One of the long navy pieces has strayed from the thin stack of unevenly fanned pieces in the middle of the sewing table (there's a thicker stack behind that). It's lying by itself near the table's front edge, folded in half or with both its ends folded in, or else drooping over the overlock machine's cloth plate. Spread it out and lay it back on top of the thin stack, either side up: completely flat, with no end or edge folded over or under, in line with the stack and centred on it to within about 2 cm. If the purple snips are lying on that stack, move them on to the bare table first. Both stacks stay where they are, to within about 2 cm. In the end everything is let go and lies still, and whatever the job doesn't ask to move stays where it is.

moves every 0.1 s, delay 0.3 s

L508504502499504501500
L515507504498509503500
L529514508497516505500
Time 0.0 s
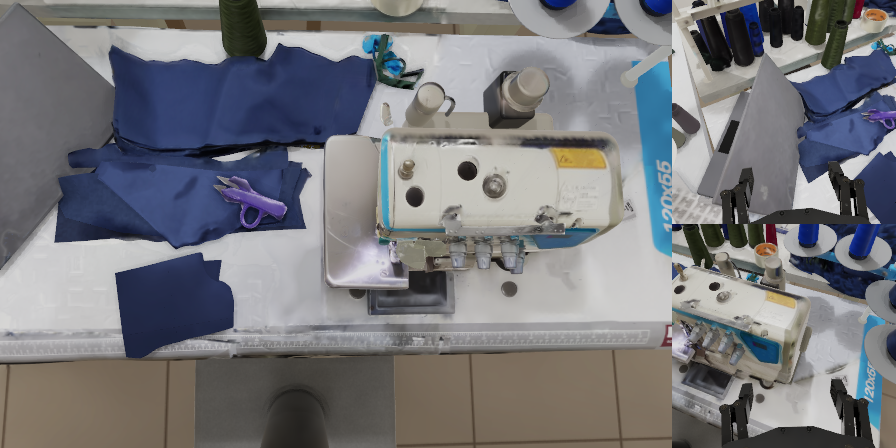C583 R604632244468558575592499539072e593626128 L390639266533560573592496462073e388638154

L538520511495522507500e474468508
L549526513494528508500e465454518
L552532513492530511500
L555533514491532511500
L554530516493532511500
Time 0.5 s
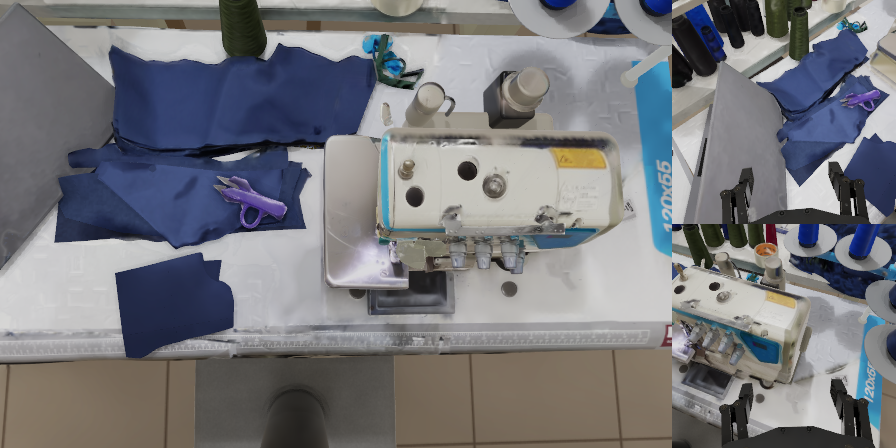C583 R604632244468558575592499539072e593626128 L407646271548567557575502434073e380628161

L551532515493532512500e501494575
L558535517492537513500e520525590
L570539521493541515500e528517601
L577541524494544518500e534497609
L575549522498540523495e541492601
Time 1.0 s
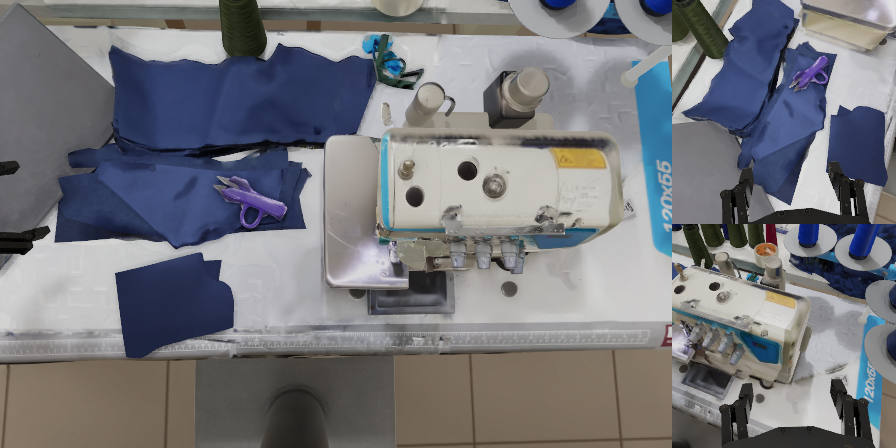C583 R604632244468558575592499539072e593626128 L429661275556580523538501407073e374612185

L569555520502535526495e548494589
L562555515503529524495e552499572
L552550509503522518500
L538543507503516514500
L534536504501513511500
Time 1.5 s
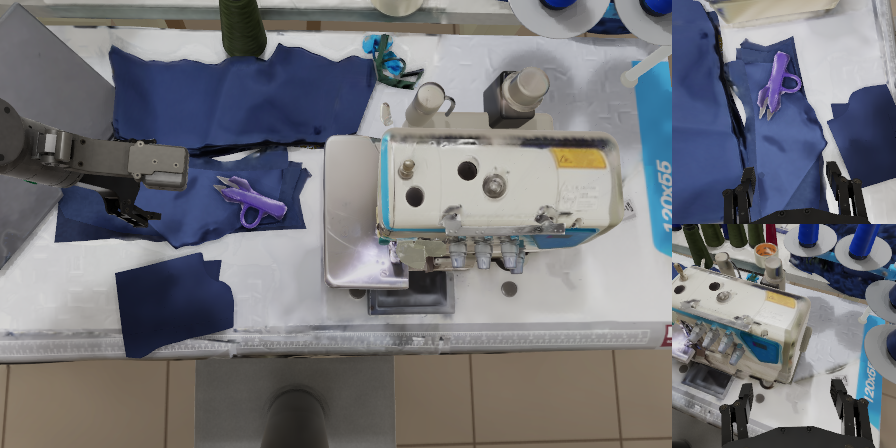C583 R604632244468558575592499539072e593626128 L458682282536593497488501401068e388617217

L523524504501509508500e530494522
L515516503501506505500e520489517
L503507504501503503500
L501502502
hold
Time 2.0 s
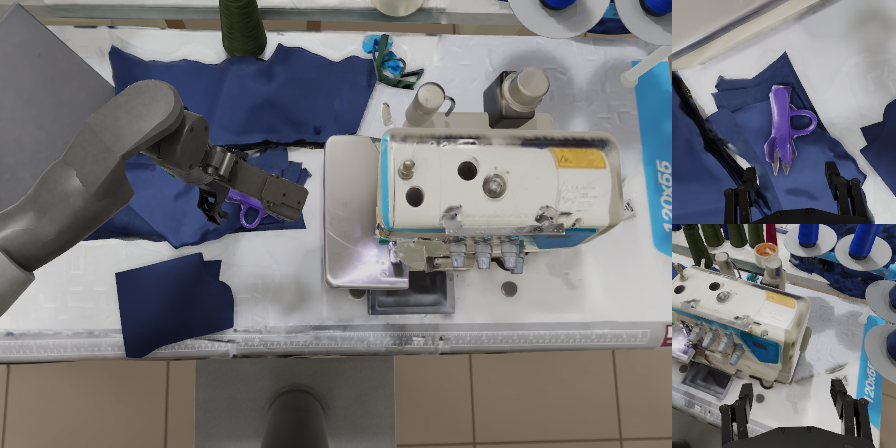C583 R604632244468558575592499539072e593626128 L476701284515599494463500407067e409619234

hold
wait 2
L500507501
L499513502
L498520501
L499524501500500501500e507500504
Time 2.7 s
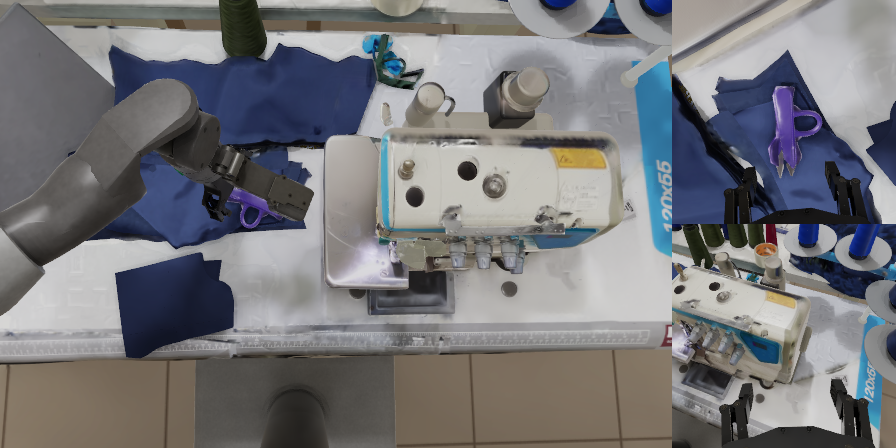C583 R604632244468558575592499539072e593626128 L476702285513599495462500408067e411617235

L499522500e507498504
L497517502
L499512502
L500511498
L499511498
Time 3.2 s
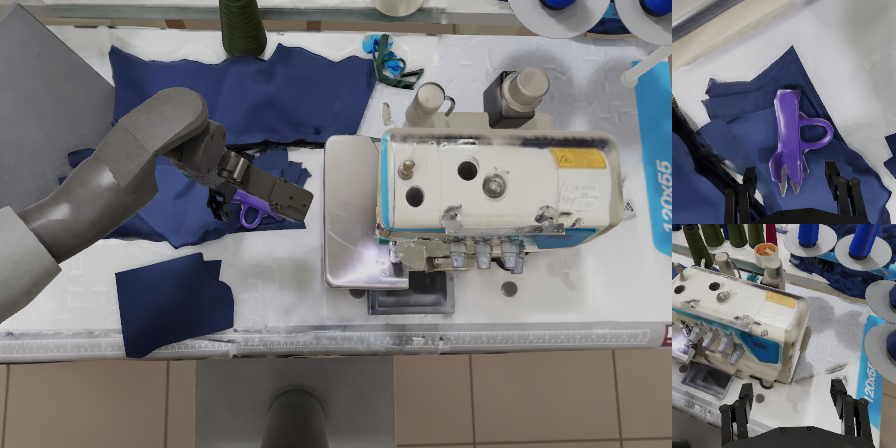C583 R604632244468558575592499539072e593626128 L476712286513599495461500408067e414619236

L499511499e503497502
L499507499e502495503
L498501501
L498500501501500500460
L499501501501500500460
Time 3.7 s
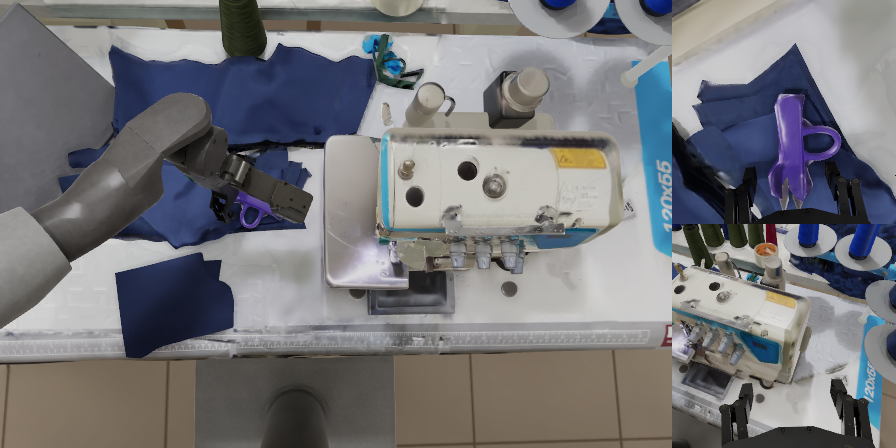C583 R604632244468558575592499539072e593626128 L477717286513599494462500408067e416619237

L499501500500500500460
L499501499500500501465
L499501500500500501467
L499501499500500500467
L499501499500500500467
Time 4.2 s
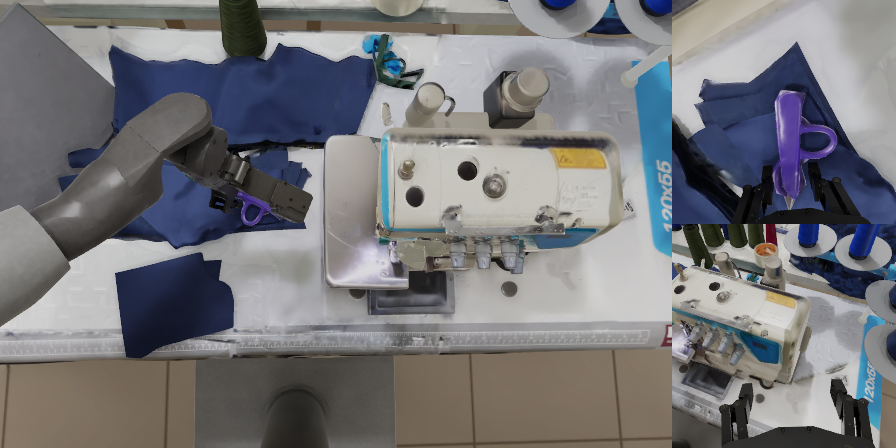C583 R604632244468558575592499539072e593626128 L476717286513599495461501408035e416618237

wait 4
L499492500
L499483500
L499468501
L499459500
L483466491501505499490
L467477481501511499490e463475487
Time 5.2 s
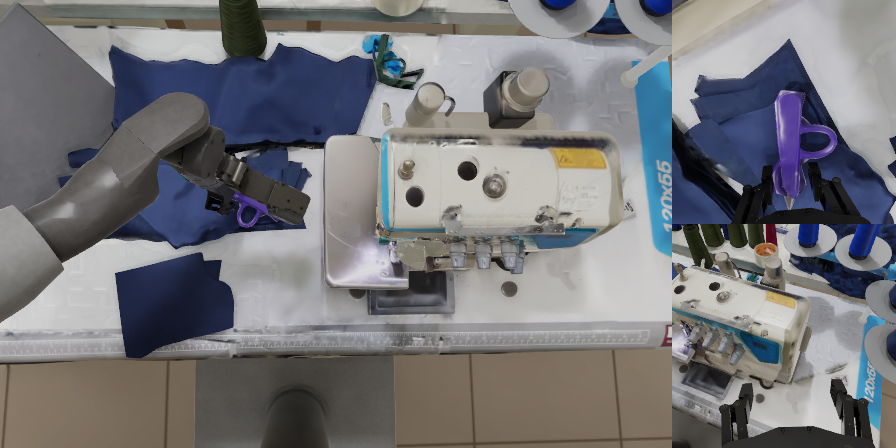C583 R604632244468558575592499539072e593626128 L475713285512599494461499408034e413616236

L452490472500514500490e457476478
L447495469500515500490
L445498467500515500490
L446497467501514499490
L446497466501514499490
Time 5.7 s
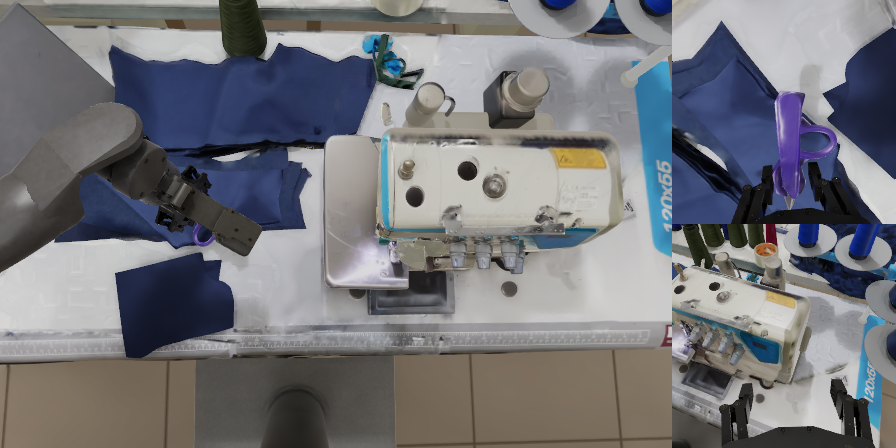C583 R604632244468558575592499539072e593626128 L459703276511599492447499415034e397606230

L446498466500514500490
L448498468500514500490
L449498469500514499490
L459503475500511499490
L468508481500509500490
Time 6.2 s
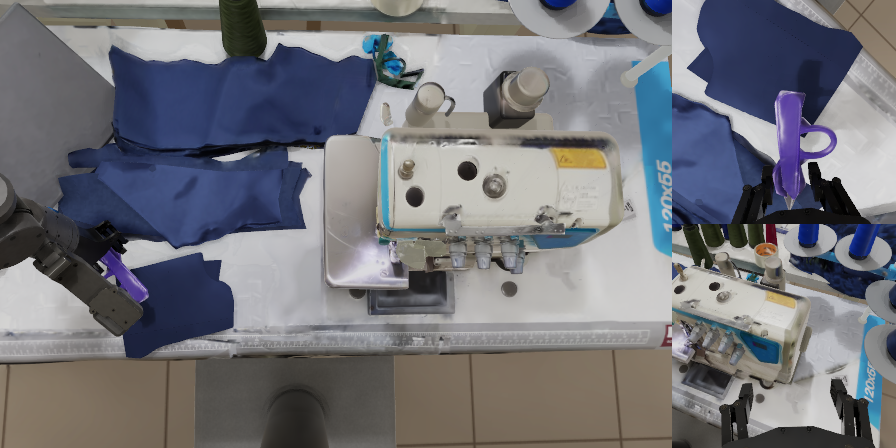C583 R604632244468558575592499539072e593626128 L429703258508599489426499433034e378600210

L483519489500505500490
L492530495
L498527498
L500520499
L501514502
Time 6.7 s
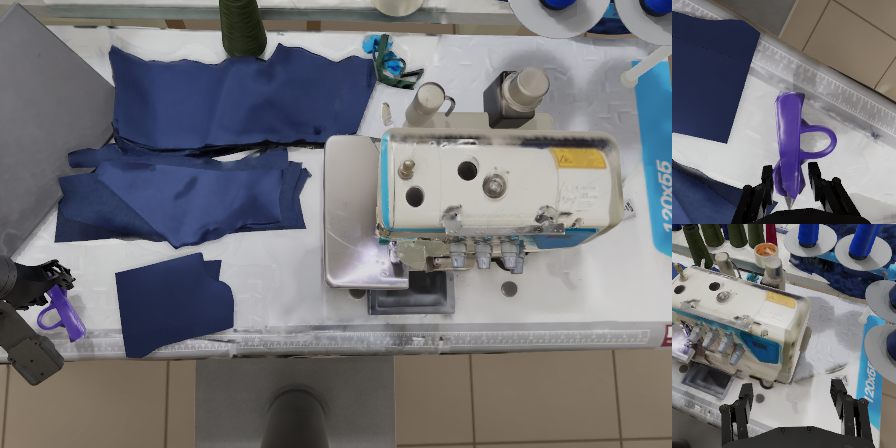C583 R604632244468558575592499539072e593626128 L412709248507599488416499446034e372598198

L501511503
L501505503
L501501503
L501501503
L501501502
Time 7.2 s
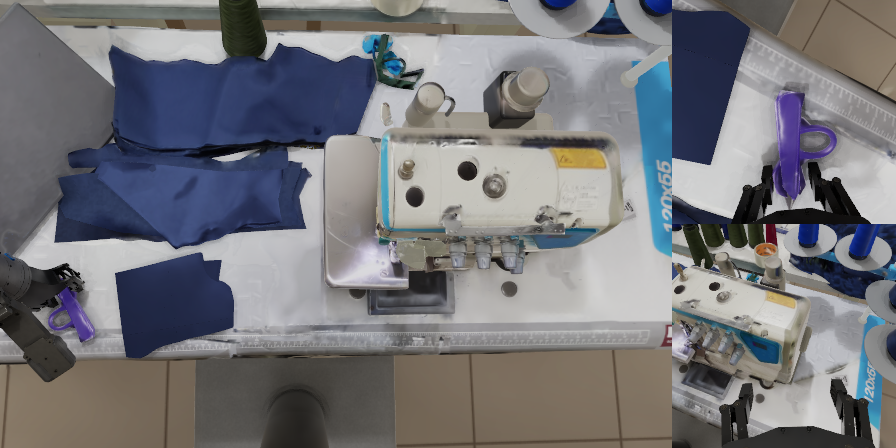C583 R604632244468558575592499539072e593626128 L412718247507599488416499446034e374601201

L501501502
L501500503
L501500503
L501501502
L501501502501500499520
L501501503501500499520
L500501502501500500516
L496501499
L496501499
L496501499
L497501499
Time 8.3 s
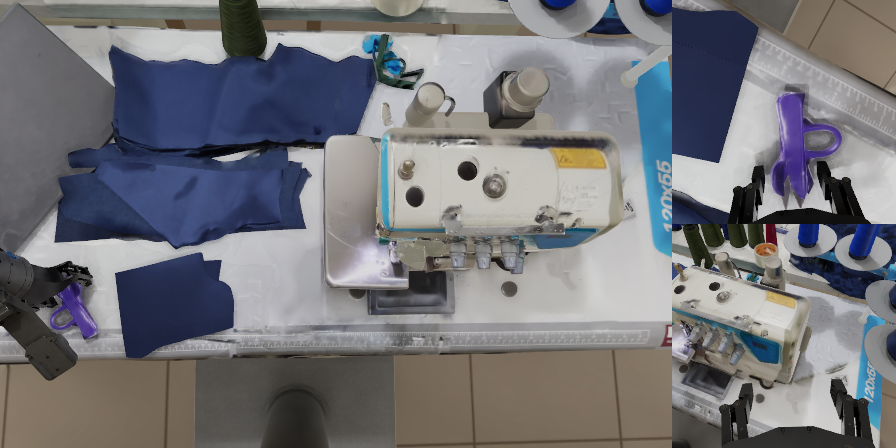C583 R604632244468558575592499539072e593626128 L413717248508599489415501447051e374601201

L497501499
L497501499
L497501499
L497501499
L497501499
L497501499
L497501499
L497501499
L497493499
L496485498
L502469502
L505459503
L521469506503503499500
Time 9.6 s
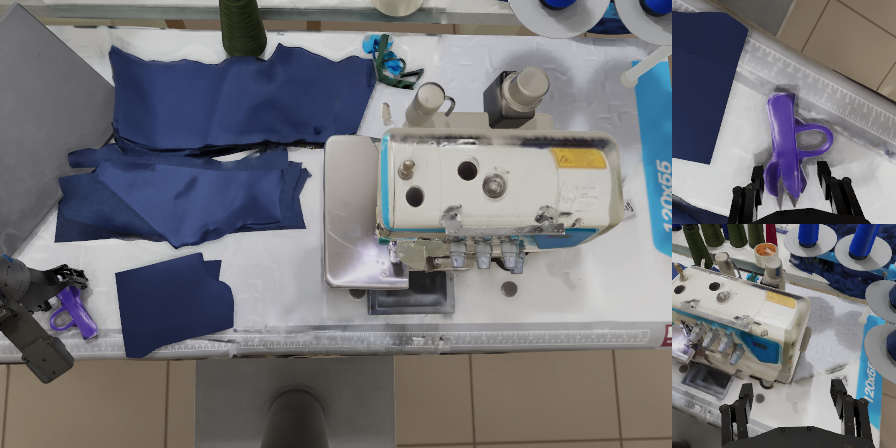C583 R604632244468558575592499539072e593626128 L411716246506599487416499446052e373600200

L536483507505507499500
L553494505506510499492
L562500505507511500492
L568504502507513500490
L569505500506513500494e521523535
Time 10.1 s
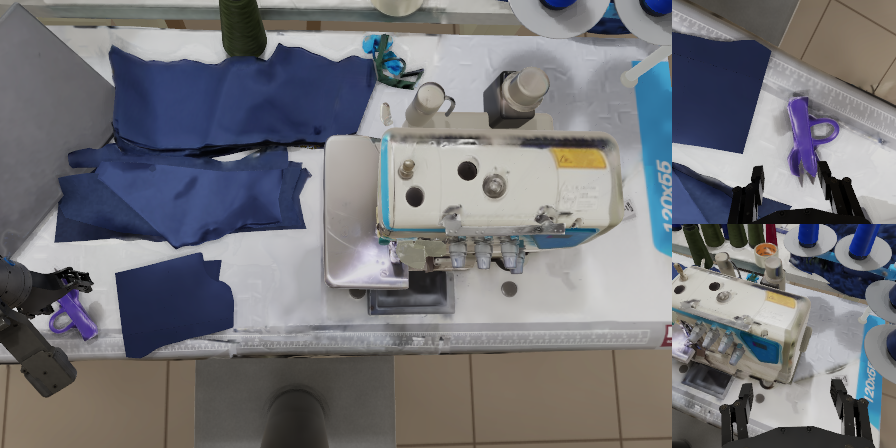C583 R604632244468558575592499539072e593626128 L420705246506599491413500451051e373598198

L568505499505513499491e525525536
L569504500506512498493
L559503501506511500493
L552503500504509500500
L536502501503506500500
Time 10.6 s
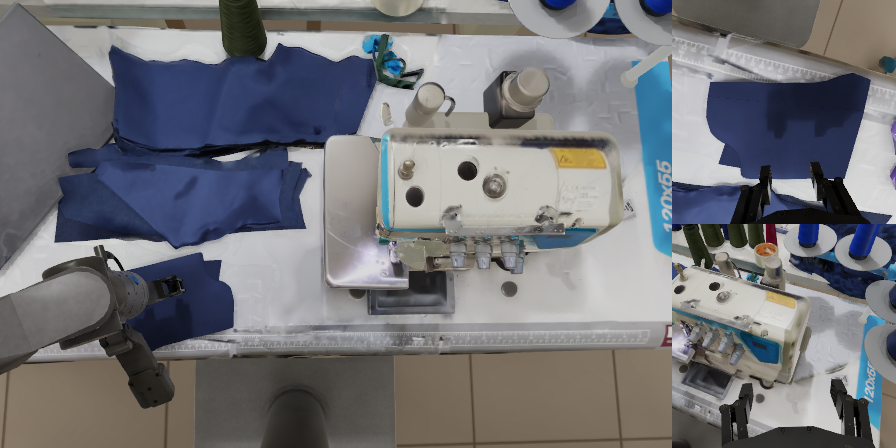C583 R604632244468558575592499539072e593626128 L452707247504600502405505470037e383607215

L524501502502504500500
L512500502
L505500502e504495505
L501499502e501494503
L501498503
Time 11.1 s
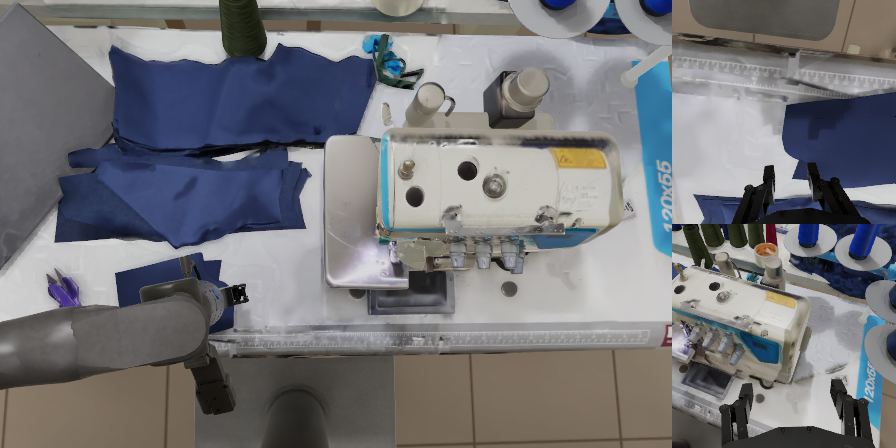C583 R604632244468558575592499539072e593626128 L472709247505600507402506483032e395613227

L502498503
L502498503
L501498502
L501499502
L501499501
hold
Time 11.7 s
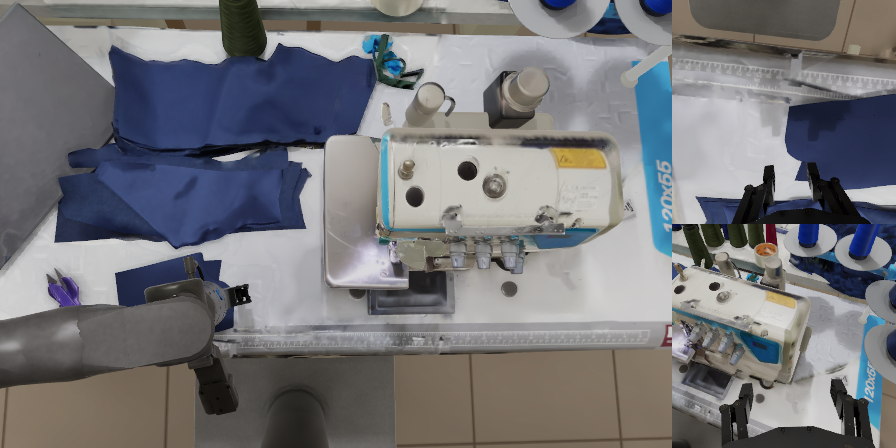C583 R604632244468558575592499539072e593626128 L472709247504600507402505482032e396612228

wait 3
L503508500501501499500
L505516501501502498500
L502521498
L500521497
L499513497
L498506497e502498503
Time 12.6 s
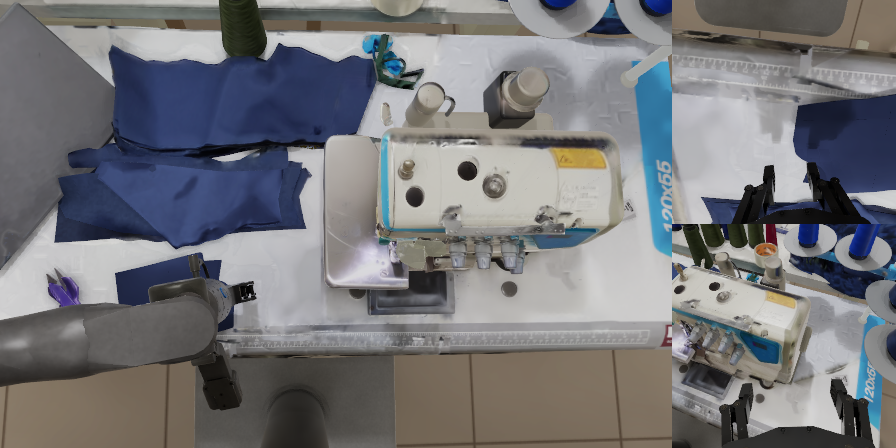C583 R604632244468558575592499539072e593626128 L474712248507599509402508484032e397613228

L499502499e502497503
hold
hold
hold
hold
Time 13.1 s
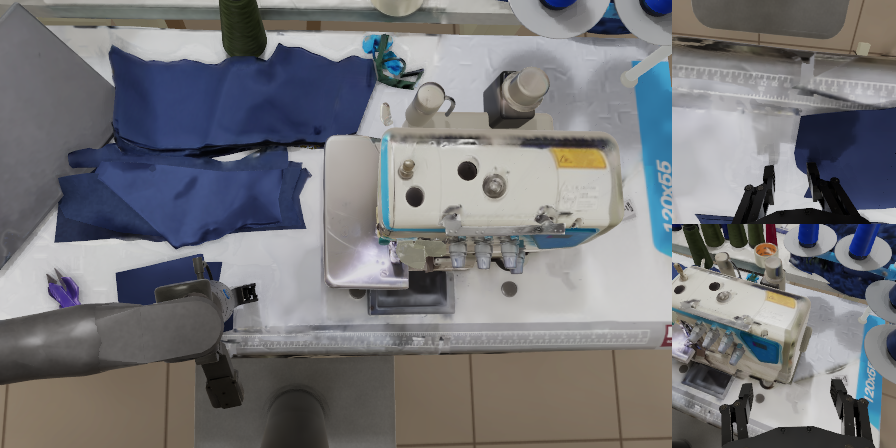C583 R604632244468558575592499539072e593626128 L474716247507599508402508484032e398614229

hold
L499502499
L498504499500501501500
L499503499
L500504498
L500505499
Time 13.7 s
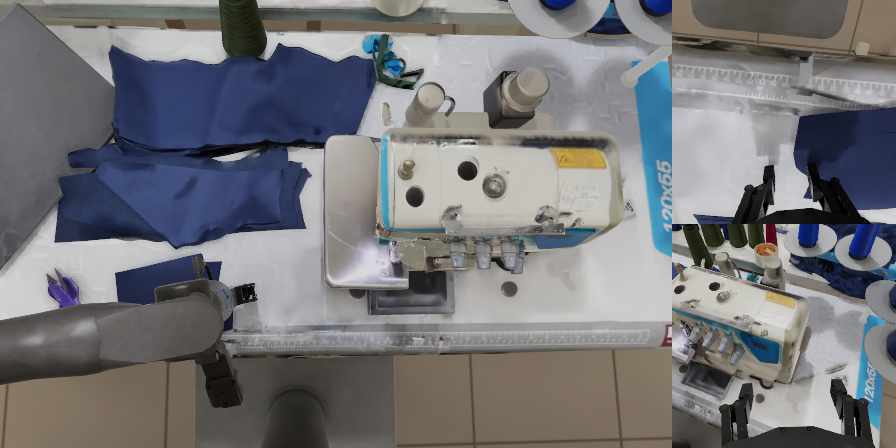C583 R604632244468558575592499539072e593626128 L474717247506599508402508484032e398614229

L500500500
L500500500
hold
hold
L500500500500500500469
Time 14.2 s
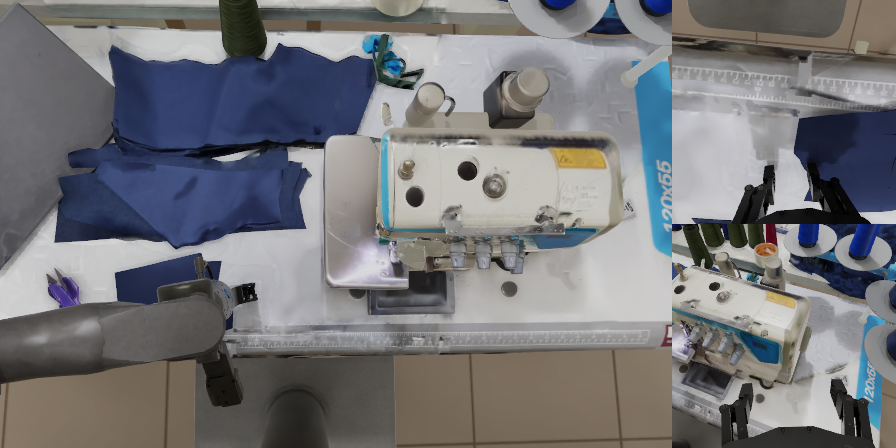C583 R604632244468558575592499539072e593626128 L474718248506599508401507485031e399615229

L500500500500500500469
L500500500500500500482
hold
hold
hold
hold
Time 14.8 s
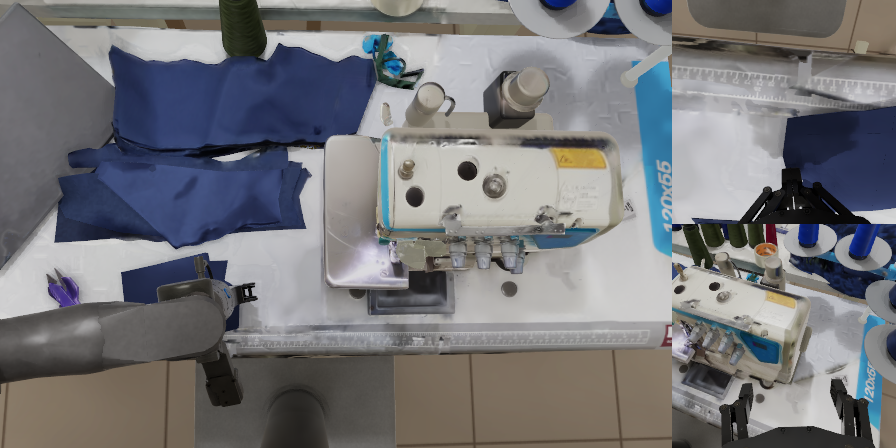C583 R604632244468558575592499539072e593626128 L474718248506599508401507485000e399615229

hold
hold
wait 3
L501497499500500500514
L502493498500500501509
L503493497498500503517
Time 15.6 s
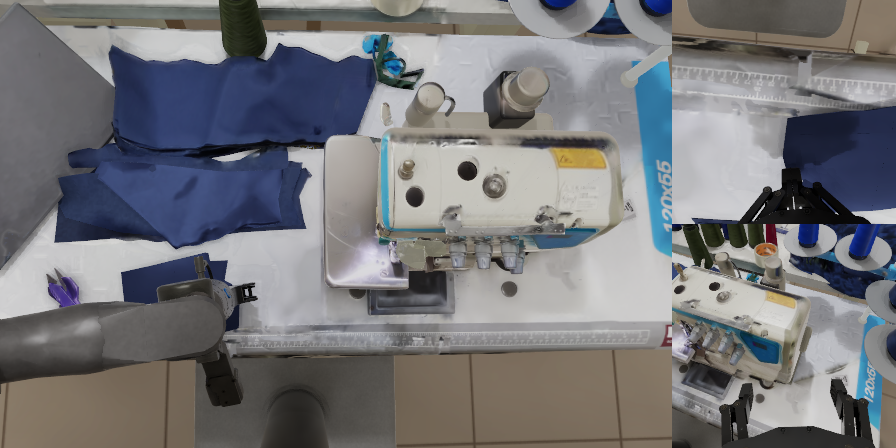C583 R604632244468558575592499539072e593626128 L474718248506599508401507485000e399615229

L505496497497500504511
L505498499498500505516
L504498499498500505511e518490516
L503498500499500502506e512489512
L500499504
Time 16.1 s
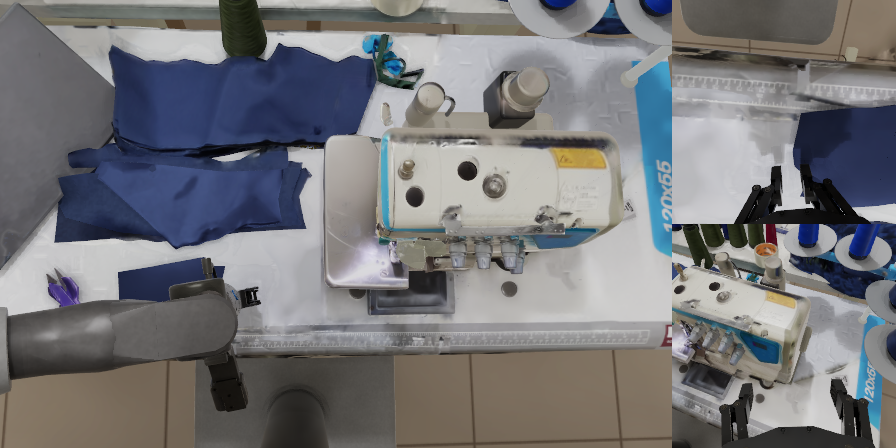C583 R604632244468558575592499539072e593626128 L474716245499600504401500485023e402614232

hold
hold
hold
hold
hold
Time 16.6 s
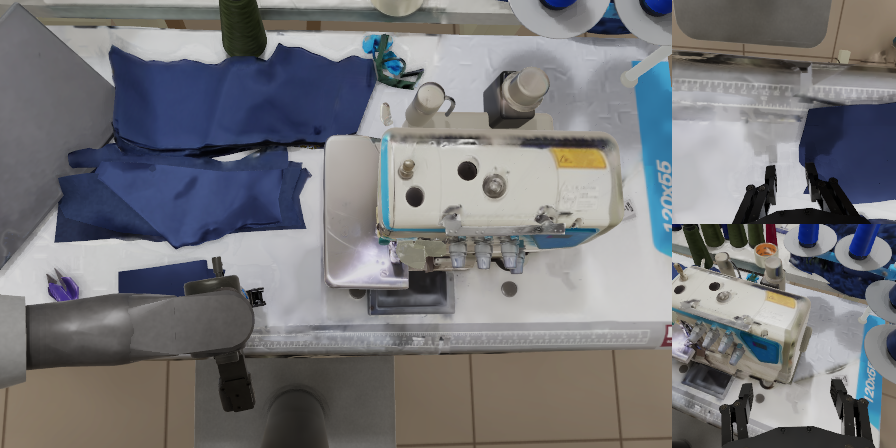C583 R604632244468558575592499539072e593626128 L475716245497600503401498485029e406612235

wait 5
L499494499
L499488498
L496490489500503501500
L493495481500506501500e497486502
L490500476499507501506e497485503
L489500477499507501506
L493505485499504501500
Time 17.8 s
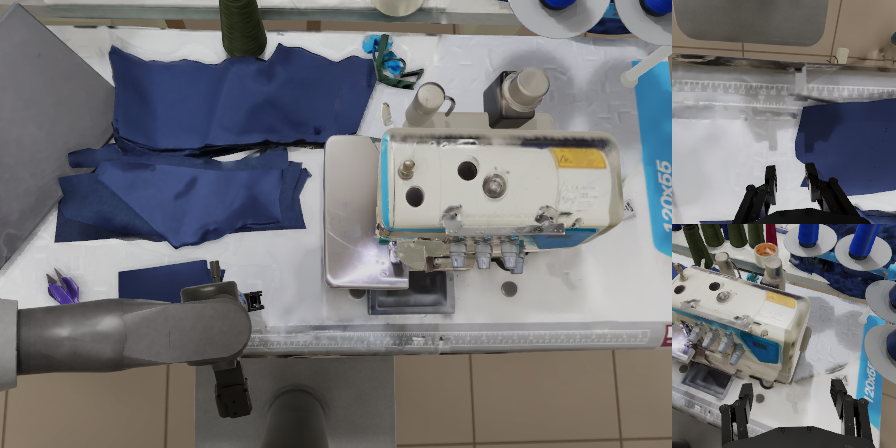C583 R604632244468558575592499539072e593626128 L474713242497600504401497489029e405610234

L496509492
L499507496
L499503497e503496503
Le503495503
hold
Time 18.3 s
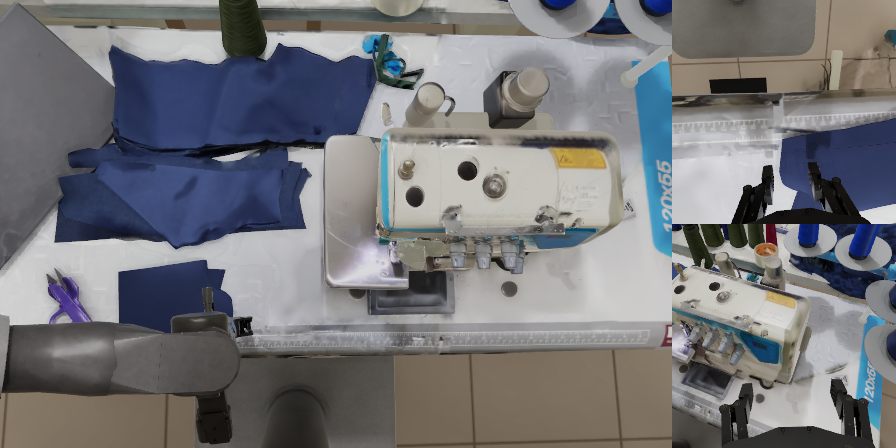C583 R604632244468558575592499539072e593626128 L471715236496600503400496495034e404607235

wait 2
L501501498
L501503498
L501504497
L500504498500500499500
L500504498e504496504
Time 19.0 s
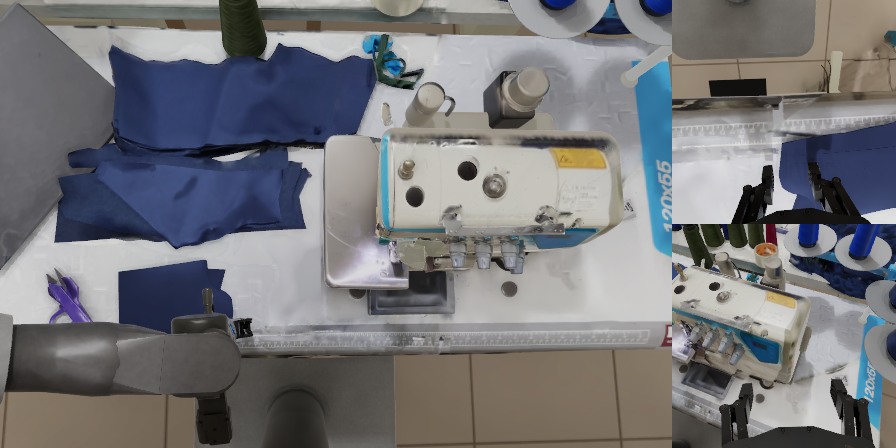C583 R604632244468558575592499539072e593626128 L471715235496600503400496495034e405606236

L499505499e506495504
L499502501
L499502501
L500504500
L500503500
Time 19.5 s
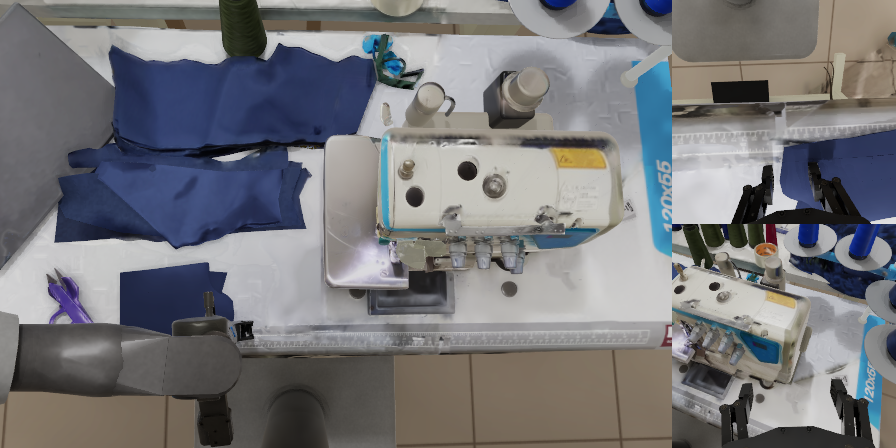C583 R604632244468558575592499539072e593626128 L471717235497600503400497495034e406606236

L500503499
L500505499
L500500500
L500500500
L500500500
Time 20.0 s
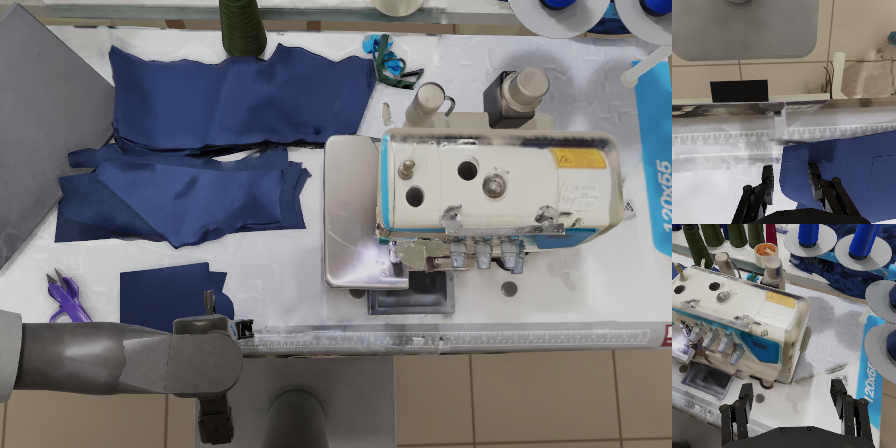C583 R604632244468558575592499539072e593626128 L471718235497600503400497495034e407606237

hold
L500500500500500500491
L500500500500500500491
L500501500500500500482
L500501500500500500487
L500502500500500500479
L499502499500500500485
L500502499500500500492
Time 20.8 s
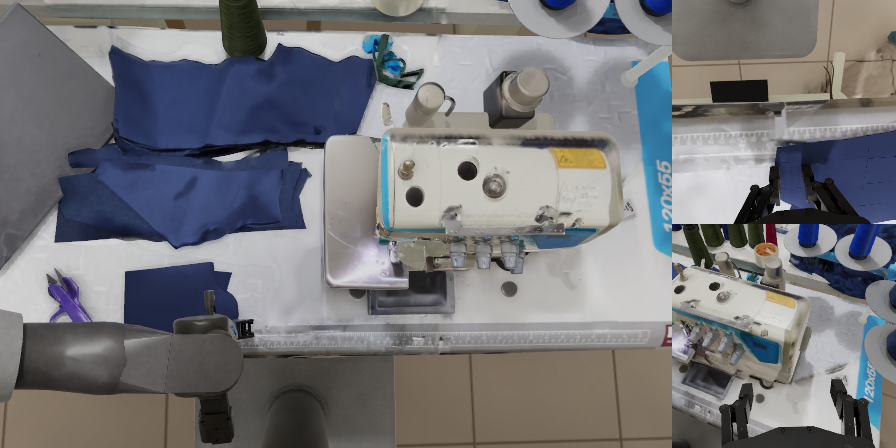C583 R604632244468558575592499539072e593626128 L471718235497600504400497495018e407606237

L500501499500500500492
L499501499500500500492
hold
hold
hold
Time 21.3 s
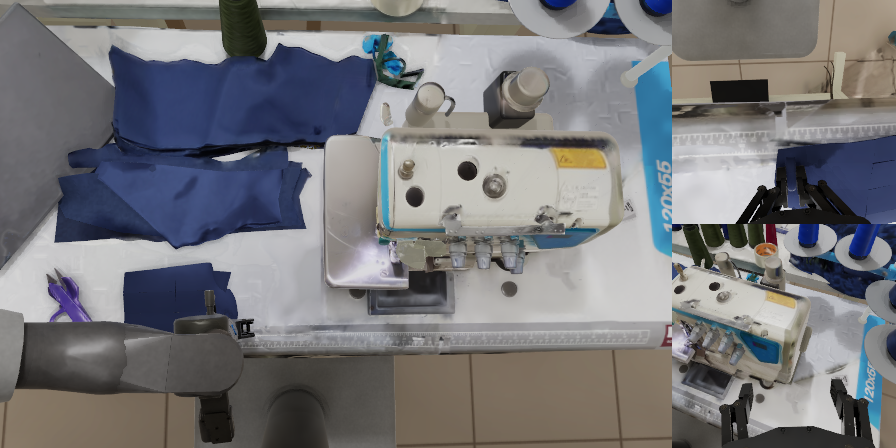C583 R604632244468558575592499539072e593626128 L471718235497600504400497495009e407606237

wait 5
L500498500
L500497500
L499493501
L499489502
L498485503
L498481503
L496476505500500498492
L495472506500500497492
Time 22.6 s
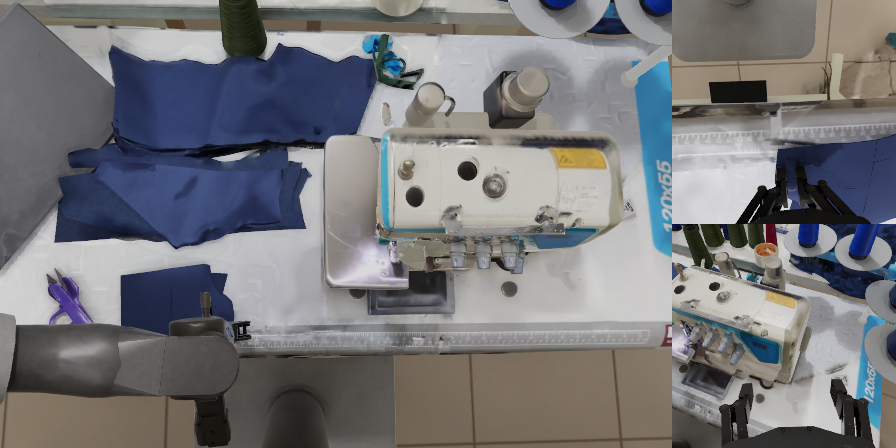C583 R604632244468558575592499539072e593626128 L470716234496600503400497495009e405605236

L493468507501500497492
L492465507500501496492
L491462508500501495492
L491461510501500495492
L492459510501500494492
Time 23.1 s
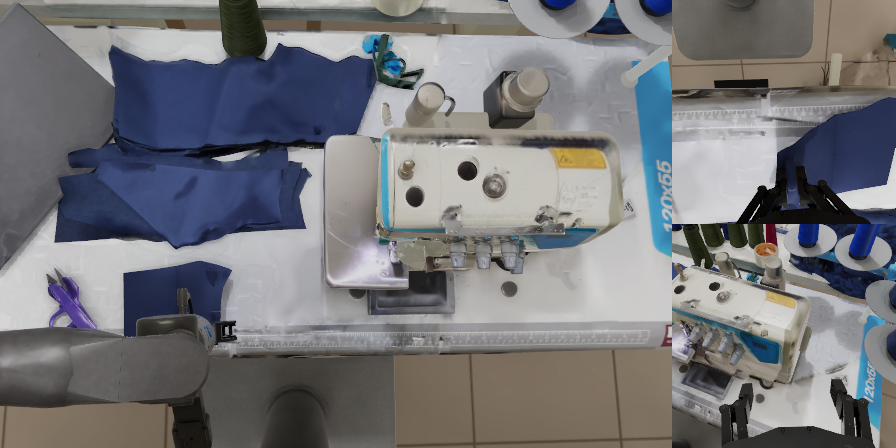C583 R604632244468558575592499539072e593626128 L466704235500600502400500495009e397597231

L493457510501500492492
L495456511501500491492
L497456512502500491492e480485467
L500456513503500491492
L501455512502500490492
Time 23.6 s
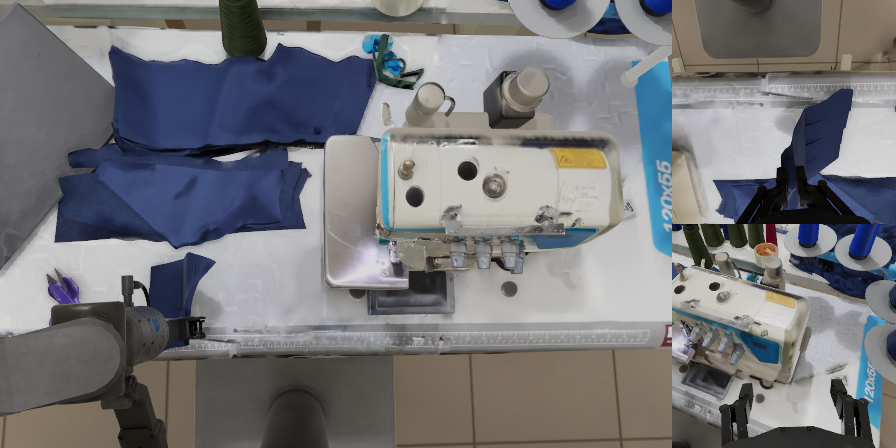C583 R604632244468558575592499539072e593626128 L462682238512599499401512495009e382586216

L503455512502500488492
L504455514503499488492
L506456515503499487492
L506457515503499486492
L507459516503499485492
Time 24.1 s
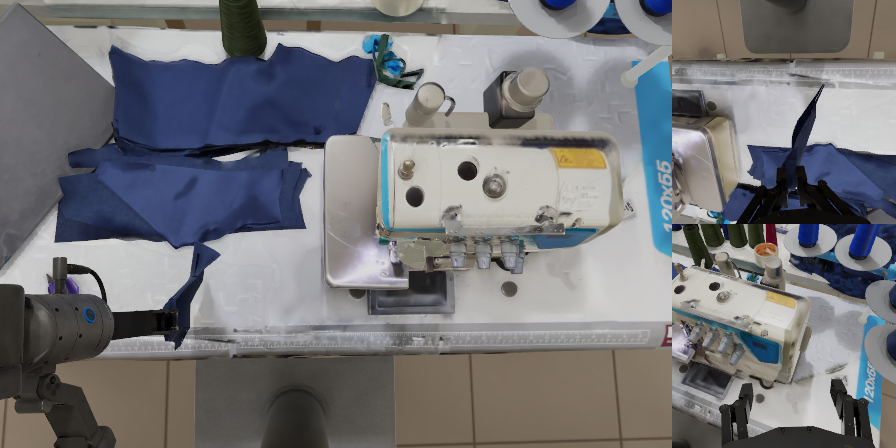C583 R604632244468558575592499539072e593626128 L463663241529596499404529496009e374583202

L508460517503500485492
L510465519503500483492
L511469521503500482492
L510475520502500483492
L511479520501500483492
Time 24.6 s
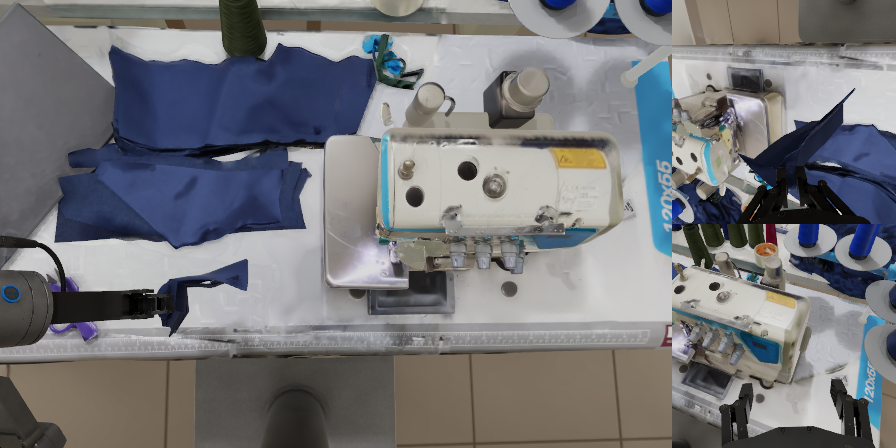C583 R604632244468558575592499539072e593626128 L468641248557582501418557497009e371584193

L510485519501500484492e500509505
L509489518501500486492e501509507
L508493514500500489492
L506497511500501491492
L504498508501501494492
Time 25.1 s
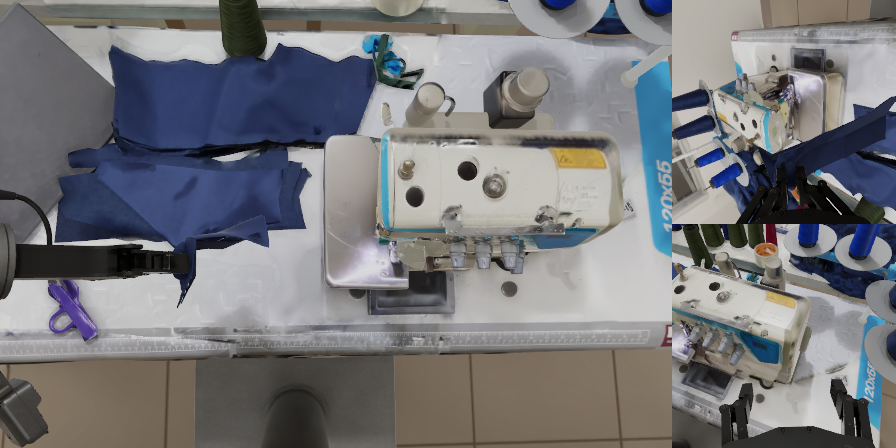C583 R604632244468558575592499539072e593626128 L474631257579561502439579498009e371587193

L503499505500500497492
L502497503
L501497502
L500497501
L501497501
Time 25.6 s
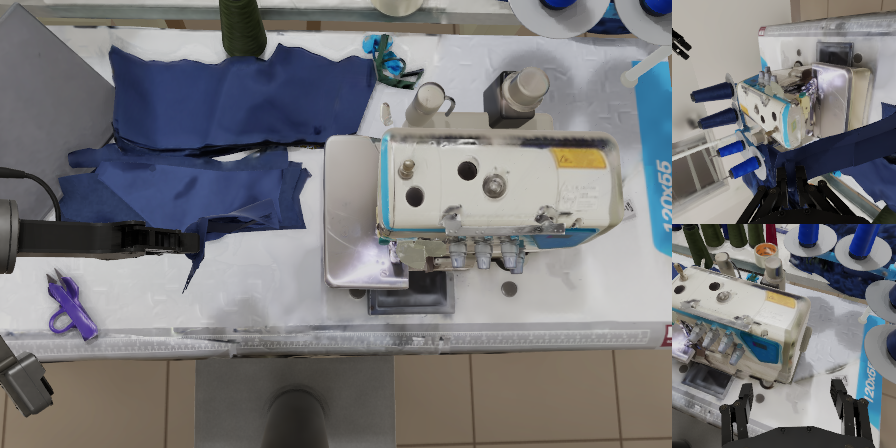C583 R604632244468558575592499539072e593626128 L476631260584553501447584498009e371588195

L501497501
L501497501
hold
hold
hold
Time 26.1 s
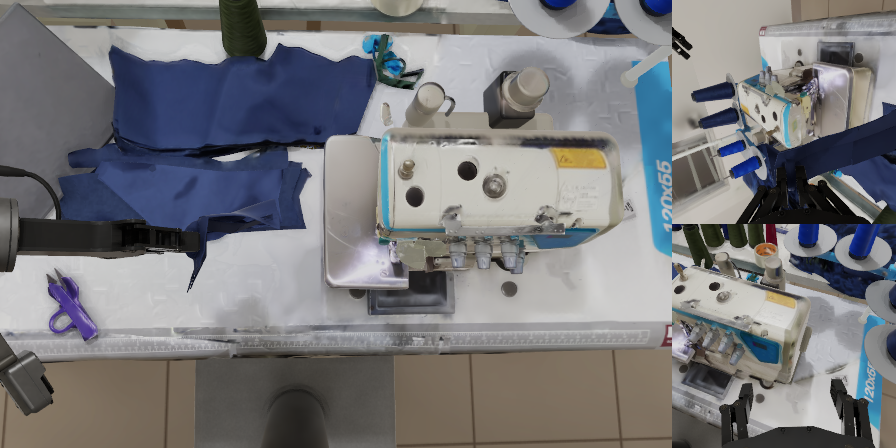C583 R604632244468558575592499539072e593626128 L477631260585553501447585498009e371588195

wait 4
L499500501499500500492
L498500502497500499492
L495500505492499498492
L493500506487499497492
L490500510482499497492
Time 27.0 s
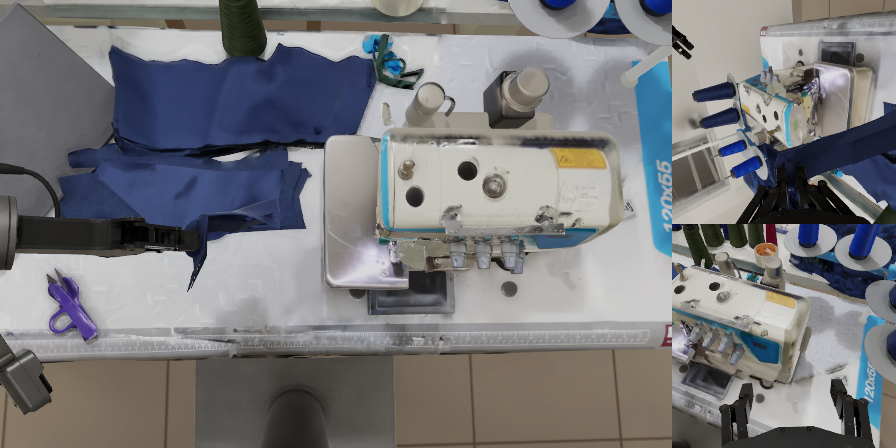C583 R604632244468558575592499539072e593626128 L477630260585553501447585497009e372588196

L488500513478498496492
L487501515478498496492
L487502515478498496492
L489502512482498497492e508504518
L491503510486499498492e506508513
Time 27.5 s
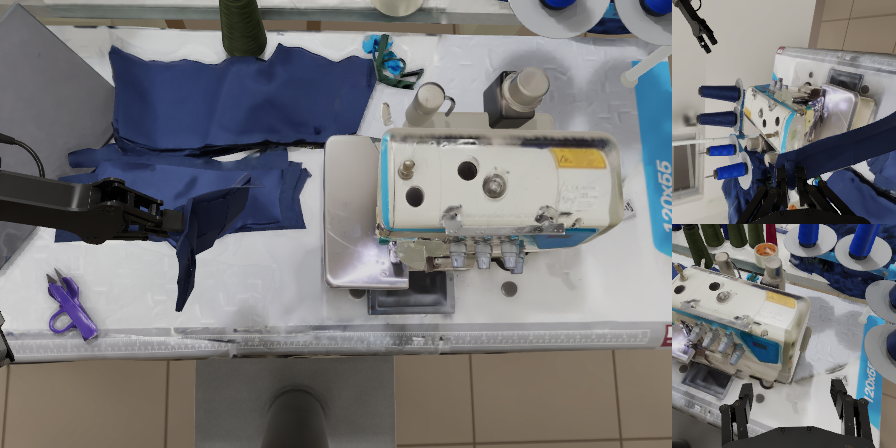C583 R604632244468558575592499539072e593626128 L473628264589544487454583470009e375586204

L495502506491499498492
L497503504495500500492
L498502501
L499503501
hold
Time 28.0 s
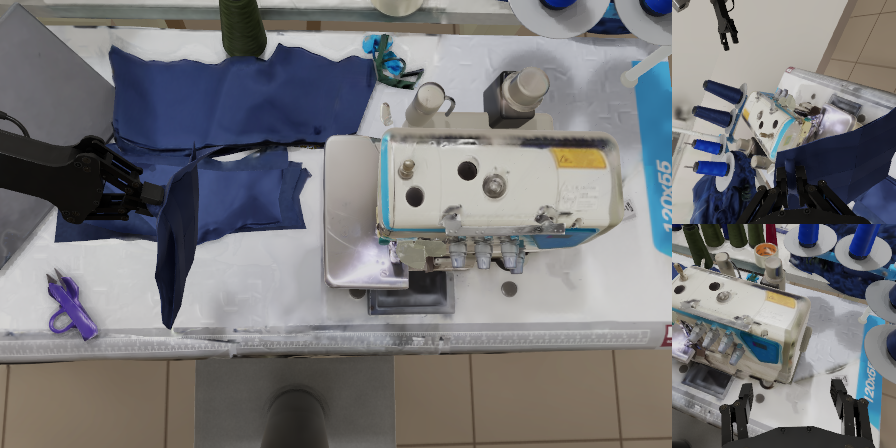C583 R604632244468558575592499539072e593626128 L469627269591535477458575448009e378586211

hold
hold
hold
hold
hold
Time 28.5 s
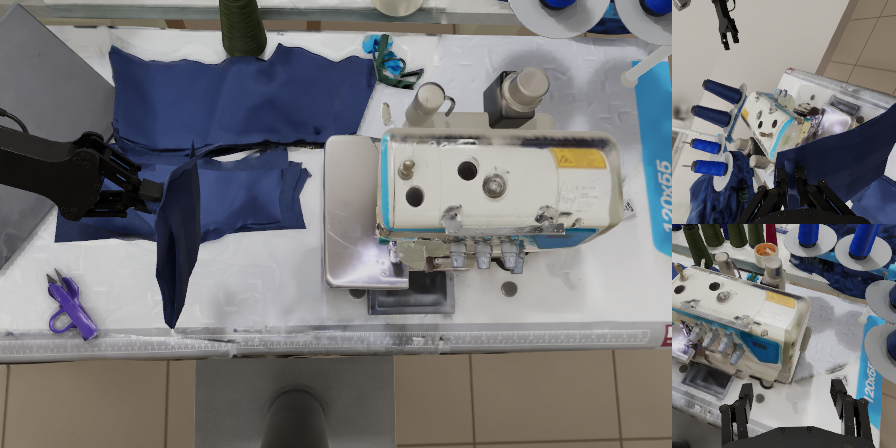C583 R604632244468558575592499539072e593626128 L469628269591536477458574448009e379586212

hold
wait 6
L499502498501500501492
L498504497502500502492
L495509493504502504492
L492514491506503506492
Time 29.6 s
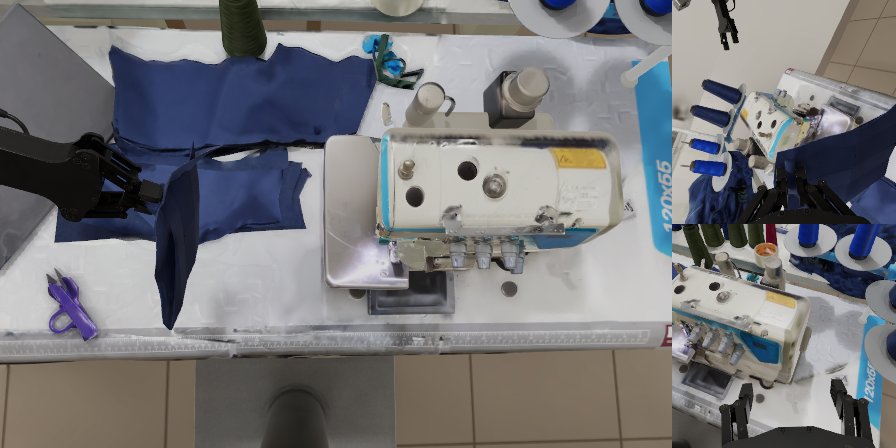C583 R604632244468558575592499539072e593626128 L468628269590536477457574448009e379586212

L489519487509504509492
L487523484511505511492
L485525482512506512492
L483527480512506512492e490512477
L481529478510505511492e489514474
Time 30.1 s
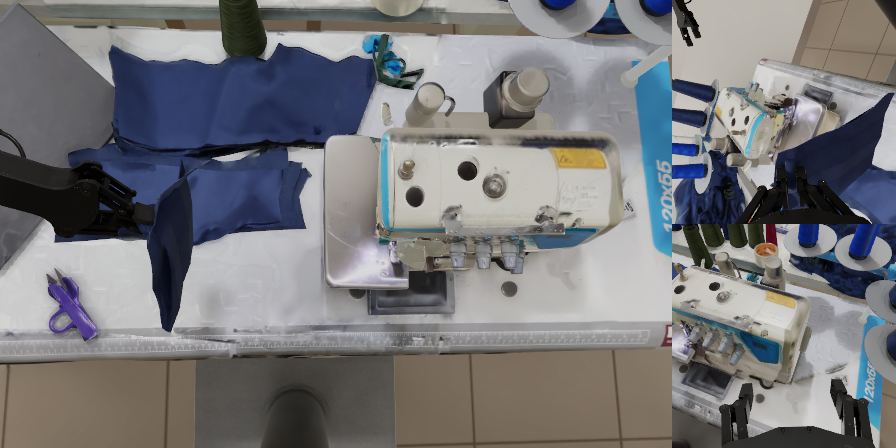C583 R604632244468558575592499539072e593626128 L463639263582552478443572461009e376588206

L480530478510504511492
L480530478509503511492
L479528478508502510492
L479528478508502509492
L479529479507502509492
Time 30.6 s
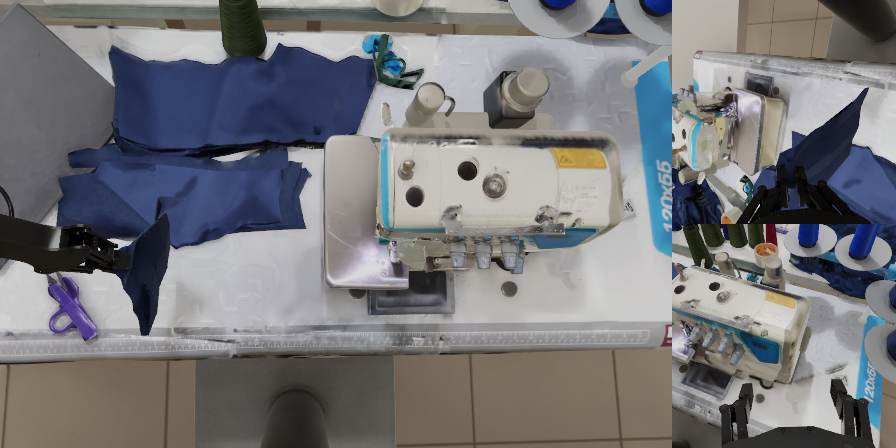C583 R604632244468558575592499539072e593626128 L451656253566574484425563481009e371592195

L483528480507501508492
L486527481507501507492
L493526483506501506492
L499526485505500506492
L508522487504500505492
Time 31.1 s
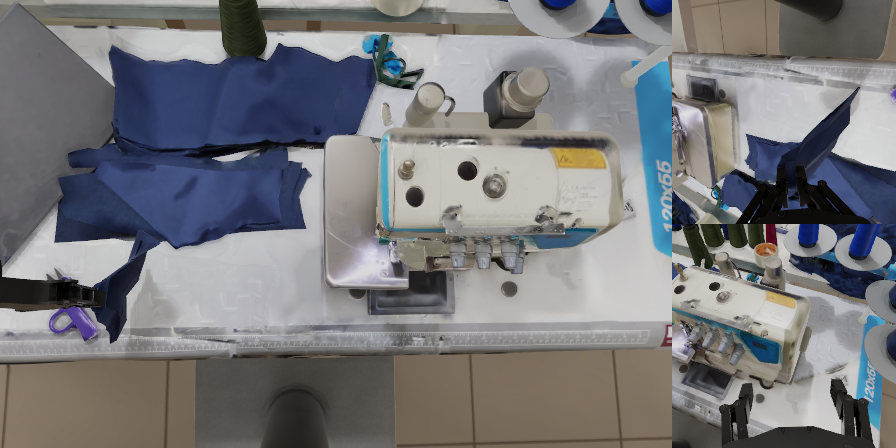C583 R604632244468558575592499539072e593626128 L441670245553585493415552491009e369593183

L514519489503501504492
L521517493502501505492
L527515495501501505492
L530514496500501505492
L533513497500501506492
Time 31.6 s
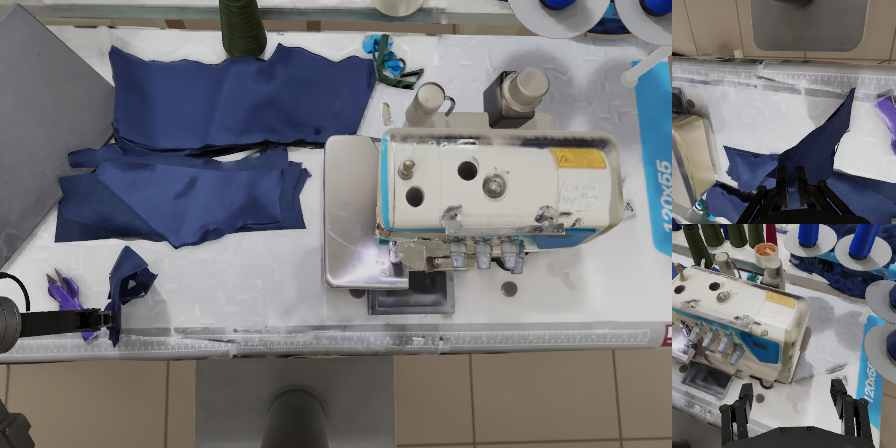C583 R604632244468558575592499539072e593626128 L444683240543590501410543496009e369594181

L533514498500501506492e509519537
L533516497500502506492e513523538
L533518498500501506492
L531519498500501507492
L527521499500500508492
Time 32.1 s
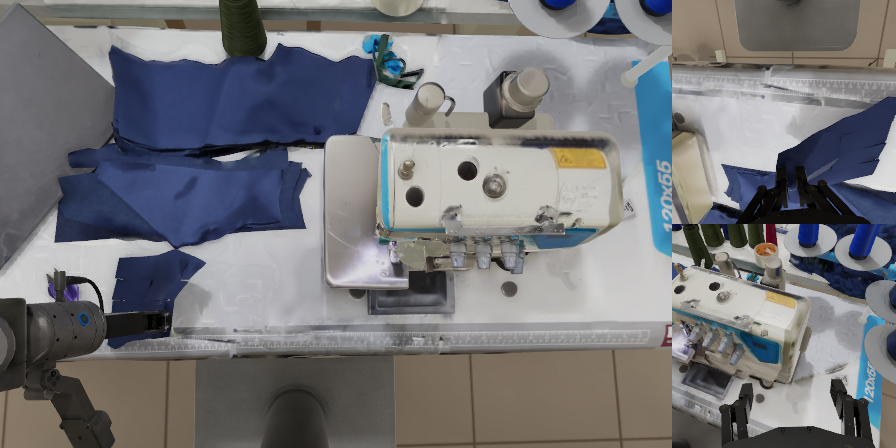C583 R604632244468558575592499539072e593626128 L457690239532595502405532496009e372599196

L524523500500500508492
L522524500500501508492
L519524500500501508492
L517522500501500507492
L515521500501500507492
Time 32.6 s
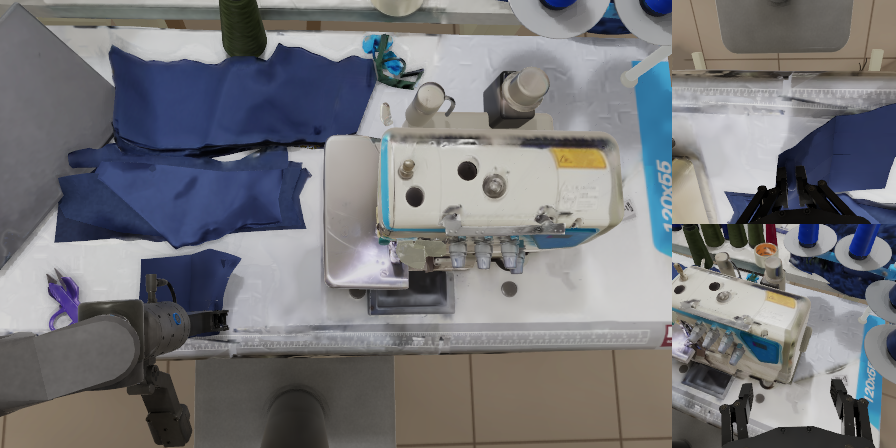C583 R604632244468558575592499539072e593626128 L470701239518598502402519496009e384610215

L512520500500500507492
L511518500500500506492e527504521
L508514501501500505492e523497519
L505510503501501504492
L503507503
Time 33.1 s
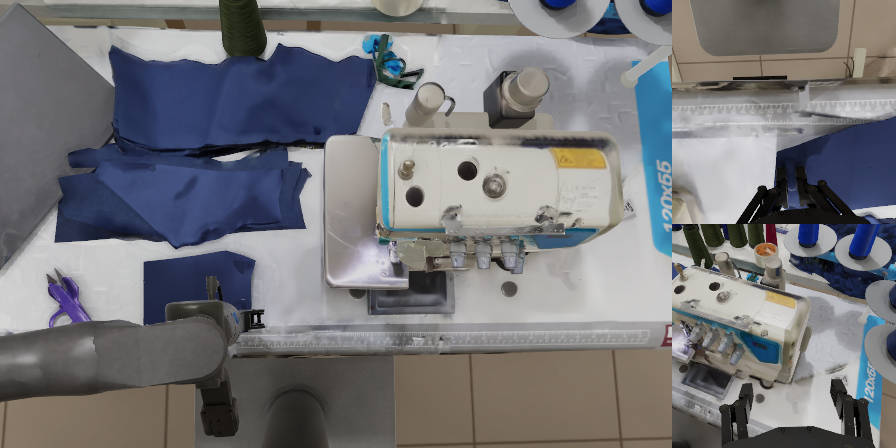C583 R604632244468558575592499539072e593626128 L478712238505600503400505496009e398618227

L502505502501499501492
L501502501e507492508
Le505491508
L499499504
L500499502
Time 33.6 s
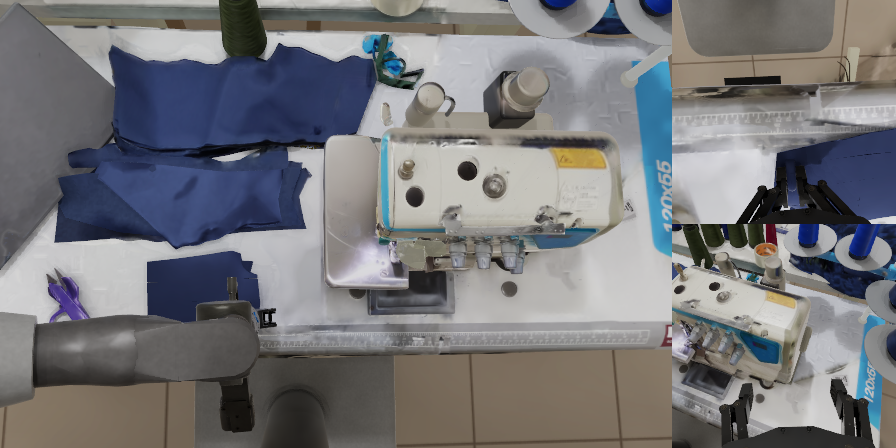C583 R604632244468558575592499539072e593626128 L480716238501600503400501496009e405618232

L501499502
hold
hold
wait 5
L500500500500500500521
L500500500500500500521
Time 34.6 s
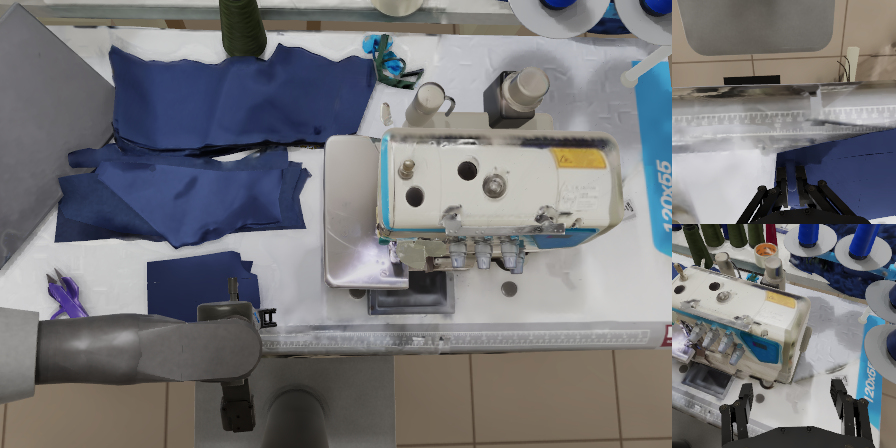C583 R604632244468558575592499539072e593626128 L480716239500600504400500496009e406616233

L500500500500500500516
hold
hold
hold
hold
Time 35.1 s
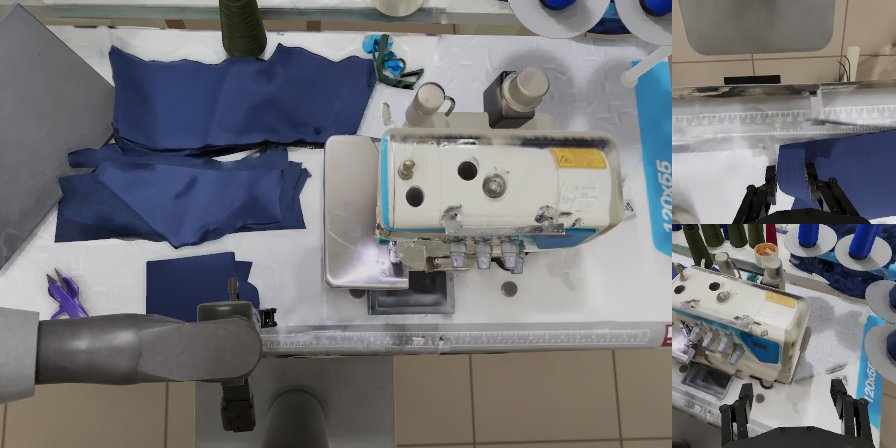C583 R604632244468558575592499539072e593626128 L480716239500600504400501496028e406616233

hold
hold
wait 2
L499498503
L498496506499500501500
L498497512
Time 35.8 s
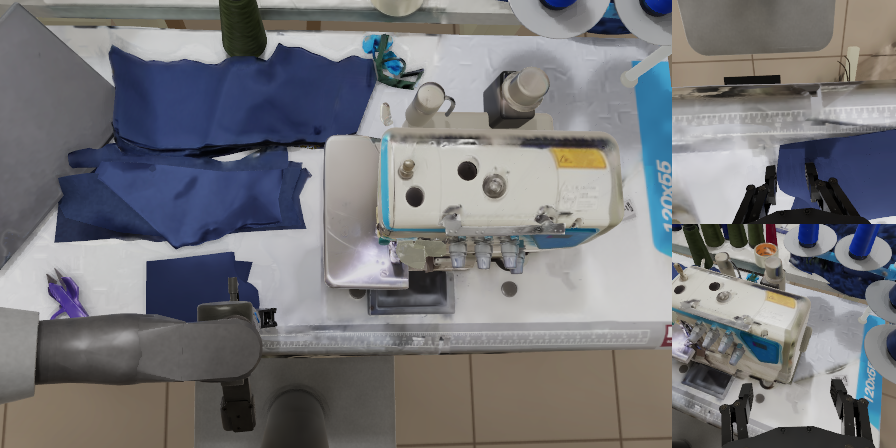C583 R604632244468558575592499539072e593626128 L480716239500600504400501496028e406616234

L498499518e507486509
L499500517e509484510
L497500516501501502500
L498500508
L499500503
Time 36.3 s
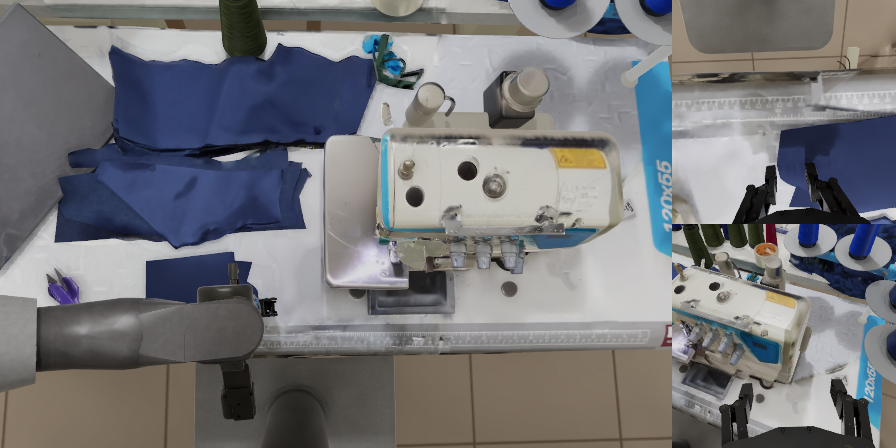C583 R604632244468558575592499539072e593626128 L480715243500600502400500496028e408613235

hold
hold
hold
hold
hold
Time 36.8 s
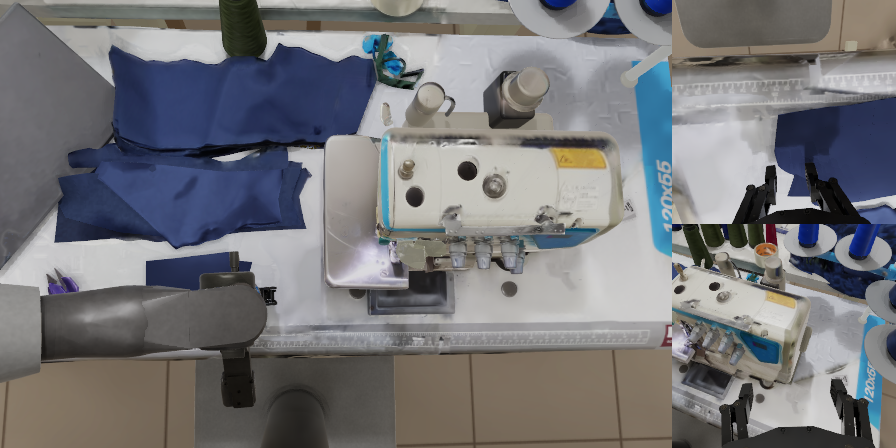C583 R604632244468558575592499539072e593626128 L480715246499600503400499497028e409611237

hold
L500502499
L500503499501501500500
L500505498
L500505497e505494504
L500505498e506493505
L499503502
L500504501
L500504500
L500505499
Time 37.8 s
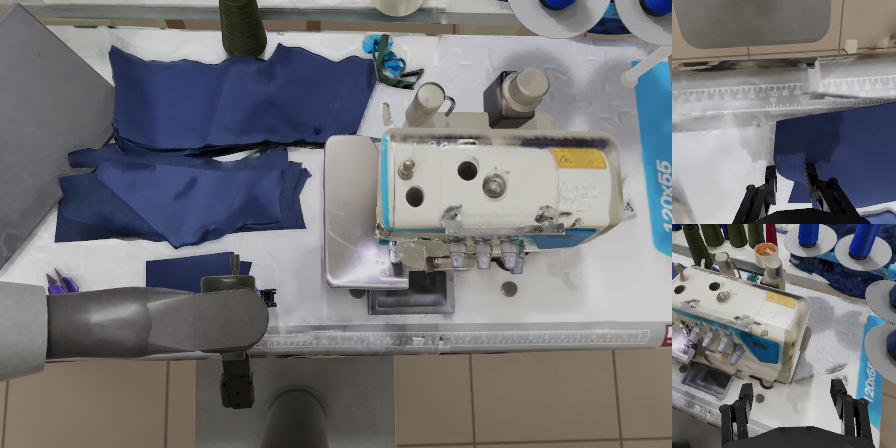C583 R604632244468558575592499539072e593626128 L479717246499600504400499498028e411609238

L500500500
L500500500
hold
hold
L500500500500500500493
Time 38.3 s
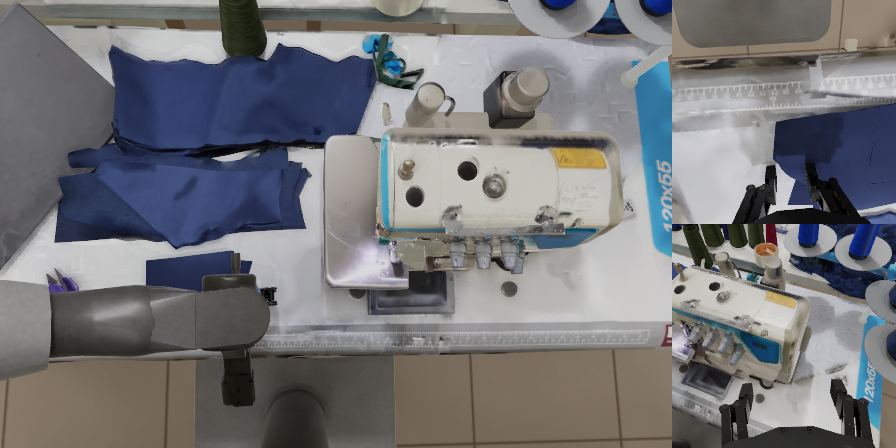C583 R604632244468558575592499539072e593626128 L480718247499600504400499498028e411610238

L500499500500500500493
L500500500500500500474
L500500500500500500477
L500500500500500500490
L500500500500500500491
L500500499500500500491
L500500499500500500491
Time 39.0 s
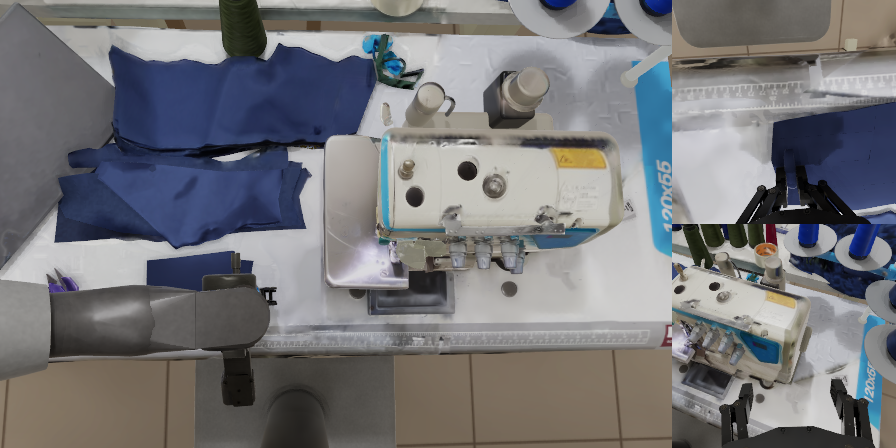C583 R604632244468558575592499539072e593626128 L480718247499600504400499498010e411609238

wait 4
L499494500
L499489500
L498484502
L498483502
L495481502e495481501
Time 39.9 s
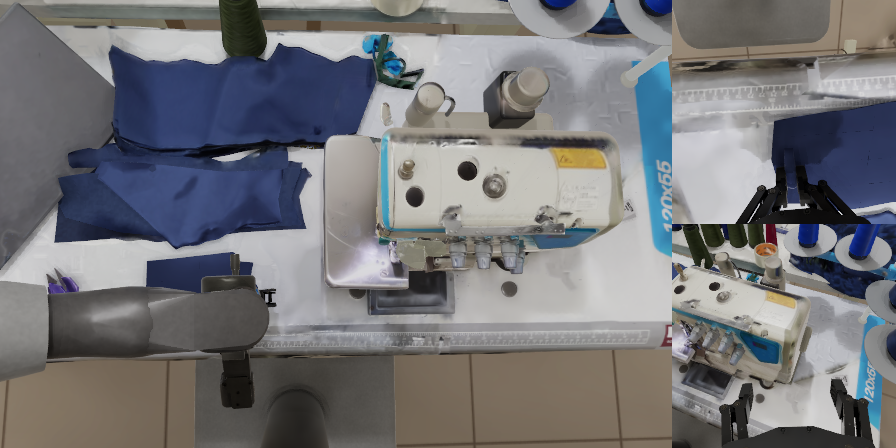C583 R604632244468558575592499539072e593626128 L479716246498600504400499498010e410608238

L494480501e494478501
L493483502
L494487501
L496493501
L499497501
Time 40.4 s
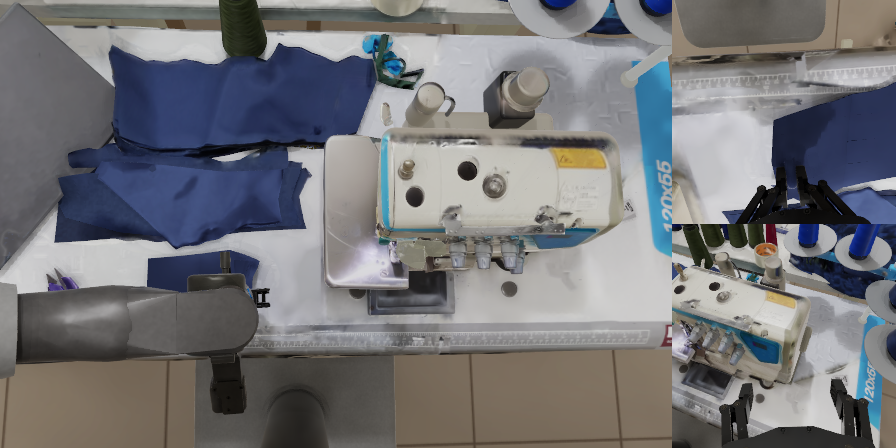C583 R604632244468558575592499539072e593626128 L477708246499600504400499498010e408602238

hold
hold
L504506501
L507512501
L508518501
L507520500
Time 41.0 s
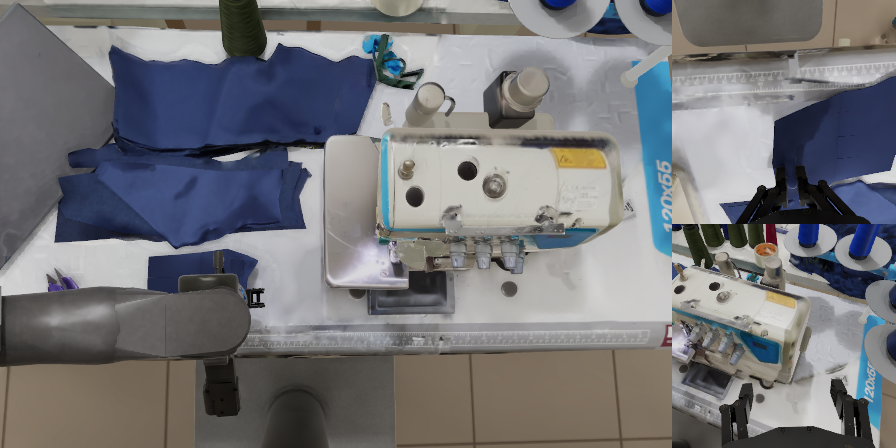C583 R604632244468558575592499539072e593626128 L476706246499600504400499498010e407600238

L504519499e512506505
L502517499e510504504
L499509501
L499503501
hold
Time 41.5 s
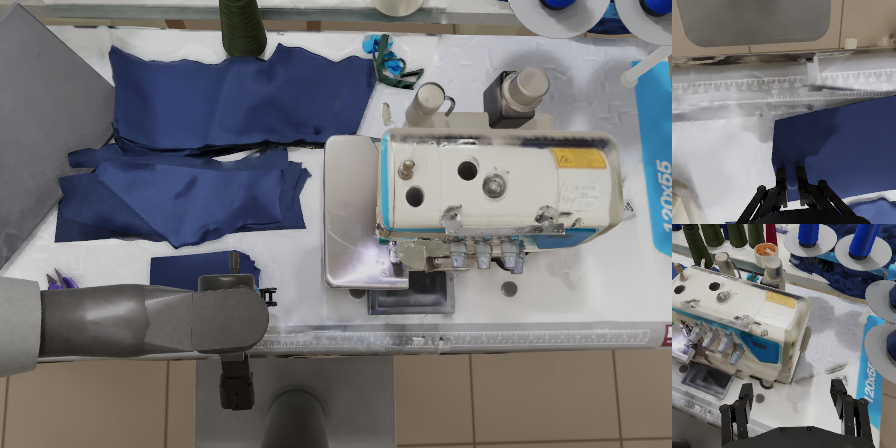C583 R604632244468558575592499539072e593626128 L480714246499600504400499498010e412604240

hold
hold
L500501500500500500519
L500501500500500500519
L500501500500500500515
hold
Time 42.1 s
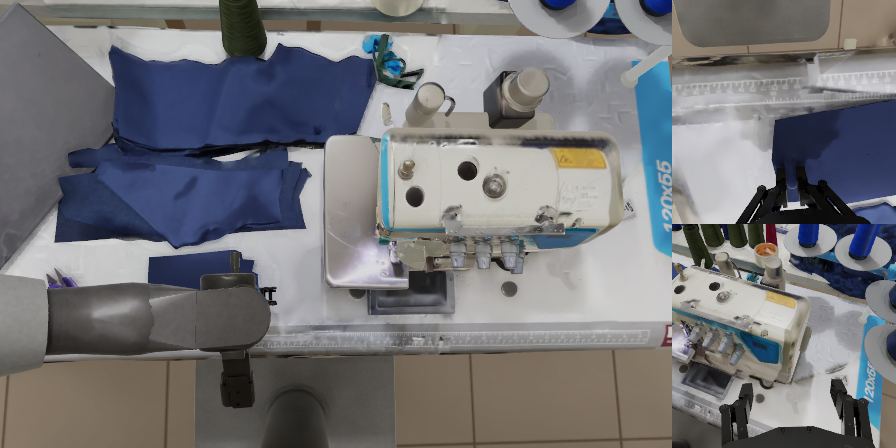C583 R604632244468558575592499539072e593626128 L480715247499600504400499498012e413604240

hold
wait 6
L501495497
L501491493
L501492484
L501496479499500500500
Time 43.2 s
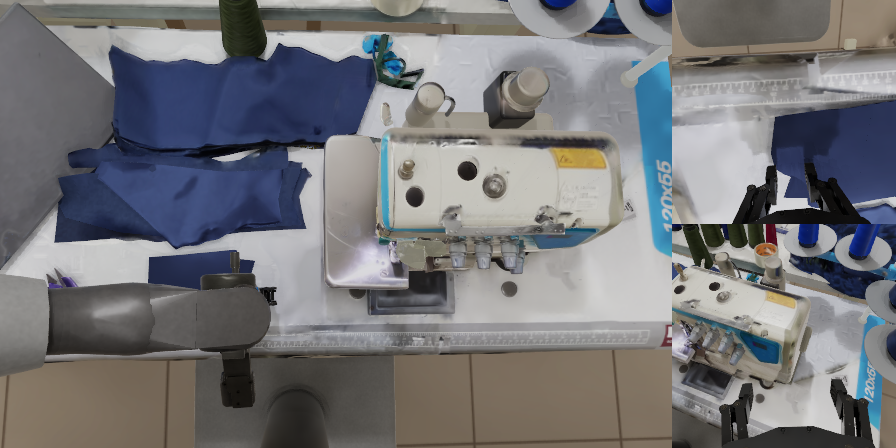C583 R604632244468558575592499539072e593626128 L480715246499600504400499498027e413604240

L501498475
L500500475498501500500
L500503481
L499505488
L499503493e503497502
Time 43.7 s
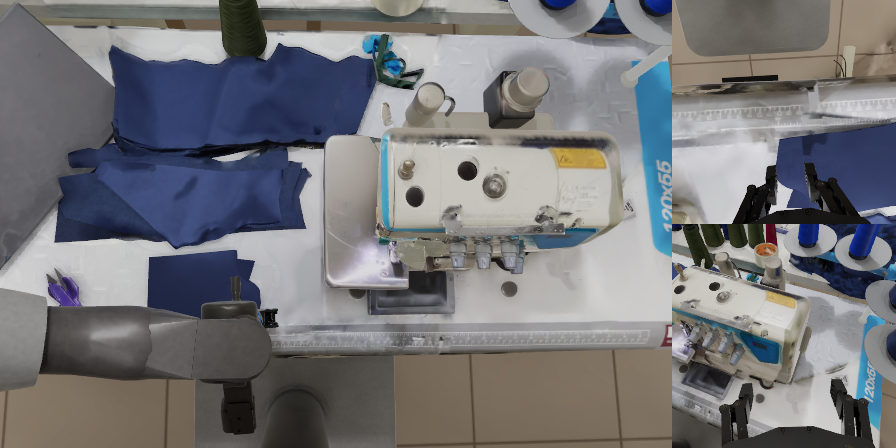C583 R604632244468558575592499539072e593626128 L480713238499600503400499498027e412604240

L500500496e503495502
hold
hold
hold
hold
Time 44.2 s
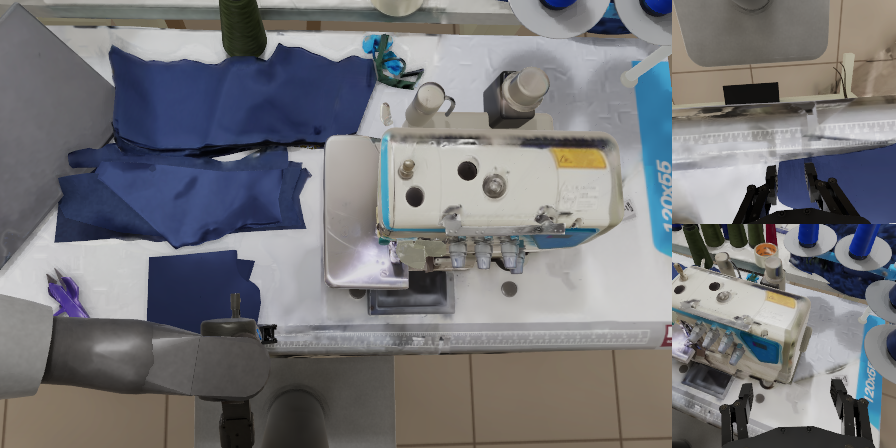C583 R604632244468558575592499539072e593626128 L480715233499600502400499498027e413605240

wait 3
L501502500
L501504499
L501505499500501499500
L500505499
L499505499
L499506500
L499504500
L499504500
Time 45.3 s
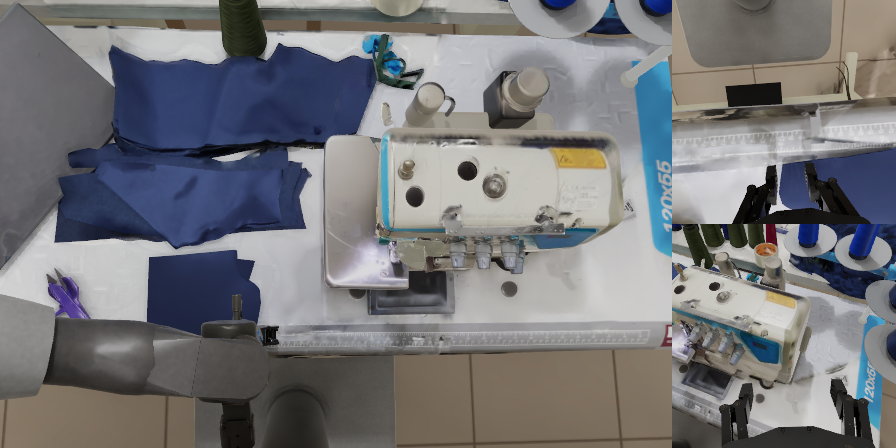C583 R604632244468558575592499539072e593626128 L481716233500600502400500499027e413605240

L500504500
L500505500
L500505499
L500505499
L500505499
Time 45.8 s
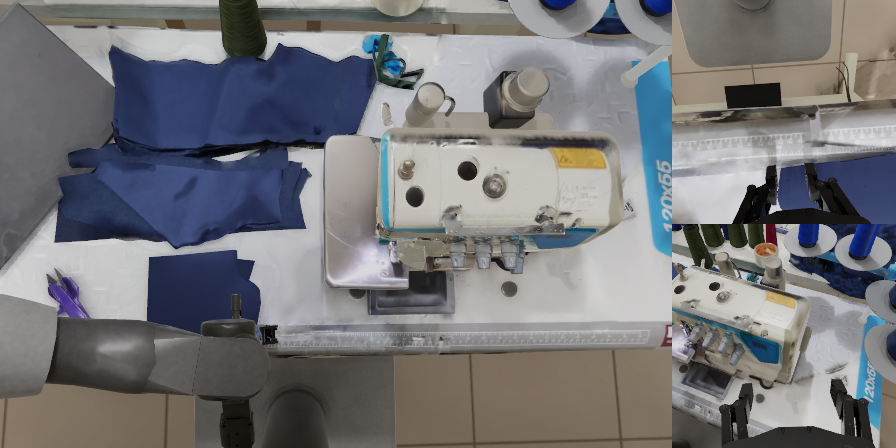C583 R604632244468558575592499539072e593626128 L480717233500600502400500499027e413606240

L500504500500500500493
L500500500500500500493
L500500500500500500495
hold
hold
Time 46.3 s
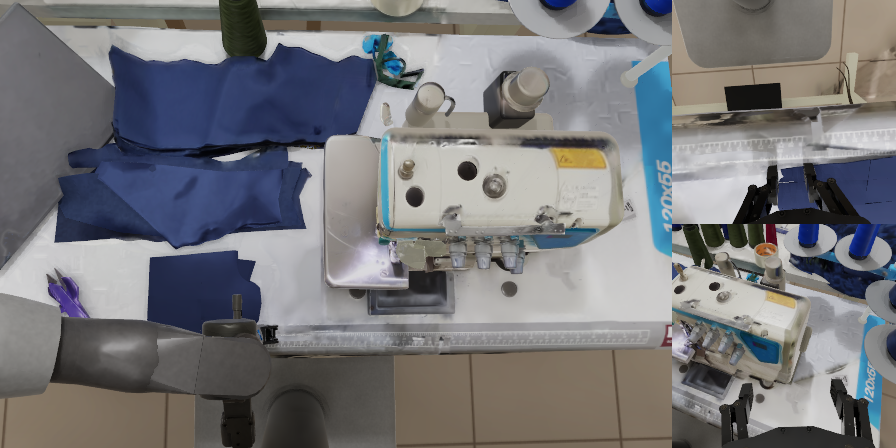C583 R604632244468558575592499539072e593626128 L480718233500600502400500499024e414607240

hold
L500500500500500500493
L500499500500500500493
L500499500500500500482
L500499500500500500485
L500500500500500500495
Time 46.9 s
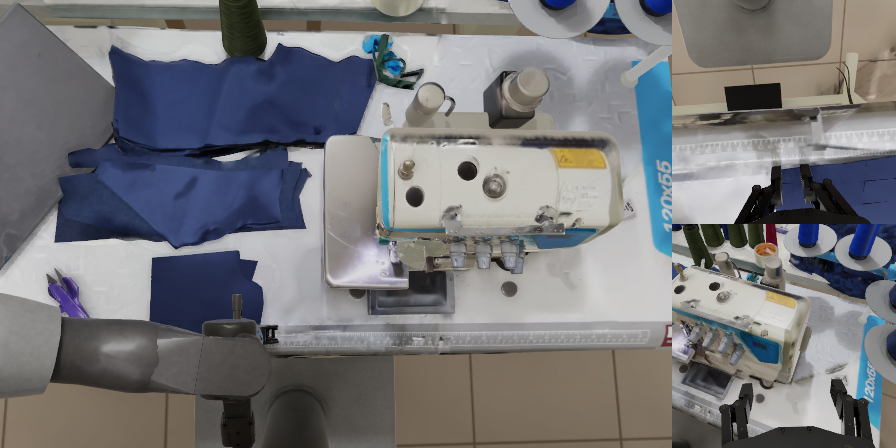C583 R604632244468558575592499539072e593626128 L480718233500600502400500499017e414607240

hold
hold
hold
hold
hold
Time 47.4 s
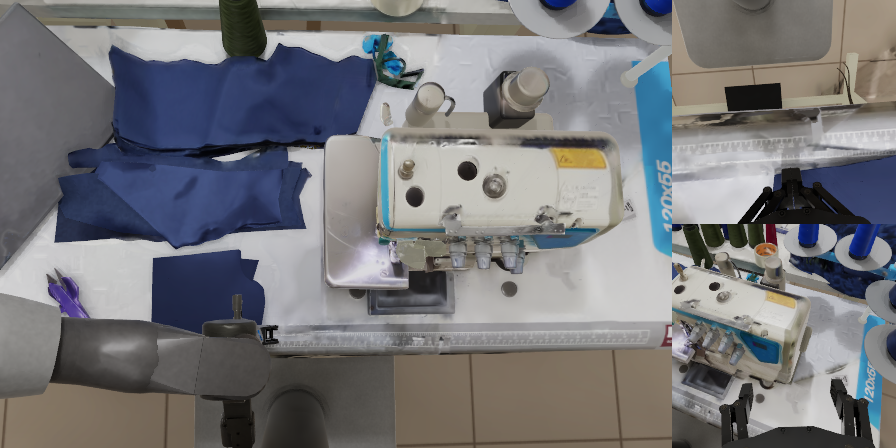C583 R604632244468558575592499539072e593626128 L480718233500600502400500499000e414607240

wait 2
L500494500
L500489500
L501489501500500500514
L501491502500500500507
L502494502500500500513
L503497501500500500508
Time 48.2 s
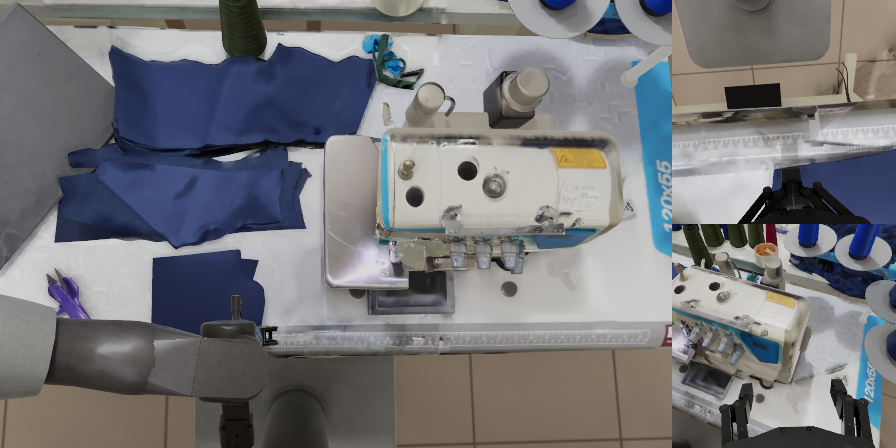C583 R604632244468558575592499539072e593626128 L480716233499600502400499499001e413606240

L503499500500501500518
L503499501500501500513
L502499501500500500508e505495503
L501500502e505495503
L500500502
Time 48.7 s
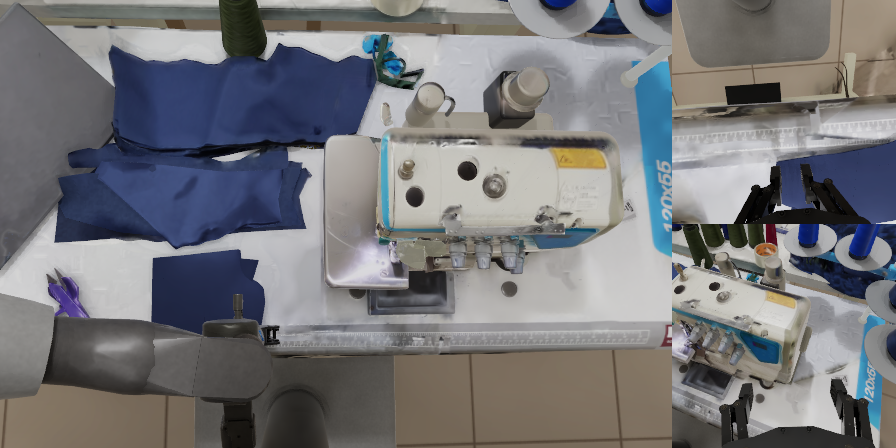C583 R604632244468558575592499539072e593626128 L481714233499600502400499499023e414604240

hold
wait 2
L500505502
L500509503
L500510501500501500496
L500508499
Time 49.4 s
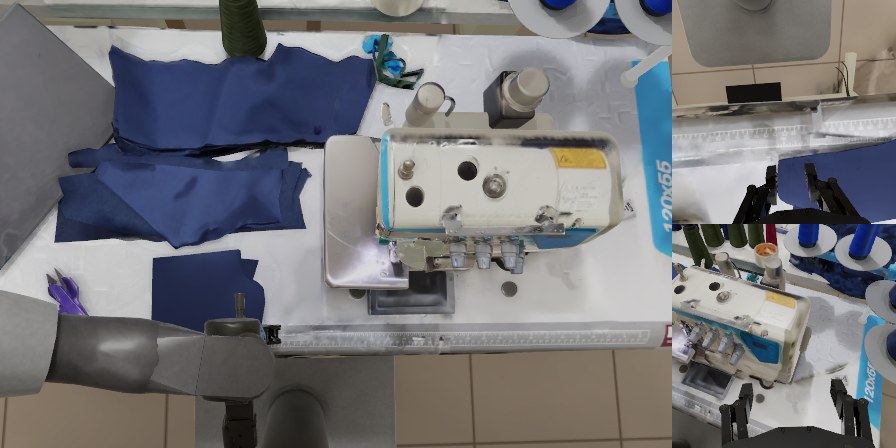C583 R604632244468558575592499539072e593626128 L481714234499600502400499499027e415603241

L500507498
L500506499
L500504499
L500502499
L500501498500500500476
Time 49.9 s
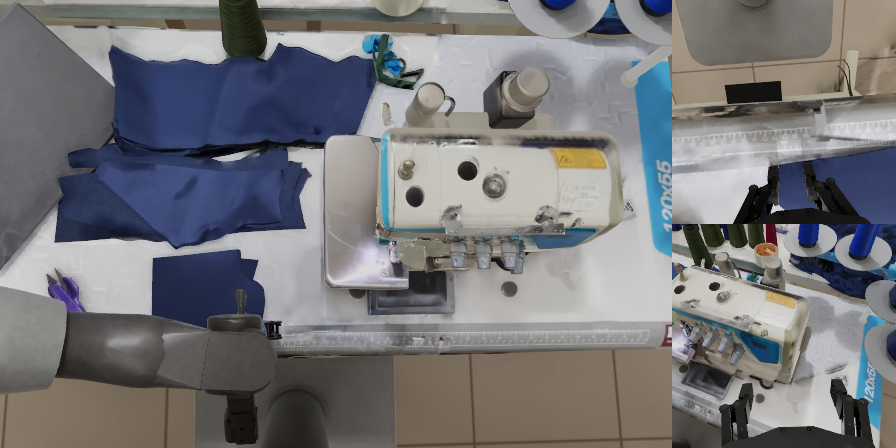C583 R604632244468558575592499539072e593626128 L481717235499600502400499499024e416605241

L500501498500500500476
L500500499500500500488
L501500499
hold
hold
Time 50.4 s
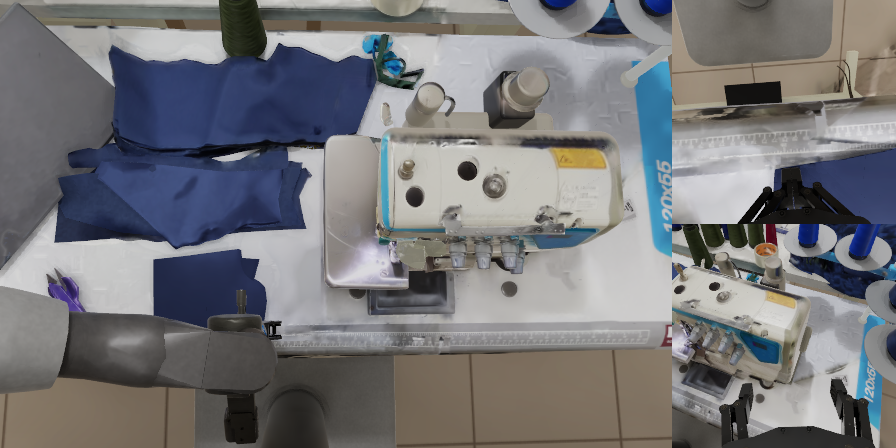C583 R604632244468558575592499539072e593626128 L481718235499600502400499499000e416605241

hold
hold
hold
hold
hold
hold
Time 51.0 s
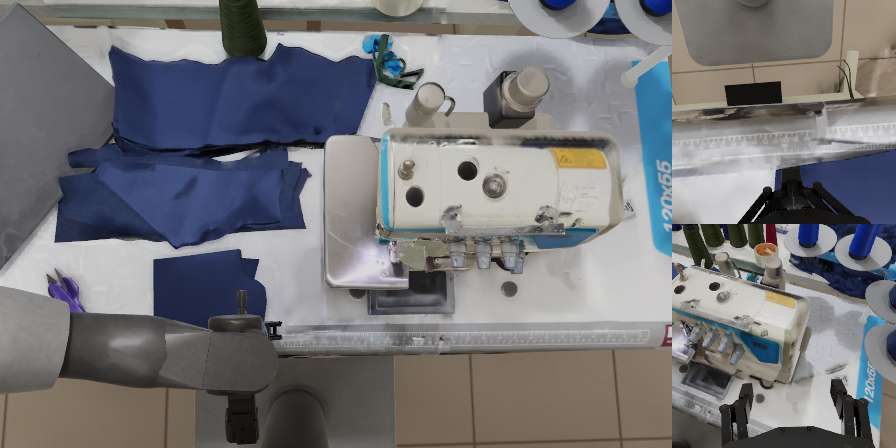C583 R604632244468558575592499539072e593626128 L482718234499600502400499499000e416605241

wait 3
L500494500
L500488500
L500484505500500500514
L500484509500500500507
L500490517500499499513
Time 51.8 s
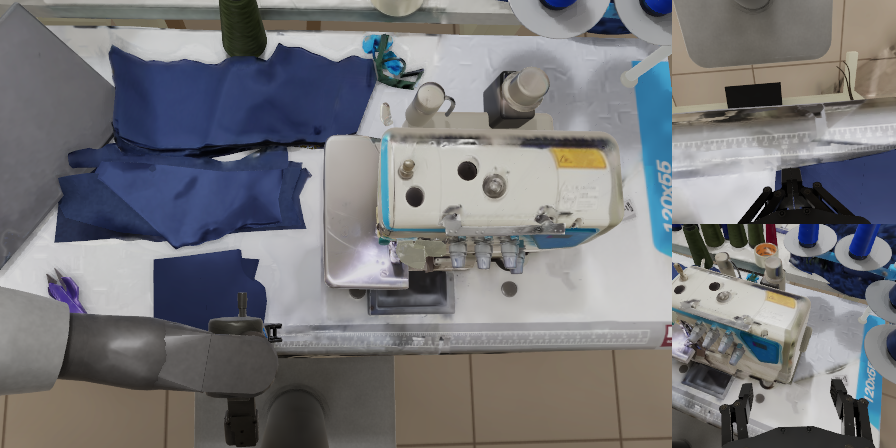C583 R604632244468558575592499539072e593626128 L482717234499600502400499500000e416605241

L500496524499499499508
L499499527499499500517
L500499527500498500512
L501502519500499499508
L501504513
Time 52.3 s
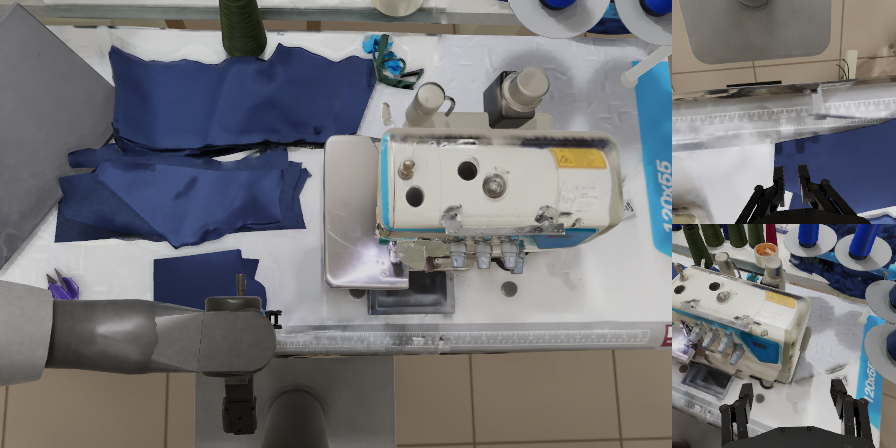C583 R604632244468558575592499539072e593626128 L482713240499600500400499500017e415601241

L500503507
L500502503
hold
hold
hold
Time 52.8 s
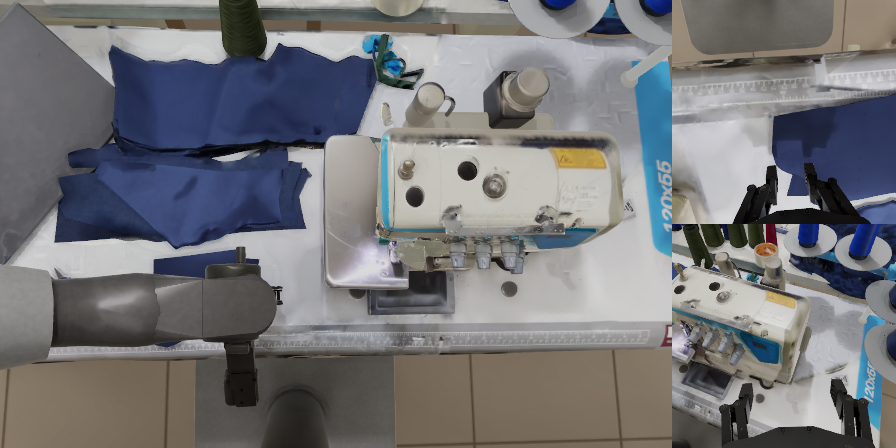C583 R604632244468558575592499539072e593626128 L482714246500600500400500499027e415601241

L500504501500499500500
L500508501500498501500
L499509500
L499508500
L499504500
hold
L499500501501500500473
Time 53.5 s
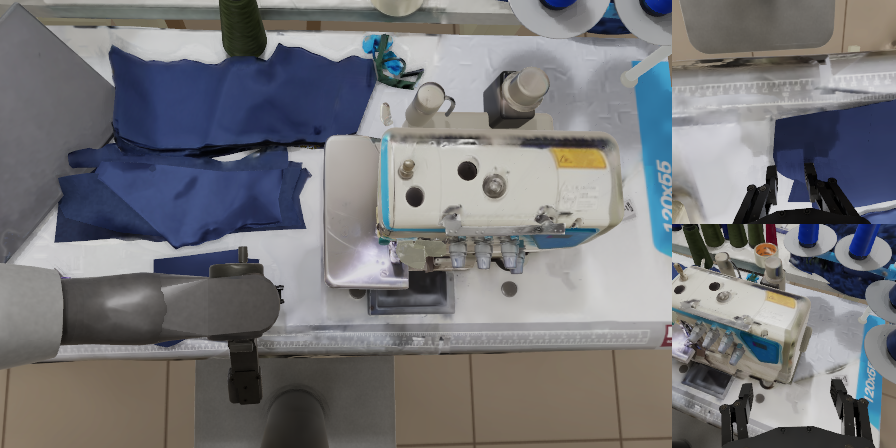C583 R604632244468558575592499539072e593626128 L482716246500600500400500498027e416603242

L499500501501500500473
L499500499500500500485
L500500500500500500492
L500500500500500500492
L500500500500500500492
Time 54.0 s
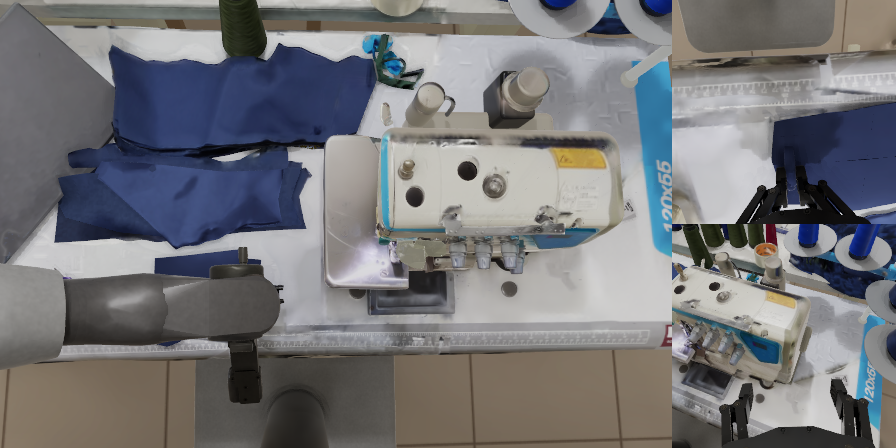C583 R604632244468558575592499539072e593626128 L482717247499600500400500498010e416603242

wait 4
L499496500
L498491500
L497487501
L498486501
L499487501
L499488501
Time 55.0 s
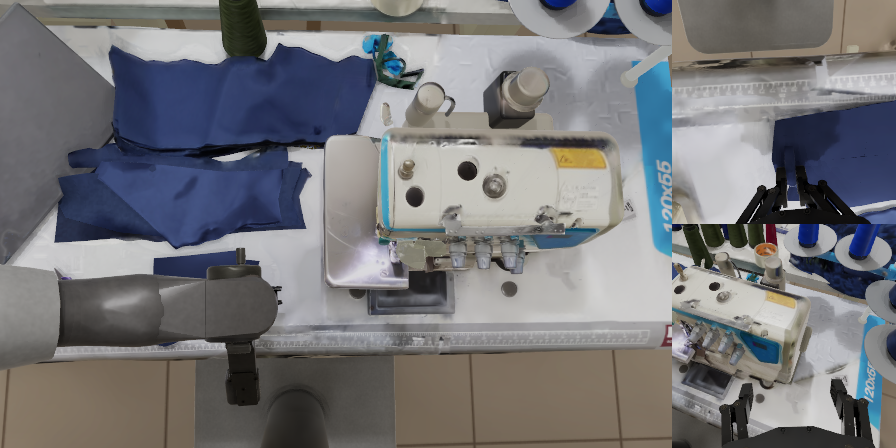C583 R604632244468558575592499539072e593626128 L481715246499600500400499498009e416602241

L499493501
L500497501
hold
hold
L500497501
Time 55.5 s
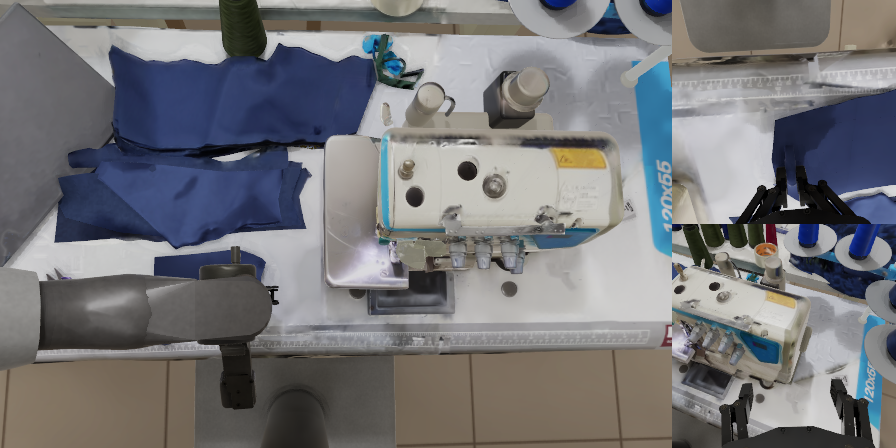C583 R604632244468558575592499539072e593626128 L481710246499600500400499498009e413599241

L499496501
L498493501
L497490500
L496486500
L494483501500500499492
L492477501
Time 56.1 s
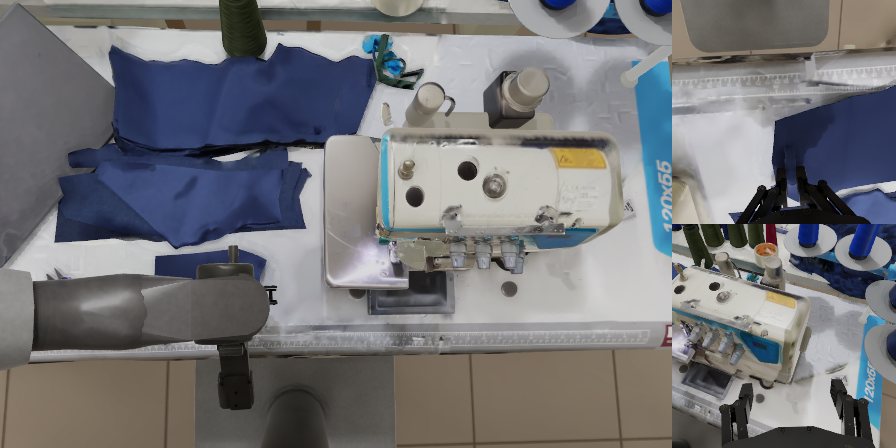C583 R604632244468558575592499539072e593626128 L480708246499600500400499498009e411597240

L490473501500500499492
L491469502501500498492
L490467503501499497492
L491464503501500496492e480474485
L491462503501500496492e480474482
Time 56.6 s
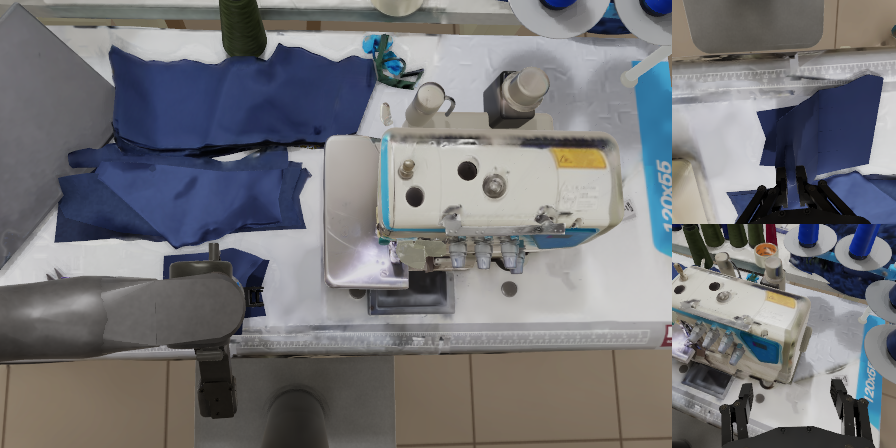C583 R604632244468558575592499539072e593626128 L475696246501600500400501498009e404590237

L492461504501500495492
L495460504501500494492
L498459505501500493492
L500458506502500492492
L502458507502499490492
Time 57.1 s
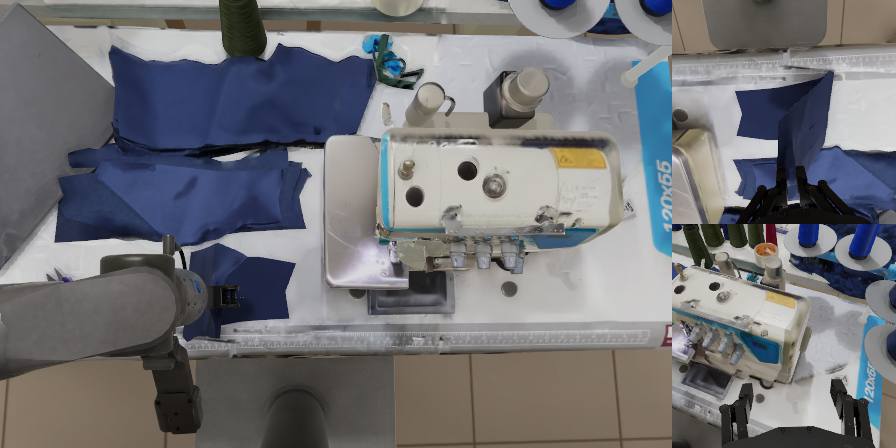C583 R604632244468558575592499539072e593626128 L472679247509600499400508497009e394581229

L504458507502500489492
L505459509502500488492
L506460510501499487492
L506462513501499486492
L506463516502499484492
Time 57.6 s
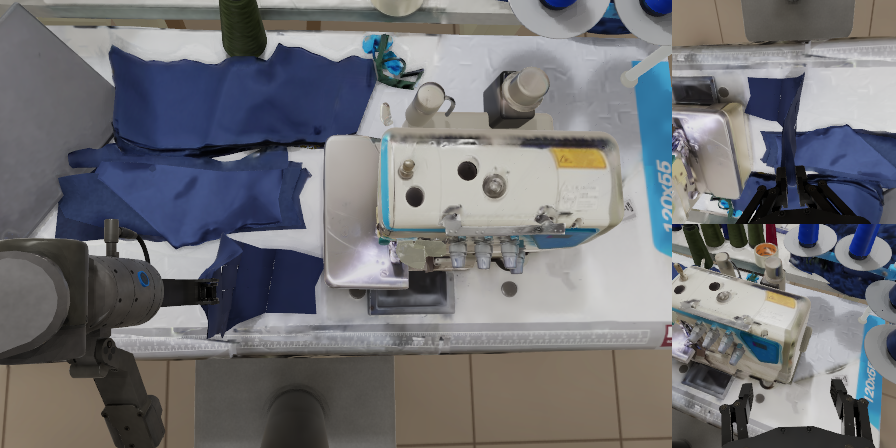C583 R604632244468558575592499539072e593626128 L473658248525597500403525498009e384576216

L506467518502499482492
L506470520502499480492
L506476522501499478492
L505481524501499476492
L504487524500498477492
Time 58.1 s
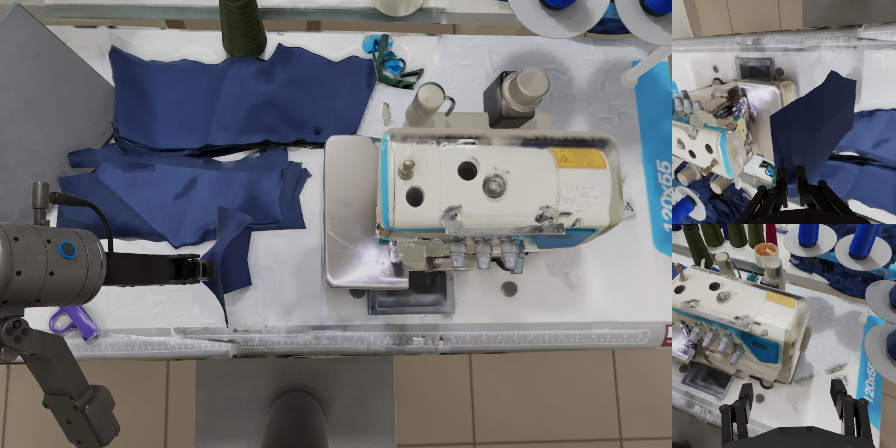C583 R604632244468558575592499539072e593626128 L477639254553585501415553499009e377578206

L504492523499498478492
L504496521500499480492
L502499519500499482492e501520505
L501501514499500487492e502518506
L502502511499500490492
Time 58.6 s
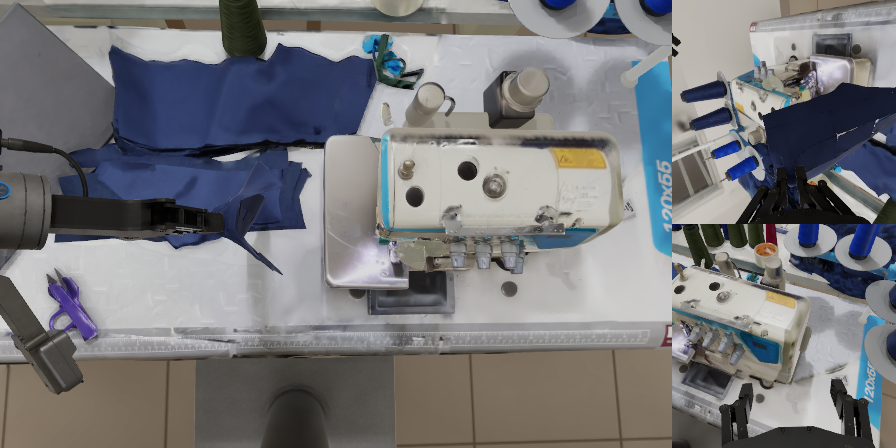C583 R604632244468558575592499539072e593626128 L482630265583556502444583500009e374586203

L502501508500500493492
L501502505499499496492
L500502502
L500501501
hold
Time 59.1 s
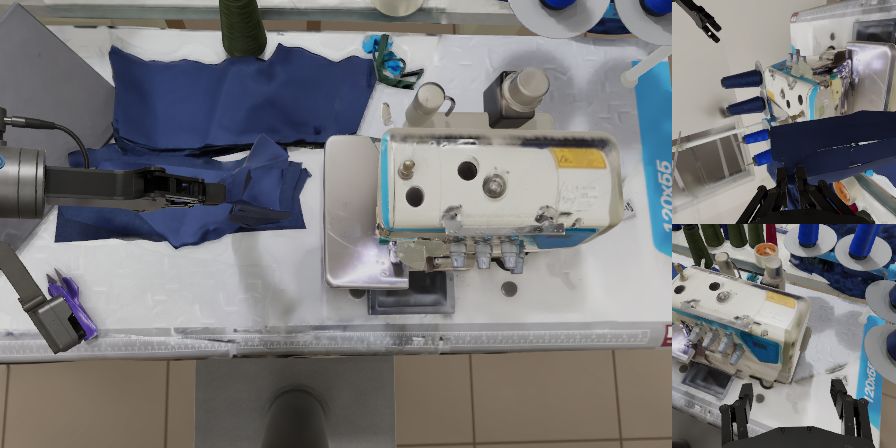C583 R604632244468558575592499539072e593626128 L483629271593538502462593499009e375592205

hold
hold
hold
hold
hold
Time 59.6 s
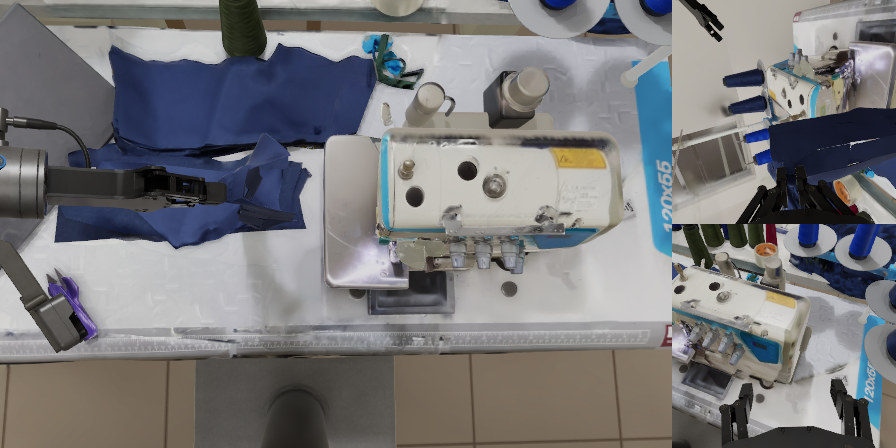C583 R604632244468558575592499539072e593626128 L483629271593537502463593499009e375592205

hold
hold
hold
hold
hold
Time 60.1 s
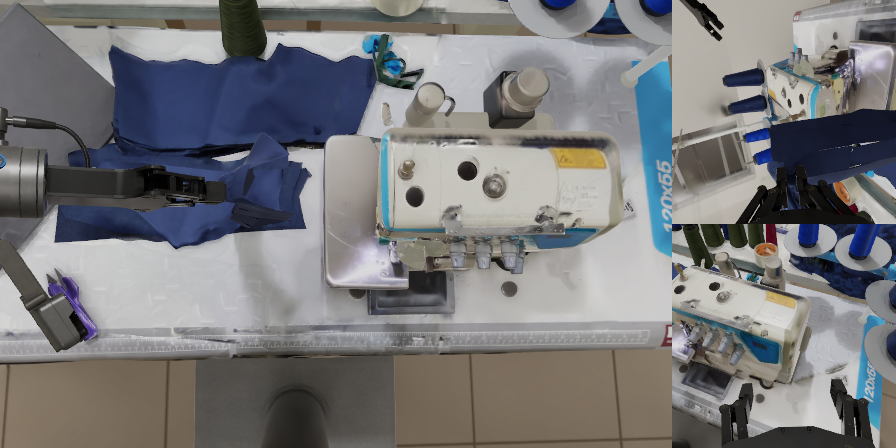C583 R604632244468558575592499539072e593626128 L483629271593537502463593498009e375592205

hold
hold
hold
hold
hold
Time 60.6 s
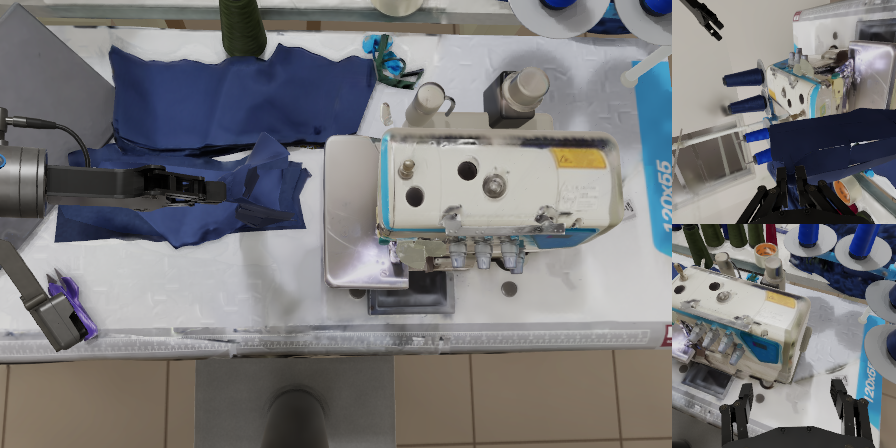C583 R604632244468558575592499539072e593626128 L483629271593537502463593498009e375592205

hold
hold
hold
hold
hold
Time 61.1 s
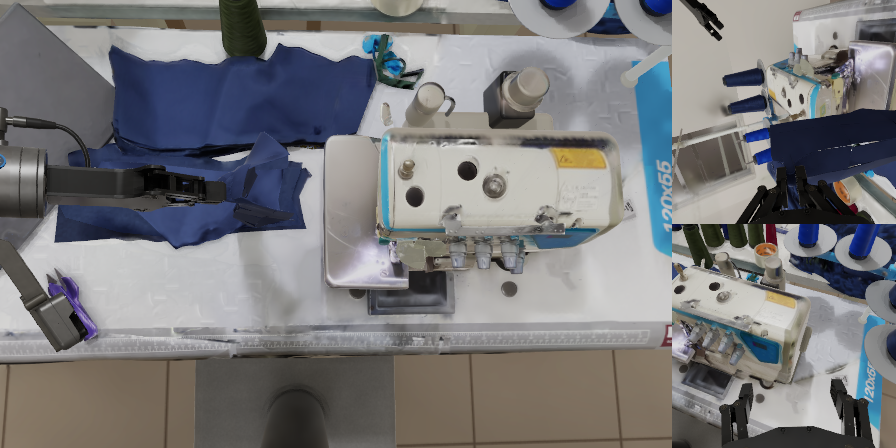C583 R604632244468558575592499539072e593626128 L483629271593537502463593498009e375592205

hold
hold
hold
hold
hold
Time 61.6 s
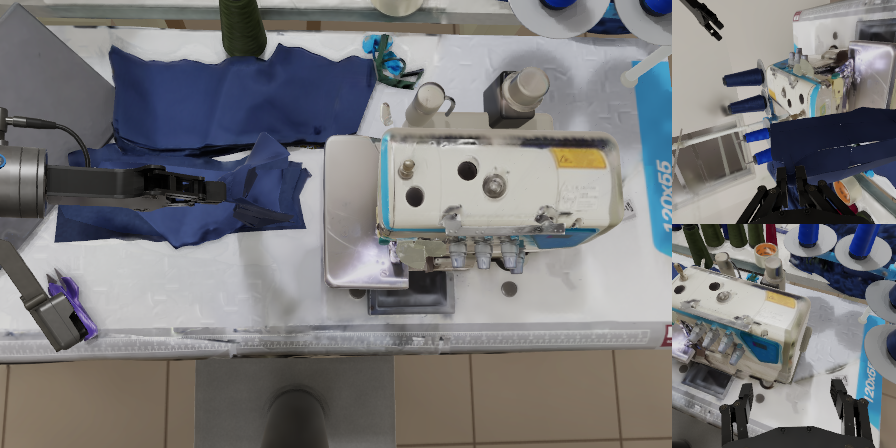C583 R604632244468558575592499539072e593626128 L483629271593537502463593498009e375592205

hold
hold
hold
hold
hold
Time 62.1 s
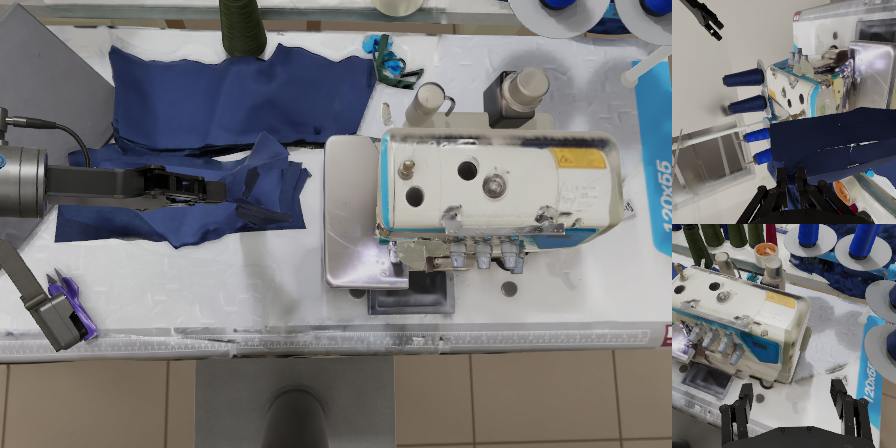C583 R604632244468558575592499539072e593626128 L483629271593537502463593498009e375592205

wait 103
L500500501
L499500501500500498492
L499500502501500495492
L498501502500500493492
L497500504500500489492
L496500505500500486492
L496502506500500483492
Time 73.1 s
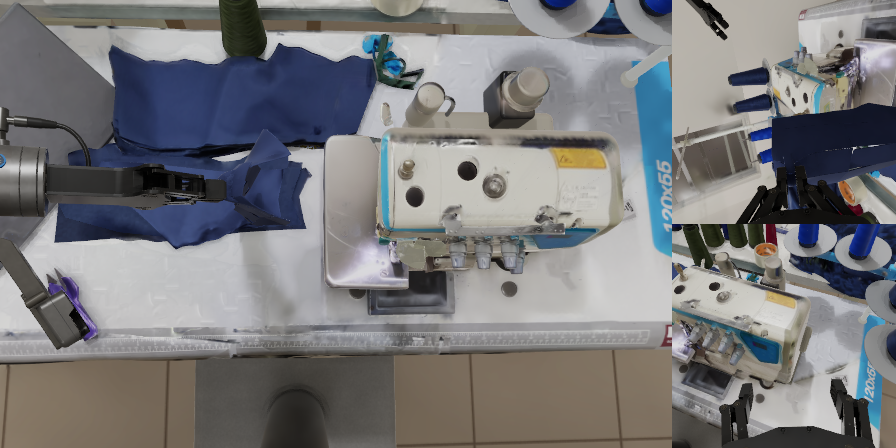C583 R604632244468558575592499539072e593626128 L483629272595533502467595499009e375594205

L495502507500500481492
L495502507499500480492
L495502507500500480492
L495503506500500483492
L496503506499500485492
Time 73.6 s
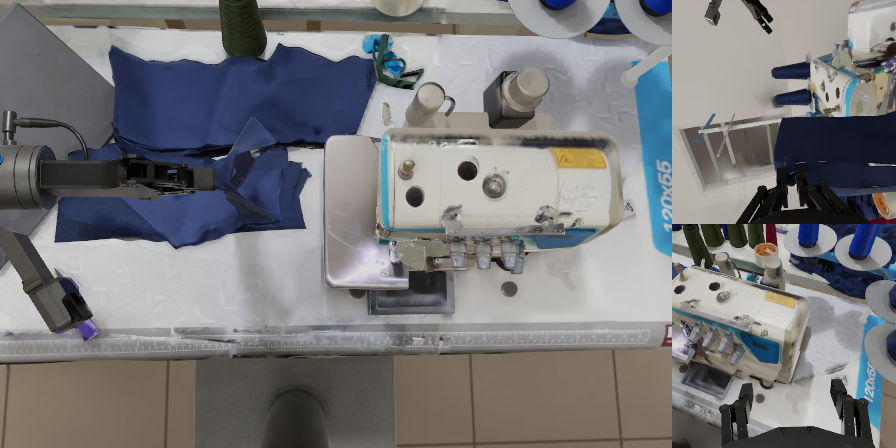C583 R604632244468558575592499539072e593626128 L481628275600503502497600500009e377601207

L497502505500500489492
L498502504500500492492
L498500503500500494492
L499501502500500497492
hold
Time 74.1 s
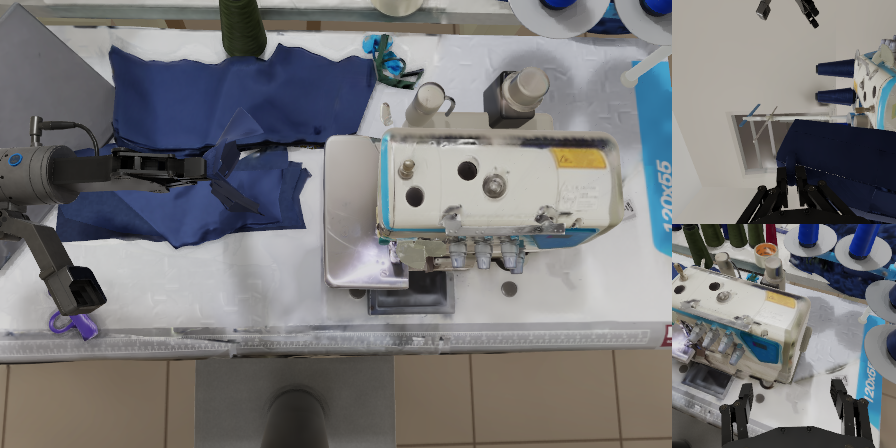C583 R604632244468558575592499539072e593626128 L479628277597475501525597500009e381611212

hold
hold
hold
hold
hold
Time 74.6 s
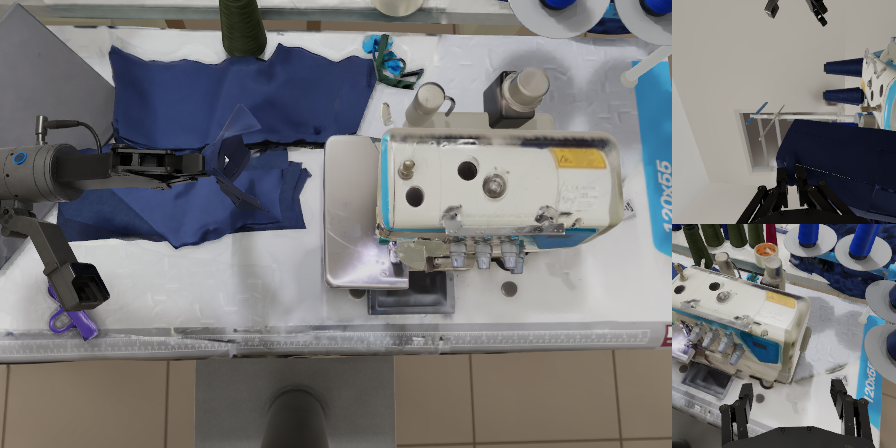C583 R604632244468558575592499539072e593626128 L479628278596473501527596500009e383613213

hold
hold
hold
hold
hold
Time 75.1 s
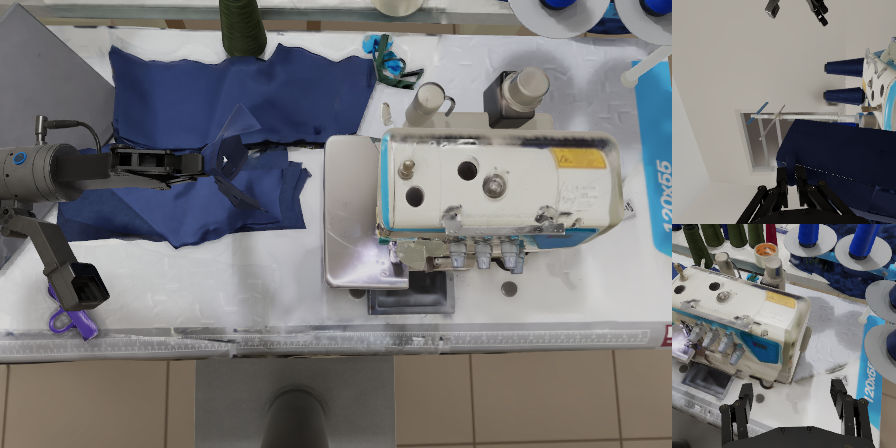C583 R604632244468558575592499539072e593626128 L479628278596473501527596500009e383613213

hold
hold
hold
hold
hold
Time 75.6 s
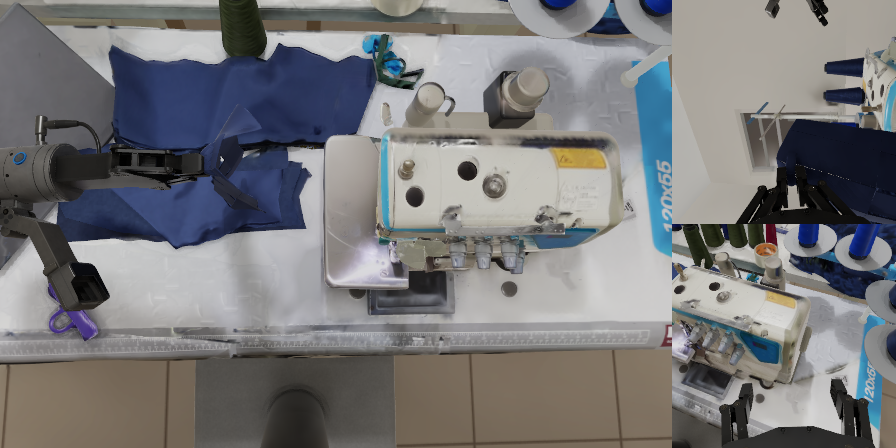C583 R604632244468558575592499539072e593626128 L479628278596473501527596500009e383613213

hold
hold
hold
hold
hold
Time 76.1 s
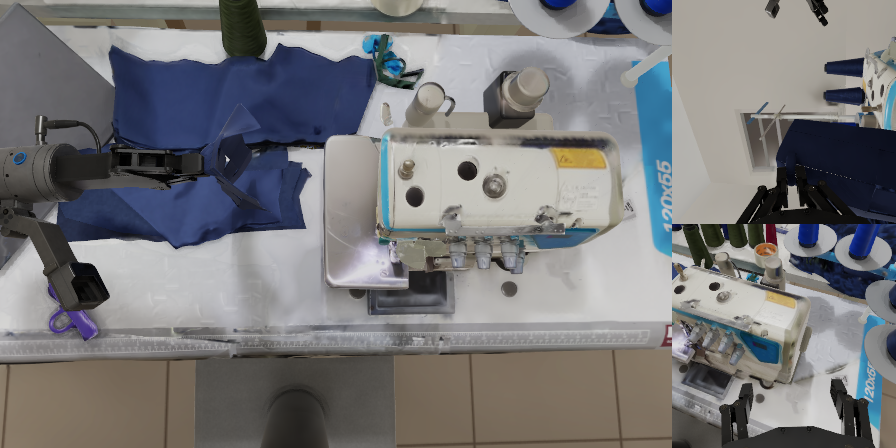C583 R604632244468558575592499539072e593626128 L479628278596473501527596500009e383613213

hold
hold
hold
hold
hold
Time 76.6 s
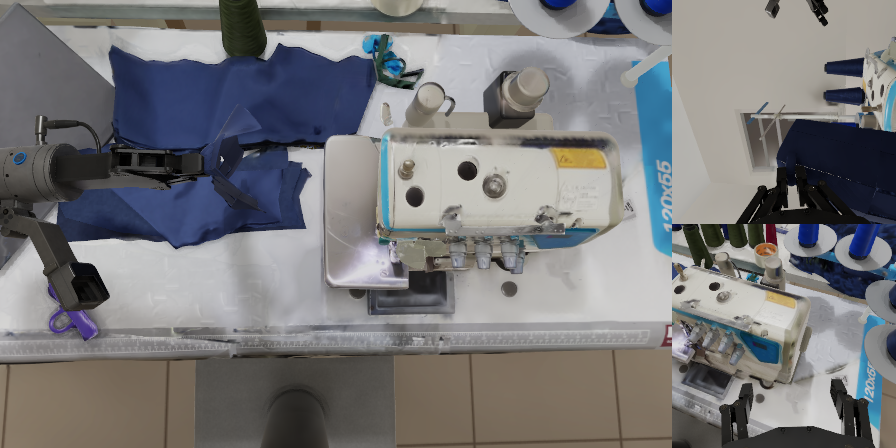C583 R604632244468558575592499539072e593626128 L479628278596473501527596500009e383613213

hold
hold
hold
hold
hold
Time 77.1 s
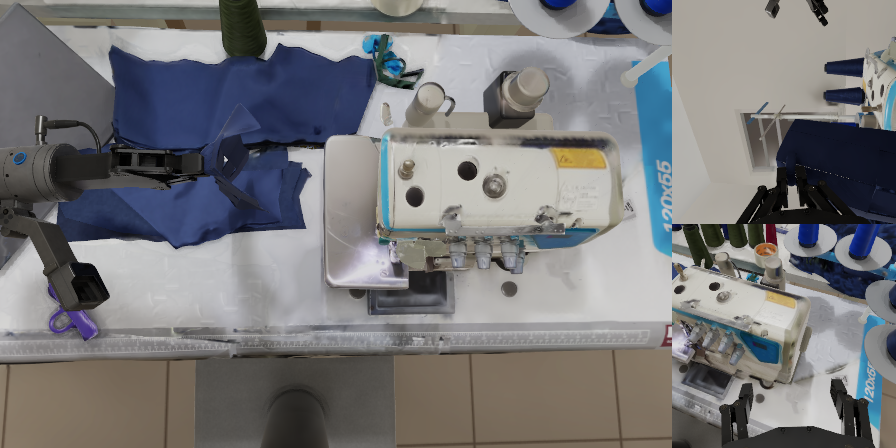C583 R604632244468558575592499539072e593626128 L479628278596473501527596500009e383613213

hold
hold
hold
hold
hold
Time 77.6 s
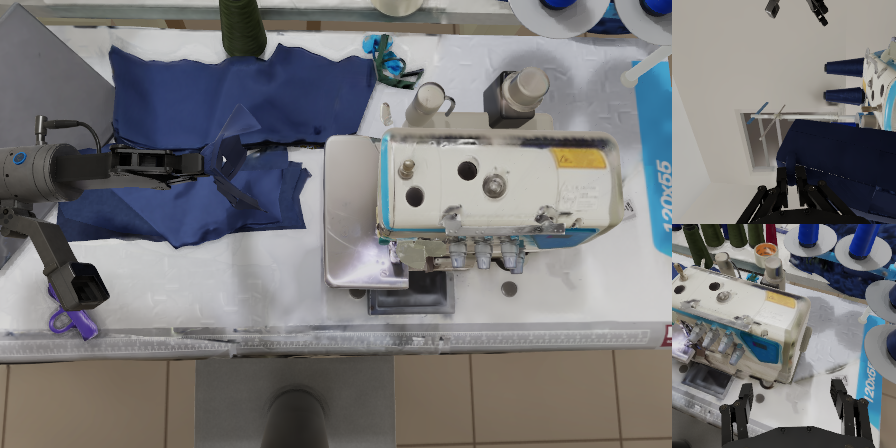C583 R604632244468558575592499539072e593626128 L479628278596473501527596500009e383613213

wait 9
L502501500
L504501500
L508502500
L512503501
L517505500
L520506500
L524508501
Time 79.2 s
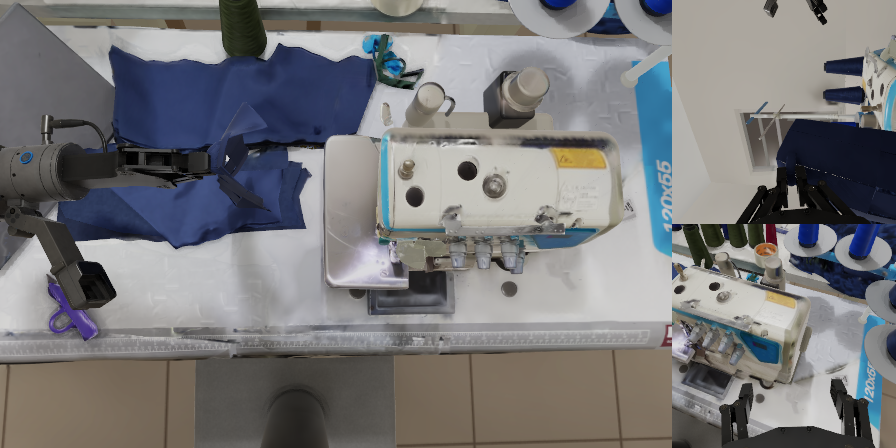C583 R604632244468558575592499539072e593626128 L481629278596473502527596501009e384613214

L527508502
L527509502499500499492
L527509502
L524509501
L521508501
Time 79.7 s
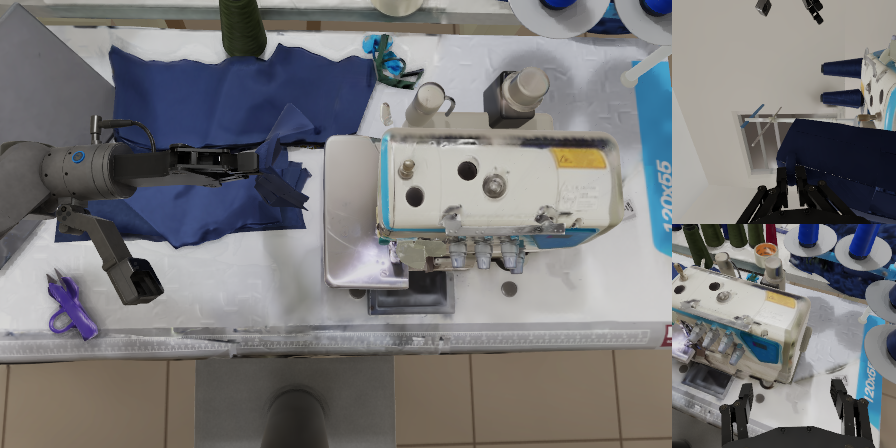C583 R604632244468558575592499539072e593626128 L493632279596472501528596501009e388617218

L516507501
L514505501
L509504501
L506503500
L502502500
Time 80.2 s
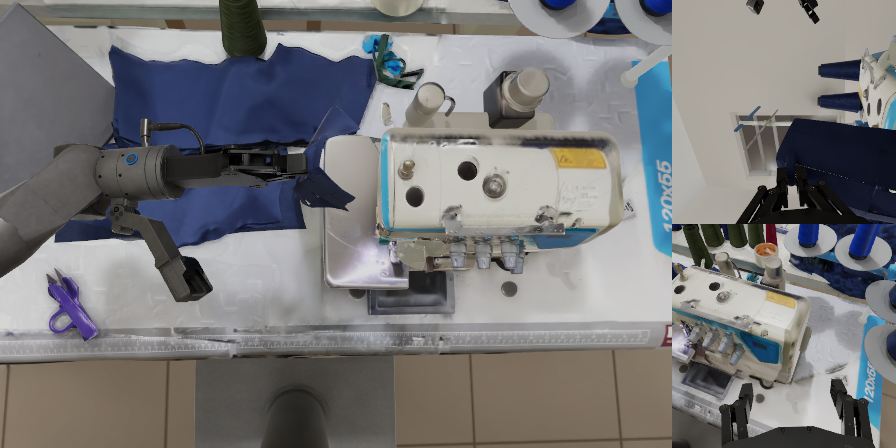C583 R604632244468558575592499539072e593626128 L504635280596472502528596500009e394620222

hold
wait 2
L498504500500499501492
L495507500500499502492
L488509500
L483509499499500502492
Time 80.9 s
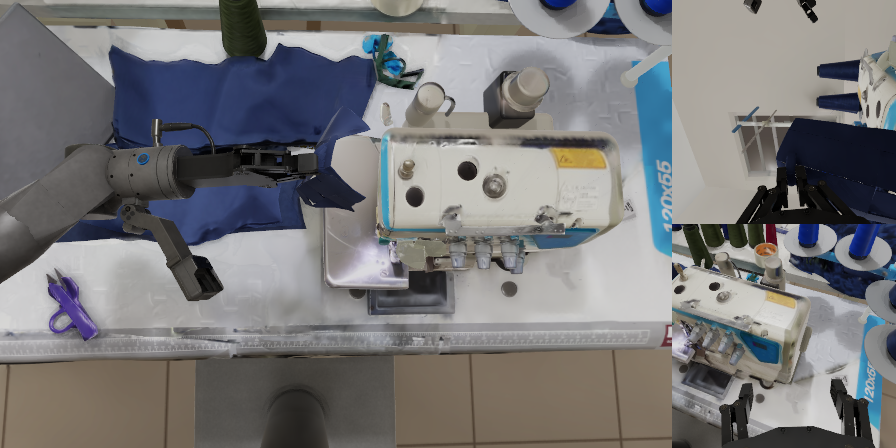C583 R604632244468558575592499539072e593626128 L506636280596472502528596500009e395621223

L476508501499500504492
L472506500500500506492
L469504502500500506492
L468503501500500506492
L468504502500500507492
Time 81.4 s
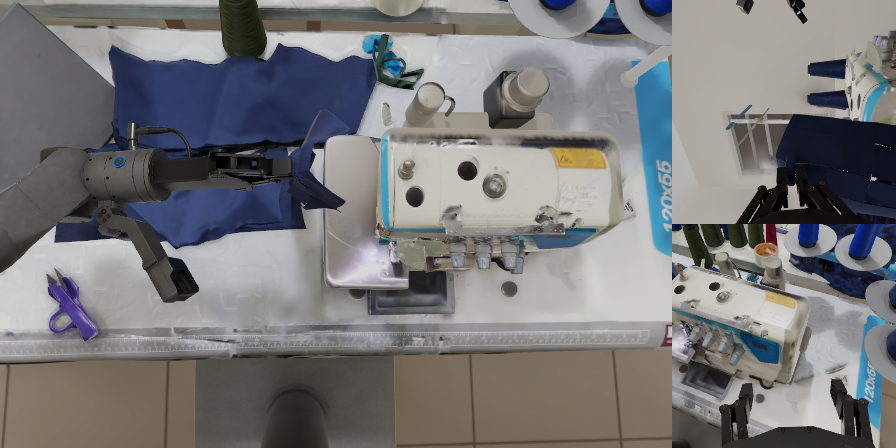C583 R604632244468558575592499539072e593626128 L496640280597478503522597500009e391619220

L468505502500500507492
L472506502500499506492
L474507502500499506492
L481505502500500506492
L487503502500500506492
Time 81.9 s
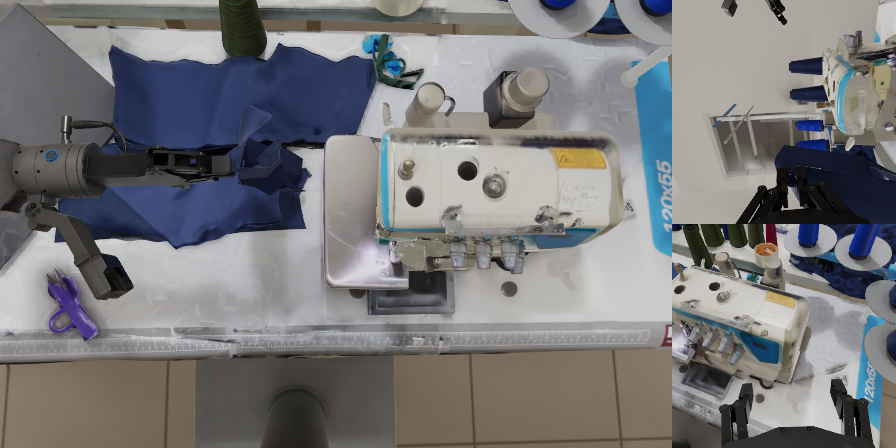C583 R604632244468558575592499539072e593626128 L482643281599488502512599499009e385614216

L494501501500500504492
L498500500
hold
hold
hold
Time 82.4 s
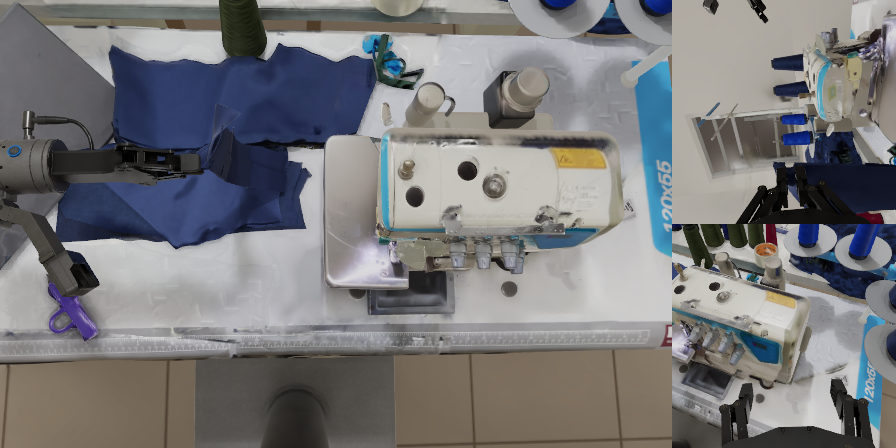C583 R604632244468558575592499539072e593626128 L475645282600497503503600499009e383611214

hold
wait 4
L493504500500500502492
L486508500500501505492
L480513502500500506492
L478515503500500506492
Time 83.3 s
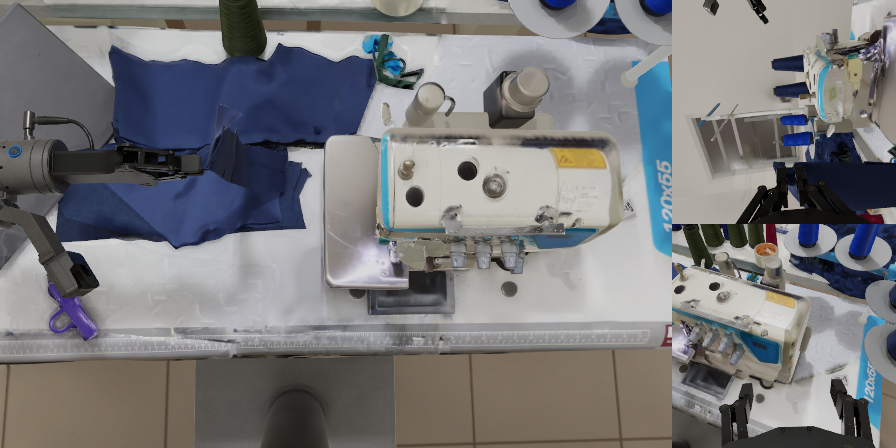C583 R604632244468558575592499539072e593626128 L475645281600497502503600499009e383611214

L475522501500500512492
L473525502500499518492
L471526502500499520492
L472526501500500519492e495482498
L473525501500499518492e495482498
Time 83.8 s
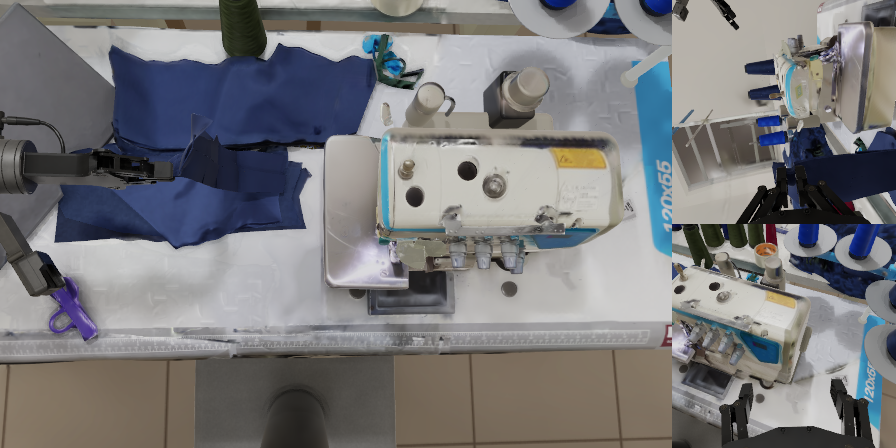C583 R604632244468558575592499539072e593626128 L465654281599514501486599499009e381608212

L472524501500498519492
L474521501501498518492
L476521500501499517492
L476524500500499517492
L475526501500499518492
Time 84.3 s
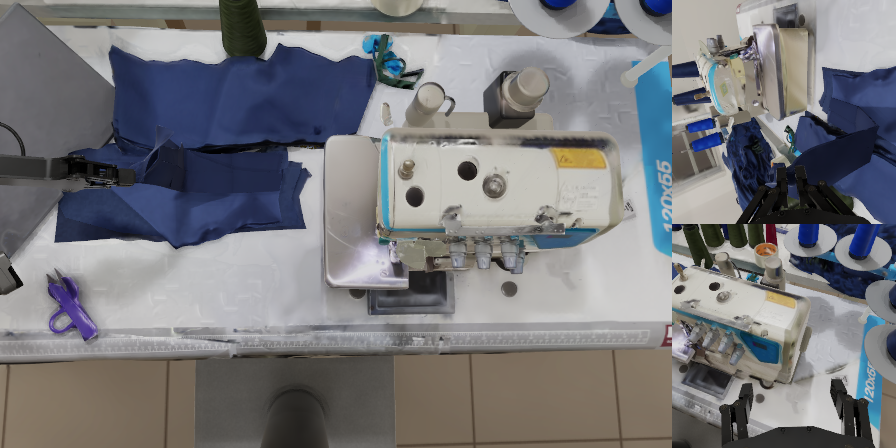C583 R604632244468558575592499539072e593626128 L450669282588548503452588499009e378601210

L476527501501499517492
L477526501502499515492
L478527500501499515492
L478529499500499516492e501494504
L481527499501499515492e502494505
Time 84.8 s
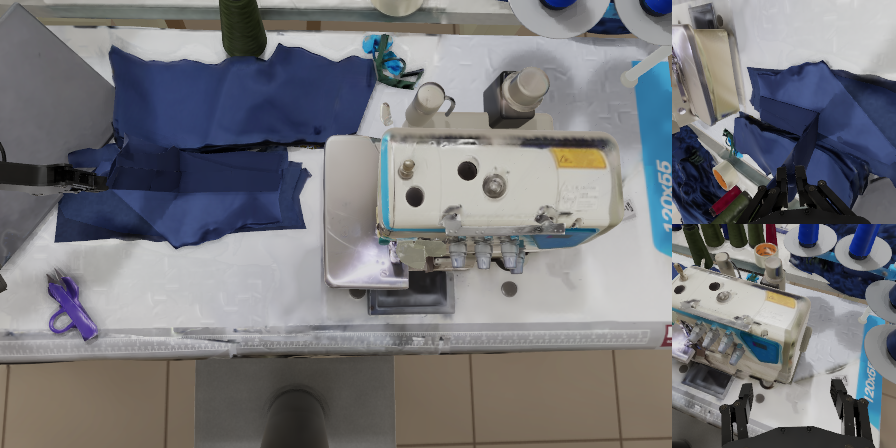C583 R604632244468558575592499539072e593626128 L437682283568573506427568499009e377598208

L481524501501500516492
L483523500501500516493
L486522501501500515493
L489522500500500512493
L491521500500500510493
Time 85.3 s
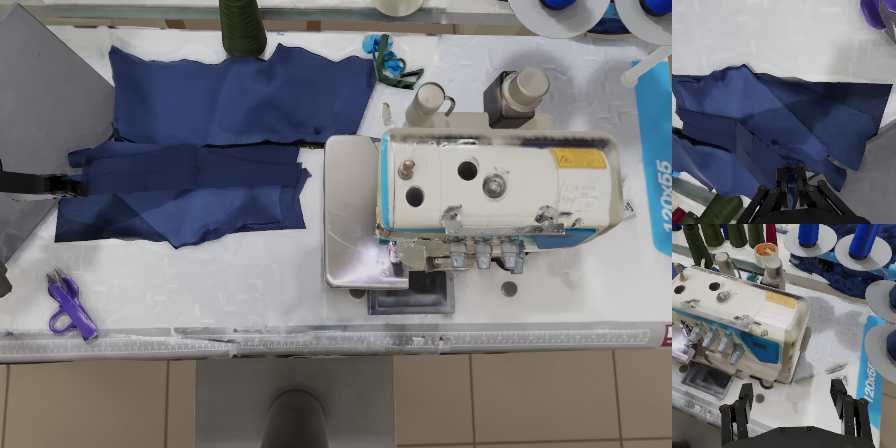C583 R604632244468558575592499539072e593626128 L424696283543590509410544498009e378597210

L492521498499500509493
L494520498499501509493
L495519500500500507493
L496518500500500505493
L496517499499500505493
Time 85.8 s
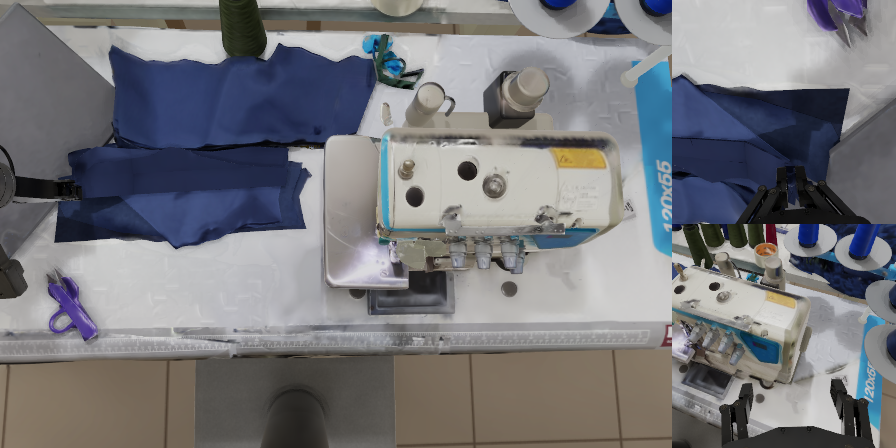C583 R604632244468558575592499539072e593626128 L418707283524597509403524498009e380598213

L497516500499500506493
L498509500500500503493
L500504499e500505498
hold
hold
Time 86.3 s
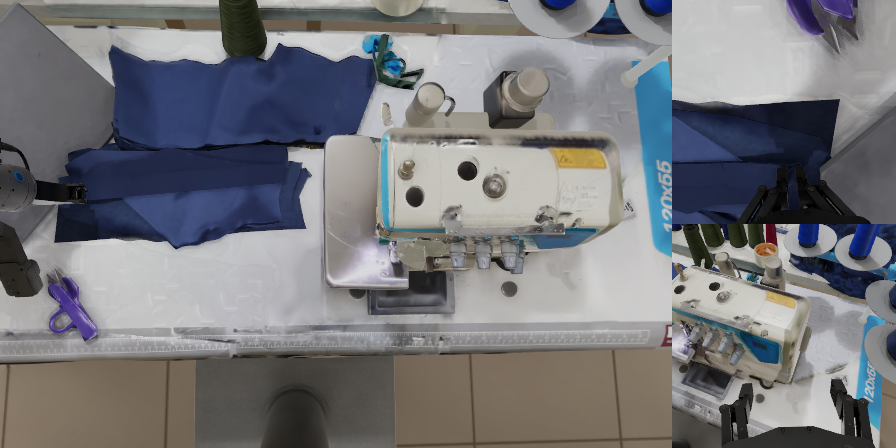C583 R604632244468558575592499539072e593626128 L417714283514599509401514498009e382600217

hold
hold
L500501499499502501493
L501502498498504502493
L502502499498504503493
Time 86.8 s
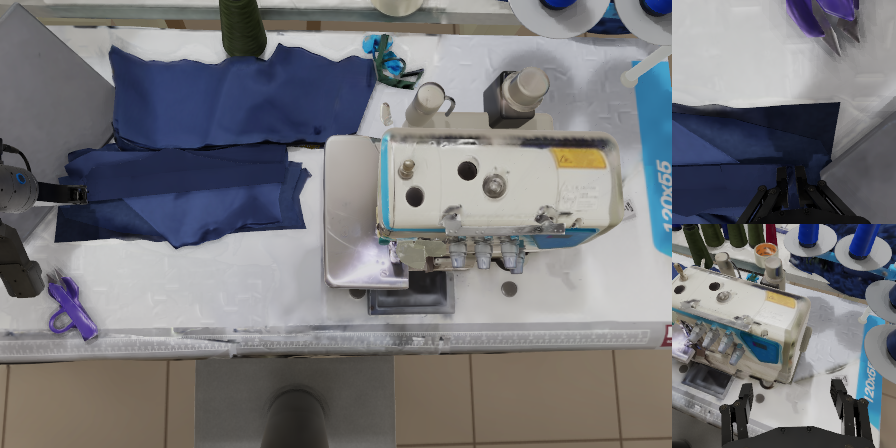C583 R604632244468558575592499539072e593626128 L416715283514599509401514498009e383601217

L502502498497504503493
L501501500498503502493
hold
hold
hold
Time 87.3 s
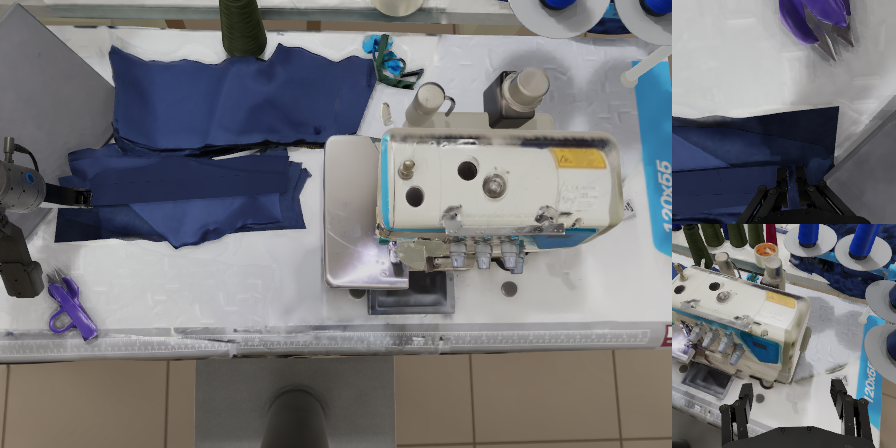C583 R604632244468558575592499539072e593626128 L417716282511599505401511503009e384602218

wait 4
L500500497
L500501493
L500501492
L500501492
L500500495
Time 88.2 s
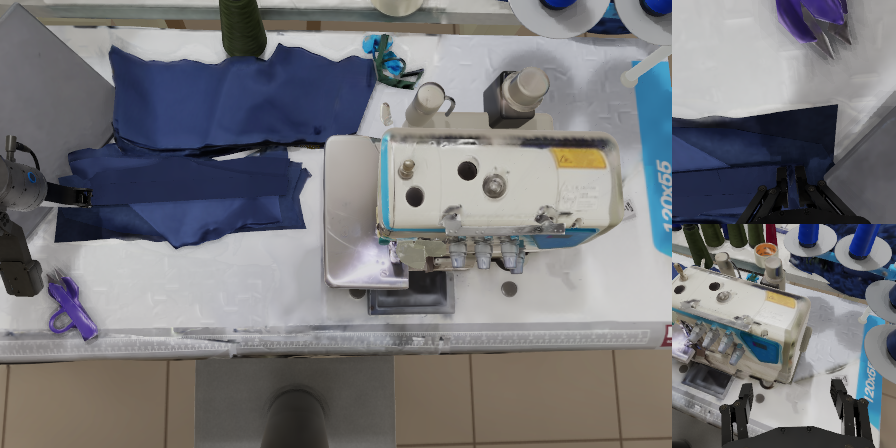C583 R604632244468558575592499539072e593626128 L417716281510599505401510504009e384602219

L500500497
hold
hold
hold
L500500500501499500514
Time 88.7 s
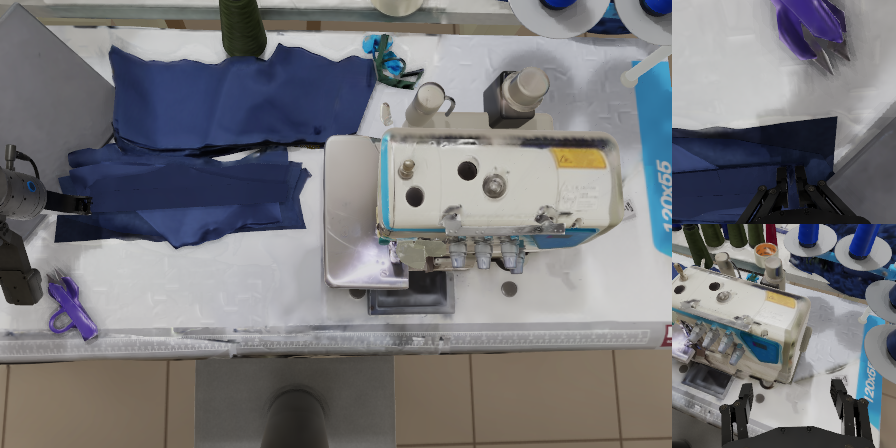C583 R604632244468558575592499539072e593626128 L417716279510599504401510504009e383601217

L500500500500499500511
L501500499500500499508
L500500500
hold
hold
hold
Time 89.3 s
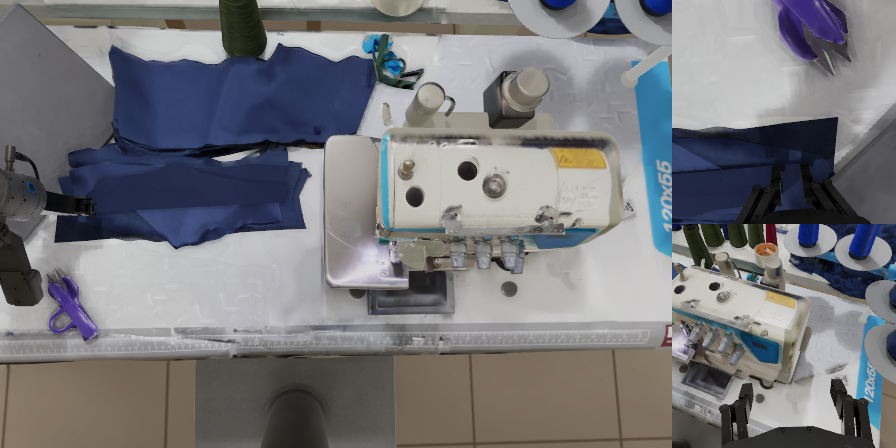C583 R604632244468558575592499539072e593626128 L417716279511599505401510504018e383601217

hold
hold
hold
hold
L500493500
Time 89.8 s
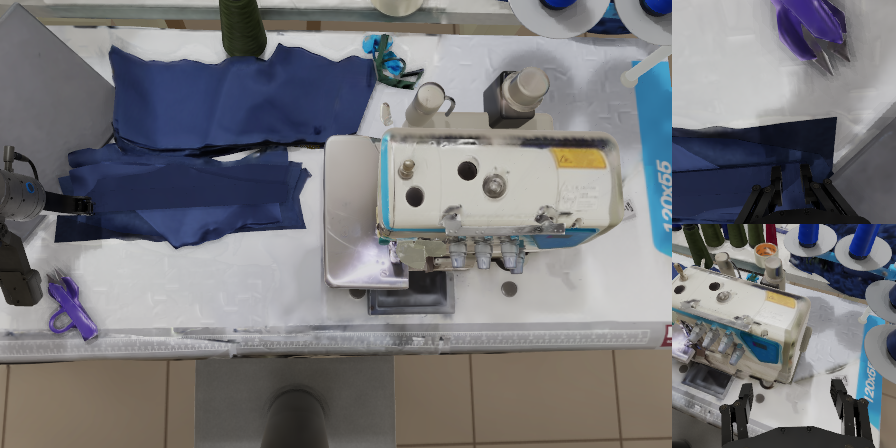C583 R604632244468558575592499539072e593626128 L417716279511599505401511504018e383601217

L500486500
L503481503500505501500
L506481505501509502500
L512483509502518502500
L517485510501527503500
L519485511501529504500
L518486512502530504500
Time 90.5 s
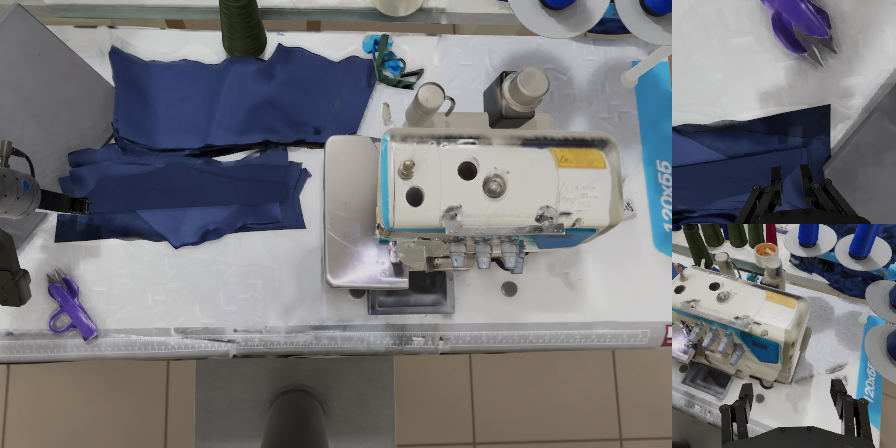C583 R604632244468558575592499539072e593626128 L418710279509599504401508515018e382598217

L519489512502530504506
L521491511501530504506
L521494513500531502500
L520497514500530501500
L519500515500530502500
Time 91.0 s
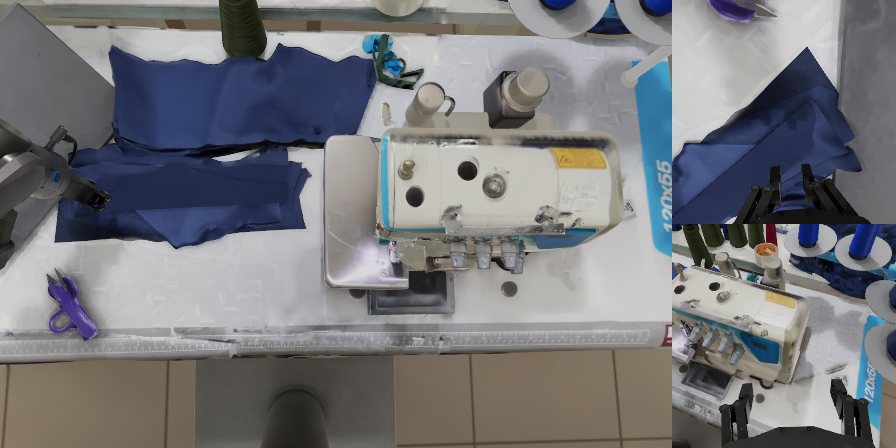C583 R604632244468558575592499539072e593626128 L429703284504600503428501569023e390593226

L520502516500531502500
L518503516501527501500
L515503514500523501500e520504513
L510502510500516501500e514505508
L510502507500510500500
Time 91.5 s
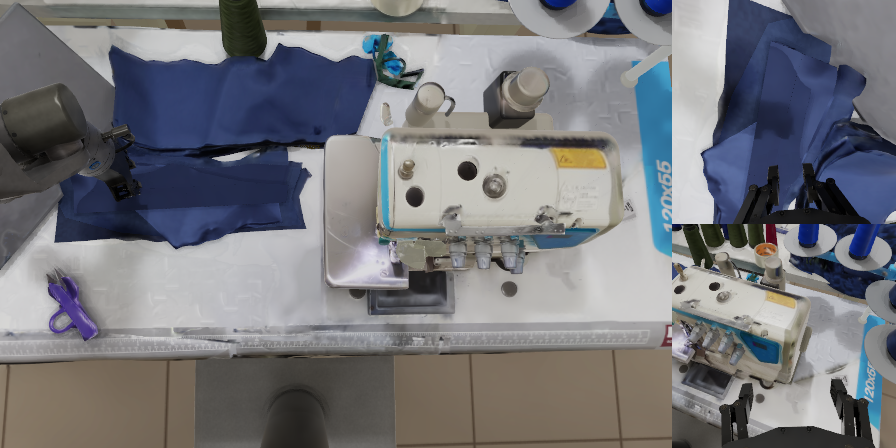C583 R604632244468558575592499539072e593626128 L440704290505600501471501596024e402589235

L504501504500506501500
L500501502
hold
hold
hold
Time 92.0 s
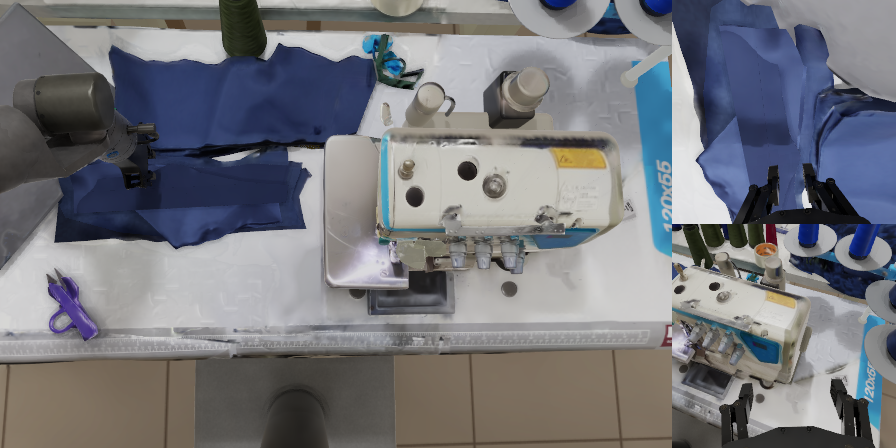C583 R604632244468558575592499539072e593626128 L444705294504600499494501600024e409590239

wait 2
L501505501
L501511502501499500500
L502517502
L503519502
L503516502
L502513501
L501507501
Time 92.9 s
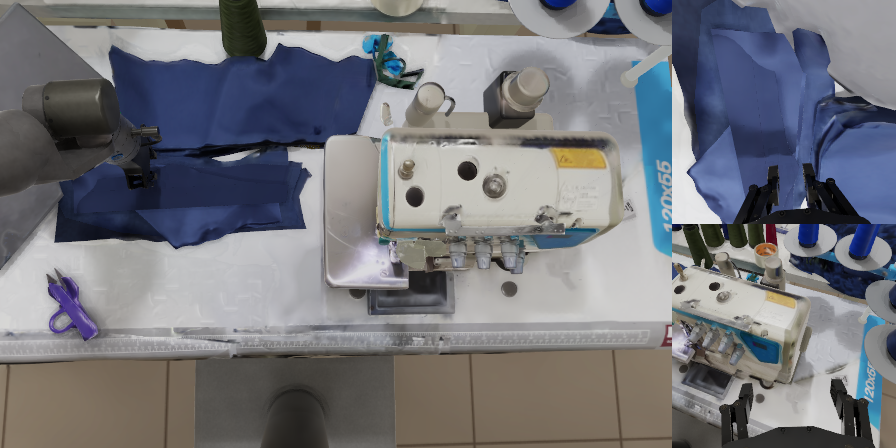C583 R604632244468558575592499539072e593626128 L444710294503600500493500600024e410593240

L502502500
L501499501
L501499501
L501499501
L502499501
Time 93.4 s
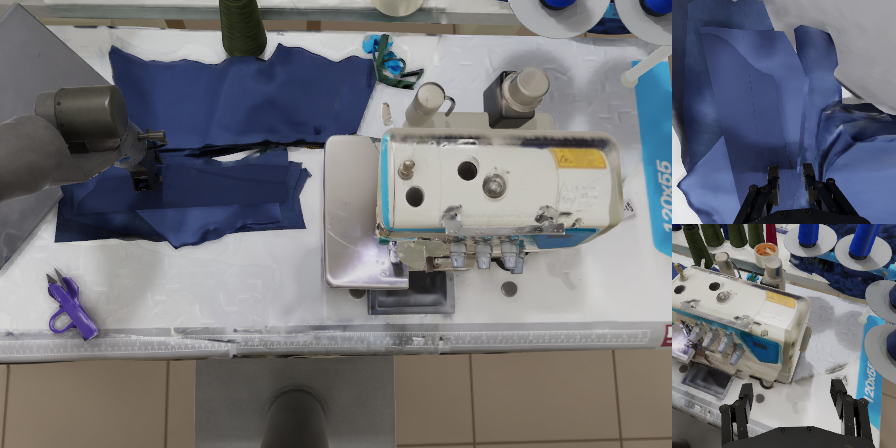C583 R604632244468558575592499539072e593626128 L444714294503600500493500600024e412596241

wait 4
L500501499500500499500
L501503499
L500504498
L500505499
L500504500
L500504500
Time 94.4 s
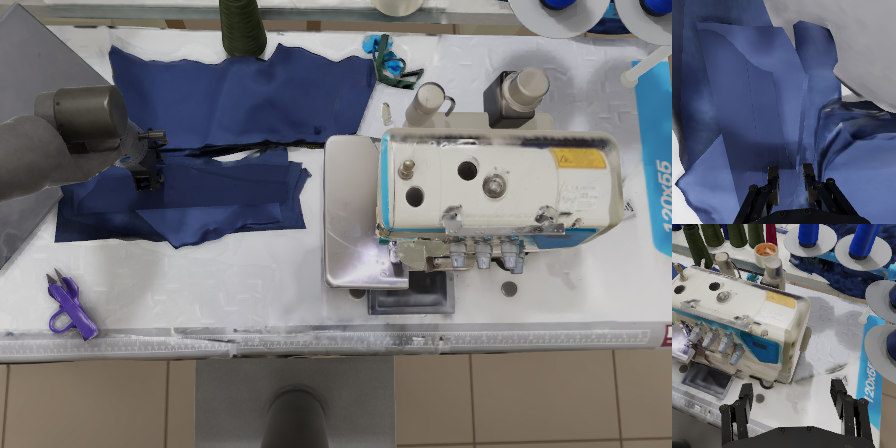C583 R604632244468558575592499539072e593626128 L445715295504600500493500600024e412597241

L500505500
L500505499
L500500500
L500500500
hold
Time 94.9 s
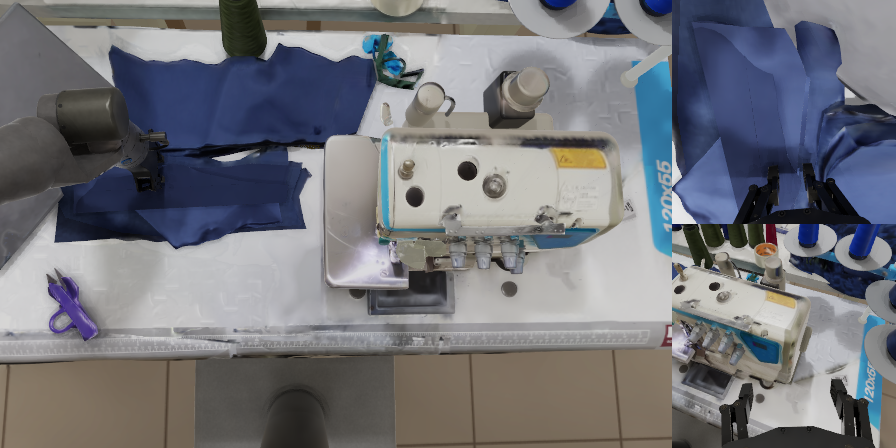C583 R604632244468558575592499539072e593626128 L445716295504600500493500600024e412598241

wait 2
L500498499
L500496499
L500496499
L499498499
L499500499500500500476
L499500499500500500476
L498500500500500500488
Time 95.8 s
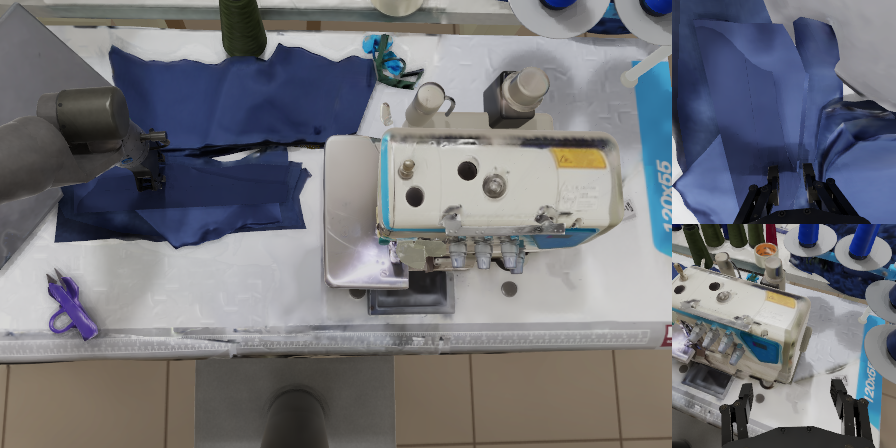C583 R604632244468558575592499539072e593626128 L445715295504600501493500600024e412597241

L499500500500500500492
L499500500500500500492
L499500500500500500492
hold
hold
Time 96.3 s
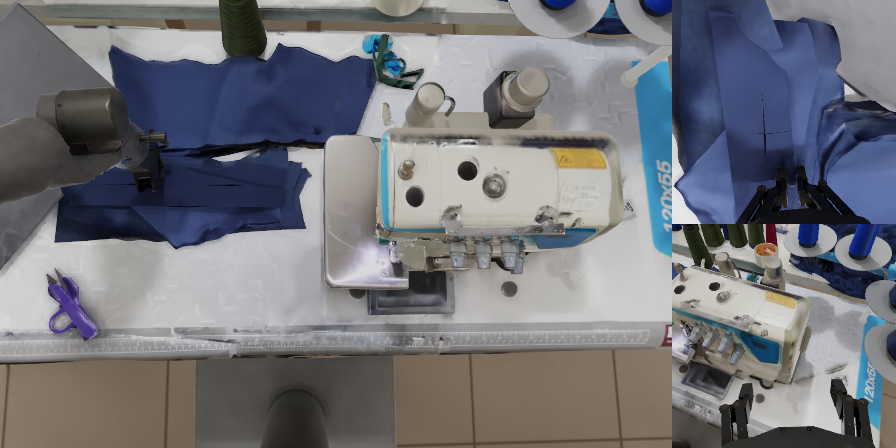C583 R604632244468558575592499539072e593626128 L445715294504600500493500600009e412597241

hold
hold
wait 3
L500496499500499502492
L500492499500499503492
L501490499500500503492
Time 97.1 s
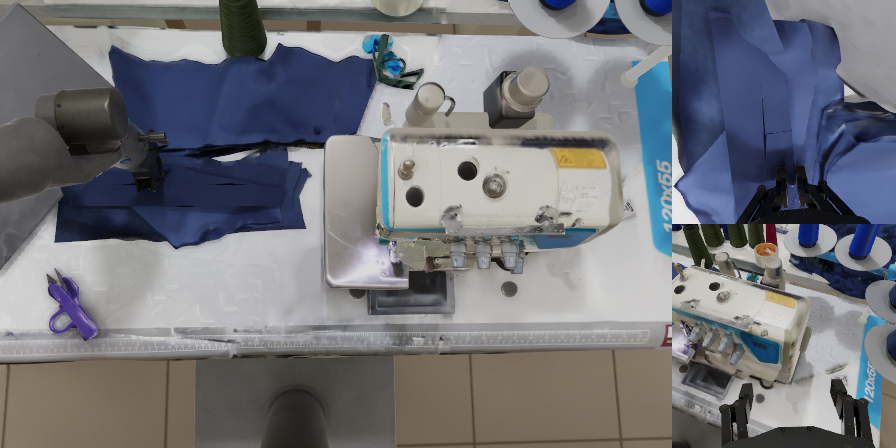C583 R604632244468558575592499539072e593626128 L445715294504600500493500600009e412597241

L502490498499500504492
L502491497499499504492
L502492498500500503492
L501495499
L502498500
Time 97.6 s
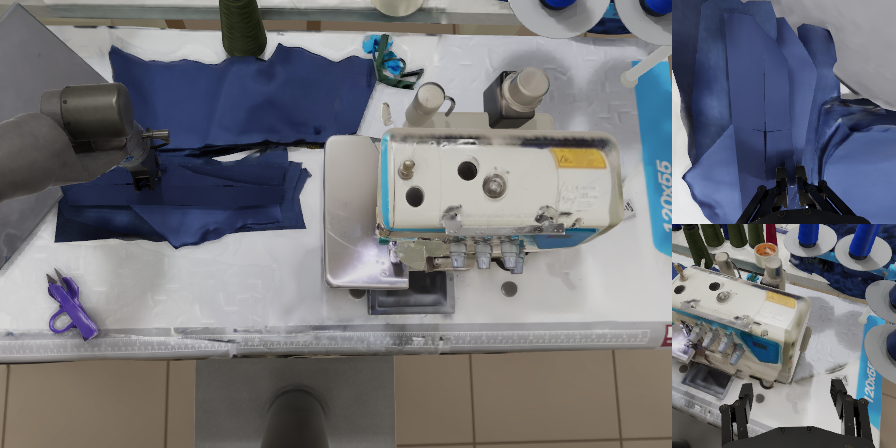C583 R604632244468558575592499539072e593626128 L445711294499600500492500600009e412594241

hold
hold
hold
hold
hold
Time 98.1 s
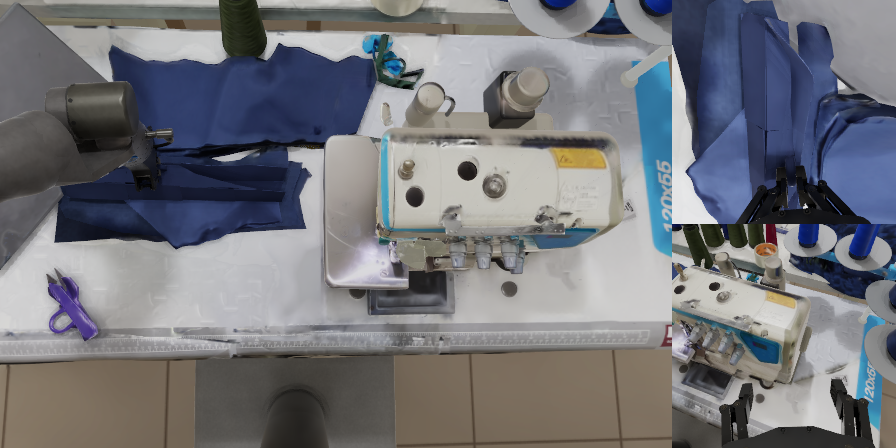C583 R604632244468558575592499539072e593626128 L445710294497600500492500600009e413593241

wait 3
L501505501499498500492
L503509503499496500492
L503511504500497500492
L504511504500498500492
L504510503
L504509502
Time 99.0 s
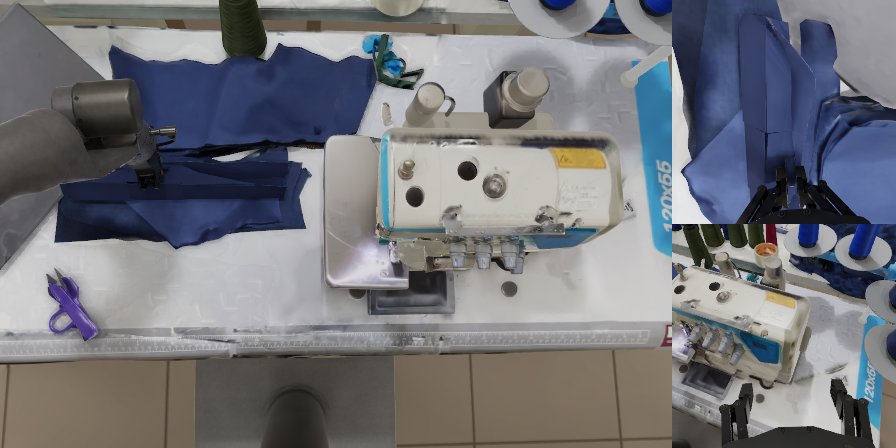C583 R604632244468558575592499539072e593626128 L445712294496600499489500599009e415594242

L502506500
L502503499
L502501499
hold
hold
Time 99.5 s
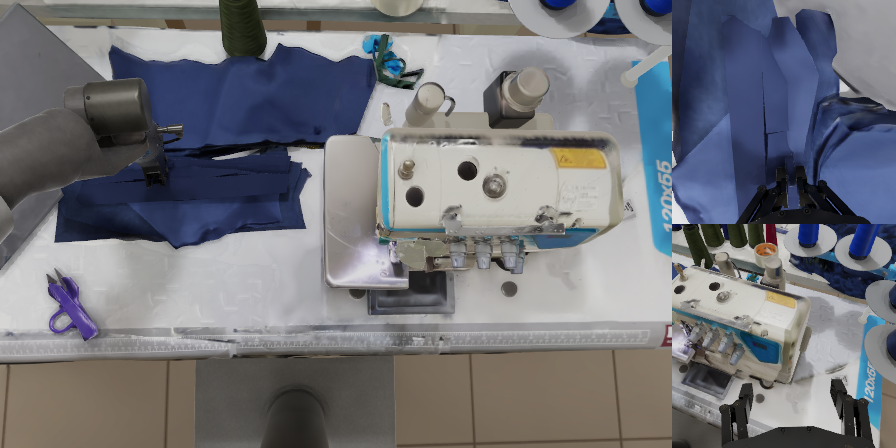C583 R604632244468558575592499539072e593626128 L446715296496600499488500599009e417598243

hold
hold
hold
L500501500500500500514
L500501500500500500507
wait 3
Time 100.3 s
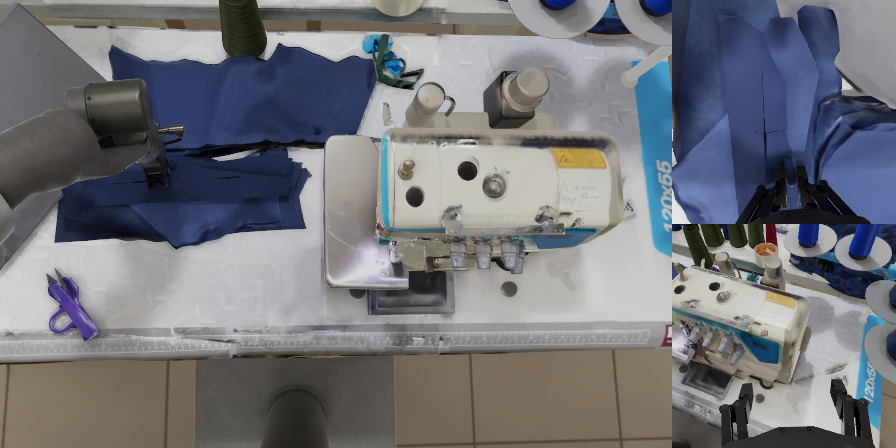C583 R604632244468558575592499539072e593626128 L447715296496600499488500599014e417598243

hold
hold
hold
hold
hold
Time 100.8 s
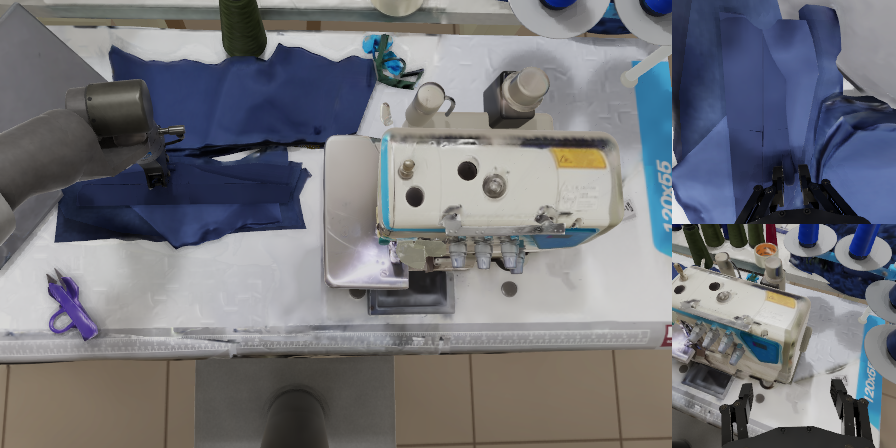C583 R604632244468558575592499539072e593626128 L447715296496600499488501599015e417598243

hold
hold
L499493500
L498486500
L490483500
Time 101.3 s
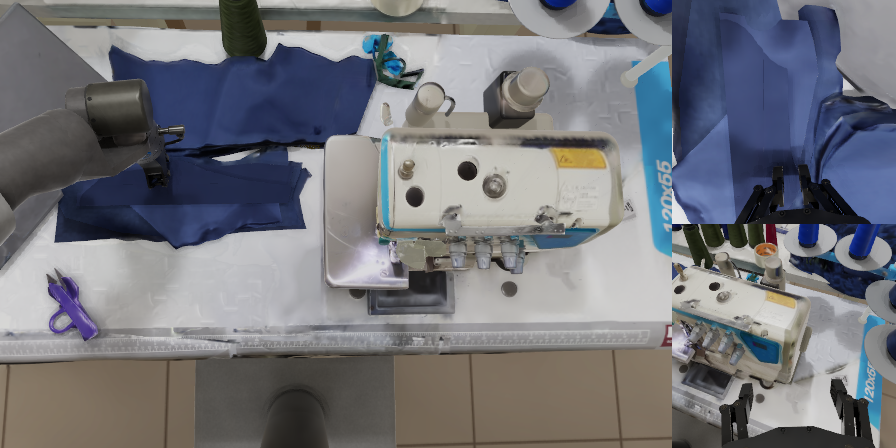C583 R604632244468558575592499539072e593626128 L447715296496600499488500599015e417598243

L483485499
L473490496
L467494494
L471497494500499500505
L480498496500499500505
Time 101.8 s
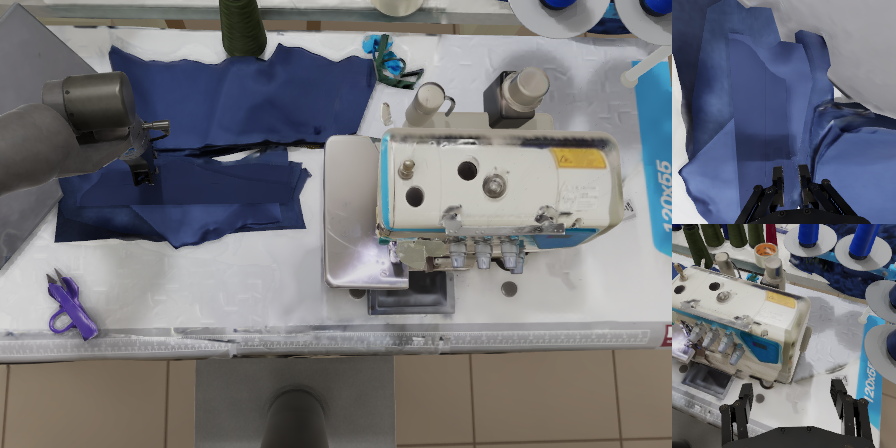C583 R604632244468558575592499539072e593626128 L441709295497600499488500599015e412593241

L491499498
L496499499
hold
hold
hold
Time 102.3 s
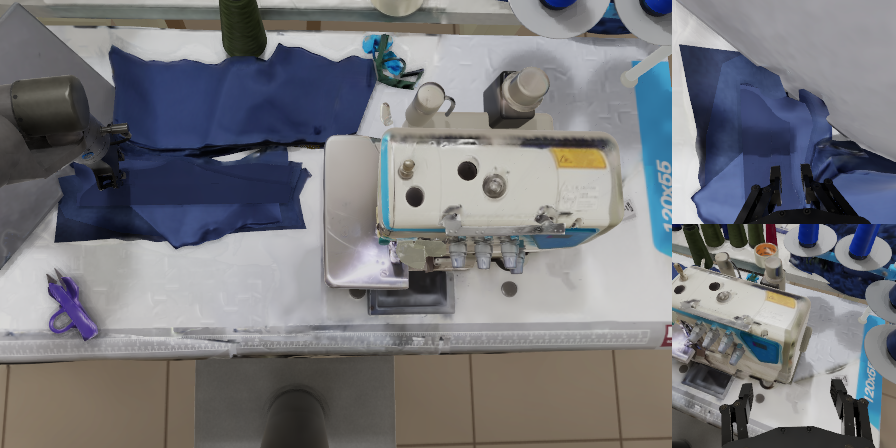C583 R604632244468558575592499539072e593626128 L432709294497600499487500599020e407592238

L498506499500503500500
L496512499501504500500
L496514498500503500500
L498512498
L498511499
L499510499
L500506500
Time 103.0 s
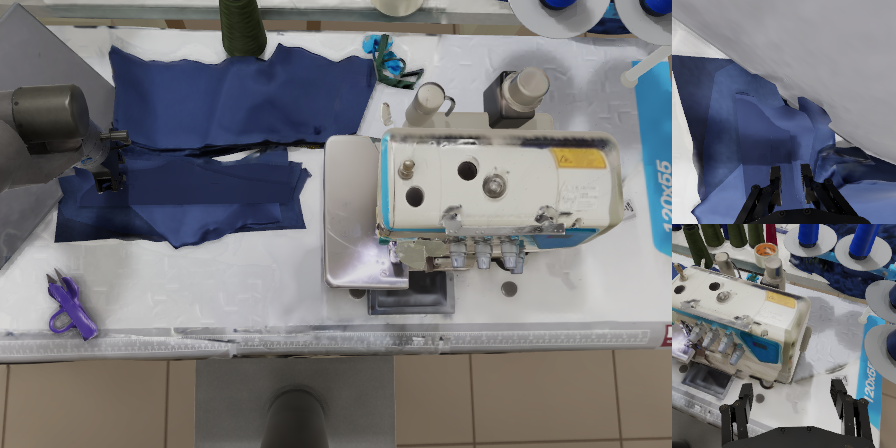C583 R604632244468558575592499539072e593626128 L431712294497600500491500600020e407593238

L500503500
L500501500500500500480
L500501500500500500480
L500501501500500500491
L500501500500500500493
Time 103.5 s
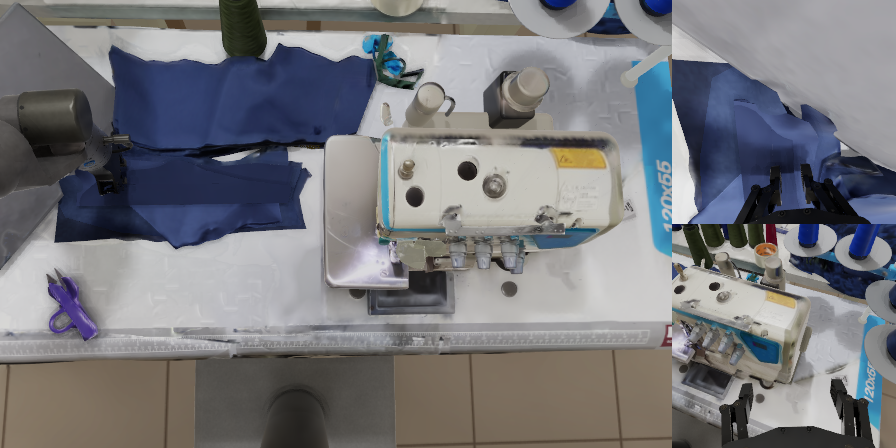C583 R604632244468558575592499539072e593626128 L431715293497600500491500600015e408595239

L501500500500500500493
L501500500500500500493
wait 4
L500500500500500500514
L500500500500500500506
hold
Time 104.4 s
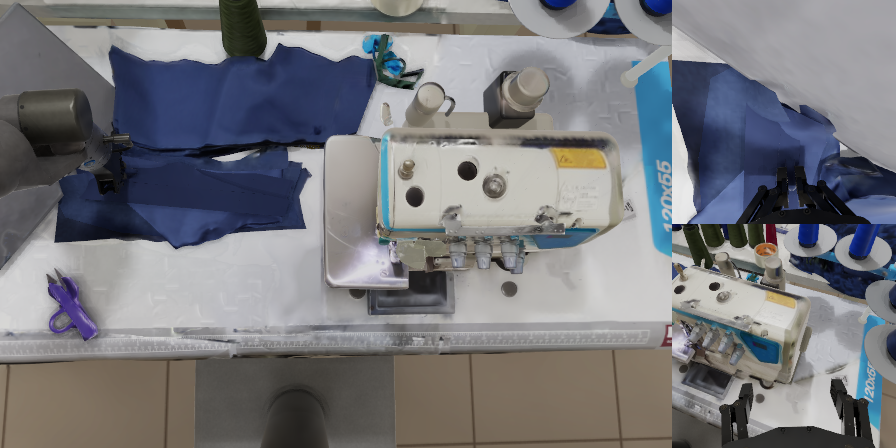C583 R604632244468558575592499539072e593626128 L431715293497600500491500600008e408595239

hold
hold
hold
hold
L500502500
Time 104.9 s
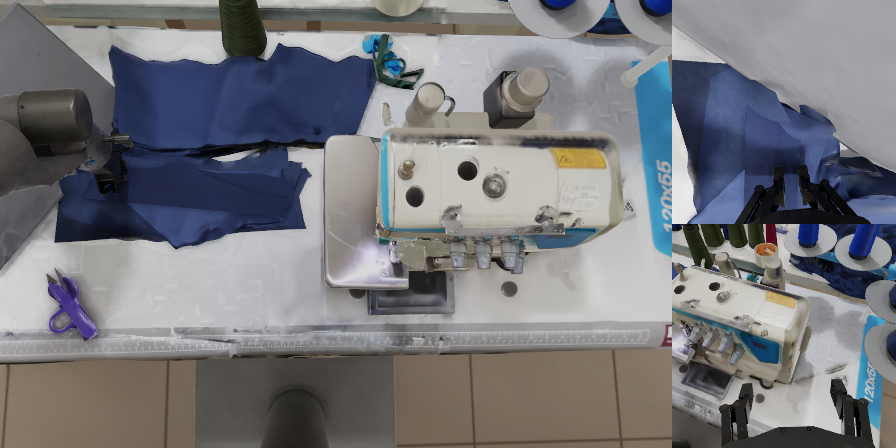C583 R604632244468558575592499539072e593626128 L431715293497600500491500600014e408595239

L500504500
L499502500
hold
L499500501501500500487
L500500501501500500487
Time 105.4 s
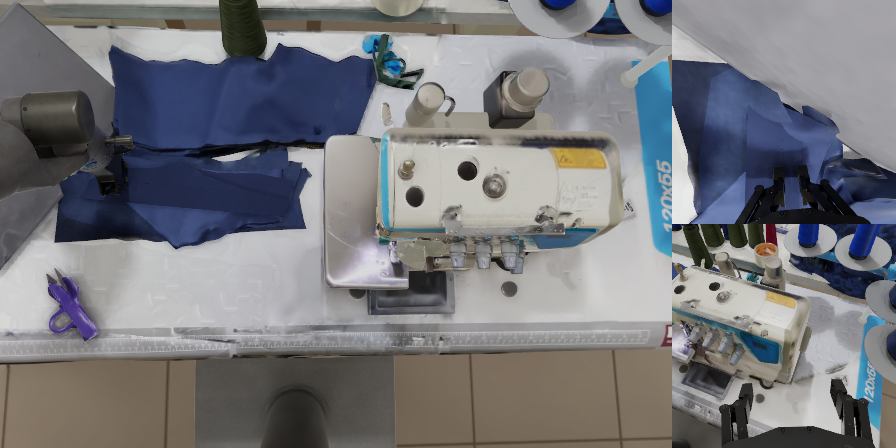C583 R604632244468558575592499539072e593626128 L431716293497600499492500600014e408596239

L499499500500500500492
L499499501500500500492
L499499501500500500492
hold
hold
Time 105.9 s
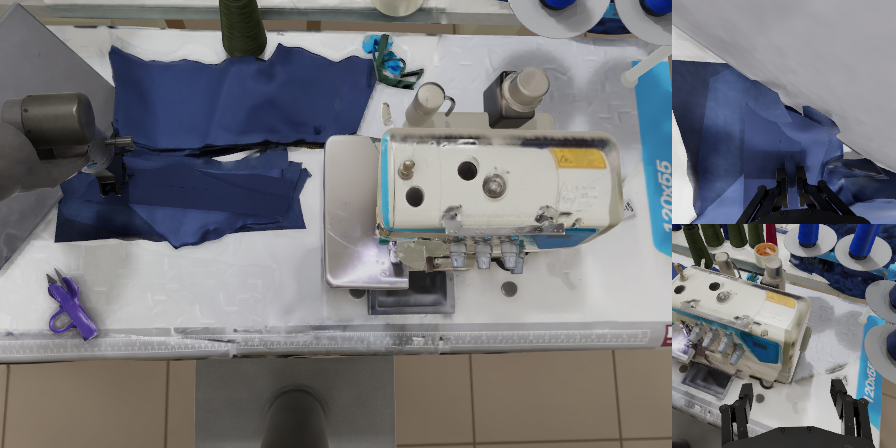C583 R604632244468558575592499539072e593626128 L431717293497600500492500600009e408596239

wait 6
L500495500500496498492
L501491499501492496492
L502487497502493495492
L503486494503495494492
L503486492504499494492
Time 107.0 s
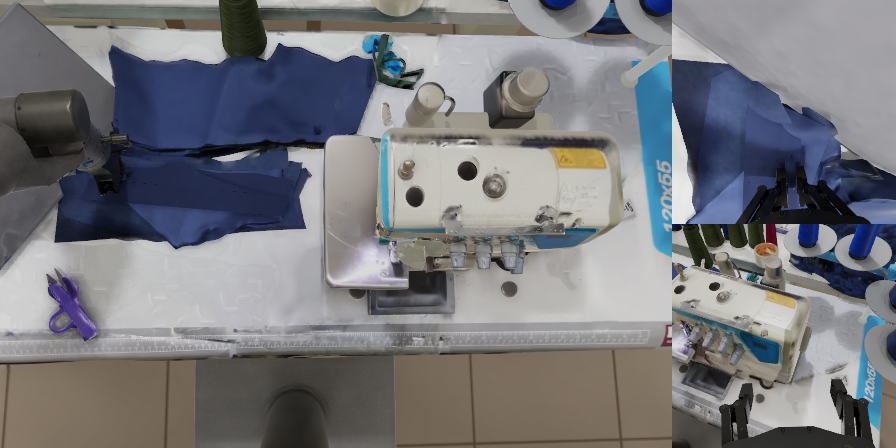C583 R604632244468558575592499539072e593626128 L430715293499600500488500599009e406595238

L502487489504503495492
L503488487504505496492
L503490486504505497492
L503493484504505498492
L502495483505506498492
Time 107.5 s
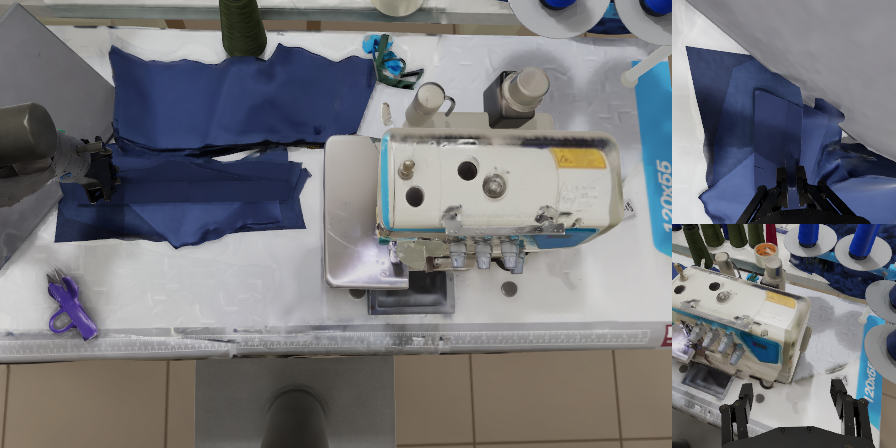C583 R604632244468558575592499539072e593626128 L431708290508599506485495599009e396590231

L502496483504506498492
L502497484503505499492
L503498491502503499492
L502500496
hold
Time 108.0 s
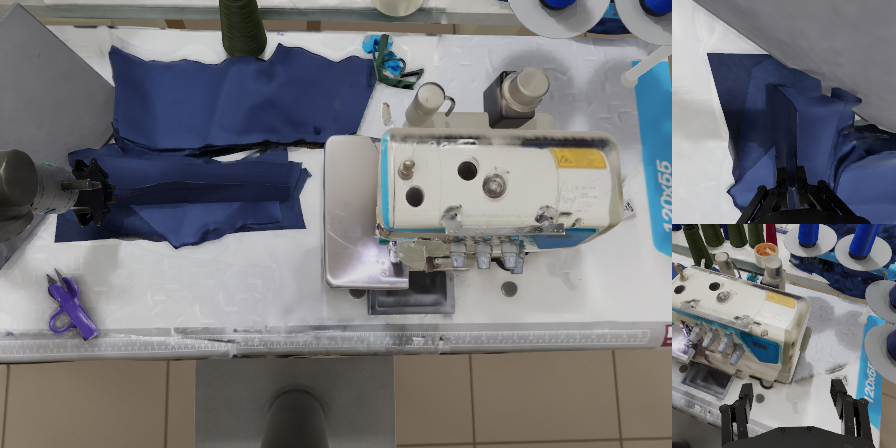C583 R604632244468558575592499539072e593626128 L431705283512598514494487599009e388587224

hold
hold
L500502493500502501492
L500503488500503502492
L500504484499504502492
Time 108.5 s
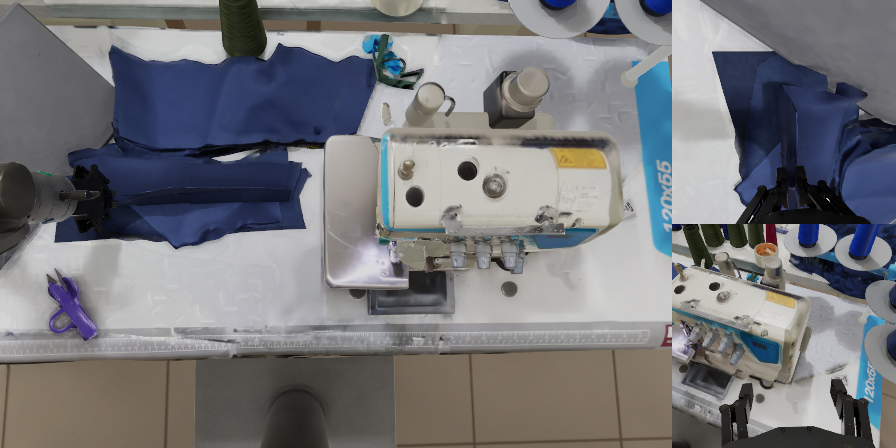C583 R604632244468558575592499539072e593626128 L431705282513598514496486599009e387586223

L500504484499505502492
L500506484499505502492
L500508485499504502492
L500510487498504504492
L500512487497504505492
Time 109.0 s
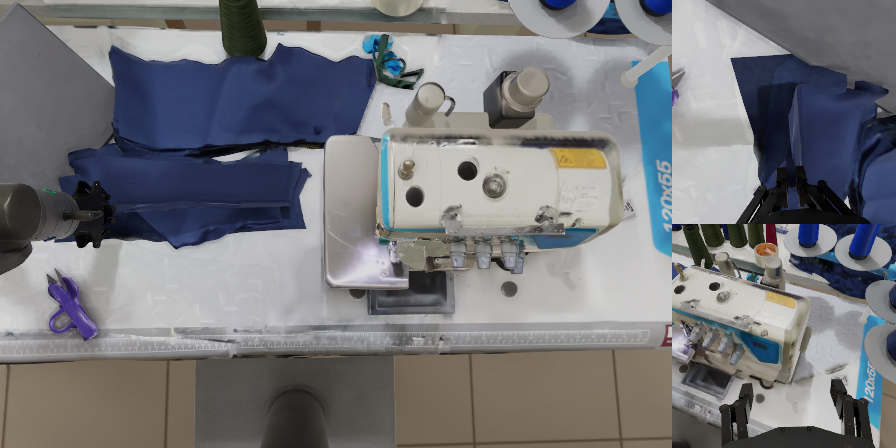C583 R604632244468558575592499539072e593626128 L431706276511599513503486599009e386586222

L502513489497504505492
L501513491497503505492
L500512494497502505492
L499511496497501505492
L500511496497501504492
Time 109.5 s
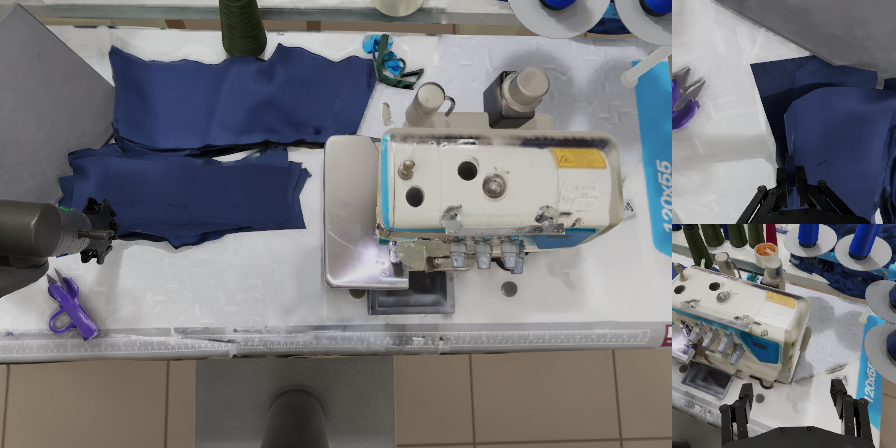C583 R604632244468558575592499539072e593626128 L431711270504599510510490599009e388587224

L500511496497501504492
L500507497
L500503498
L500501498
L500501498
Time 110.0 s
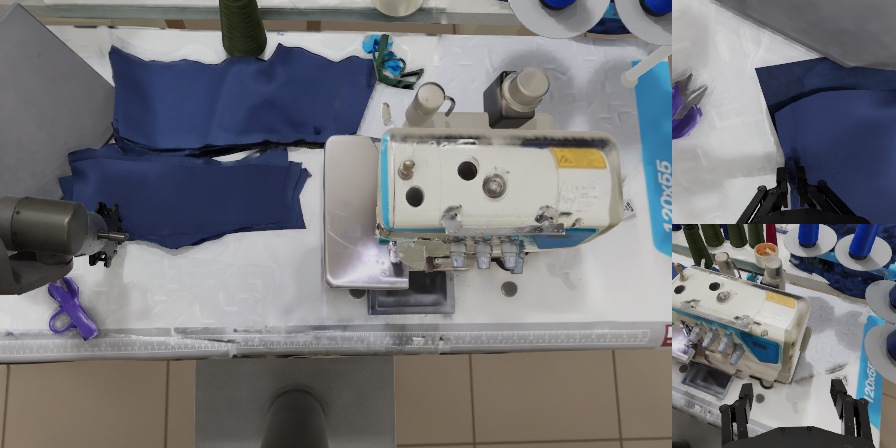C583 R604632244468558575592499539072e593626128 L430716269497600506513495599009e393589229

hold
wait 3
L501500503500499500492
L503500506
L504500508501498500492
L505500509
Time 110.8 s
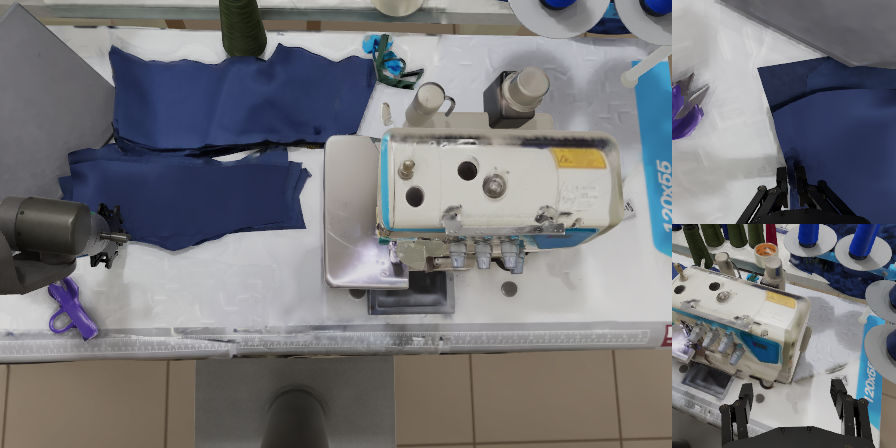C583 R604632244468558575592499539072e593626128 L430717269496600505513495599009e394589230

L503500506
L502499503
hold
hold
hold
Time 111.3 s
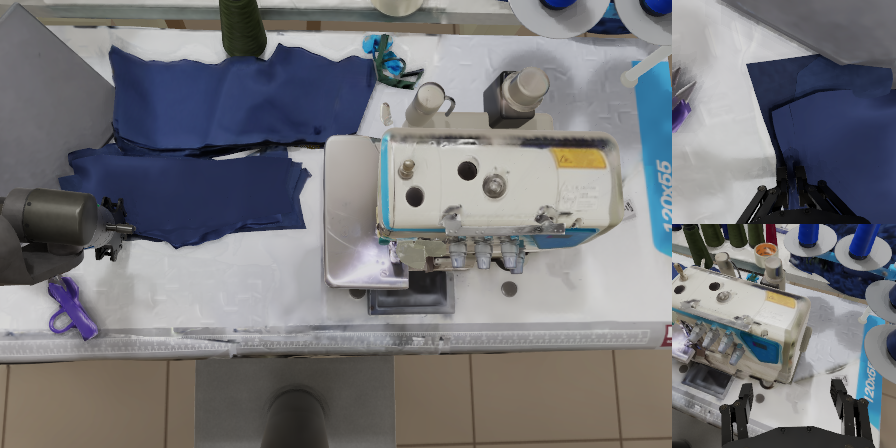C583 R604632244468558575592499539072e593626128 L432717271496600505511495599009e395590231

hold
hold
hold
hold
L500500500500499500514
L500500500500499500510
L500500500500500500507
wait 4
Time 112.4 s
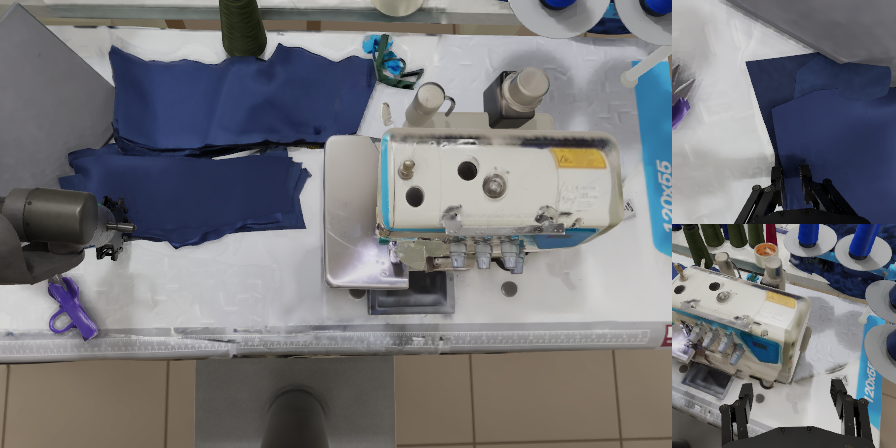C583 R604632244468558575592499539072e593626128 L432717271496600506510495599018e395590231

hold
hold
hold
hold
L499492500
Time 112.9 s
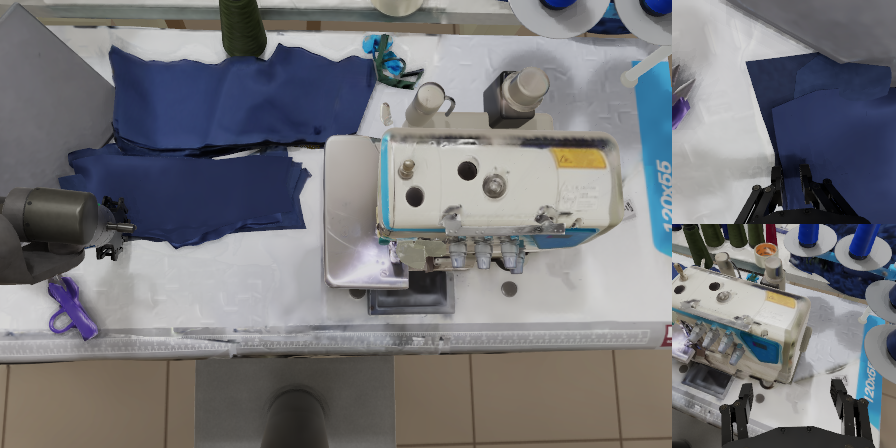C583 R604632244468558575592499539072e593626128 L432717271496600505510495599018e395590231

L499485500
L499477500
L499473498500499499500
L498465494500494498505
L496460490499490497505
L496452485499487495508
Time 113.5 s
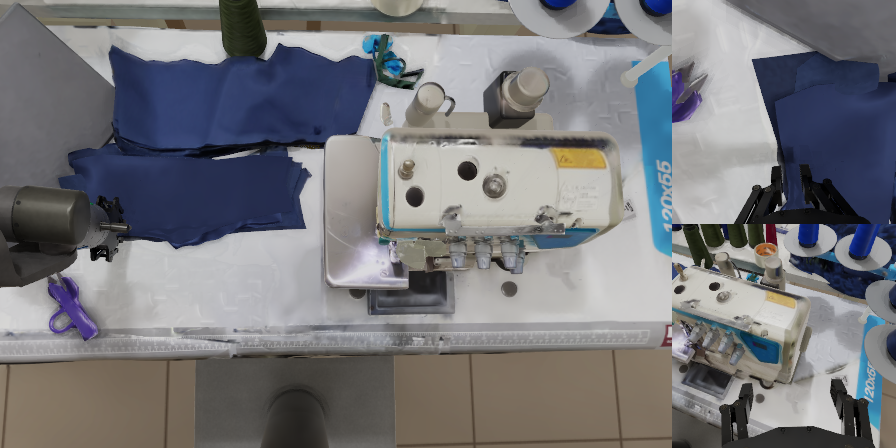C583 R604632244468558575592499539072e593626128 L432710270497600505510495599018e393586228

L496446484499485494506
L497451486499487494507
L497457489500489495505
L498469491500492497500
L500478495500495498500
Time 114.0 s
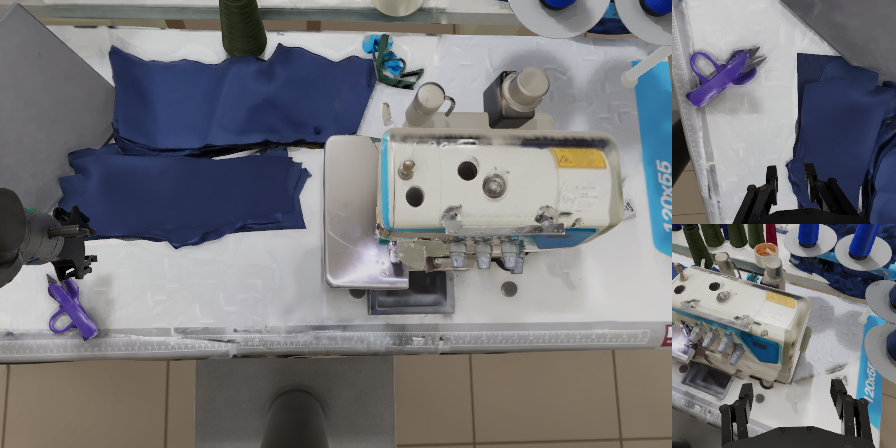C583 R604632244468558575592499539072e593626128 L429688263503600501489499599028e382577214

L500489498e494505490
L500496500e496507495
hold
hold
hold
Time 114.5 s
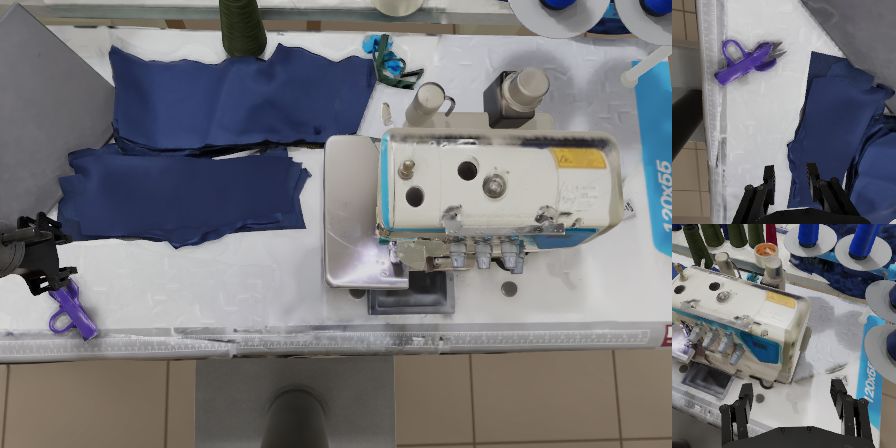C583 R604632244468558575592499539072e593626128 L428677259507600501478501598031e377575204

hold
hold
hold
hold
hold
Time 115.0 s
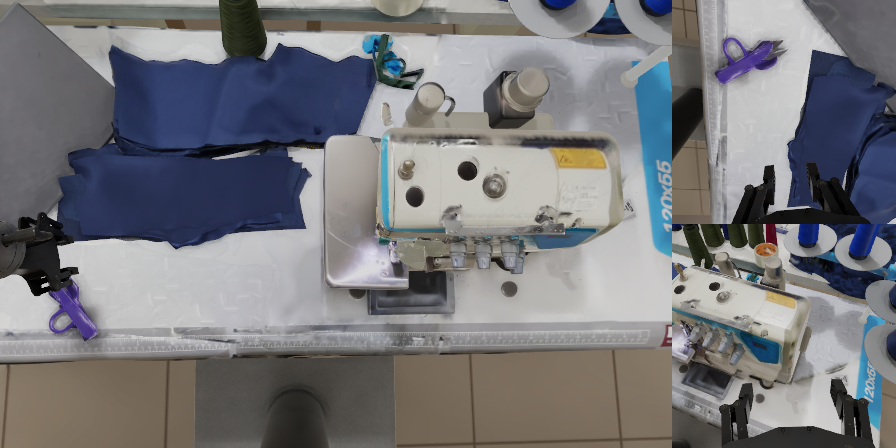C583 R604632244468558575592499539072e593626128 L429677259507600501478501598031e376576204

hold
hold
hold
hold
hold
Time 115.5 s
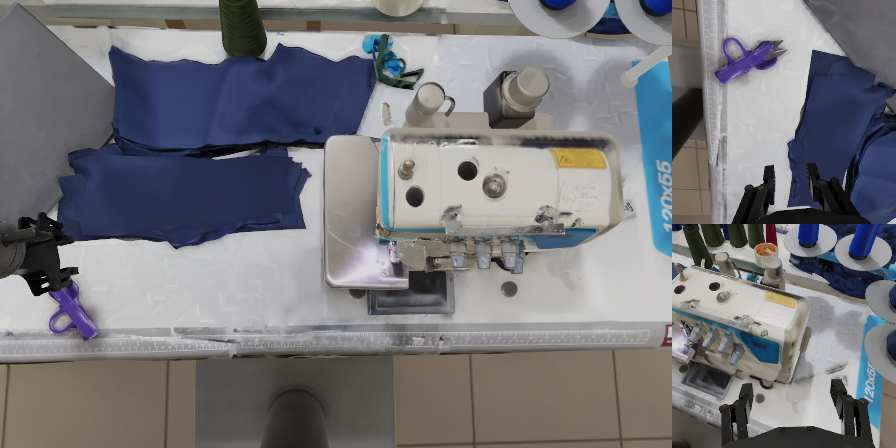C583 R604632244468558575592499539072e593626128 L429677259507600501478501598031e376576204

hold
hold
hold
hold
hold
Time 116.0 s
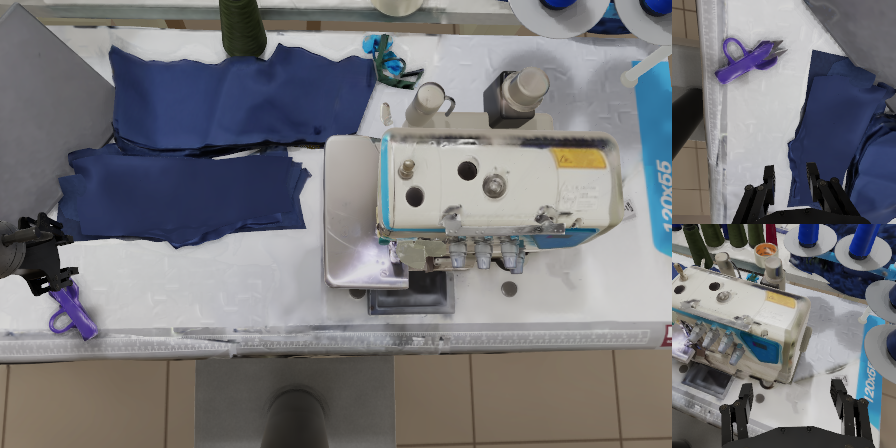C583 R604632244468558575592499539072e593626128 L429677259507600501478501598031e376576204

done
